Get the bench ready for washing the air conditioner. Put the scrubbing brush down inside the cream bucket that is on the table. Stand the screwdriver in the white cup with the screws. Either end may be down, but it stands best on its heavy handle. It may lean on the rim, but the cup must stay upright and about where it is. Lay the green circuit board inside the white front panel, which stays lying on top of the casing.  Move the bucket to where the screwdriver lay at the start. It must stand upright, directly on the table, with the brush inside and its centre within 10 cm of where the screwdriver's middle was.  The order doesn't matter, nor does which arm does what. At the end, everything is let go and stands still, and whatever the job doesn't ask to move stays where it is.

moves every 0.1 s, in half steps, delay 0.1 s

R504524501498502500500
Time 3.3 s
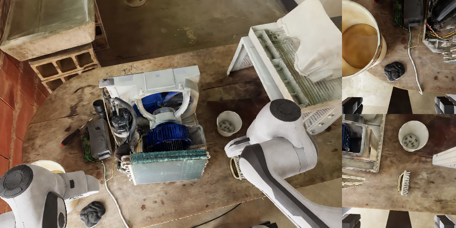C564 R568690308502600499595498530079e601603201 L422690270501600498595500530078e454603160

R510550500496506501500
R516580501494508499500
R521602503490512500500
R523606503490514500500
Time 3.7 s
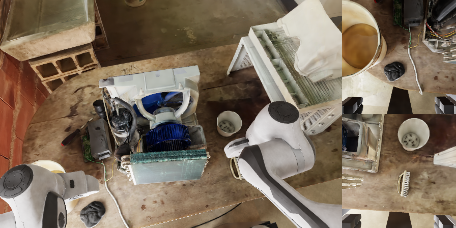C564 R569697309502600498596499528078e600602205 L422690270501600498595500530078e454603160

R525608504488514500500
R523608504488514500500
R523604504490514500500
R521606503490514500500
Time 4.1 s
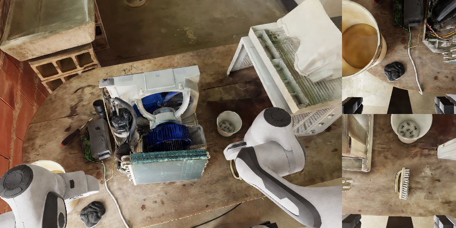C564 R572711309502600493597500523078e596599215 L422690270501600498595500530078e454603160

R520608501489514498500
R518604501489514498500
R516608499490512500500
R514608500492510499500
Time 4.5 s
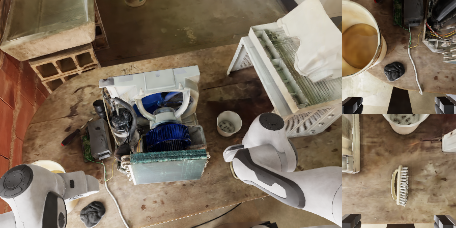C564 R574723309502599490598500519078e593597228 L422690270501600498595500530078e454603160

R512604498494508499500
R510580498494508499500
R508570497496506501500
R506558499496506501500
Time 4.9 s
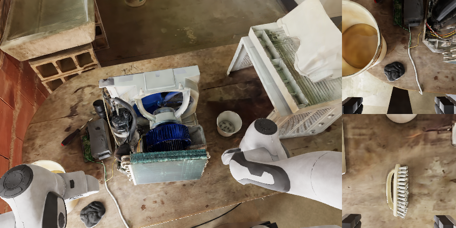C564 R575736309503599488598500518078e589597243 L422690270501600498595500530078e454603160

R504552499
R504548499
R504542501
R502534502
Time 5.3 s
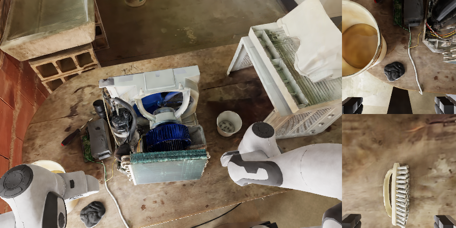C564 R575742308502599487599500517078e588598250 L422690270501600498595500530078e454603160

R503530504
R503528504
R503530504
R503530504
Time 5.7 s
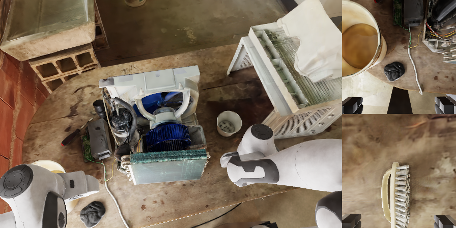C564 R575745308502599487599500516078e587599254 L422690270501600498595500530078e454603160

R503526504
R501522504
R501516504
R501512504
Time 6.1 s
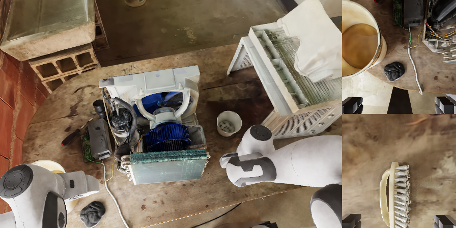C564 R576747308502599487599500516078e586600257 L422690270501600498595500530078e454603160

R501510504
R501510504
R500508502
R502508502
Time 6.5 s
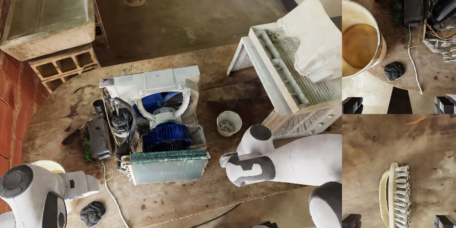C564 R576748309502599487599500515078e586600258 L422690270501600498595500530078e454603160

R502504500
hold
hold
hold
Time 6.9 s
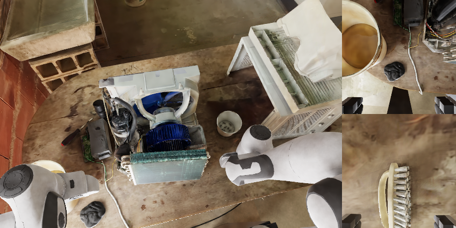C564 R576749309502599486599500515078e586601259 L422690270501600498595500530078e454603160

hold
R500502498
R499508494
R496512490502502500500
R496518486
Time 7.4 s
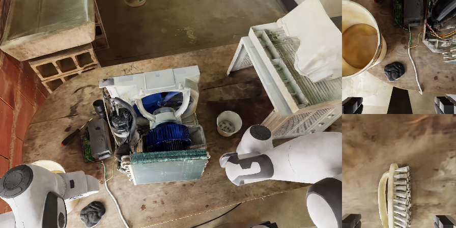C564 R576749309502599486599500515078e585601260 L422690270501600498595500530078e454603160

R495520483
R493522479500504500500
R491520479
R491516481
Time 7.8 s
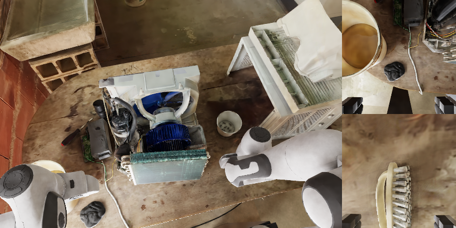C564 R576751308502599487599500514078e585602262 L422690270501600498595500530078e454603160

R491516483
R493518483
R493520483
R493520483
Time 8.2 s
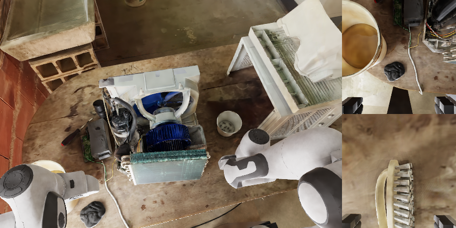C564 R575754307501599487599500514078e584603265 L422690270501600498595500530078e454603160

R493522483
R496522485
R496522485
R496522486
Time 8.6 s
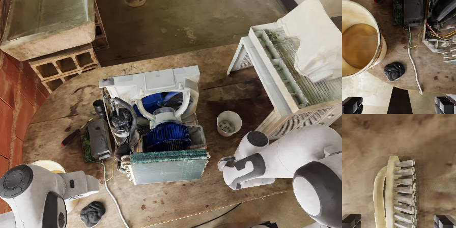C564 R575757306502599487599500513078e583605268 L422690270501600498595500530078e454603160

R494522487
R494522487
R494518489
R496516490
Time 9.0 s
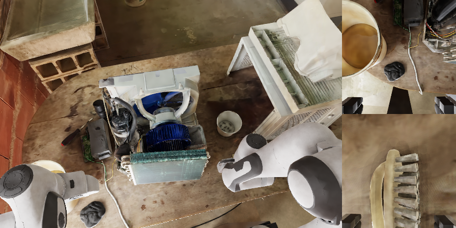C564 R575760305502599487599500513078e582607271 L422690270501600498595500530078e454603160

R497514494
R497510494
R495510497
R495508497
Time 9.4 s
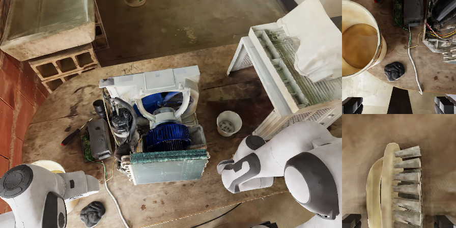C564 R575761304502599487599500513078e581608273 L422690270501600498595500530078e454603160

R496506499
R496504499
R496504499
R496502501
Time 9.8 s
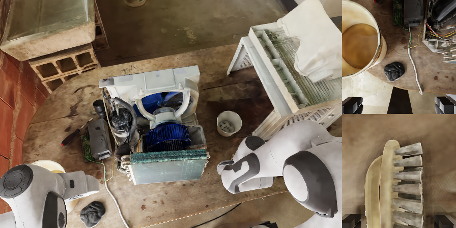C564 R575762304502599487599500513078e581608274 L422690270501600498595500530078e454603160

R496502501
R496502501
hold
hold
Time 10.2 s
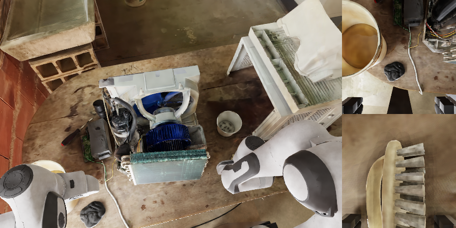C564 R574762304502599487599500513078e581608274 L422690270501600498595500530078e454603160

hold
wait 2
R500500500500502500460 L500500500500500500485
R500500500500502500460 L500500500500500500485
R500500500500502500460
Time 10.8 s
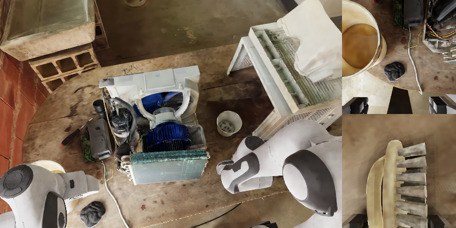C564 R574762304501599487599500513049e581609275 L422690270501600498595500530058e454603160

R500500500500500500460 L500500500500500500506
R500500500500500500460
R500500500500500500460
hold
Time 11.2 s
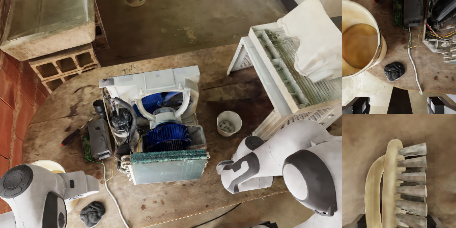C564 R574762304501599487599500513049e582608273 L422690270501600498595500530062e454603159

R498472502 L511496502501502496500
R499446504 L521492505503502493500
R499416506 L533488507504504489500
R499392506 L544484507506506485500
R501378504 L548482507506506485500
R504372499500498500490 L549480504505508483500
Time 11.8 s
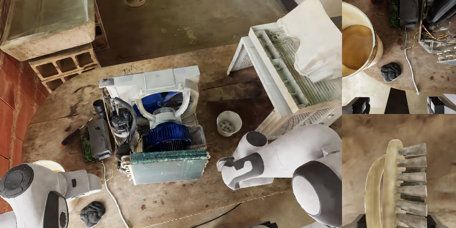C564 R574755307501599486599501513049e583604266 L425689271503600500595497529062e454603159

R505374495500494500490 L547480503505508483500
R507376493500492500490 L547480501505508481500
R507380495502488502490 L547480501505508481500
R510382498503484504490 L547480501505508481500
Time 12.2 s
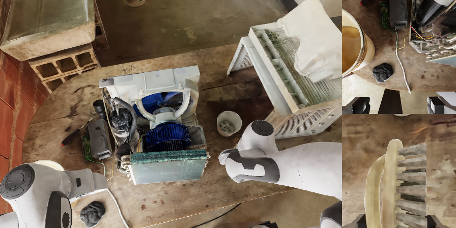C564 R573737310500599487599502515049e588598246 L432687272510599503596490526062e452604157

R511386502501482506490 L549480502505508481500
R511388508501476508490 L549480502505508481500
R510390515502472510490 L547480503505508481500
R509394517500470512490 L547482501505508481500
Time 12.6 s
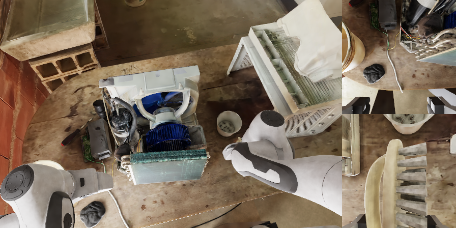C564 R574722313497599488597506525049e592596232 L438684273516599506596483524062e451604155

R507394519500468514490 L549480502505508481500
R505396521500466514490 L551478502507508479500
R503408518500468514490 L547480501505508481500
R502408512499464516490 L551478502507508479500
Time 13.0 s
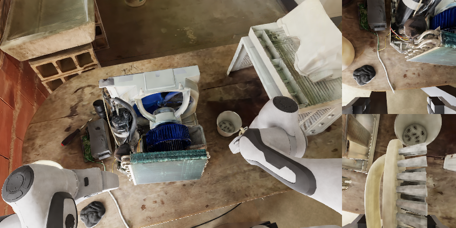C564 R575710318493599489592511538049e595597225 L444682274522597508595477521062e449605154

R501404506499460518490 L555476503507510479500
R500428498499468516490 L543482501505508481500
R496436474499466518490 L547480503507508481500
R492444451499462520490 L549478504507508479500
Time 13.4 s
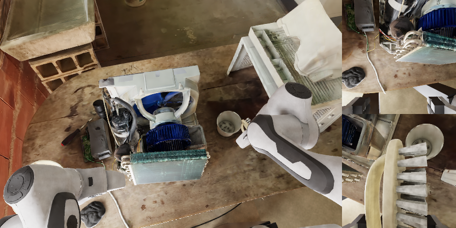C564 R576698321487599488582517555049e599598220 L451680275530595510593469517062e447605152

R480462422501462520490 L554476506509510478500
R469476404503464520490 L554476506509510480500
R466490398505468517490 L547480505507508483500
R450496399507466519490 L550480506509508480500
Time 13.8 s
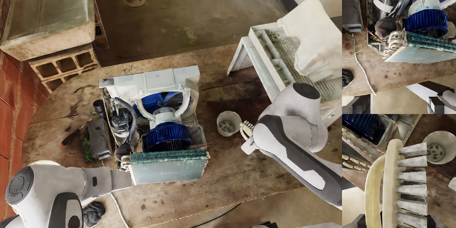C564 R573694314482598487569522569049e603600212 L458677276537592512591461513062e445606152

R438494404510462523490 L552480508511508480500
R445492424509470519490 L542482508509506482500
R439488433511468519490 L544482509509506482500
R432486438513466520490 L546480509511506482500
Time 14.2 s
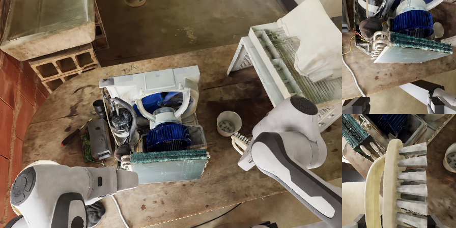C564 R565693306477597487556524579049e608603205 L463674277543589513589455510062e443606151

R441490449511472519490 L538484508510506484500
R434488452513470518490 L542482510509506482500
R426488453513466520490 L546480511511506480500
R437490459511472517490 L540484510509506482500
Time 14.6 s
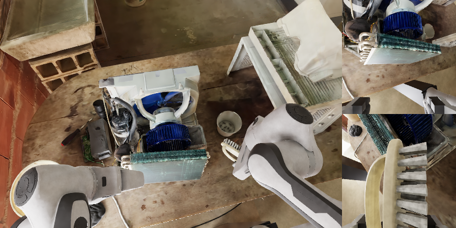C564 R554690301470595489539523589049e614606202 L470671278550585515586449506062e441606151

R431488458511470517490 L544482509509506482500
R427486459513466518490 L546482511511506482500
R438488463510472515490 L540484510510506484500
R433488462513470516490 L542484512510506484500
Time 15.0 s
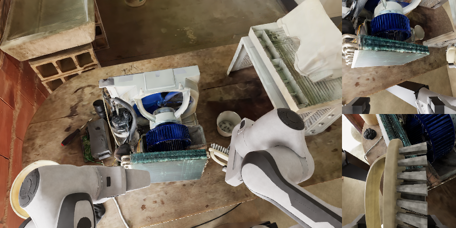C564 R543688298465593489524520595049e618607204 L476669279556581517582443501062e438606152

R427484463513466518490 L546482511509506482500
R438486465511470517490 L538484512510504484500
R432486464511468517490 L543484514510506484500e490494514
R426484465511466517490 L545484515509506482500e490492516
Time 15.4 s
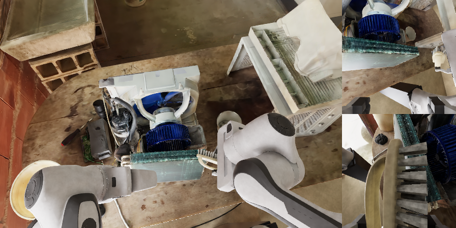C564 R533686294460591490508515599049e621606207 L481666279561577519578438497062e436606152

R437486471508472515490 L539486514508506485500
R433486472508470513490 L543488516508504487500
R433486476508470513490 L543490516508504487500
R434484478508470513490 L543490516508504487500
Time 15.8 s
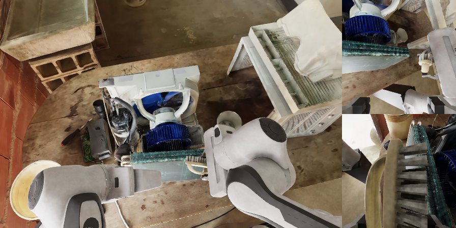C564 R523683291455588489493508599049e623606211 L486664280567572520574433494062e435606153

R451490483504478510490e491488530 L535494515507504491500
R457492486503482508490e490488526 L530496513507504493500
R464492489503484508490 L527496514507504493500
R466492487503484508490 L527496514505502493500
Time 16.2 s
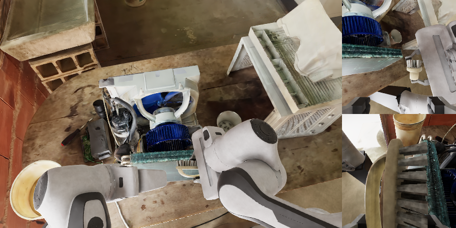C564 R517682290452587488483504598049e622604215 L490662281570569520571430491062e434605154

R467492485501486506490 L524496512505502493500
R470494487501486506490 L522498513505502493500
R478496489501490504490 L520500511503502493500
R478496489501490504490 L518500511503502495500
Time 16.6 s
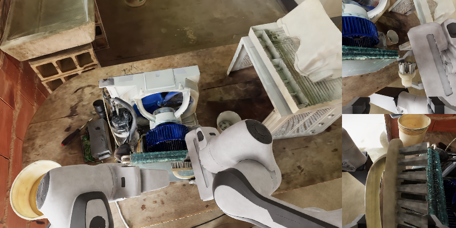C564 R513681289450586487478502597049e621603217 L492661281571567521570429489062e434605155

R480496489501490504490 L518500511503502495500
R478494489501490504490 L520498513505502495500
R480494489499492504490 L518498511503500495500
R486496490499494504490 L516500512
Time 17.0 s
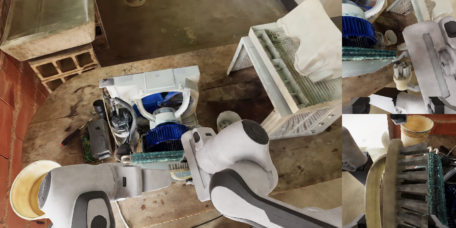C564 R510680288450585487474500596049e620603219 L493661281572566521569428488062e433605155

R491498493 L512502510
R495498493 L512502510
R497498492 L512502510
R497498492 L512502510
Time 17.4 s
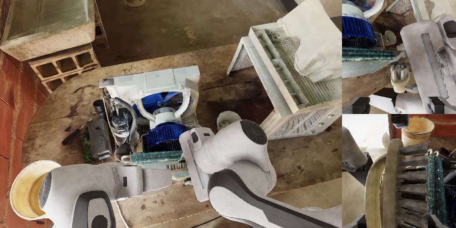C564 R509680288449585486473499596049e620603219 L494661282573565521568428488062e433605156

R497498494 L509504509
L507504505
L503502504
hold
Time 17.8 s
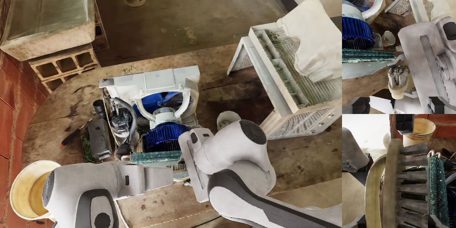C564 R509680287449585485472500596048e620603220 L495661283573565521568427488062e433604157

hold
hold
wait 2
L508508501
L516518501498498498500
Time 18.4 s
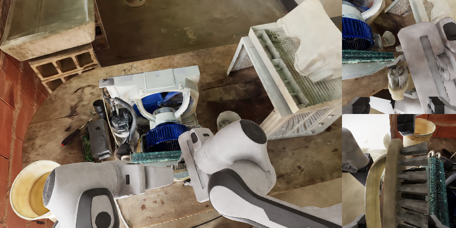C564 R509680287449585485472500596048e620603220 L495661283573565521568427488062e433604158

L518518501
L519524503
L517524503
L517524503
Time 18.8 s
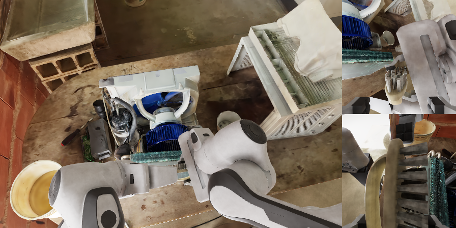C564 R509680287449585485472500596048e620603220 L498663284574564521567427489062e434603160

L514522502
L514520502
L512518502
L512518502
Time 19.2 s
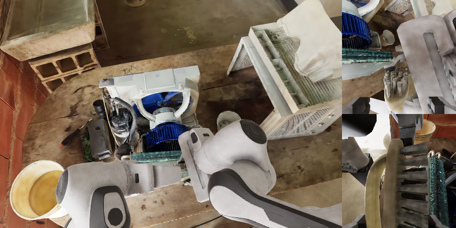C564 R509680287449585485472500596048e620603220 L500665284574564521567427489062e434602162

L510514500
L506512499
L504508499
L502504500
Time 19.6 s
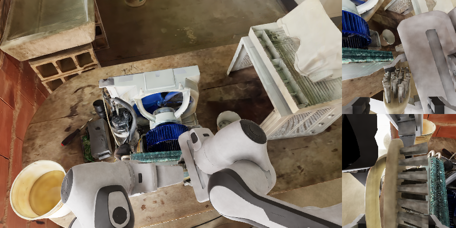C564 R509680287449585485472500596048e620603220 L501667285574564521567427489062e434602163

hold
hold
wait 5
L498502498500500500460
L498502498500500500460
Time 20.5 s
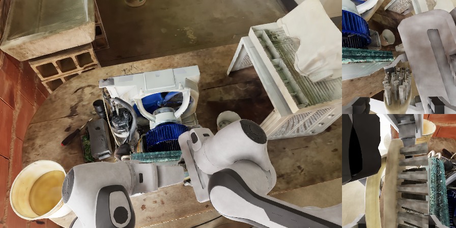C564 R509680287449584485472500596048e621603220 L502667285574564521567427489055e435601164

L498502498500500500460
L500500498500500500474
L500500498500500500477
L500500498500500500477
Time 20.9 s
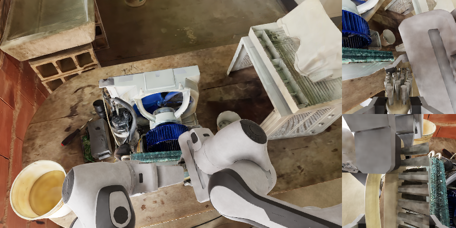C564 R509680287449584485472500596048e621603220 L502667285573564521567427489023e435601164

L500500498500500500477
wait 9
R500502500500500500515
R500502500500500498515
R500502500500500500514
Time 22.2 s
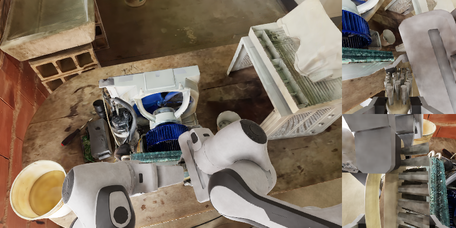C564 R509680287449584485472500596053e621603220 L502667285574564521567427489023e435601164

hold
L498494500
L498494502
L498494502
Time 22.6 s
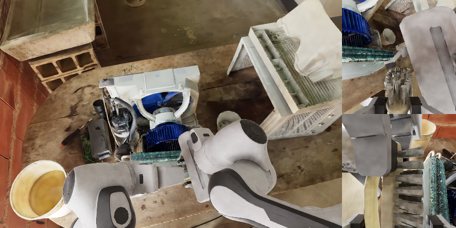C564 R509680287449584485472500596061e621603220 L502668284573564521567427489023e435601163

L498496502
hold
R504496501
R509488503
R515478504
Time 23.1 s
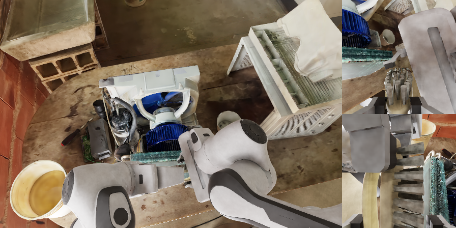C564 R509680287449584485472500596061e621603220 L502667284574564521567427489023e434602163

R519468503
R521460505 L477482497
R523454504502498498500 L458466490
R521456505 L429468487497500505490
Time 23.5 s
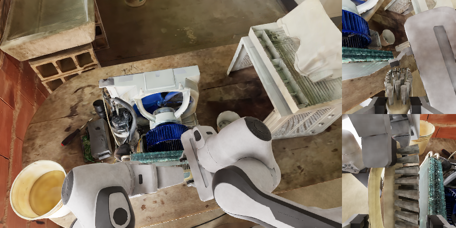C564 R511677288448584484472501596061e622604218 L500666285574564522567427489023e434602162

R519460505503500493500 L408474482495502509490
R517464503503502491500 L398484482492502511490
R512466502502502489500 L396502482490504514490
R510468500502502489500 L398514484490504516490
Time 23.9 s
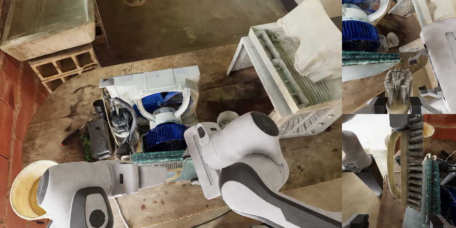C564 R514672288450585484471500596061e624605215 L487663284571567521570430488023e434604157

R508468501504502487500 L401522487490504516490
R506474501502502489500 L431518489492504511490
R506476501504504489500 L430520491492506513490
R507476503504504489500 L423520490492508515490
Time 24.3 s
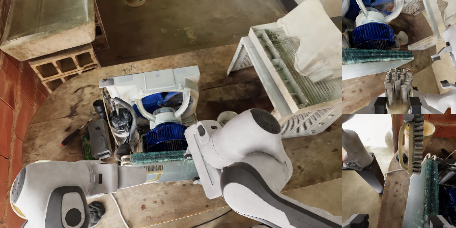C564 R514669288452586485470501596061e624605214 L475665283567572520574433490023e435605155

R506476501504504487500 L408522492493508517490
R504480501502502489500 L426516495494506511490
R504480501502502489500 L423516498492506511490
R504480501504504489500 L419520499490508516490
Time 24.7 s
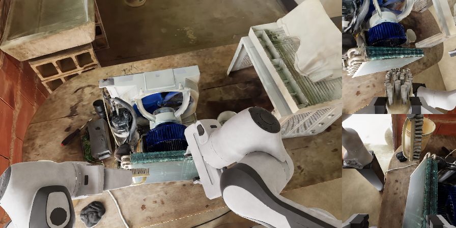C564 R514668288455588486470501596061e623605213 L465668282563576518578438490023e436605154

R505478503504504487500 L405524499491508518490
R503480504504504489500 L425520502492508513490
R503480504504504489500 L421520500490508514490
R503480504504504487500 L417524499490508514490
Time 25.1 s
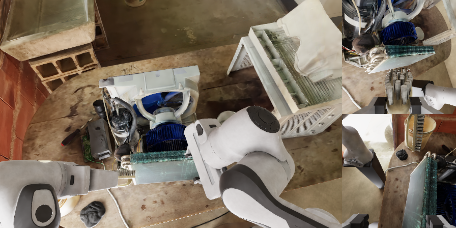C564 R515666288458590487470500596061e623605213 L454671281558580516581443490023e437604156

R503478504504504485500 L403526499488508516490
R503480504504504489500 L423520500490508514490
R501480506504504489500 L419520501490508514490
R501482506504502487500 L415522499488508516490
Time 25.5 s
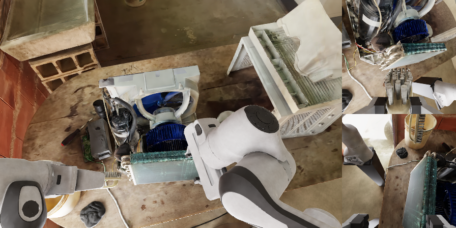C564 R515664288461591488471500596061e622605212 L442674281553584513585448489023e438603159

R501480506504502485500 L401526499488508516490
R501478506504504485500 L392528499486508516490
R499478508504504485500 L388528497486508516490
R499478508504504485500 L388528497487508518490
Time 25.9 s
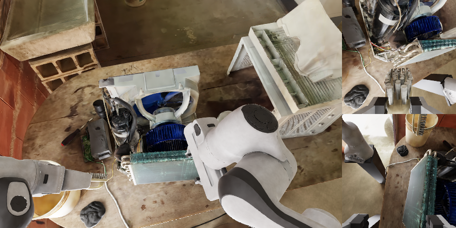C564 R515662287465593489470500595061e621605212 L429677281546588510589455489023e438601163

R500484510504504487500 L417522499488508514490
R500484510504504487500 L419522499486508512490
R499482508504504487500 L413522498486508514490
R499480508504504485500 L398526496486508516490
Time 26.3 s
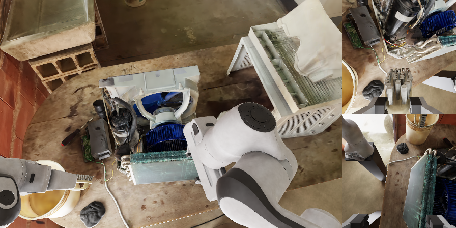C564 R515660287468594489470501595061e620605212 L419680281541591507591460488023e438600168

R497482509504504487500 L418520497488506512490
R497482509504504487500 L416522495488506512490
R498482511504504487500 L410524496486508514490
R500480510506504487500 L398526494486508516490
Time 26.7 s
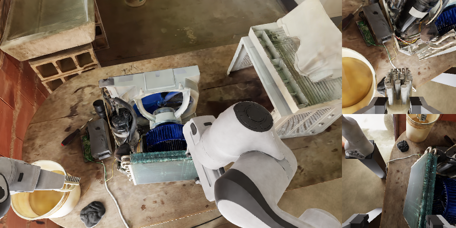C564 R515658287471595490470501595061e619604212 L408683280536593504593465487023e437598174

R500484510504504489500 L418522497488506512490
R499482508504504487500 L423538498487506510490
R499482508504504487500 L427554497488506512490
R500480510506506487500 L425566498488506512490
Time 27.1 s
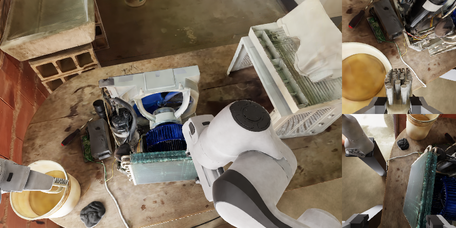C564 R515657287475596491470501595061e618604212 L396687280530595501594470486023e436597180

R498482511504506489500 L437556500490504512490
R500482510504504489500 L453556499491504507490
R500484510504504489500 L465552499493504507490
R500484510504504489500 L474550500495504505490
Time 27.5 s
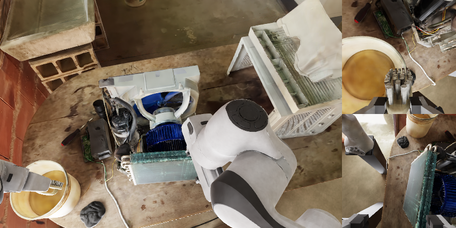C564 R515655287477597492470501595061e618604212 L391694280528596498595472486023e435597186

R499486508504504489500 L477548497497502505490
R497488509505504491500 L483544497
R498488511505506491500 L487536496
R500488510503506491500 L489532496
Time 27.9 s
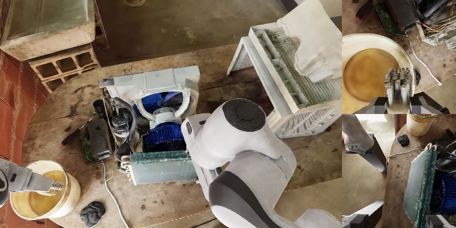C564 R515654286479598493470501595061e617603212 L389699280526597497595474485023e435597190

R500488510503506493500 L491530495
R500488510503504493500 L491530495
R500488510505504493500 L491532497
R500490510505504493500 L491530497
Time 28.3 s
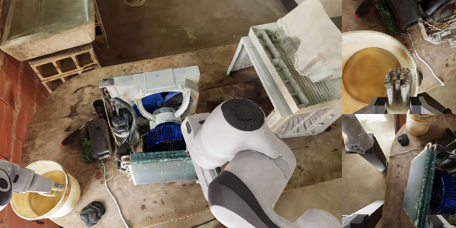C564 R515654287480598493470501595061e616603212 L389702280525597496596475485023e434597192

R499490508503504493500 L494524499
R499492506503504493500 L494518499
R499494506 L494514499
R499498504 L494512499
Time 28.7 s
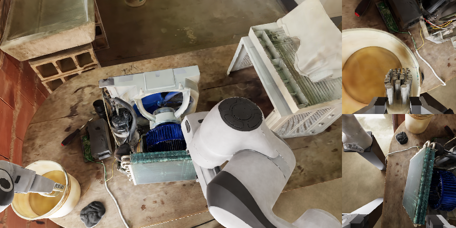C564 R515653287483598495472500596061e616603213 L389703280525597496596475485023e434597193

L494512499
L496512499
L496510499
L498506500
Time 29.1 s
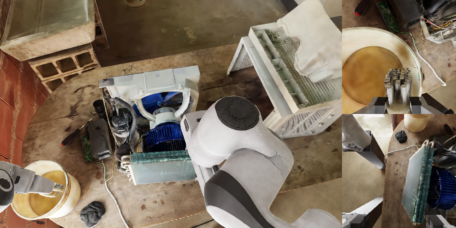C564 R515653288484599495472500596061e615602213 L388705279526597496595474485023e434597194

hold
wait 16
L502524500
L500550500
L498580500
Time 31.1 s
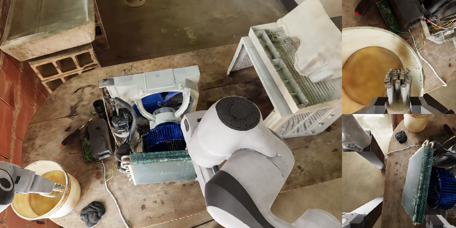C564 R515652288483599495472500596061e615602213 L388706280526597497595474485023e434597196

L496602499
L496606499
L494582499
L494570501
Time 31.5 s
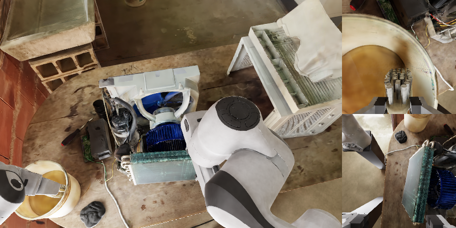C564 R515653288484599495472500596061e615602213 L388718280527596497595473485023e433598203

L494558503
L496552503
L500542502
L500538502
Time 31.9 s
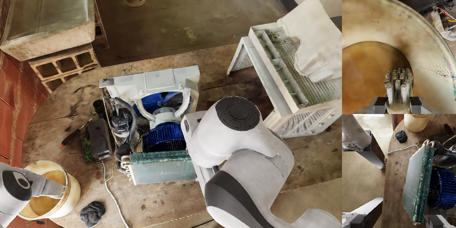C564 R515653288484599495472500596061e615602213 L387724280527596497595473486023e432600209

L502536502
L503534504
L502534502
L504532501
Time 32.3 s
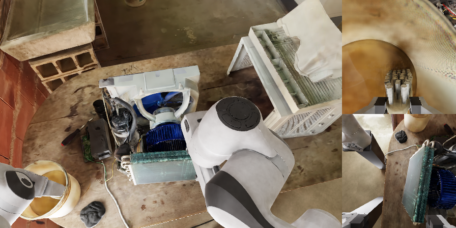C564 R515653288484599495472500596061e615602213 L387728280527596497595473486023e432601212

L502532502
L502532502
L502528502
L502522500
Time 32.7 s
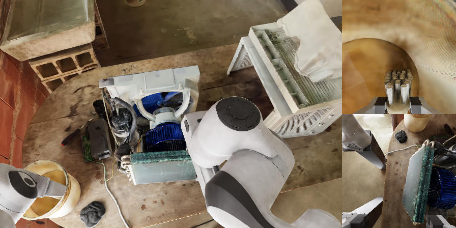C564 R515653288484599495472500596061e615602213 L387730280527596497595473486023e432601215

L502516500
L502512502
L502512502
L502512502
L502512502
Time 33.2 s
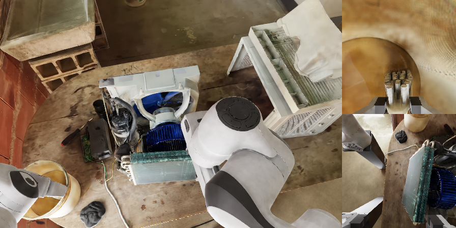C564 R515653288484599495472500596061e615602213 L387731280526596497595474485023e432602216

L502510500
L502506500
hold
hold
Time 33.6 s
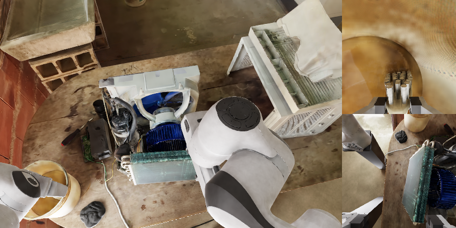C564 R515653288484599495472500596061e615602213 L387733280526597496595474485023e432602217

hold
hold
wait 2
L500498498500500500527
L500498498500500500527
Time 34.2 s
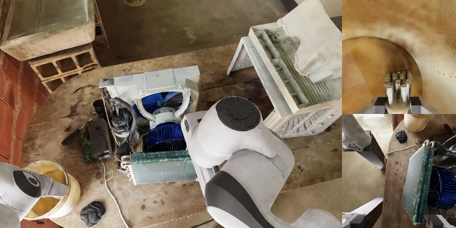C564 R515653288484599495472500596061e615602213 L387733280525597496595474485024e432602217

L500498498500500500525
hold
hold
hold
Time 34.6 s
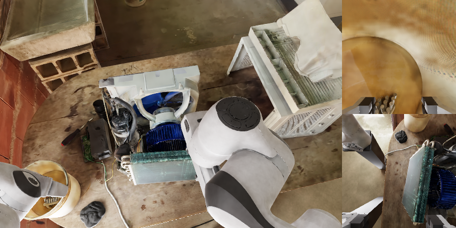C564 R515653288484599495472500596061e615602213 L387733280525597496595474485050e432602217

hold
hold
hold
L502470500
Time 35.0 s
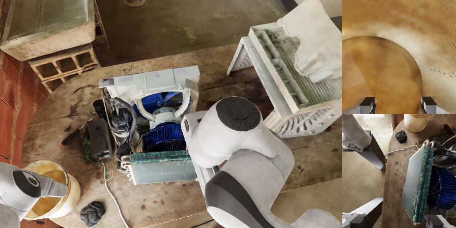C564 R515653288483599495472500596061e615602213 L387733280525597496595474485049e432602216

L502444500
L501402508
L500370512496502501500
L496378537496504501500
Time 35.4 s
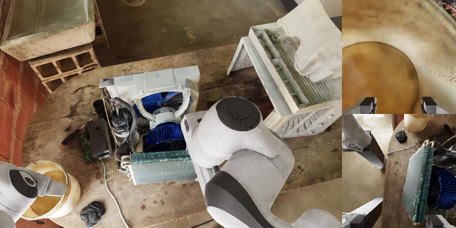C564 R515653288483599495472500596061e615602213 L387726281525597497595475484049e432601213

L491398558496506503500
L487430569493506505500
L484466579489508506500
L481490588487510508500
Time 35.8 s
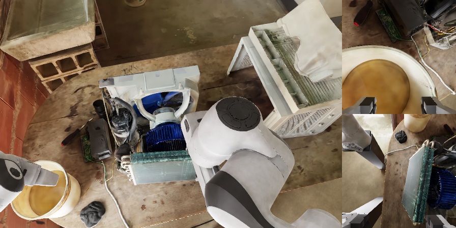C564 R515653288483599495472500596061e615602213 L387711289525597500595475479049e433599206

L477506599485510508500
L476516605485512508500
L477522609487514506500
L477524613488514504500
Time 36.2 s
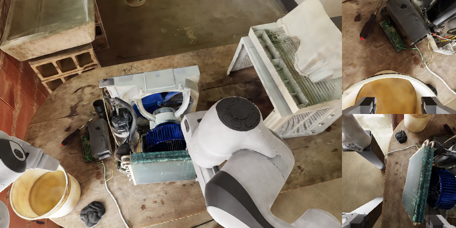C564 R515653288483599495472500596061e615602213 L385709301521598497594479474049e434601215

L481522584490510502500
L481528582490512502500
L481532584490516502500
L480536592490518502500
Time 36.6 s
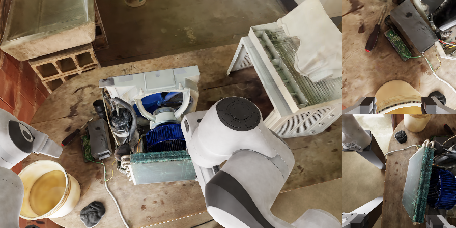C564 R515653288483599495472500596061e615602213 L383711315517598493593482468049e434607229

L479548598490522504500
L477560599490524504500
L477568597490524504500
L476578589488526504500
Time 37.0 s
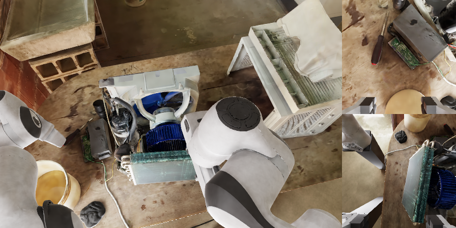C564 R515653288483599495472500596061e615602213 L382716328512599490589485458049e434615240

L475582585488528504500
L474586581488528504500
L473590575486528504500
L473592571486528504500
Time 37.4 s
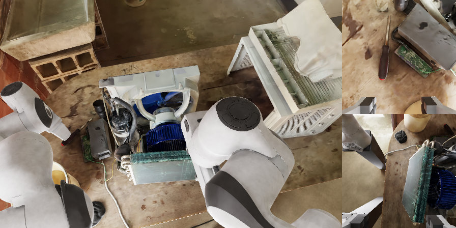C564 R515653288483599495472500596061e615602213 L381726339507599487583487446049e433626251

L473590563487526506500
L475572546489520506500
L477566532490514504500
L479558520492510501500
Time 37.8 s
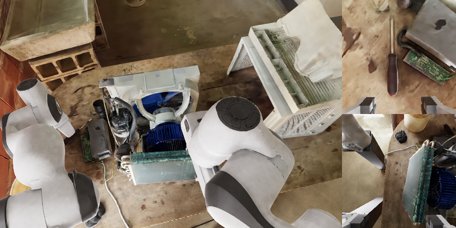C564 R515653288483599495472500596061e615602213 L380737346502599483577488438049e431636259

L480552511492506501500
L481548507494504501500
L483544507494504501500
L485538506494504501500
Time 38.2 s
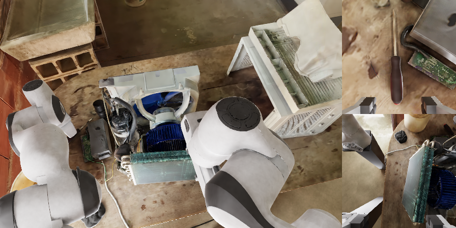C564 R515653288483599495472500596061e615602213 L380742348502598482576487436049e430641261

L485534506
L485534504e471528507
L484534502e471526507
L484536502
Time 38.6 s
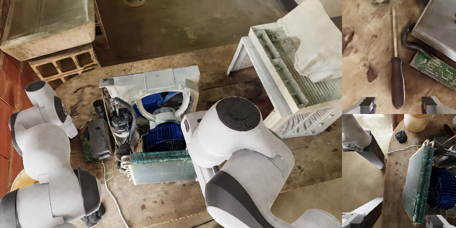C564 R515653288483599495472500596061e615602213 L380745348501598481575486435049e430643262

L484532502
L484528502
L486522504
L486518504
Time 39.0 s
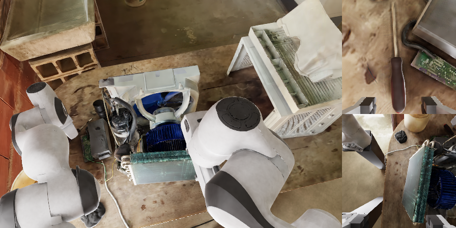C564 R515653288483599495472500596061e615602213 L379747348502598481575486435049e428644262

L486516504
L488516502
L490512502
L496506501
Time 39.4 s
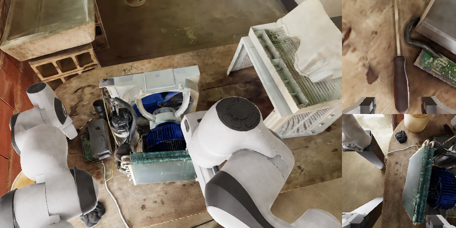C564 R515653288483599495472500596061e615602213 L377749348501598480575486435049e427646263

hold
L504496499
L504496499
L504496497
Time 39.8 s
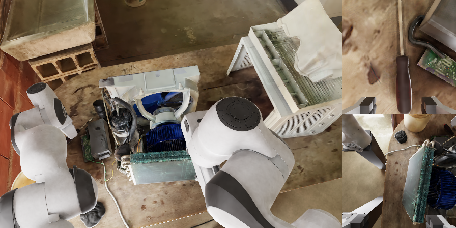C564 R515653288483599495472500596061e615602213 L377750349501598480575486435049e426647263

L503498495
L503498495
L503498495
L503498495
L501498496
L502498498
L502498498
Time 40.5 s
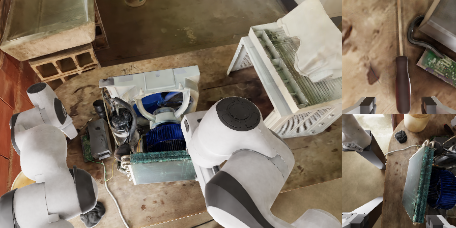C564 R515653288483599495472500596061e615602213 L378750349501598480575486435049e426647263

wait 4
L500498498
L500498498
L500498498
L499502494500498500496
L496506490
L498512486
L498514484502496500500
L498516486
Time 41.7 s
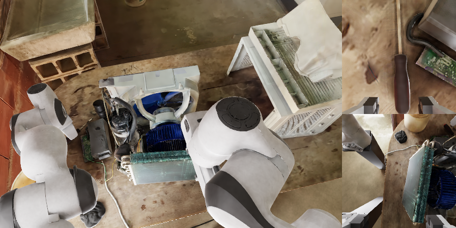C564 R515653288483599495472500596061e615602213 L377751347501598479575485436042e426647263

L496516488
L496516490504496499500
L496516490504496499500
L497512494506496499500
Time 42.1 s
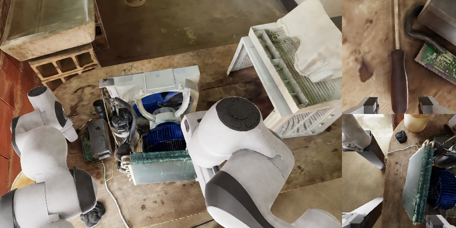C564 R515653288483599495472500596061e615602213 L377753345502597477576484437042e426647263

L497514496506496499500
L498516498506496499500
L498520498506498499500
L498522500508498499500
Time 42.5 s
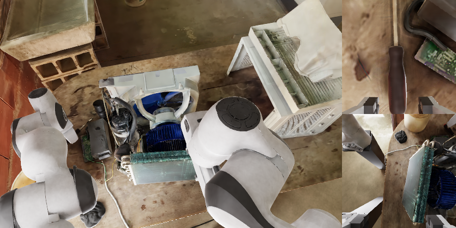C564 R515653288483599495472500596061e615602213 L377754343502597477576484438042e426647263

L498526500508498499500
L498528500508498499500
L500530502506498499500
L501530504506498499500
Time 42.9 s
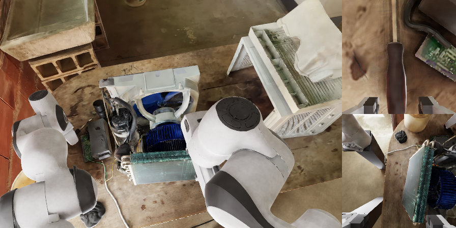C564 R515653288484599495472500596061e615602213 L377756342501597477577484438042e426647263

L501532506508498499500
L499534506508498499500
L501536506508498499500
L501534508508498497500
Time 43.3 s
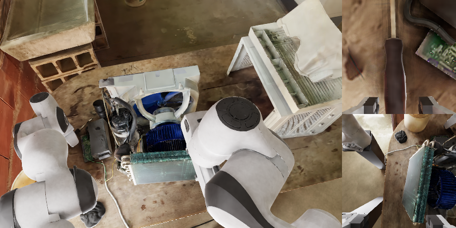C564 R515653288483599495472500596061e615602213 L376759341501597477577485438042e426647263

L502532510508498497500
L502528512508498497500
L502524512508498497500
L502520514508498497500
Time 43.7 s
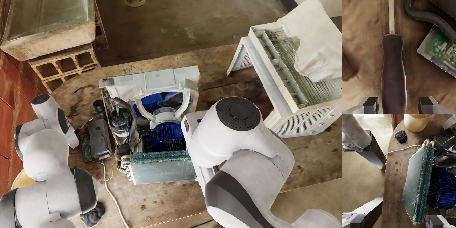C564 R515653288483599495472500596061e615602213 L376760340501597477577485438042e426648263

L502520514508498497500
L502518514508498497500
L502518514508498497500
L502518512508498497500
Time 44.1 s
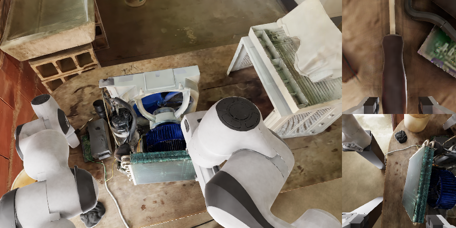C564 R515653288483599495472500596061e615602213 L376761341501597477577485438042e426648264

L499512508
L499506506
L497500505
L496496503
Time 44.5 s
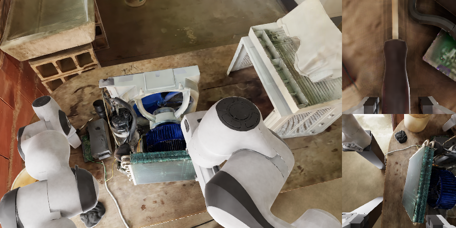C564 R515653288483599495472500596061e615602213 L377763342502598480578486439042e426649264

L496496503
hold
hold
hold
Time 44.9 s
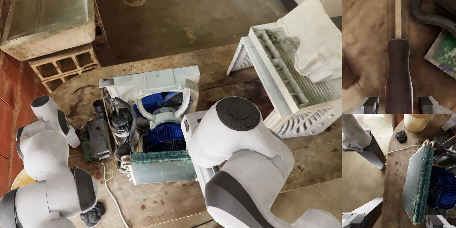C564 R515653288483599495472500596061e615602213 L376763342502598481578486438042e425649264

hold
hold
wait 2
R500500500500500500483 L502500498498500500460
R500500500500500500483 L502500498498500500460
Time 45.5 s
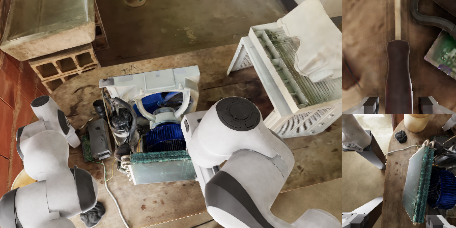C564 R515653288483599495472500596055e615602213 L376763342502598481577486438035e425649264

L502500498498500500472
R500500500500500500508 L502500498498500500473
L502500500498500500473
hold
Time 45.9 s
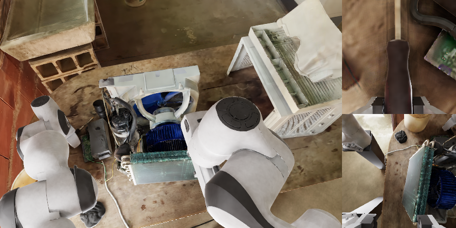C564 R515653288483599495472500596043e615602213 L376763342502598481577486438027e425649264

hold
L500472500
L500446500
L500416498
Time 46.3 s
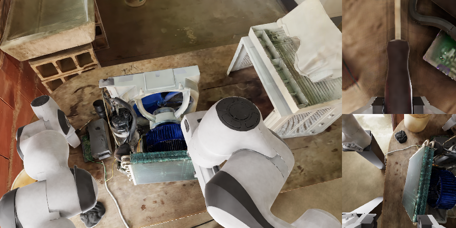C564 R515653288483599495472500596043e615602213 L377762343503598480577485438027e425648263

L499394494
L500382488500502502490
L504380475502504500490
L510386462502506498490
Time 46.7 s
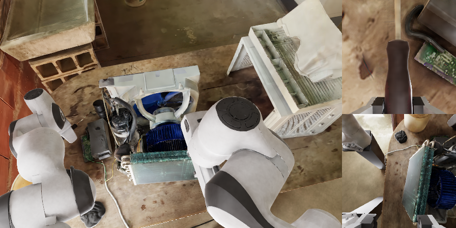C564 R515653288483599495472500596043e615602213 L377750344504598481577485438027e426643261

L514392449502508498490
L520400436505510493490
L527404425507512491490
L531408416508514489490
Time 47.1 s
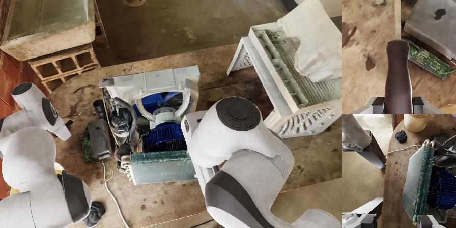C564 R515653288483599495472500596043e615602213 L378736342507598484575484435027e427633255

L536414409510514486490
L542418404512514484490
L546422404515514481490
L548426403517514481490
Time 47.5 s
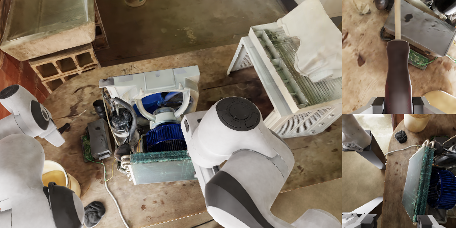C564 R515653288483599495472500596043e615602213 L381724333512598487569482429027e429621246

L548428403519514481490
L548430405519514481490
L554434406519514481490
L558436408519514481490
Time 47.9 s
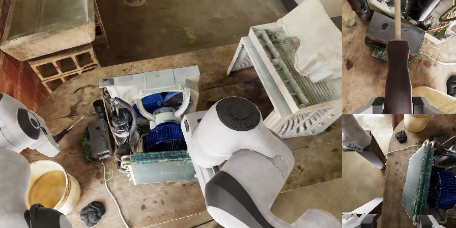C564 R515653288483599495472500596043e615602213 L386714322521597492561481423027e430611234

L562438407518514483490
L567442409518514483490
L573444408518512483490
L574446407518512483490
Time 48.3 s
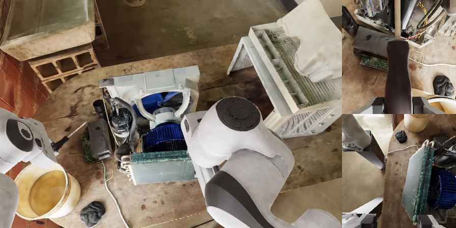C564 R515653288483599495472500596043e615602213 L394705311529596498553482417027e433603219

L579452409516512485490
L581456408516510485490
L583460412516510485490
L586466414514508488490
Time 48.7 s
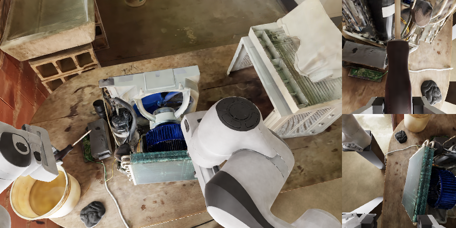C564 R515653288483599495472500596043e615602213 L402699302536593501548483414027e436599207

L588470415515508490490
L590474417515508490490
L595478422515508490490
L600480426513508492490
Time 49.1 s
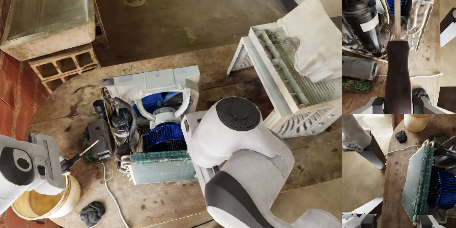C564 R515653288483599495472500596043e615602213 L415694292542591505542485411027e439597192

L600484428513506492490
L605486435513506492490
L606488441513504492490
L603490445513504494490
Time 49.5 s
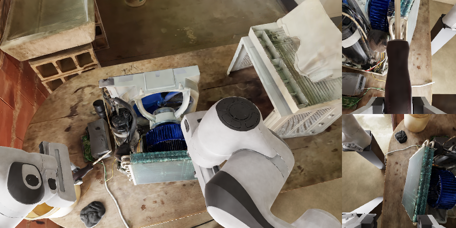C564 R515653288483599495472500596043e615602213 L427692285546589506538487408027e442597181

L604492453514502496490
L603494460514500496490
L604496463514498496490
L605500469512498496490
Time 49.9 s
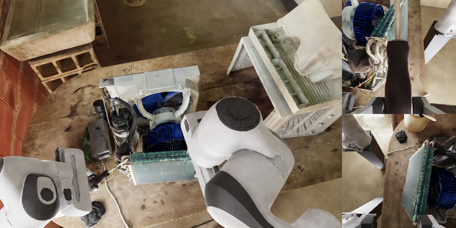C564 R515653288483599495472500596043e615602213 L443690280551586508532490406027e444599170

L603502474512498498490
L602502478510498498490
L600504482510498498490
L601504486510496498490
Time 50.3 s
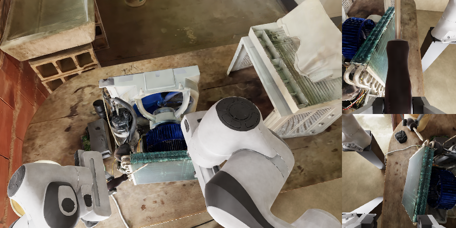C564 R515653288483599495472500596043e615602213 L457689279553584510530493405027e444601164

L597506489510496498490
L596508493508496499490
L594508495508496499490
L588508496508496499490
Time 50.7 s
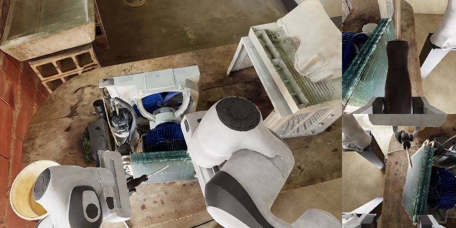C564 R515653288483599495472500596043e615602213 L474688279556582513527496404027e443601162

L564510498506496499490
L553512500504494499490
L543514501502494500490
L539516502502494502490
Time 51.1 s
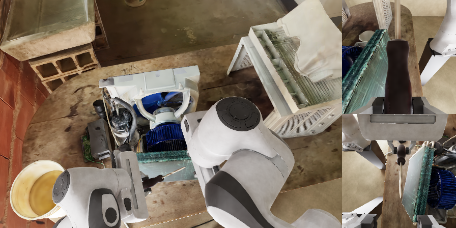C564 R515653288483599495472500596043e615602213 L484687279558580514526498403027e442601163

L537514504502494502490
L531512505502494502490
L523510504502494502490
L519510505500494502490
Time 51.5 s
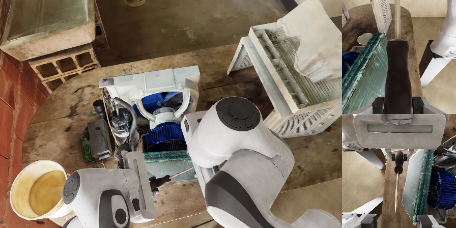C564 R515653288483599495472500596043e615602213 L489688279558580515526499403027e442601164

L519508505500494502490e509496509
L521508507500494502490e511496508
L521508507502494502490
L513510508502494502490
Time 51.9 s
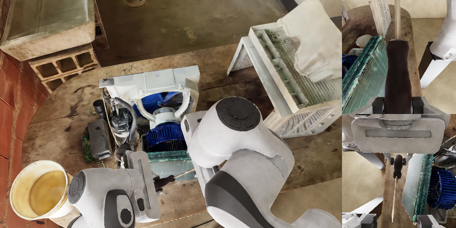C564 R515653288483599495472500596043e615602213 L492688279559580515525499403027e442600165

L505510507502494502490
L499510506500494502490
L497510505500494502490
L497508505502494502490
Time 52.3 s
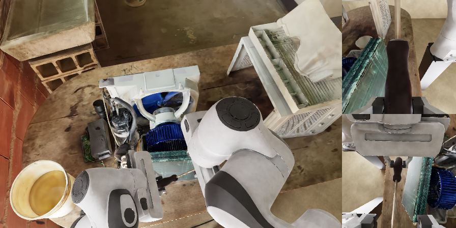C564 R515653288483599495472500596043e615602213 L494688279559580515525499403027e443600166

L497508505502494502490
L498508502
L500508498
L499506496
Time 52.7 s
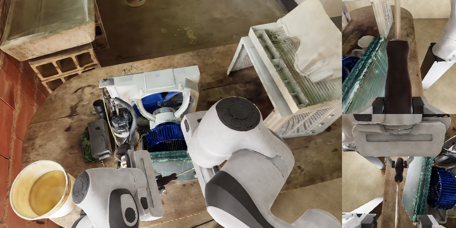C564 R515653288483599495472500596043e615602213 L493688281558580517527500404027e443600166

L499504494
L499502496
L499500496
hold
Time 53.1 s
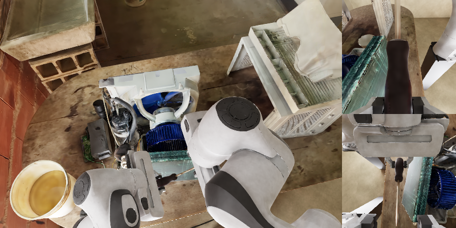C564 R515653288483599495472500596043e615602213 L493689280558580517528500404027e443600167

L502498498
L502496498
L502496498
L500496498
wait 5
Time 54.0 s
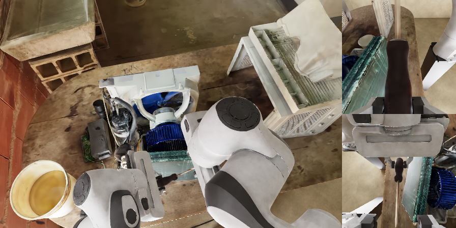C564 R515653288483599495472500596043e615602213 L493689280558580517528500404027e443600166

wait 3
R498514498
R497526494
R495544493
R494554491
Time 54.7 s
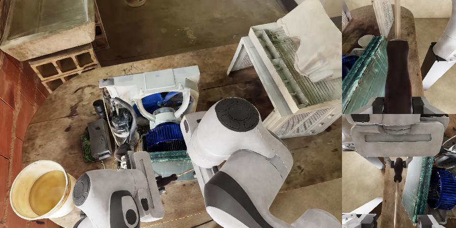C564 R515655288483598495472500596043e615602213 L493689280558580517528500404027e443600166

R494554491
R497538492
R497532494
R497526494
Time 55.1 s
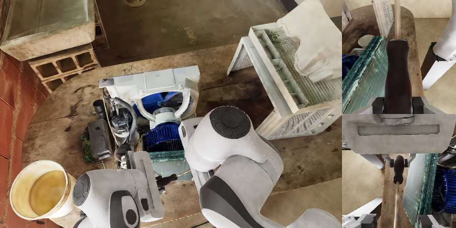C564 R514661287484599495472501596043e615602214 L493689280558580517528500404027e443600166

R497524494
R497524494
R497522494
R497522494
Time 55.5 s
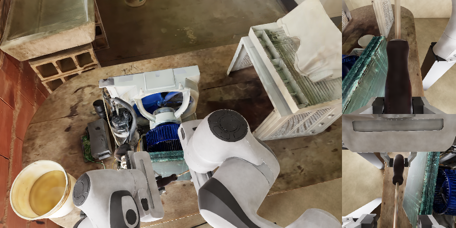C564 R513664287484599495472500596043e614602214 L493689280558580517528500404027e443600166

R497524494
R497520494
R499514494
R499508496
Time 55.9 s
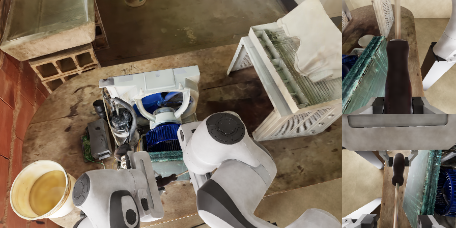C564 R513667287484599495472500596043e614602214 L493689280558580517528500404027e443600166

R499504496
R499504496
R499504496
R499504496
hold
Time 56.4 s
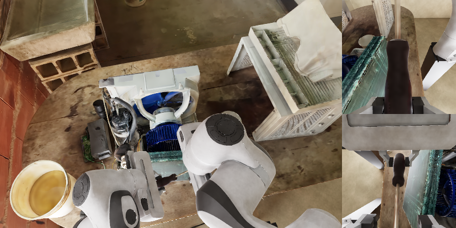C564 R513667287484598495472500596043e614602214 L493689280558580517528500404027e443600166

hold
hold
hold
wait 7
R502498500500500500460
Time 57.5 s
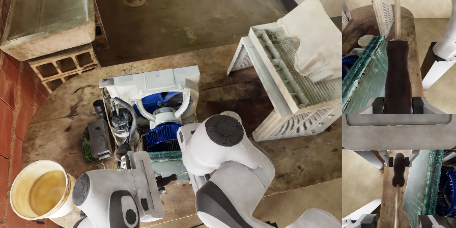C564 R513668286484599495472500596043e614602214 L493689280558580517528500404027e443600166

R502498500500500500460
R502498500500500500473
R502500500500500500495
R502500500500500500495
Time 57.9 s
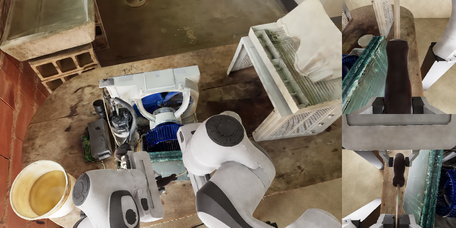C564 R513667286483598495472500596005e614602214 L493689280558580517528500404027e443600166

R502500500500500500495
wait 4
L500502500500500502519
L500502500500500502519
L500502500500500500518
hold
hold
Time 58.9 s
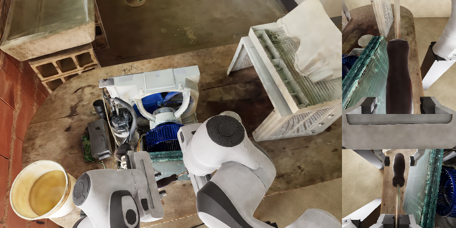C564 R513668286484599495472500596005e614602214 L493689280558580517528500404046e443600166

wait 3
L483480497
L468458491
R515482504 L439450485492488501500
R530468509 L418448481488478504500
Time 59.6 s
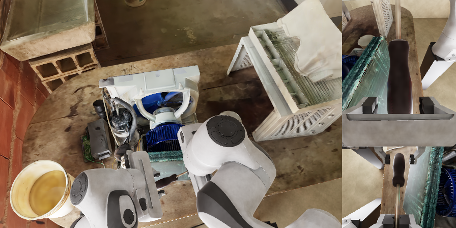C564 R513667286483598495472500596005e615602213 L491686280558580516528499404045e443601163

R534466509 L426460479488478504500
R554458512498508498495 L432478478486474504500
R571456513495516497495 L438498477485470504500
R581456516495520495495 L440510479483470505500
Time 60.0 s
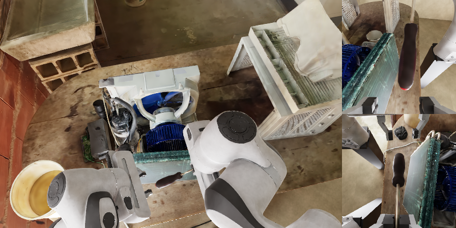C564 R518664287482598495474500597005e617604210 L481681279555581518538494408045e444603157

R592460516495526495495 L436516480483468505500
R596462515495532493495 L434516478481466505500
R591468512495534493495 L436512480483468505500
R593472510494536491495 L436512480483468505500
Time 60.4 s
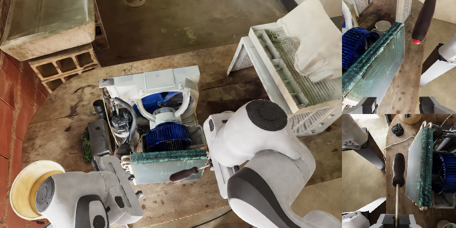C564 R532658290482598494486504599005e621608203 L472683277551584518554486417045e447605154

R597474509494538491495 L436510480481468505500
R593476510494536491495 L438512479481468505500
R595476511494540491495 L436512480481466505500
R597478511494542491495 L432514478481464505500
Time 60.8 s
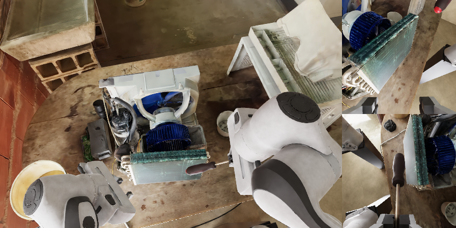C564 R545654291483598493502507600005e622611197 L463685276547587518566479428045e451605153

R585480511494538491495 L440512479483468507500
R588482517493540491495 L432512478481466507500
R588484521492546489495 L426514477477460506500
R588490529492550489495 L415516477475456506500
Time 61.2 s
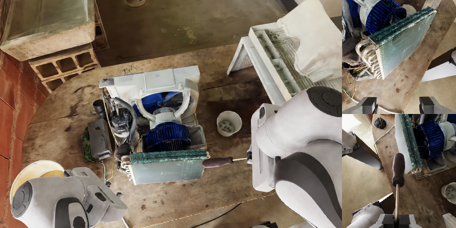C564 R557652292484599493520510597005e621614192 L454687274542589517578475442045e455606153

R582494534490552487495 L411518476475454506500
R571500537490554487495 L409518478475452506500
R561506541490554487495 L411520477475452506500e541494530
R550514549490554485495 L412522479475450506500
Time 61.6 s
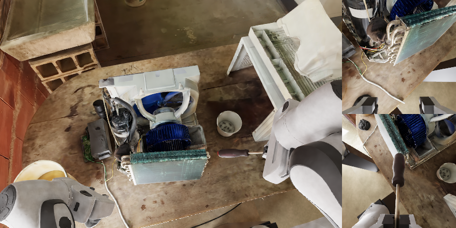C564 R567652295485599494540512591005e618614189 L443689272537592516588471462045e459606155

R541520554490554485495 L410522482473450506500
R530528562490554485495 L412522483473450508500
R521534570490554487495 L413522487475450508500
R512540573492554485495 L413520489477450508500
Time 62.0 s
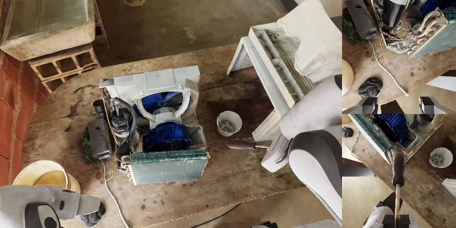C564 R572656300487599493562514578005e613612190 L429692269531594515595470489045e463605159

R504546574492554485495 L412520492477450508500
R496550576492554485495 L410520494479450509500
R492552576492554485495 L408520496481448511500
R487554575492554485495 L408522496482448513500
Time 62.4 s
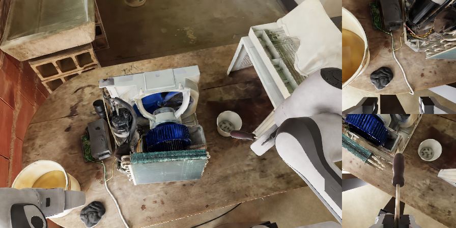C564 R573664310490599493581513557005e607606198 L415695266525596512594473519045e465603166

R486554575490554487495 L408522496484448513500
R484552575490554487495 L408522496484448513500
R482552578490556489495 L408522496486448512500
R482552578490556489495 L406522497486448512500
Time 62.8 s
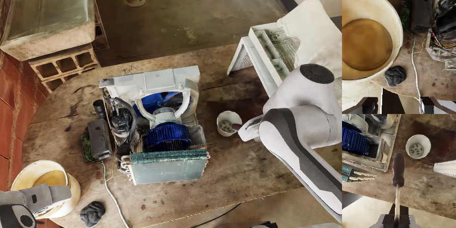C564 R571671317493599492592510538005e602602206 L404697264518598511588479542045e465601172

R480554578490554489495 L406524497486448512500
R480556578492554489495 L406524495486448512500
R480556578492554489495 L406524497485448510500
R480556578492554489495 L406524497485448510500
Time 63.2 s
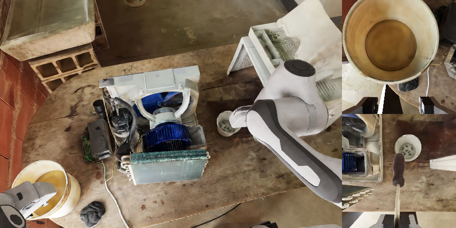C564 R569679325494599491599507514005e597598217 L391700262511599509575486565045e462599179

R480558578490554489495 L406524497485448510500
R479568574491550491495 L409524498485450510500
R480576568493544493495 L417524501487456510500
R483574557493536493495 L430520503489464508500
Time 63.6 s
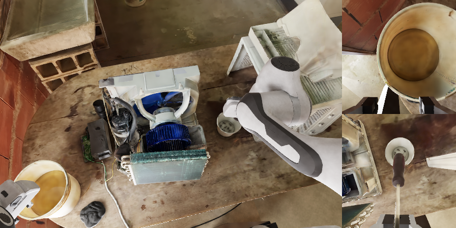C564 R567689334496599489599503488005e592596230 L377702260504600504554495584045e457597187

R486570543495524495495 L448532506493472507500
R487560532497516496495 L461540508495480505500
R490550524497512496495 L473544508495486505500
R491542518497510496495 L477542508497490505500
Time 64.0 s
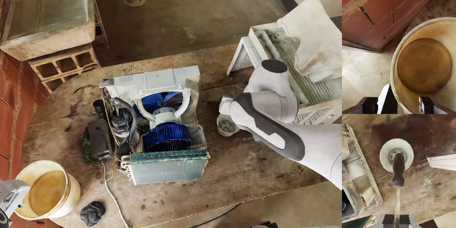C564 R567697338496599487598501480005e590597239 L372706259502600501544498590045e452597191

R490536514500508498495 L479536507497492505500
R490528512500508498495 L483526507499494504500
R491526509500506498495 L487522506
R491526507500506498495 L489522506
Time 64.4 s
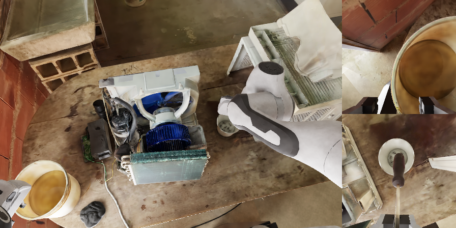C564 R566701339496599487598501479005e590597242 L370710259502600500541499591045e448596194

R493528505500506498495 L491522506
R493530505500506498495 L491526506
R492528503500506498495 L492524503
R492522503500506498495 L492520503
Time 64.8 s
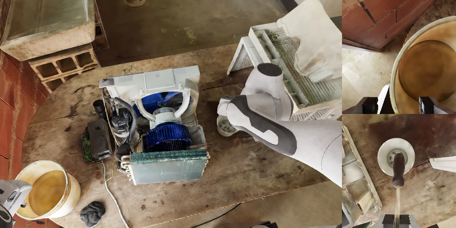C564 R566704339496599487598501479005e589597243 L370713260502600501541499591045e446596195

R492518503500506498495 L494514501
R491514506500506498495 L494510501
R491512506500506498495 L494508501
R491512506500506498495 L494508501
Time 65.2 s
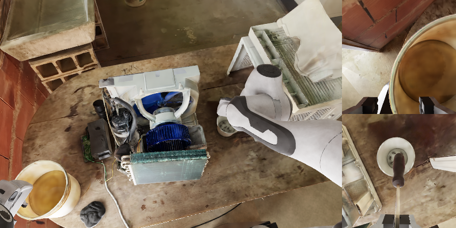C564 R566704339496599487598501479005e589597244 L369714260502600500541499591045e445596196

R491512506500506498495 L496508501
R492512503 L498506500
R494508503 L500504500
R498504502
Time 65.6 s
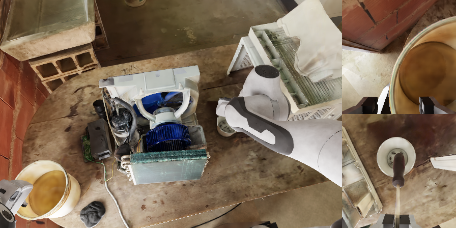C564 R566706339497599487597500477005e589597245 L369715260500600500540500592045e444597196

hold
R500496502
R500496502
R500496502
R500496502
R500496502
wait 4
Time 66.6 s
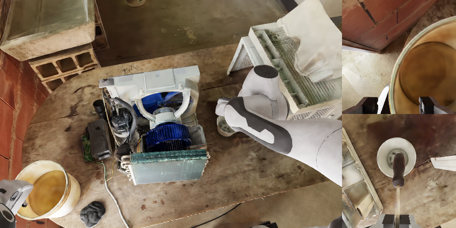C564 R565706340497599487597500476005e589597245 L369715260500600500540500592045e444597197

hold
R500506498 L500502500
R498510498 L500506500
R495516497 L500510500
R493522497498500500495 L500514500
R491526497 L500518500
R491528497 L500518500
R491530497 L498520502
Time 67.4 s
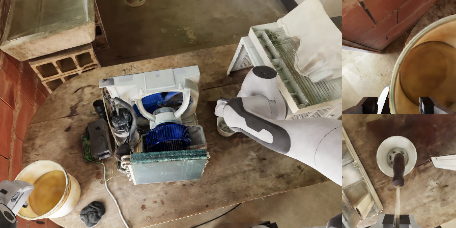C564 R565707340497599486597500476005e588597246 L369716260500600500540500592045e444597197

R491528497498500500495 L498518502
R491528495 L498518502
R493528497 L498518502
R493530497 L498518502
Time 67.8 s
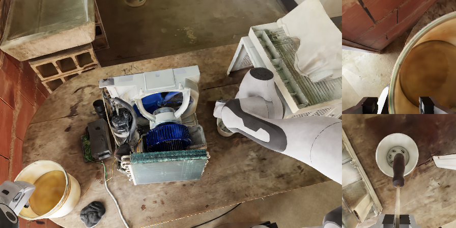C564 R564711339497599485597499477005e588598249 L369718260500600500540500592045e442597198

R493530497 L498518502
R493530497 L498520502
R493530495 L498520502
R495530495 L498520502
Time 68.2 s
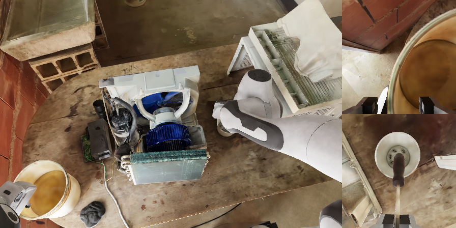C564 R564714340498599485597499477005e587598251 L369720260500600500540500592045e441597198

R495530493 L498518502
R495530493 L498518502
R495530493 L498518502
R493530493 L498520502
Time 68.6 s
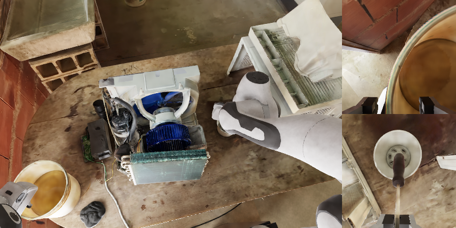C564 R564716340498599485597499477005e587599253 L369722260500600500540500592045e439597199

R493530493 L498520502
R493530493 L498520502
R495528493 L498522502
R495526493 L498524502
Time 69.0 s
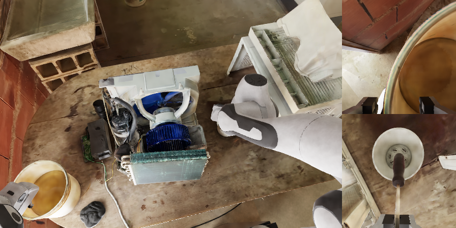C564 R563719340498599485597499477005e586599255 L369724260500600500540500592045e437597200

R497522492 L498526500
R497520492 L496526501
R495520493 L496526501
R495520493 L496526503
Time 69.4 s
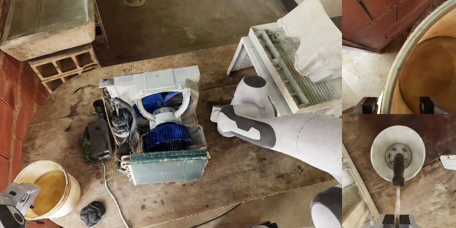C564 R563721340498599485597499477005e586600256 L369727260500600500540500592045e435598201

R495518493 L498522502
R497520492 L498518502
R497520492 L498516502
R497520492 L498514500
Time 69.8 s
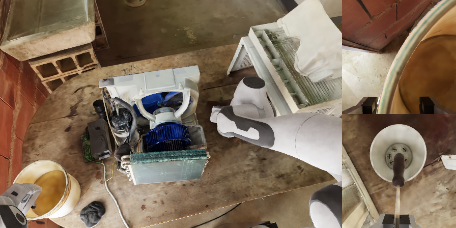C564 R563722340498599485597499477005e586600257 L369729260500600500540500592045e433598202

R497520492 L498514500
R497518492 L498514500
R497516492 L498514500
R497512492 L496514501
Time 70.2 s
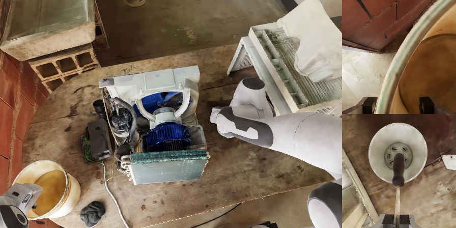C564 R563724340498599485597499477005e585600258 L369730260500600500540500592045e432598203

R497510492 L496514501
R497510492 L496512501
R497510492 L498510500
R497508492 L498508500
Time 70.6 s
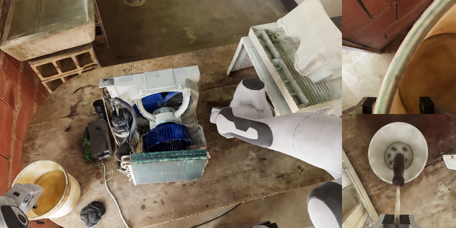C564 R563725340497599485597499476005e585601258 L369731260500600500540500592045e431599203

R499506494 L498508500
L498508500
L498508500
L498508500
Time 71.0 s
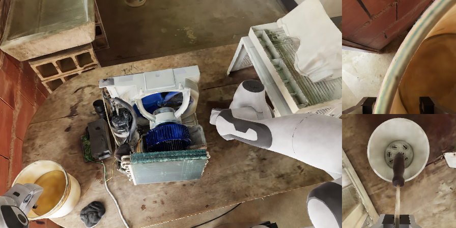C564 R563726339497599485597499476005e585601258 L369731260500600500540500592045e431599203

L498508500
L498508500
R500500500 L500500500
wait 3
L500500500500500500495
L500500500500500500495
L500500500500500500495
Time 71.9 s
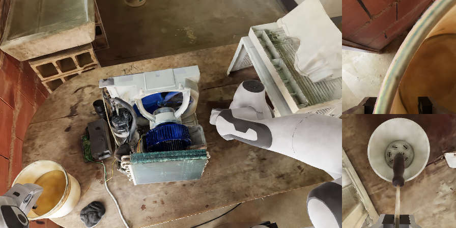C564 R563726339497599485597500476005e585601258 L369731260500600500540500592039e431599203

L500500500500500500495
L500500500500500500495
L500500500500500500495
L500500500500500500495
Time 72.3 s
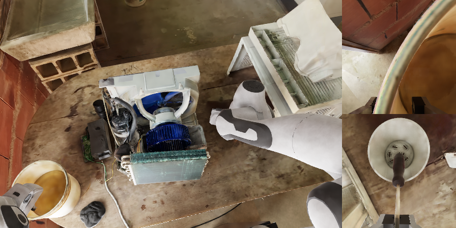C564 R563726339497599485597500477005e585601258 L369731260500600500540500592029e431599203

L500500500500500500495
L500500500500500500495
L500500500500500500495
L500500500500500500495
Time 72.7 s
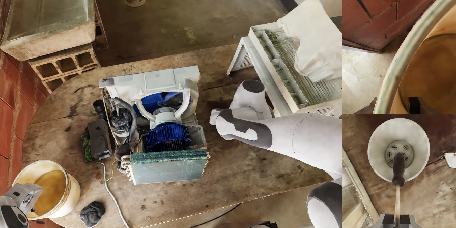C564 R563726339497599485597500477005e585601258 L369731260500600500540500592017e431599203

L505500505500502500495
L505500505500502500495
L505500505500502500495
L505500505500502500495
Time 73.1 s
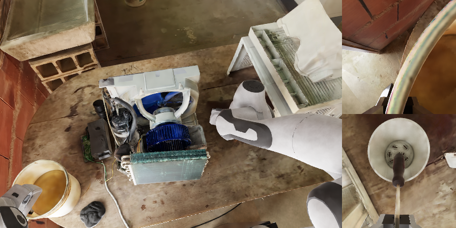C564 R563726339497599485597500477005e585601258 L368731259500600500539500592009e431599203

L505500505500502500495
L505500505500502500495
L505500505500502500508
L505500505
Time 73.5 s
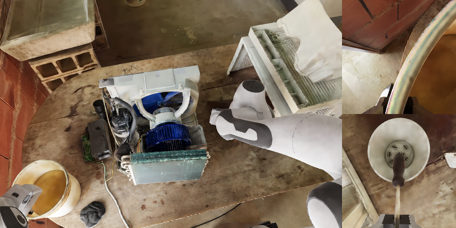C564 R563726339497599485597500477005e585601258 L368731259500600500539500592009e431599203

L505500505
L505500505
L505500505
L505500505
L505500505
L505500505
R500500500500502500539 L505498507510502496490
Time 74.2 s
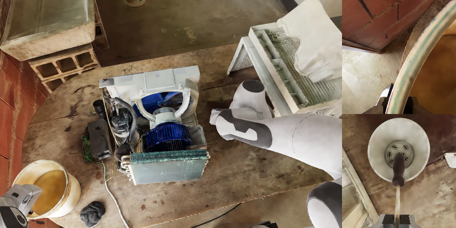C564 R563726339497599485597500477005e585601258 L368731259500600500539500592009e431599203

R500500500500502500539 L506498509517502491491
R500482500500502500532 L508494511532502485491
R500464500500500500511 L508492511542502481492
R500434500 L506490511546502481494
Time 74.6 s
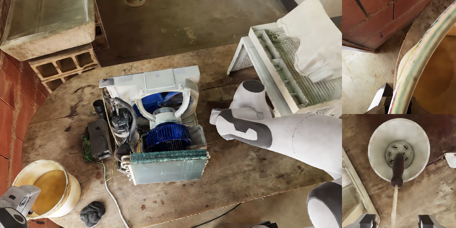C564 R563725339496599486597500476045e585600257 L369731260506599511539487591007e431598203

R502408498 L506490513548502482493
R501418496 L506490511536502486492
R503416495 L506488511536502484490
R505422495 L506486513536504484489
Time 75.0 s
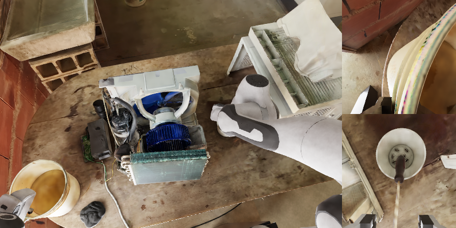C564 R562715339495599487597501477045e587599251 L369730260512595529537469588012e431598202

R505428495 L507484517538504482488
R506446497 L509484519530506485487
R506452497497502494500 L510482523528506485490
R505458495495502495500 L510478527528506485490
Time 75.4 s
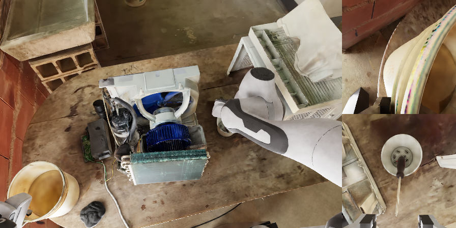C564 R562707339495599487597502477045e588597246 L368730259515591538536459584014e431598202

R506460497495502495500 L511476529528504485490
R506462497497502494500 L511474529528504485490
R506464499497502494500 L511472529528504485490
R506472497497502494500 L511472529526504488490
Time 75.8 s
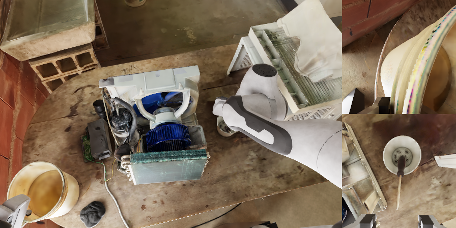C564 R562703339495599487597502477045e589597244 L368730259517589542535455582016e430599201

R508472497497504494500 L511470531526504488490
R508472497495504495500 L513468530526504488490
R508470497495504495500 L513466532528504487490
R506474497497504494500 L511468533526504488490
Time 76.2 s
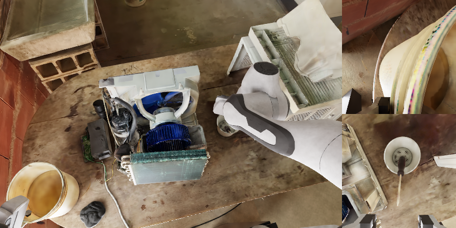C564 R562701339494599487597503477045e589597243 L368730259519587545534451580017e430599201

R506478497497502494500 L511468533524504488490
R506482497497502492500 L511468533523504490490
R506486497497502492500 L513468534523504490490
R506486497497504492500 L513468534523506490490
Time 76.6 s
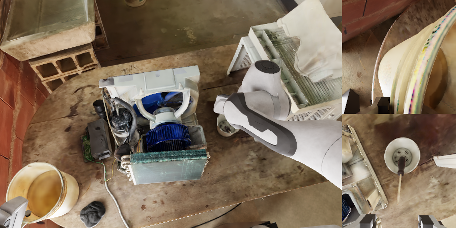C564 R562700339494599487597503477045e589597242 L369729259520586547533449579018e429599201

R506488497497504492500 L511468531519504491490
R506488499497502494500 L508470527515504494481
R504492499 L506472523512502496480
R502496500 L501472518510502498479
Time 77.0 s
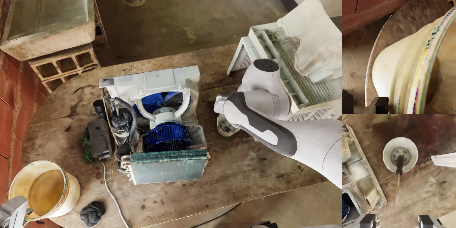C564 R562698339496599486597500477045e589597242 L370729261524582551533443576021e429599201

L496472515506500501479
L493474509
L492478503
L495482497
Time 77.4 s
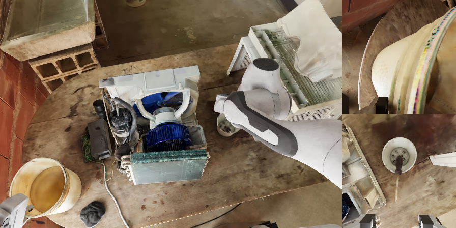C564 R563698339497599485597500476045e589597242 L370727263525581553533441574021e429599201

L501488496
L503492495
L507498495
L509502494
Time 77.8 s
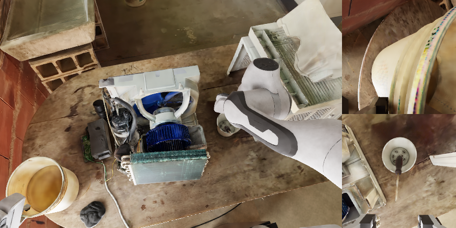C564 R563698339497599485597500476045e589597242 L369725263524581554534441573021e430598200

L507504495
L504502497
hold
hold
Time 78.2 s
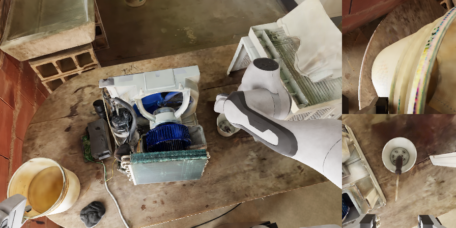C564 R563698339497599485597500476045e589597242 L370726263524581554533441574021e431598200

hold
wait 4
R500482490500498500500 L498488502500500500490
R499462480500494502500 L498474502502500498490
R496456450503486504500 L495460509504500497490
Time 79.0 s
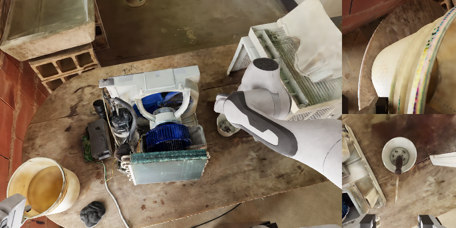C564 R563698338497599485597499476045e590597241 L370725263524581554532441574021e431598200

R494454426505478505500 L494448515506502497490
R495462416505476505500 L493450517506502497490
R497472401507474507500 L484462537
R498478395507472507500 L474478557
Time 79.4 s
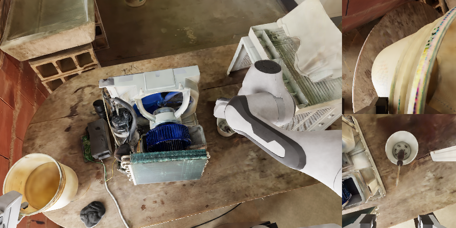C564 R561692330497599485599501485045e592597231 L370718266524579557531438572021e434597198

R498482397507472507500 L472492567
R498480395507470509500 L466502582
R495480391507468509500 L462512591
R494480400507470509500 L457518586
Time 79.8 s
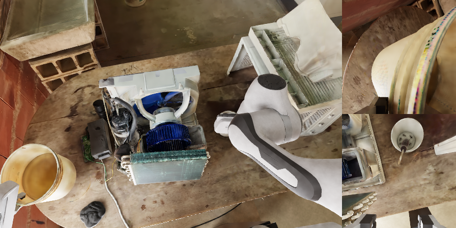C564 R560690318497599486600503497045e597598220 L368714274524578558532437571021e434598200

R490480400508468511500 L450524591
R485480403508466511500 L446526594
R484482413508470511500 L449526585
R479482420508468511500 L447524589
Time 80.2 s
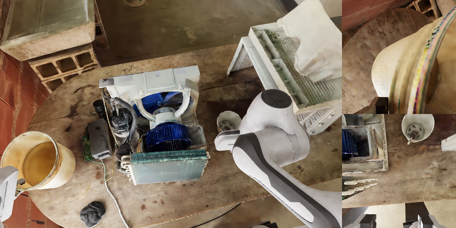C564 R559688306496599488599505512045e603602207 L365714286526578557531437571021e428600205

R476480425510466511500 L448524595
R478482435507468509500 L449524589498500500490
R474482439507468509500 L450524595
R471482444507466509500 L449526599
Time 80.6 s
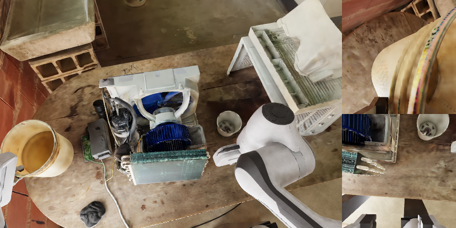C564 R555685296495599490595508529045e610607198 L360714299527578557531437571021e421603211

R472486452507468509500 L451526591
R469484456507468509500 L452528595
R467484459507466509500 L453530601
R470486464507468509500 L456530592
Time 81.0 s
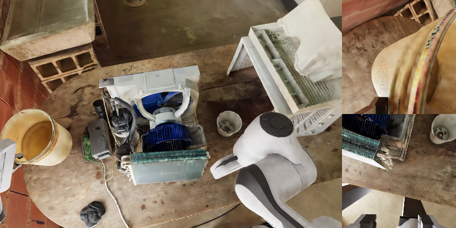C564 R551682290494600492589509544045e615610194 L356713311527578557531437571021e415607216

R467486469507468509500 L457532598
R465484471507466507500 L457532602501498504490
R468486475505468507500 L460532595
R460484478507466507500 L475536599
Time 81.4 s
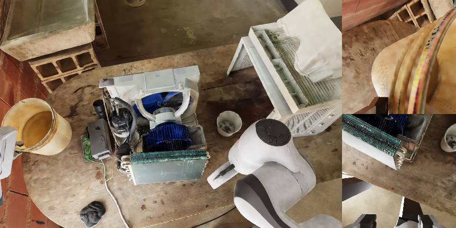C564 R546681287493600494581509558045e618611194 L354713323527578557532437571021e411611222

R454480481507462509500 L488540603
R460480488507468509500 L491540586
R452476491509466509500 L508544578
R446474494509462509500 L519548570
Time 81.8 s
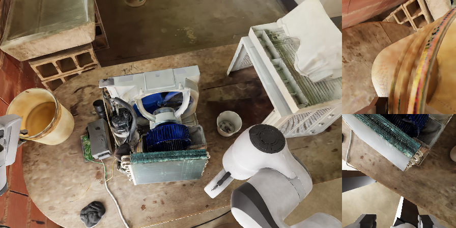C564 R542679284492600495571509570045e621611196 L356714334528578557532437571021e409615228

R438472494509456509500 L519550558
R434472492509454509500 L518552552
R430472493509452509500 L507558541499494504490
R430472495509452509500 L497560533497494505490
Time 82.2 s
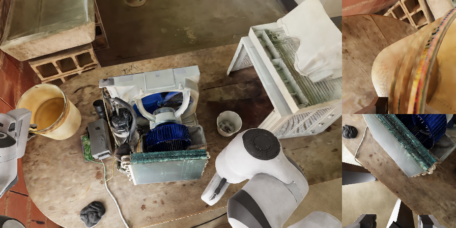C564 R535675283489599498554507584045e623611199 L362718340528578556532438571021e409617232

R428474495509452509500 L488564524493494507490
R428474495507452509500 L480566517491494509490
R445480499505466505500 L478556516491496509490
R449482500505468505500 L476554512484496515490
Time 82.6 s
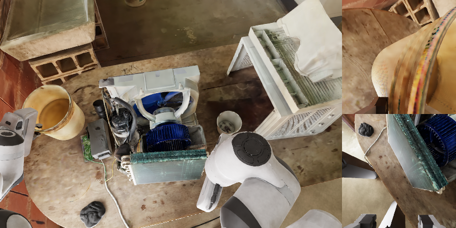C564 R527672282487599500536505593045e623609203 L363722341527580553532440573021e409619234

R452482502505470505500 L478550512476496518490
R451482500505470507500 L480548511475496518490
R462486500505478505500 L482542513482498515490
R464488502503480506500 L484538515484498515490
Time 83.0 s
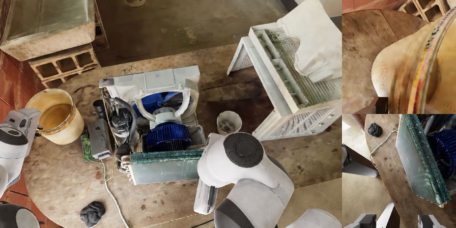C564 R522670281485599501522503597045e622607207 L362725341522588543534452580021e411621237

R468488501503482504500 L482536513486500512490
R468488501503480506500 L481534509484500513490
R466488501503480506500 L481536509484500513490
R472490502503484506500 L483538509488500512490
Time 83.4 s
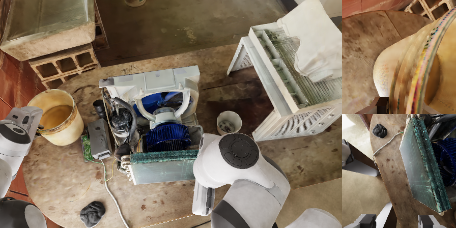C564 R520669281485599501515502599045e622606208 L361725341519591538535458584019e413621239

R472490502503486504500 L483540507488502512490
R472488502503486504500 L485544506486502512490
R476490502503488504500 L485544506489502510490
R480492503501492504500 L485544506491502509490
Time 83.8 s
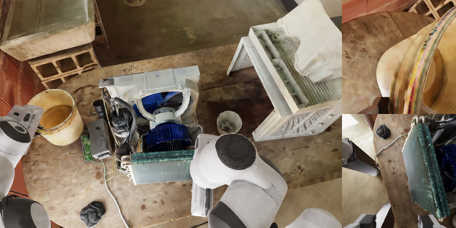C564 R517668280484599501509501600045e621606209 L361725341517593532536464586016e414621240

R483494505501494504500 L485546506495502509490
R485494504501494504500 L483548505495504509490
R486494504501496504500 L483548505497504509490
R486494504 L483548505497504509490
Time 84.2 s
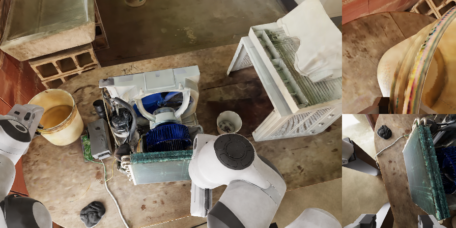C564 R517668280484599501508500600045e621605210 L361725341516594531536466587015e415621240

R488496504 L487544508497502507490
R490498502 L491538509499502506486
R494500501 L495530509501502504487
L499524506501500504488
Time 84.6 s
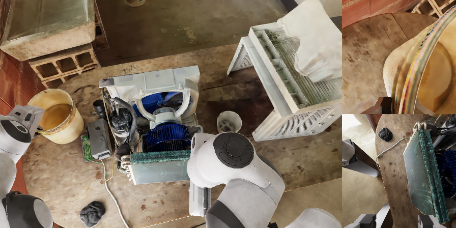C564 R515668281482598500507501600045e620605210 L359728341514594530538467587011e414623242

L501518504500500502489
R505500503 L502516500500500500489
R504500501 L502516500
L502516498
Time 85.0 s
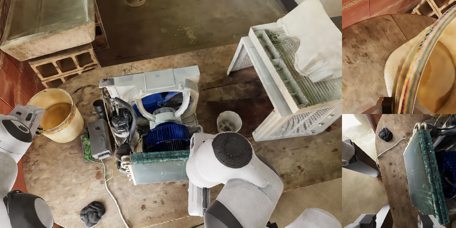C564 R515668281482598501507501600045e620605210 L359728342514594530538467587010e414624242

L502516498
L502516498
L502516498
L502516498500500500540
L502516498500500500540
L504518497498500500540
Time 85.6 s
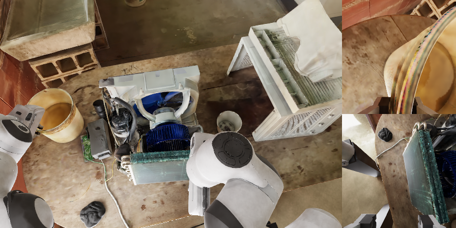C564 R515668281482598501507501600045e619605210 L358727344512594532538466586037e414624242

L506526487495502497522
L505530483495500497505
L503524483
L502514486
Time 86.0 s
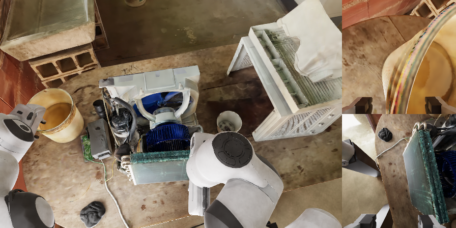C564 R515668281482598501507501600045e620605210 L359730343513594530538467586057e414624243

L500504490
L500504490
L498478484
L494452477
L512418462500508498500
L532386446499516496500
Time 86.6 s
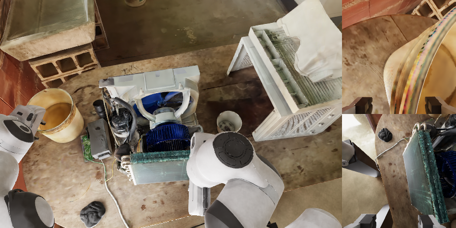C564 R515667281482598501507500600045e620605210 L358728342513594531538467586057e414623241

L563398439499526494500
L585422434499532494500
L597452432501536496500
L605474437501538494500
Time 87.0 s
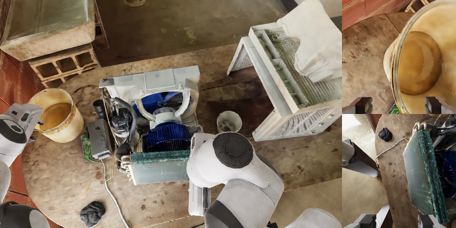C564 R515668281482598501507500600045e620605210 L366717336518594529548465581057e418615235

L608484439503538493500
L604484443503536491500
L602484443505538491500
L602484443505540491500
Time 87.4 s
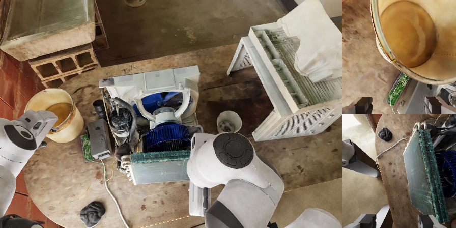C564 R515668281482598501507500600045e620605210 L379718331524593526559464572057e422611230

L589482450505536493500
L588492452507540491500
L586504454509544491500
L566530467510548488500
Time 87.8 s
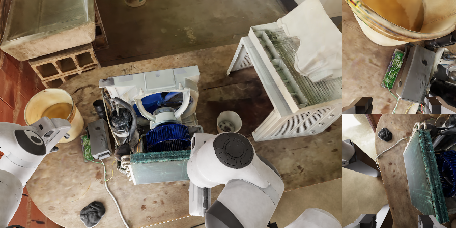C564 R515668281482598501507500600045e620605210 L394720324533592522572461557057e425608227

L546554481510548488500
L523542490509536491500
L501556506507530491500
L489562518506526489500
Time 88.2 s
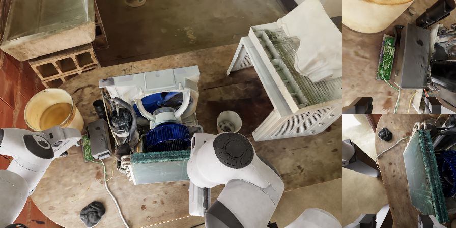C564 R515668281482598501507500600045e620605210 L399728320539590517581457541057e424610229

L482566529508524489500
L485554531506518489500
L488548528507514491500
L494540525505510491500
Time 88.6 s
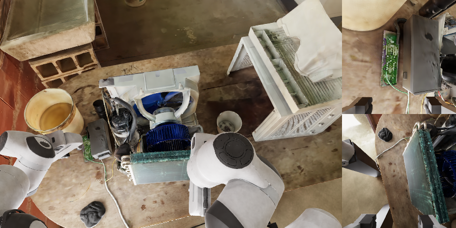C564 R515668281482598501507500600045e620605210 L397737321542589515583455533057e419614234

L497534523505508493500
L497528521505506493500
L497522521505504495500
L497514519505502495500
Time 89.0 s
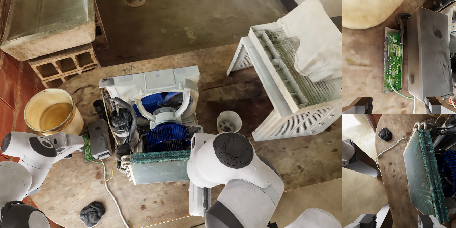C564 R515668281482598501507500600045e620605210 L397743322544588514583453530057e416618237

L497510519506502497500
L499510518506502497500
L499512518506502499500
L499514516506502499500
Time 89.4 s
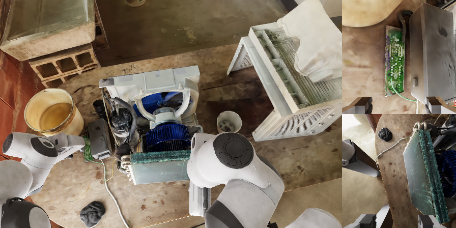C564 R515668281482598501507500600045e620605210 L397746322545588513583453530057e415620239

L499510516506500497500
L499504516506500497500
L497500517506500497500
L497496517506502499500
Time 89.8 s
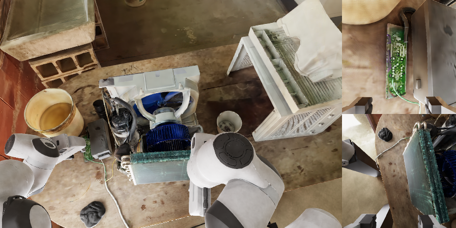C564 R515668281482598501507500600045e620605210 L397748322545588514583453530057e415621240

L497494517506502499500
L497494517
L498496512
L499498508
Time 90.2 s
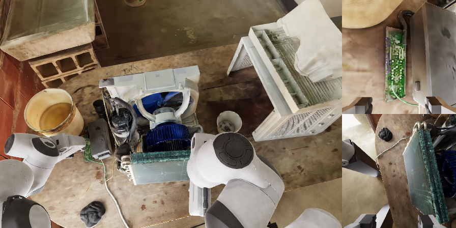C564 R515668281482598501507501600045e620605210 L397748324546588515583452529057e414621240

hold
hold
hold
hold
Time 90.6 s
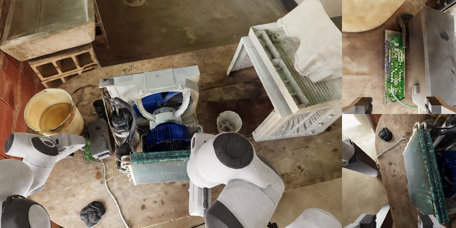C564 R515668281482598501507501600045e620605210 L397748325546587516583452528057e414622240

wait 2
L502504502500500500460
L507508503500500500460
L509512507500500500460
L511516508500500500479
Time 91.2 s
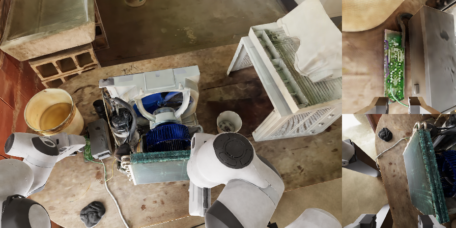C564 R515668281482598501507501600045e620605210 L397748325546587515583451528010e414622241

L511518508
L510518511
L507514509
L507514509
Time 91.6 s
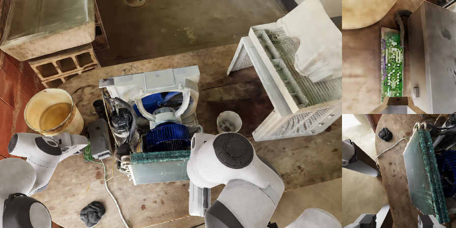C564 R515668281482598501507501600045e620605210 L399750326547587516582451528000e413623242

L509514509
L512516510
L512518510
L512518512
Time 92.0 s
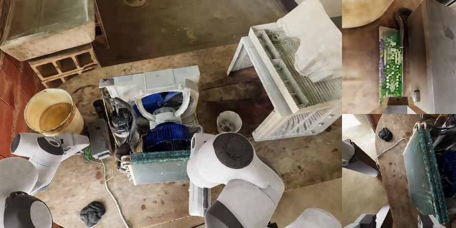C564 R515668281482598501507501600045e620605210 L400752326547587516582451528000e413624243

L512518512
L510514511
L507516509
L507518507
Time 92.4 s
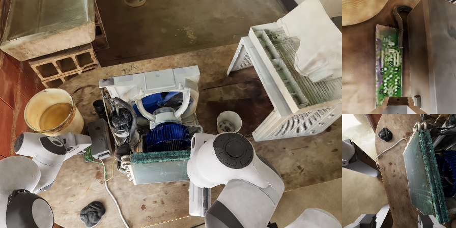C564 R515668281482598501507501600045e620605210 L401754327547587516582450528000e413626244

L505520505
L505522505
L505524507
L505524507
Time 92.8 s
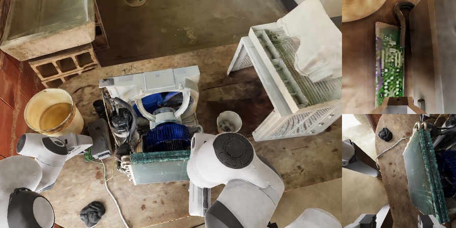C564 R515668281482598501507501600045e620605210 L402757328547587516582450528000e412628245

L505518507
L505516505
L503514506
L503512506
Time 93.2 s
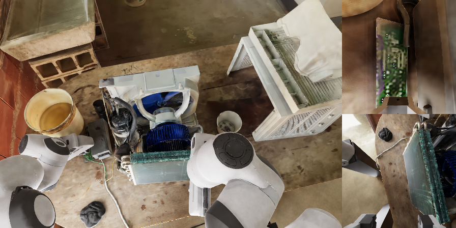C564 R515668281482598501507501600045e620605210 L402759328547587516582450528000e412629246

L503512506
L503514506
L503514504
L503516504
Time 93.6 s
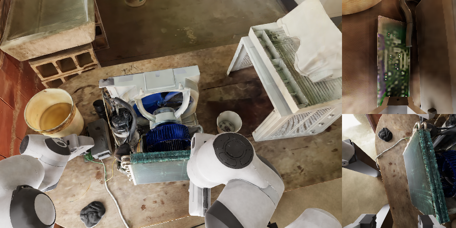C564 R515668281482598501507501600045e620605210 L402761328547587516582450528000e411630247

L500500500500500500500
hold
hold
hold
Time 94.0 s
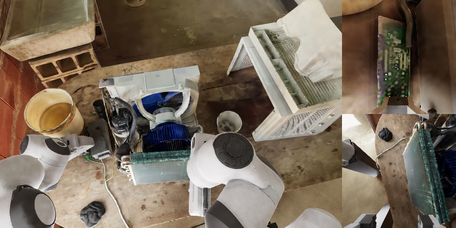C564 R515668281482598501507501600045e620605210 L402761328547587516582450528000e411630247

hold
L500502500
L499506496
L499508492
L498510486
L497512480
L493514467
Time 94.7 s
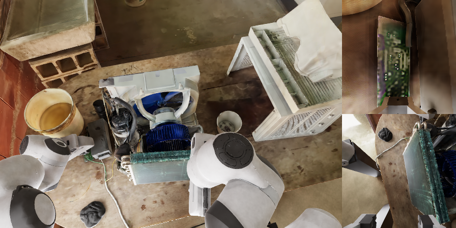C564 R515668281482598501507501600045e620605210 L402761328548586517582450528000e411630247

L491514455
L489514441
L487512427
L485514417
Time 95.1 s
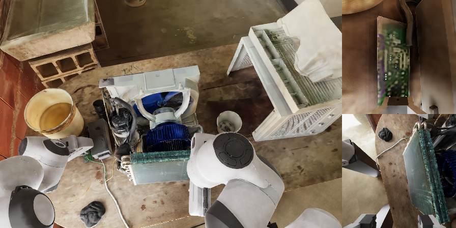C564 R515668281482598501507501600045e620605210 L401761327548586518582449527000e411629246

L486514413
L488512413
L491510414
L493512414
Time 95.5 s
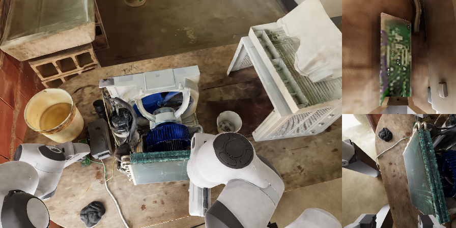C564 R515668281482598501507501600045e620605210 L399761319548586518581449527000e410627243

L493512416
L495514416
L495512416
L495510420
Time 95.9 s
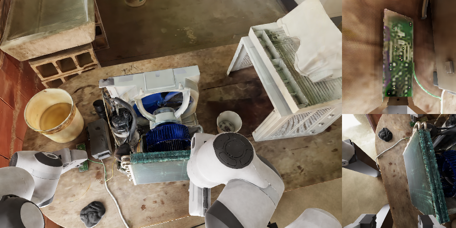C564 R515668281482598501507501600045e620605210 L397761313548586518581449527000e409625240

L496506422
L497500432
L501494439e506474475
L501476441
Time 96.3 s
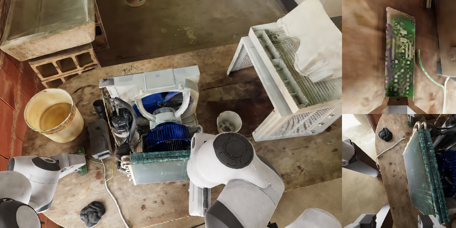C564 R515668281482598501507501600045e620605210 L396761308548586518581449527000e409623238

L500460451
L506448463497500519500
L511438470497500535500
L517440469495500547500
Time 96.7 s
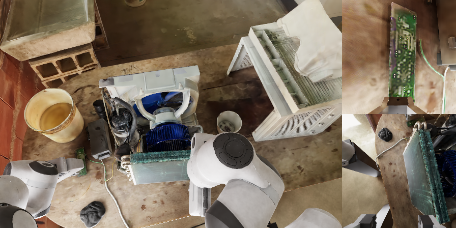C564 R515668281482598501507501600045e620605210 L395757304543588518584453528000e412619235

L525442468494498554500
L527448465493498556500
L523450464495496556500
L519456465496496551500
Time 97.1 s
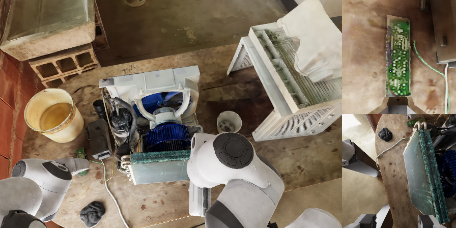C564 R515668281482598501507501600045e620605210 L397752302518597517593477529000e422613233

L517460467497496545500
L514468472497496535500
L512476476498496527500
L511482480501496516500
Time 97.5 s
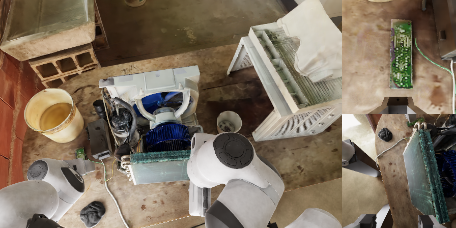C564 R515668281482598501507501600045e620605210 L398749300500599516595495530000e430610233

L508488485500496510500
L508492485
L506496487
L500500500500500500500
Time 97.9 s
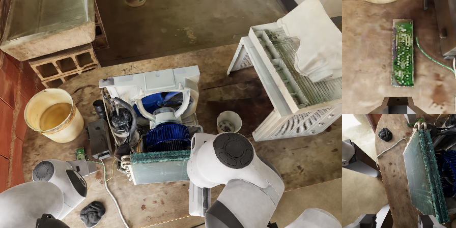C564 R515668281482598501507501600045e620605210 L398749299496599516595499531000e433610233

hold
hold
hold
hold
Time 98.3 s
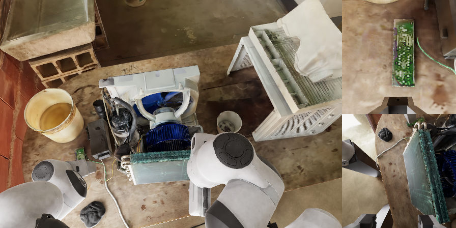C564 R515668281482598501507501600045e620605210 L398749299496599516595499531000e432610233

hold
hold
hold
hold
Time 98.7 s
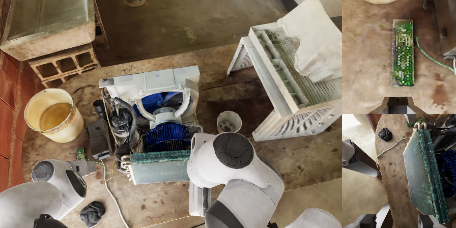C564 R515668281482598501507501600045e620605210 L398749299496599516595499530000e432610233

hold
hold
hold
hold
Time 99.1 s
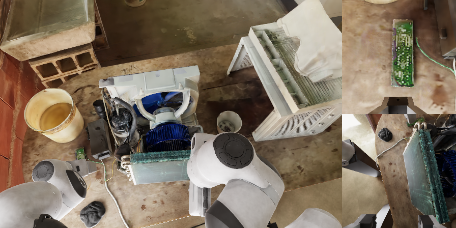C564 R515668281482598501507501600045e620605210 L398749299496599516595499530000e432610233

L500504502500500500540
L501508506500500500540
L500512510500500502540
L498516514500500502528
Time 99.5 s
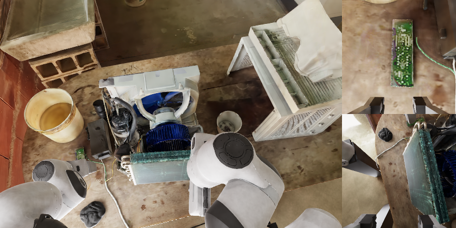C564 R515668281482598501507501600045e620605210 L399749299496599516595499530038e432610233

L497518519500502502514
L497518523500502502506
L498518525
L498518525
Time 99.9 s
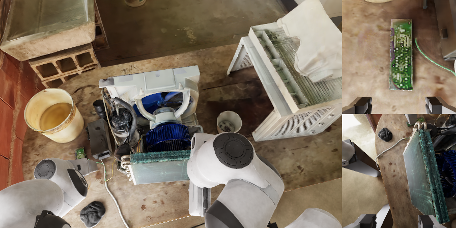C564 R515668281482598501507501600045e620605210 L399751301496599515595499530058e431611235

L497520521
L497522519
L497524517
L496526515
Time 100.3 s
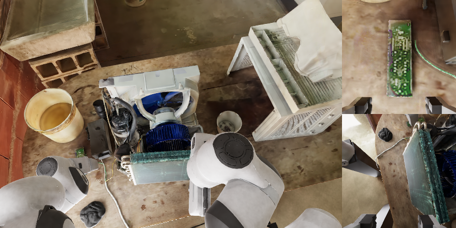C564 R515668281482598501507501600045e620605210 L399753303496599515596499529058e431613237

L496526515
L494526513
L494524513
L494524513
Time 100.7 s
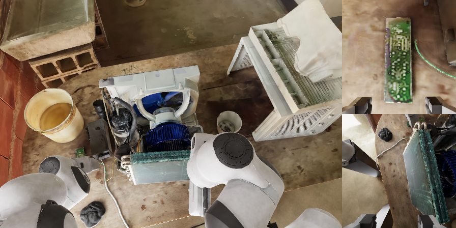C564 R515668281482598501507501600045e620605210 L399756304496599515596500529058e430615240

L494524515
L494524515
L494524515
L494524515
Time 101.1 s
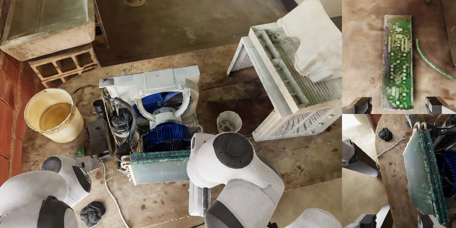C564 R515668281482598501507501600045e620605210 L399759305496599515596500529058e429617242

L494524513
L494522513
L494522511
L493518509
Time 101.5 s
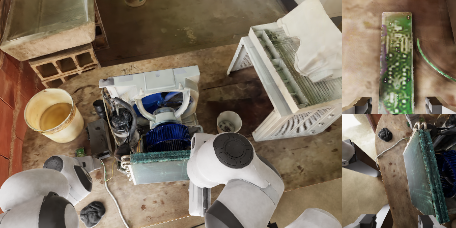C564 R515668281482598501507501600045e620605210 L399762306496599515596500529058e428619244

L495516509
L495512509
L495510507
L495508507
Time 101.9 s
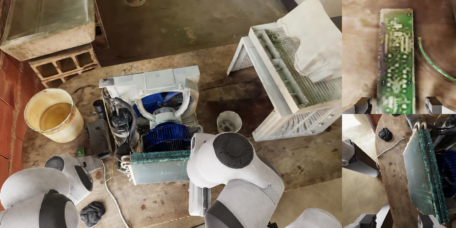C564 R515668281482598501507501600045e620605210 L399763306496599515596500529058e427621245

L495506507
L495504505
L495504505
L497504505
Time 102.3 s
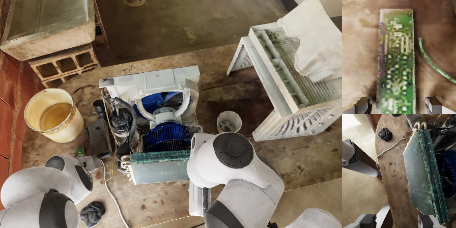C564 R515668281482598501507501600045e620605210 L398764307495599515596500530058e427621246

L496502503
hold
hold
hold
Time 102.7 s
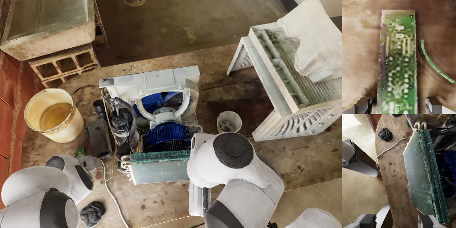C564 R515668281482598501507501600045e620605210 L398764307495599516595500530058e427622246

hold
hold
R500500502500500500517 L502500500500502500460
R500500502500500500517 L502500500500502500460
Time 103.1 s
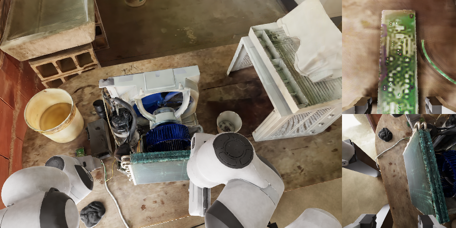C564 R515668281482598501507501600051e620605210 L398764307495599516596500529043e427622246

R500500502500500500511 L502500500500500500460
L500500500500500500460
L500500498500500500460
L500500498500500500460
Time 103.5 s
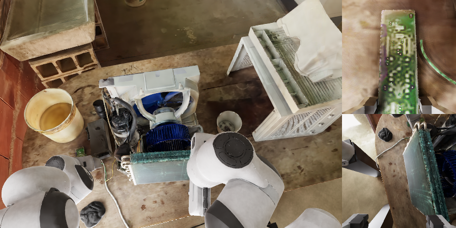C564 R515668281482598501507501600062e620605210 L398764307495599516596500529041e427621246

L500472498
L500446498
L501416496
L504392489
L511378482498502498490
L521376466496506499490
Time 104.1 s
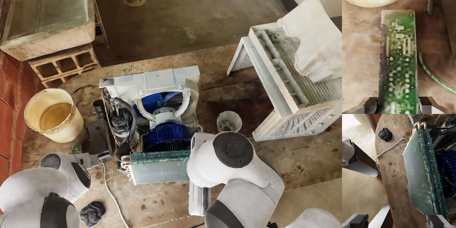C564 R515668281482598501507501600062e620605210 L396756309494598518596501529041e430617242

L529380451496510499490
L533388440493510497490
L537398429493512497490
L540404421493516497490
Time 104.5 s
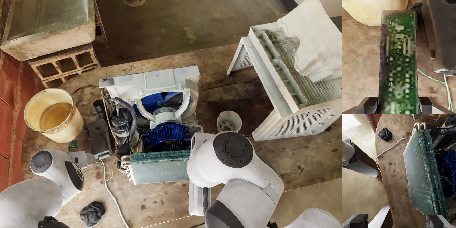C564 R515668281482598501507501600062e620605210 L398739306495598518598501522041e435607228

L543406414493518497490
L545410412493518497490
L547410410493518497490
L547410410494518499490
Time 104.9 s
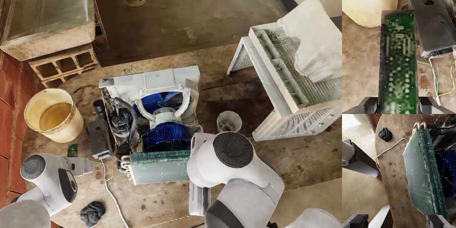C564 R515668281482598501507501600062e620605210 L402729298496599517599502512041e437601214

L537434427496512499490
L535434426496512499490
L532434420496514499490
L533430414494518499490
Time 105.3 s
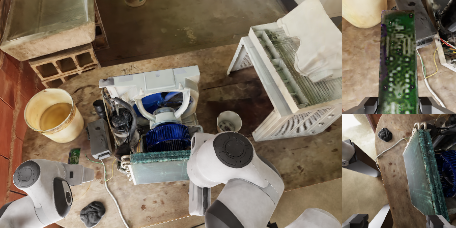C564 R515668281482598501507501600062e620605210 L407718290498599516600501503041e439597195

L537422411494522501490
L541418411496526501490
L545418412496528503490
L551420415496532503490
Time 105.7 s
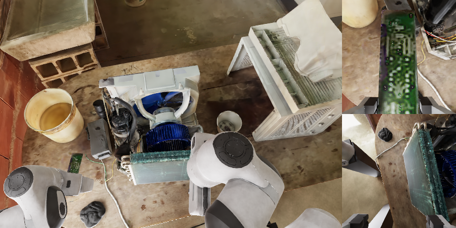C564 R515668281482598501507501600062e620605210 L411709283501599514600500493041e441597180

L556422418496534503490
L555430423498534502490
L562436432498538502490
L571440436498542502490
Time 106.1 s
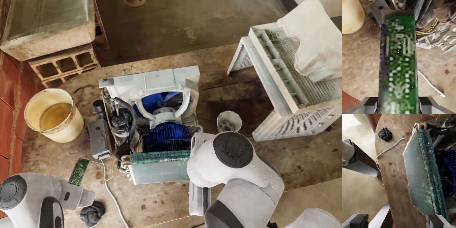C564 R515668281482598501507501600062e620605210 L419696274503599513597500474041e444602160

L563456450498534502490
L570462459498538502490
L577464464498542502490
L589470474496548501490
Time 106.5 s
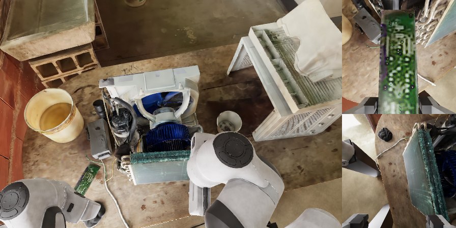C564 R515668281482598501507501600062e620605210 L427690270505599513591501458041e444607150

L596472481496552499490e444526466
L598476493497552496490e439512487
L599480501497552496490
L597484509495552497490
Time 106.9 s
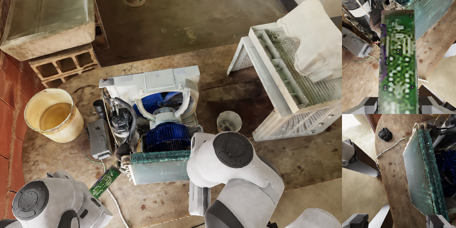C564 R515668281482598501507501600062e620605210 L443685270508599512575503433041e438609147

L595486511493552497490
L594488516493552497490
L594490520491552497490
L593492524492550499490
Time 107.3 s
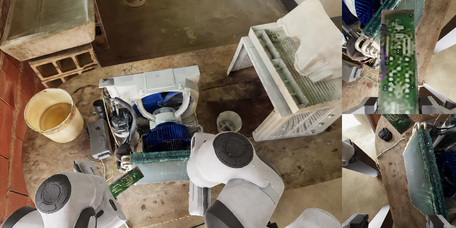C564 R515668281482598501507501600062e620605210 L456683272512599511557503418041e432608150

L593492526492550499490
L566496518492536501490
L566496520494536501490
L570496521494540501490
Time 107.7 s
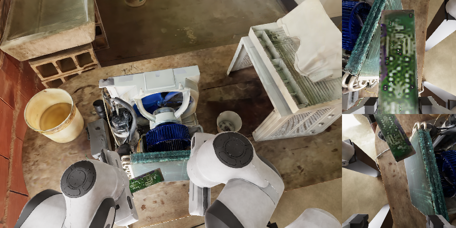C564 R515668281482598501507501600062e620605210 L468681276514599508536502407041e429604159

L576494522496542499490
L574494523496540499490
L564496520494534499490
L543500516494524501490
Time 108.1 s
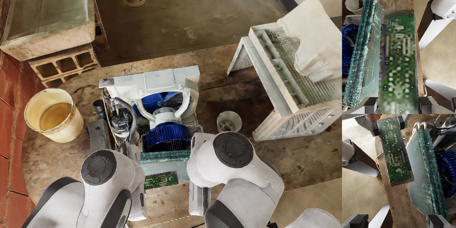C564 R515668281482598501507501600062e620605210 L480680279517599504513502401041e430601167

L532500513494520501490
L528500510496516501490
L525498506496516499490
L523498504496514499490
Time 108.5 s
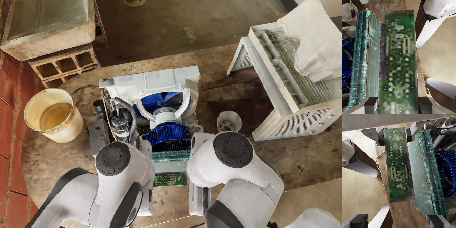C564 R515668281482598501507501600062e620605210 L485680281517599503504502400041e431599173

L521498503496512499490
L512500502494508501490
L512500502494506501490
L512500502494508501490
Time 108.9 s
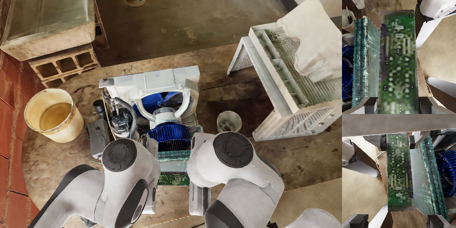C564 R515668281482598501507501600062e620605210 L488679282517599502498502400041e432599175

L514500500494508501490
L510500498494506501490
L506500497494504501490
L501500496
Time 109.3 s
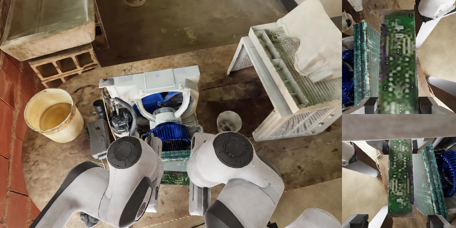C564 R515668281482598501507501600062e620605210 L490679283517599501495502400041e433598177

L499500494
L497500492
L497500492
L497500492
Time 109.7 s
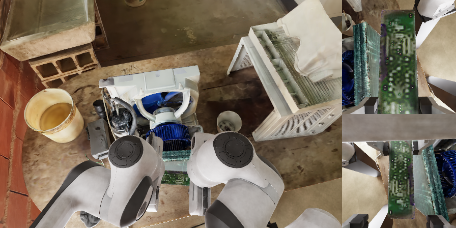C564 R515668281482598501507501600062e620605210 L490679282517599501494502400041e433598177

L497500496
hold
hold
hold
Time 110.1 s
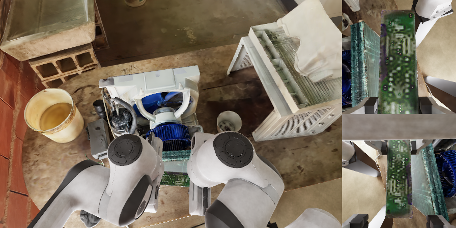C564 R515668281482598501507501600062e620605210 L490679282517599499494500400041e432598177

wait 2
R496510501
R494522503
R490538504
R488546504
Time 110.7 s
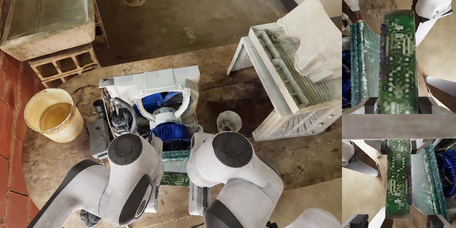C564 R515669281483598500507501600062e619604211 L490679282517599499494500400041e432598178

R490550502
R494540499
R493534495
R495530493
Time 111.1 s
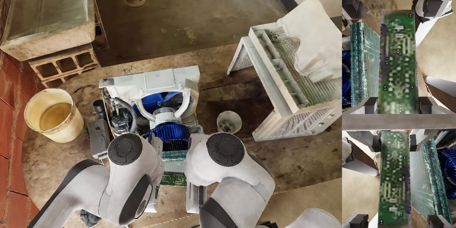C564 R514674282484599500507501600062e617603212 L490679282517599499494500400041e432598178

R495528493
R494530491
R494526491
R492526489
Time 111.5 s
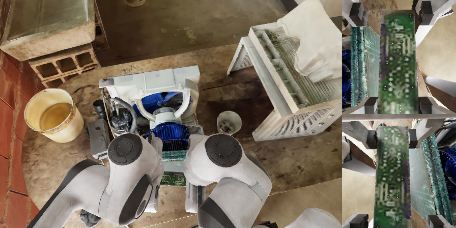C564 R514677283484599500507501600062e616603213 L490679282517599499494500400041e432598178

R492526489
R492522489
R494516489
R494512487
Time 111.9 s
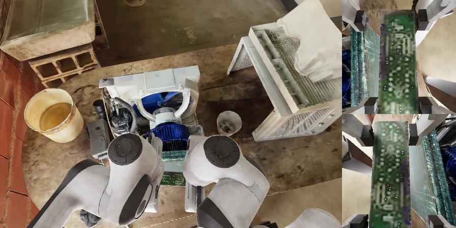C564 R513679283484599500507501600062e615602214 L490679282517599499494500400041e432598178

R494510487
R494510487
R494510487
R496508486
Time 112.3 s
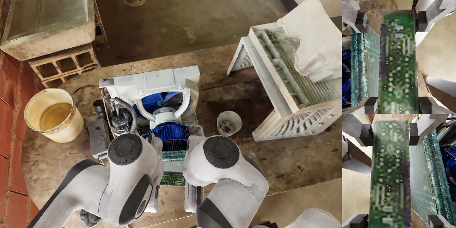C564 R513679283484599501507500600062e615602214 L490679282517599499494500400041e432598178

R496506490
R499502494
R501498496
R502496498
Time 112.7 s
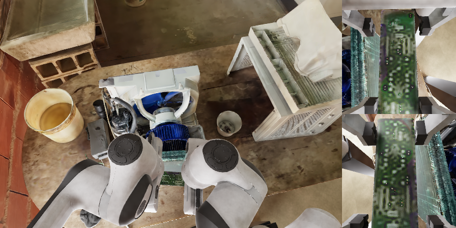C564 R512681282483598501507501600062e615602213 L490679282517599499494500400041e432598178

R502496498
R502496498
hold
hold
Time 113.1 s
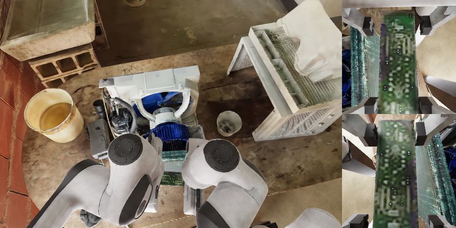C564 R512680282482598501507500600062e615602213 L490679282517599499494500400041e432598178

R502500500500498500460
R502500500500498500460
R500500500500498500460
R500500500500498500460
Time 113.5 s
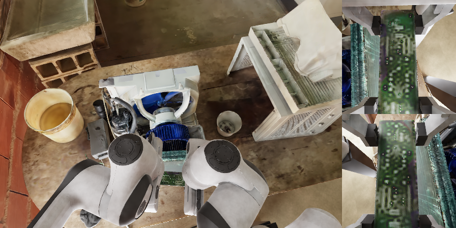C564 R513680282482598501507500600042e616603213 L490679282516599499494500400042e432598178

R500500500500498500460
R500500500500498500460
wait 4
L500500500500500498520
L500500500500500498520
L500500500500500498520
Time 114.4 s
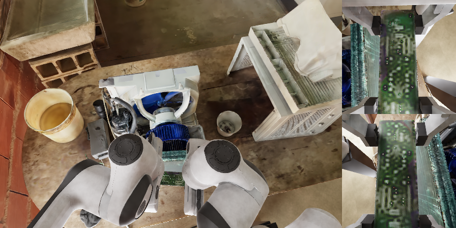C564 R513680281482598501506500600042e616603213 L490679282516599499494500400049e432598178

L500500500500500498505
R503500504
R503500506
R503500504
L498496500
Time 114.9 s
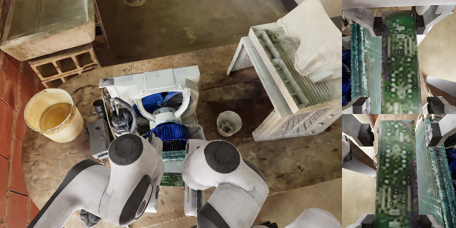C564 R513680281482598500505500600042e616603213 L490679282516599499494500400062e432598178

L498492500
R528500500 L496484499
R555500500500504498490 L496480499
R582492507500512498490 L493478497
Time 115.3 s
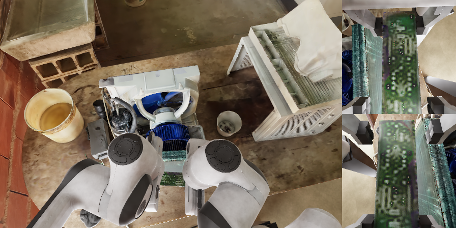C564 R514680281482598500506501600042e617603212 L490678283517599499494500400062e432598178

R599484515500520498490 L491478493
R598480519502524498490 L491480493
R597476525501532496490 L489478492
R596474529499538496490 L489478492
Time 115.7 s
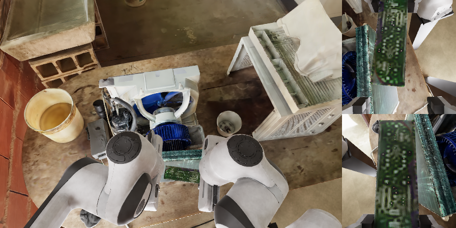C564 R525679284481598500515503599042e622607206 L490676283517598500494501400062e432598177

R577478524499536494490 L489480492
R577476528499540494490 L487480492
R580476530497544492490 L487480492
R569480526499538492490 L487484492
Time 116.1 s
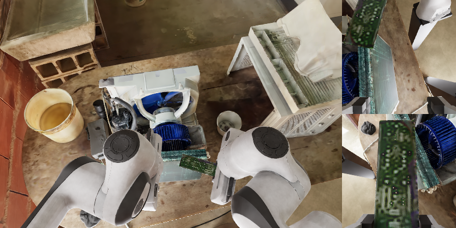C564 R536676288481598501531505595042e624612198 L490673283518598500494501400062e431599176

R575478529497540492490 L483482493
R580474532497544492490 L481482493
R569476528497538492490 L481484493
R576470533497540492490 L479484493
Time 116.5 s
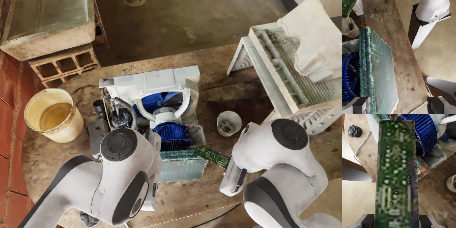C564 R548673292483598502549507587042e623615192 L489671283518598500494501400062e431599176

R579466536497544492490 L476484492
R568468532497538492490 L477488494
R572466533495542493490 L474488492
R579464536494544491490 L472488492
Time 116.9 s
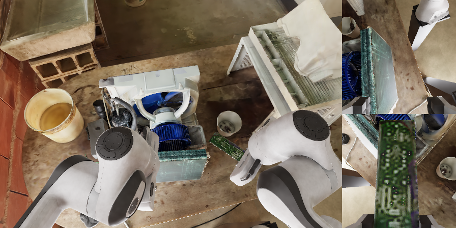C564 R556671296483599504562508578042e620616188 L488670283519598499495500400062e430599175

R568468532494538491490 L474490492
R574466535494542491490 L472490492
R579466536493546491490 L470490492
R568470532493540491490 L470492492
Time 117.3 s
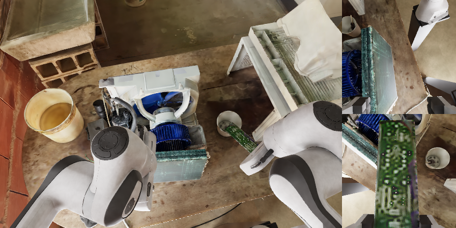C564 R567667300485599505577509563042e616616186 L486669282519598499496500400062e429599174

R573468537493540491490 L468490493
R578466542491544491490 L468490491
R567470538491538491490 L470492492
R573470541491542491490 L470492492
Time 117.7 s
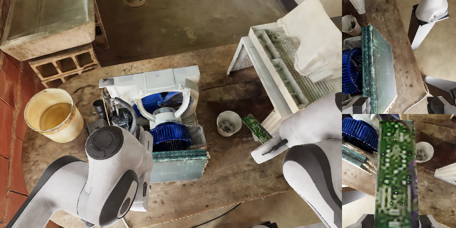C564 R577663304486599506587510548042e612615185 L484668282519598499496500400062e429600173

R580468544491544491490 L470492491
R569472538491538491490 L472494492
R575470541489542492490 L470492491
R580468542488546490490 L468492491
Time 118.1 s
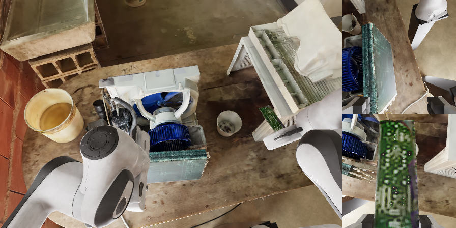C564 R586660308487599506594511532042e607612187 L482667282519598499496500400062e428600172

R569472538488540490490 L470494491
R574470543488542490490 L470492491
R578470546489544492490 L468492491
R567474540489538492490 L472494490
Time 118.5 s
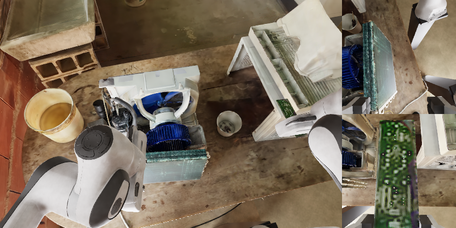C564 R595658312489599506598510516042e604609190 L480666282519598499496500400062e428601171

R574474545489542492490 L470494491
R579474550487548492490 L468494491
R561478543489538492490 L472494490
R566480548487542492490 L470494491
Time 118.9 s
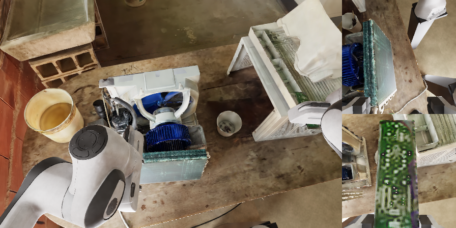C564 R605655318490599506599511495042e601606196 L477665282519598499496500400062e427601170

R570480556487546492490 L468492489
R575482565486554490490 L466492489
R578484573486556490490 L464490489
R573490580486558490490 L464490489
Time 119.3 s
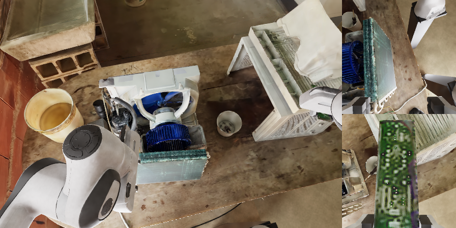C564 R612653323491599505597510476042e599602203 L475665281518598499496500400062e426601169

R570496586489558492490 L464490489
R563502591489560492490 L464490489
R556508597491560491490 L464490489
R546514602493560493490 L464490489
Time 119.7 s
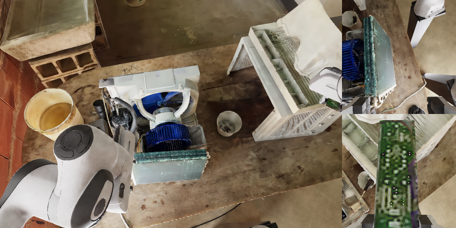C564 R621653332494600503587507451042e597599215 L472663281519598499496500400062e426602167

R541518607493560493490 L464490488
R536522610493560495490 L464490489
R534524610493558495490 L464490489
R532526612495558495490 L464490489
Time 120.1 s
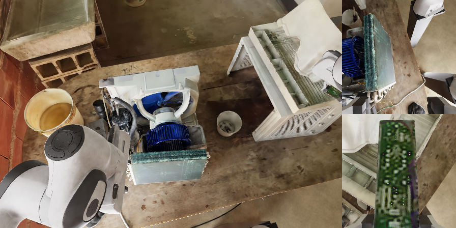C564 R627656345498600502568503426042e597597230 L468662280519598499496500400062e425603166

R529526609495556497490 L466492489
R522518588495544497490 L470494489
R517528568495532497490 L474494490
R512532551498522498490 L478496489
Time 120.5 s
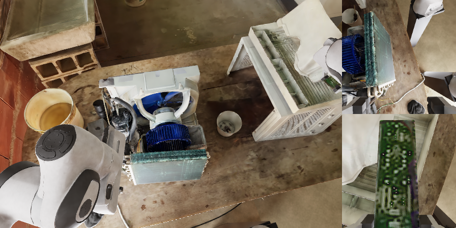C564 R630660356500600501551501414042e597597241 L465661280519598499496500400062e425603165

R509536541500518498490 L478496491
R505534534500516498490 L480496491
R505530530500514498490 L480496491
R502524524500512500490 L480496491
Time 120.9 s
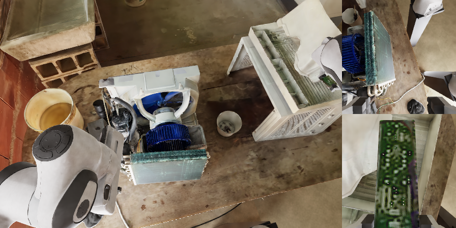C564 R631664359500600501546500411042e597597245 L465661280519598499496500400062e424603165

R501522520500508500490 L482496491
R501524516500508500490 L482498491
R498526514500506500490 L483498493
R498528514500506500490 L485498494
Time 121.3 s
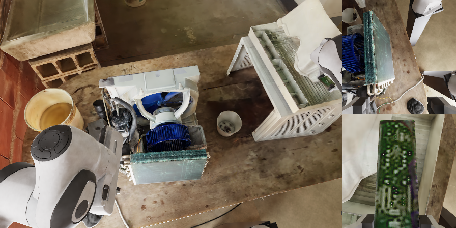C564 R631667360500600501545500411042e597598247 L464661279518598499495500400062e424603164

R498526512500506500490 L489498496
R498522512500506500490 L493498497
R498516512500506500490
R498512512500506500490
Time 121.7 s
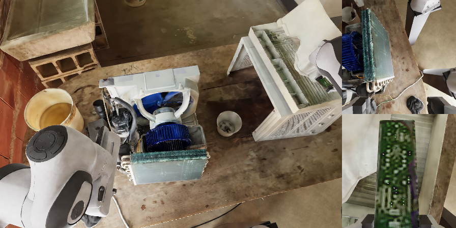C564 R631669360500600500545500411042e597598248 L462660279517598499494500400062e424604163

R500510512500506500490
R500510512500506500490
R500510512500506500490
R500510512
R498506511
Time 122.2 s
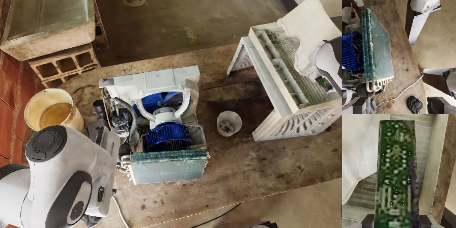C564 R631670361500600501544501410042e597598248 L462660279517598499494500400062e424604163

R497502509
R499498504
R501494504
R501494504
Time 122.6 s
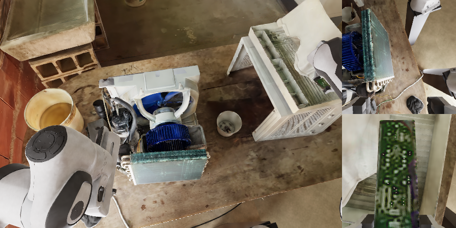C564 R631671362500600500543500410042e597598249 L462660279517598499494500400062e424604163

R502494502
hold
hold
hold
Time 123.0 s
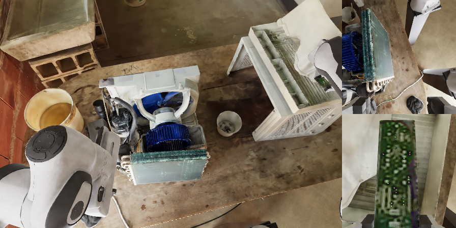C564 R631670362500600501543501409042e597598249 L462660279517598499494500400062e424604163

hold
R498506498
R498512498
R497518496
R497520496
R497522496
R497524494
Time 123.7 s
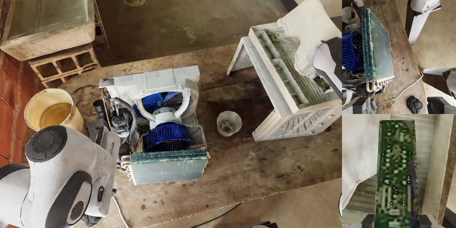C564 R631672362500600500543500410042e597598250 L462660279517598499494500400062e424604163

R497526494
R497526494
R497528492
R497526492
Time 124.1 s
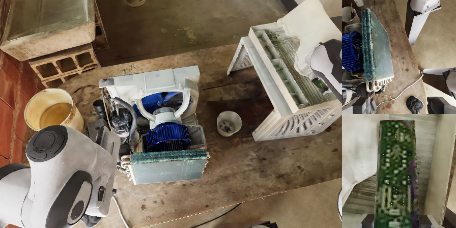C564 R631675362500600499543499410042e597599251 L462661279517598499494500400062e424604163

R497528492
R497526492
R497528492
R497528492
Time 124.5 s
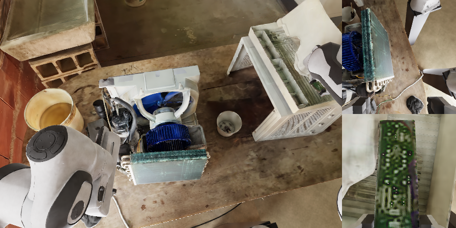C564 R631678362500600499542499409042e597599252 L462661279517598499494500400062e424604163

R497528492
R497526492
R497526492
R497526492
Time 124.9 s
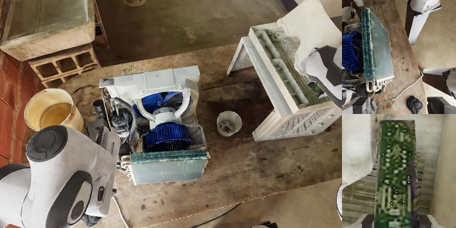C564 R631681362500600499542499409042e598599253 L462661279517598499494500400062e424604163

R499528492
R499528492
R499524492
R499524492
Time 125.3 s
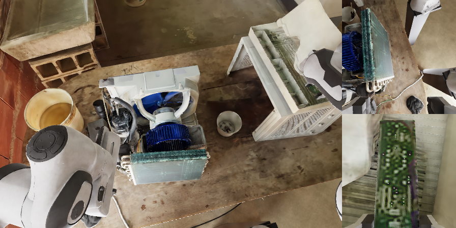C564 R631683362500600499542499409042e598599253 L462661279517598499494500400062e424604163

R499526492
R499528492
R499528492
R499524492
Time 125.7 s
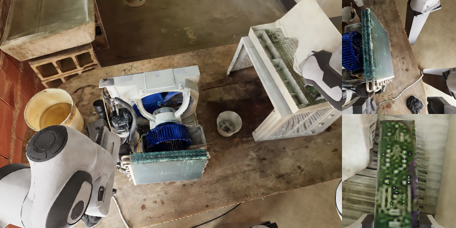C564 R631685362500600499542499409042e598599254 L462661279517598499494500400062e424604163

R499520492
R499514492
R499510492
R499510492
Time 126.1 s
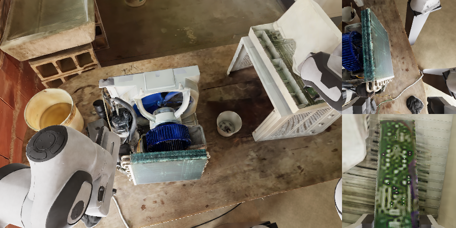C564 R631686362500600499542499409042e598599254 L462661279517598499494500400062e424604163

R499508492
R499508492
R499504492
R498502490
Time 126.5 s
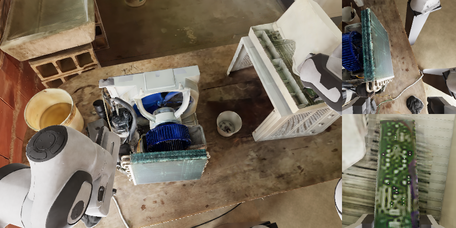C564 R631687363501600500542500409042e598599254 L462661279517598499494500400062e424604163

R498502490
R498500490
R499500492
R497500494
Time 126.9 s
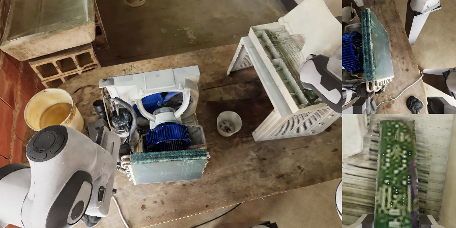C564 R631687362501600501542501409042e598599253 L462661279517598499494500400062e424604163

hold
hold
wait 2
R498500500498500500514
R498500500498500500508
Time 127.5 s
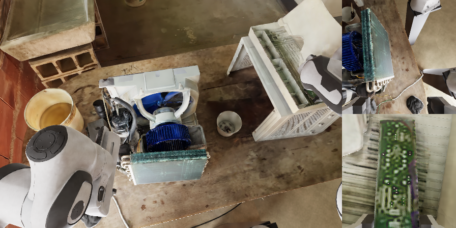C564 R631687361500600501543501410042e598599253 L462661279517598499494500400062e424604163

R498500500498500500508
hold
R503496504
R505494505
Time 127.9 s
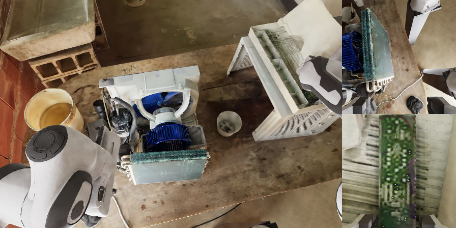C564 R630688361500600500543500410047e598599253 L462661279517598499494500400062e424604163

R505494505
R503478506
R503460504
R501436504
R496416503
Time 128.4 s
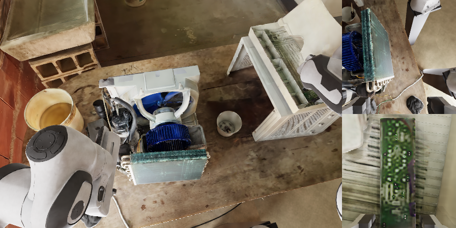C564 R630686361500600500543500410047e597599252 L462661279517598499494500400062e424604163

R491406495
R486402490
R471416472
R459430456
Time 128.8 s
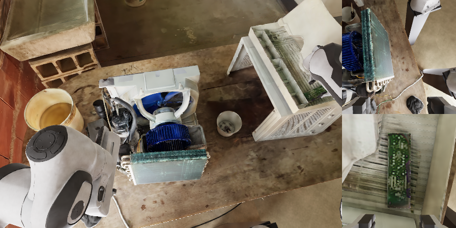C564 R628672359498600500544501410047e597598247 L462661279517598499494500400062e424604163

R453444445499504494500
R447456433501504492500
R443464424501504492500
R445470424501504492500
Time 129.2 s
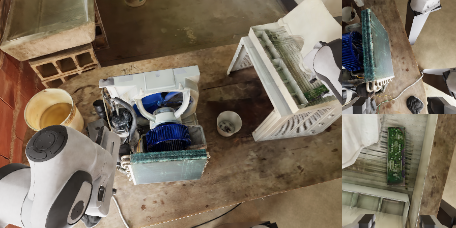C564 R621664353497600500544501410047e597597238 L462660279517598499494500400062e424604163

R460480437501504492500
R469484444501504492500
R474488451501504492500
R477490457501504492500
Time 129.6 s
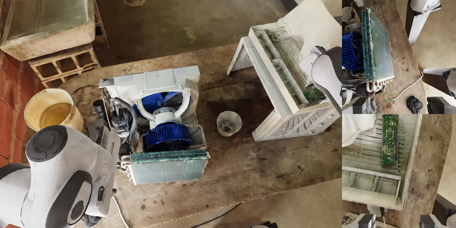C564 R615660345497600500545501410047e596597229 L462660279517598499494500400062e424604163

R478490463501506492500
R483492468501506492500
R488494476501504492500
R490496477501504492500
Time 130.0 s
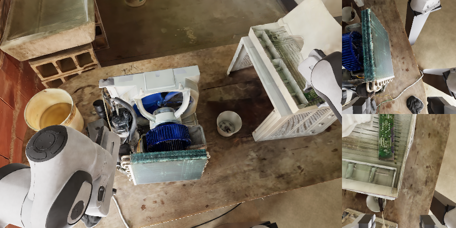C564 R612659341496600500544501410047e596597224 L462660279517598499494500400062e424604163

R491496479500504490500
R489496480500506490500
R488494478502506489500
R491496481503504491500
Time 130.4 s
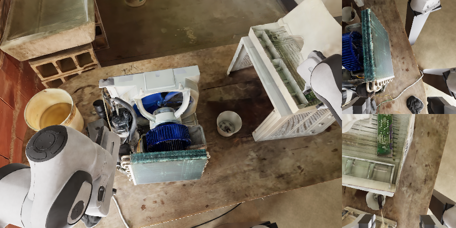C564 R610658339497600500544501410047e596597222 L462660279517598499494500400062e424604163

R496496485501504492500
R500498488501504492500
R501500492501506492500
R501502492501506492500
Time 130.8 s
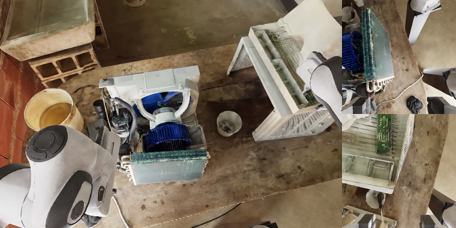C564 R609657338496600500545502410047e596597220 L462660279517598499494500400062e424604163

R501502494501504492500
R501502494501504492500
R501500496501502494500
hold
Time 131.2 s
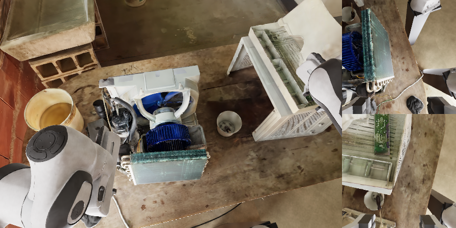C564 R609657337500600499543500410047e596598219 L462660279517598499494500400062e424604163

hold
hold
R503502504
R503502504
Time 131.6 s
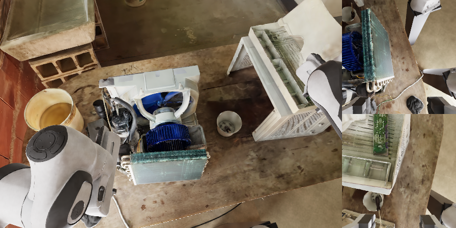C564 R609657336501600500543499410047e595598218 L462660279517598499494500400062e424604163

R503502504
R503502504
hold
hold
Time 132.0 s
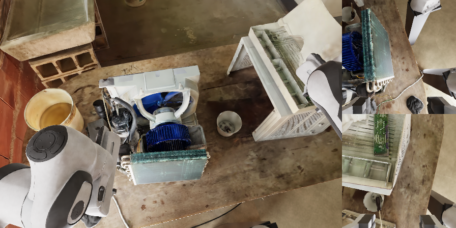C564 R609657337501600500543500410047e595598218 L462660279517598499494500400062e424604163

hold
hold
hold
hold
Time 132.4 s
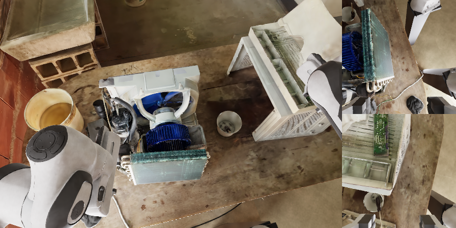C564 R609657337501600500542500409047e595598218 L462660279517598499494500400062e424604163

hold
hold
hold
hold
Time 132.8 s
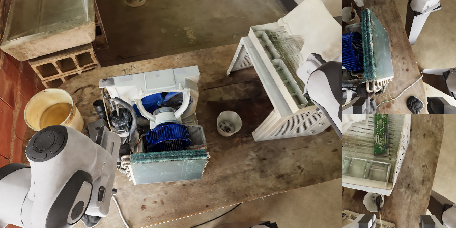C564 R609657337501600500542500409047e595598219 L462660279517598499494500400062e424604163

hold
hold
hold
hold
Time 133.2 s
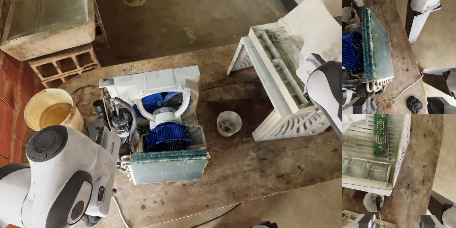C564 R609658337501600500542500409047e595598219 L462660279517598499494500400062e424604163

done
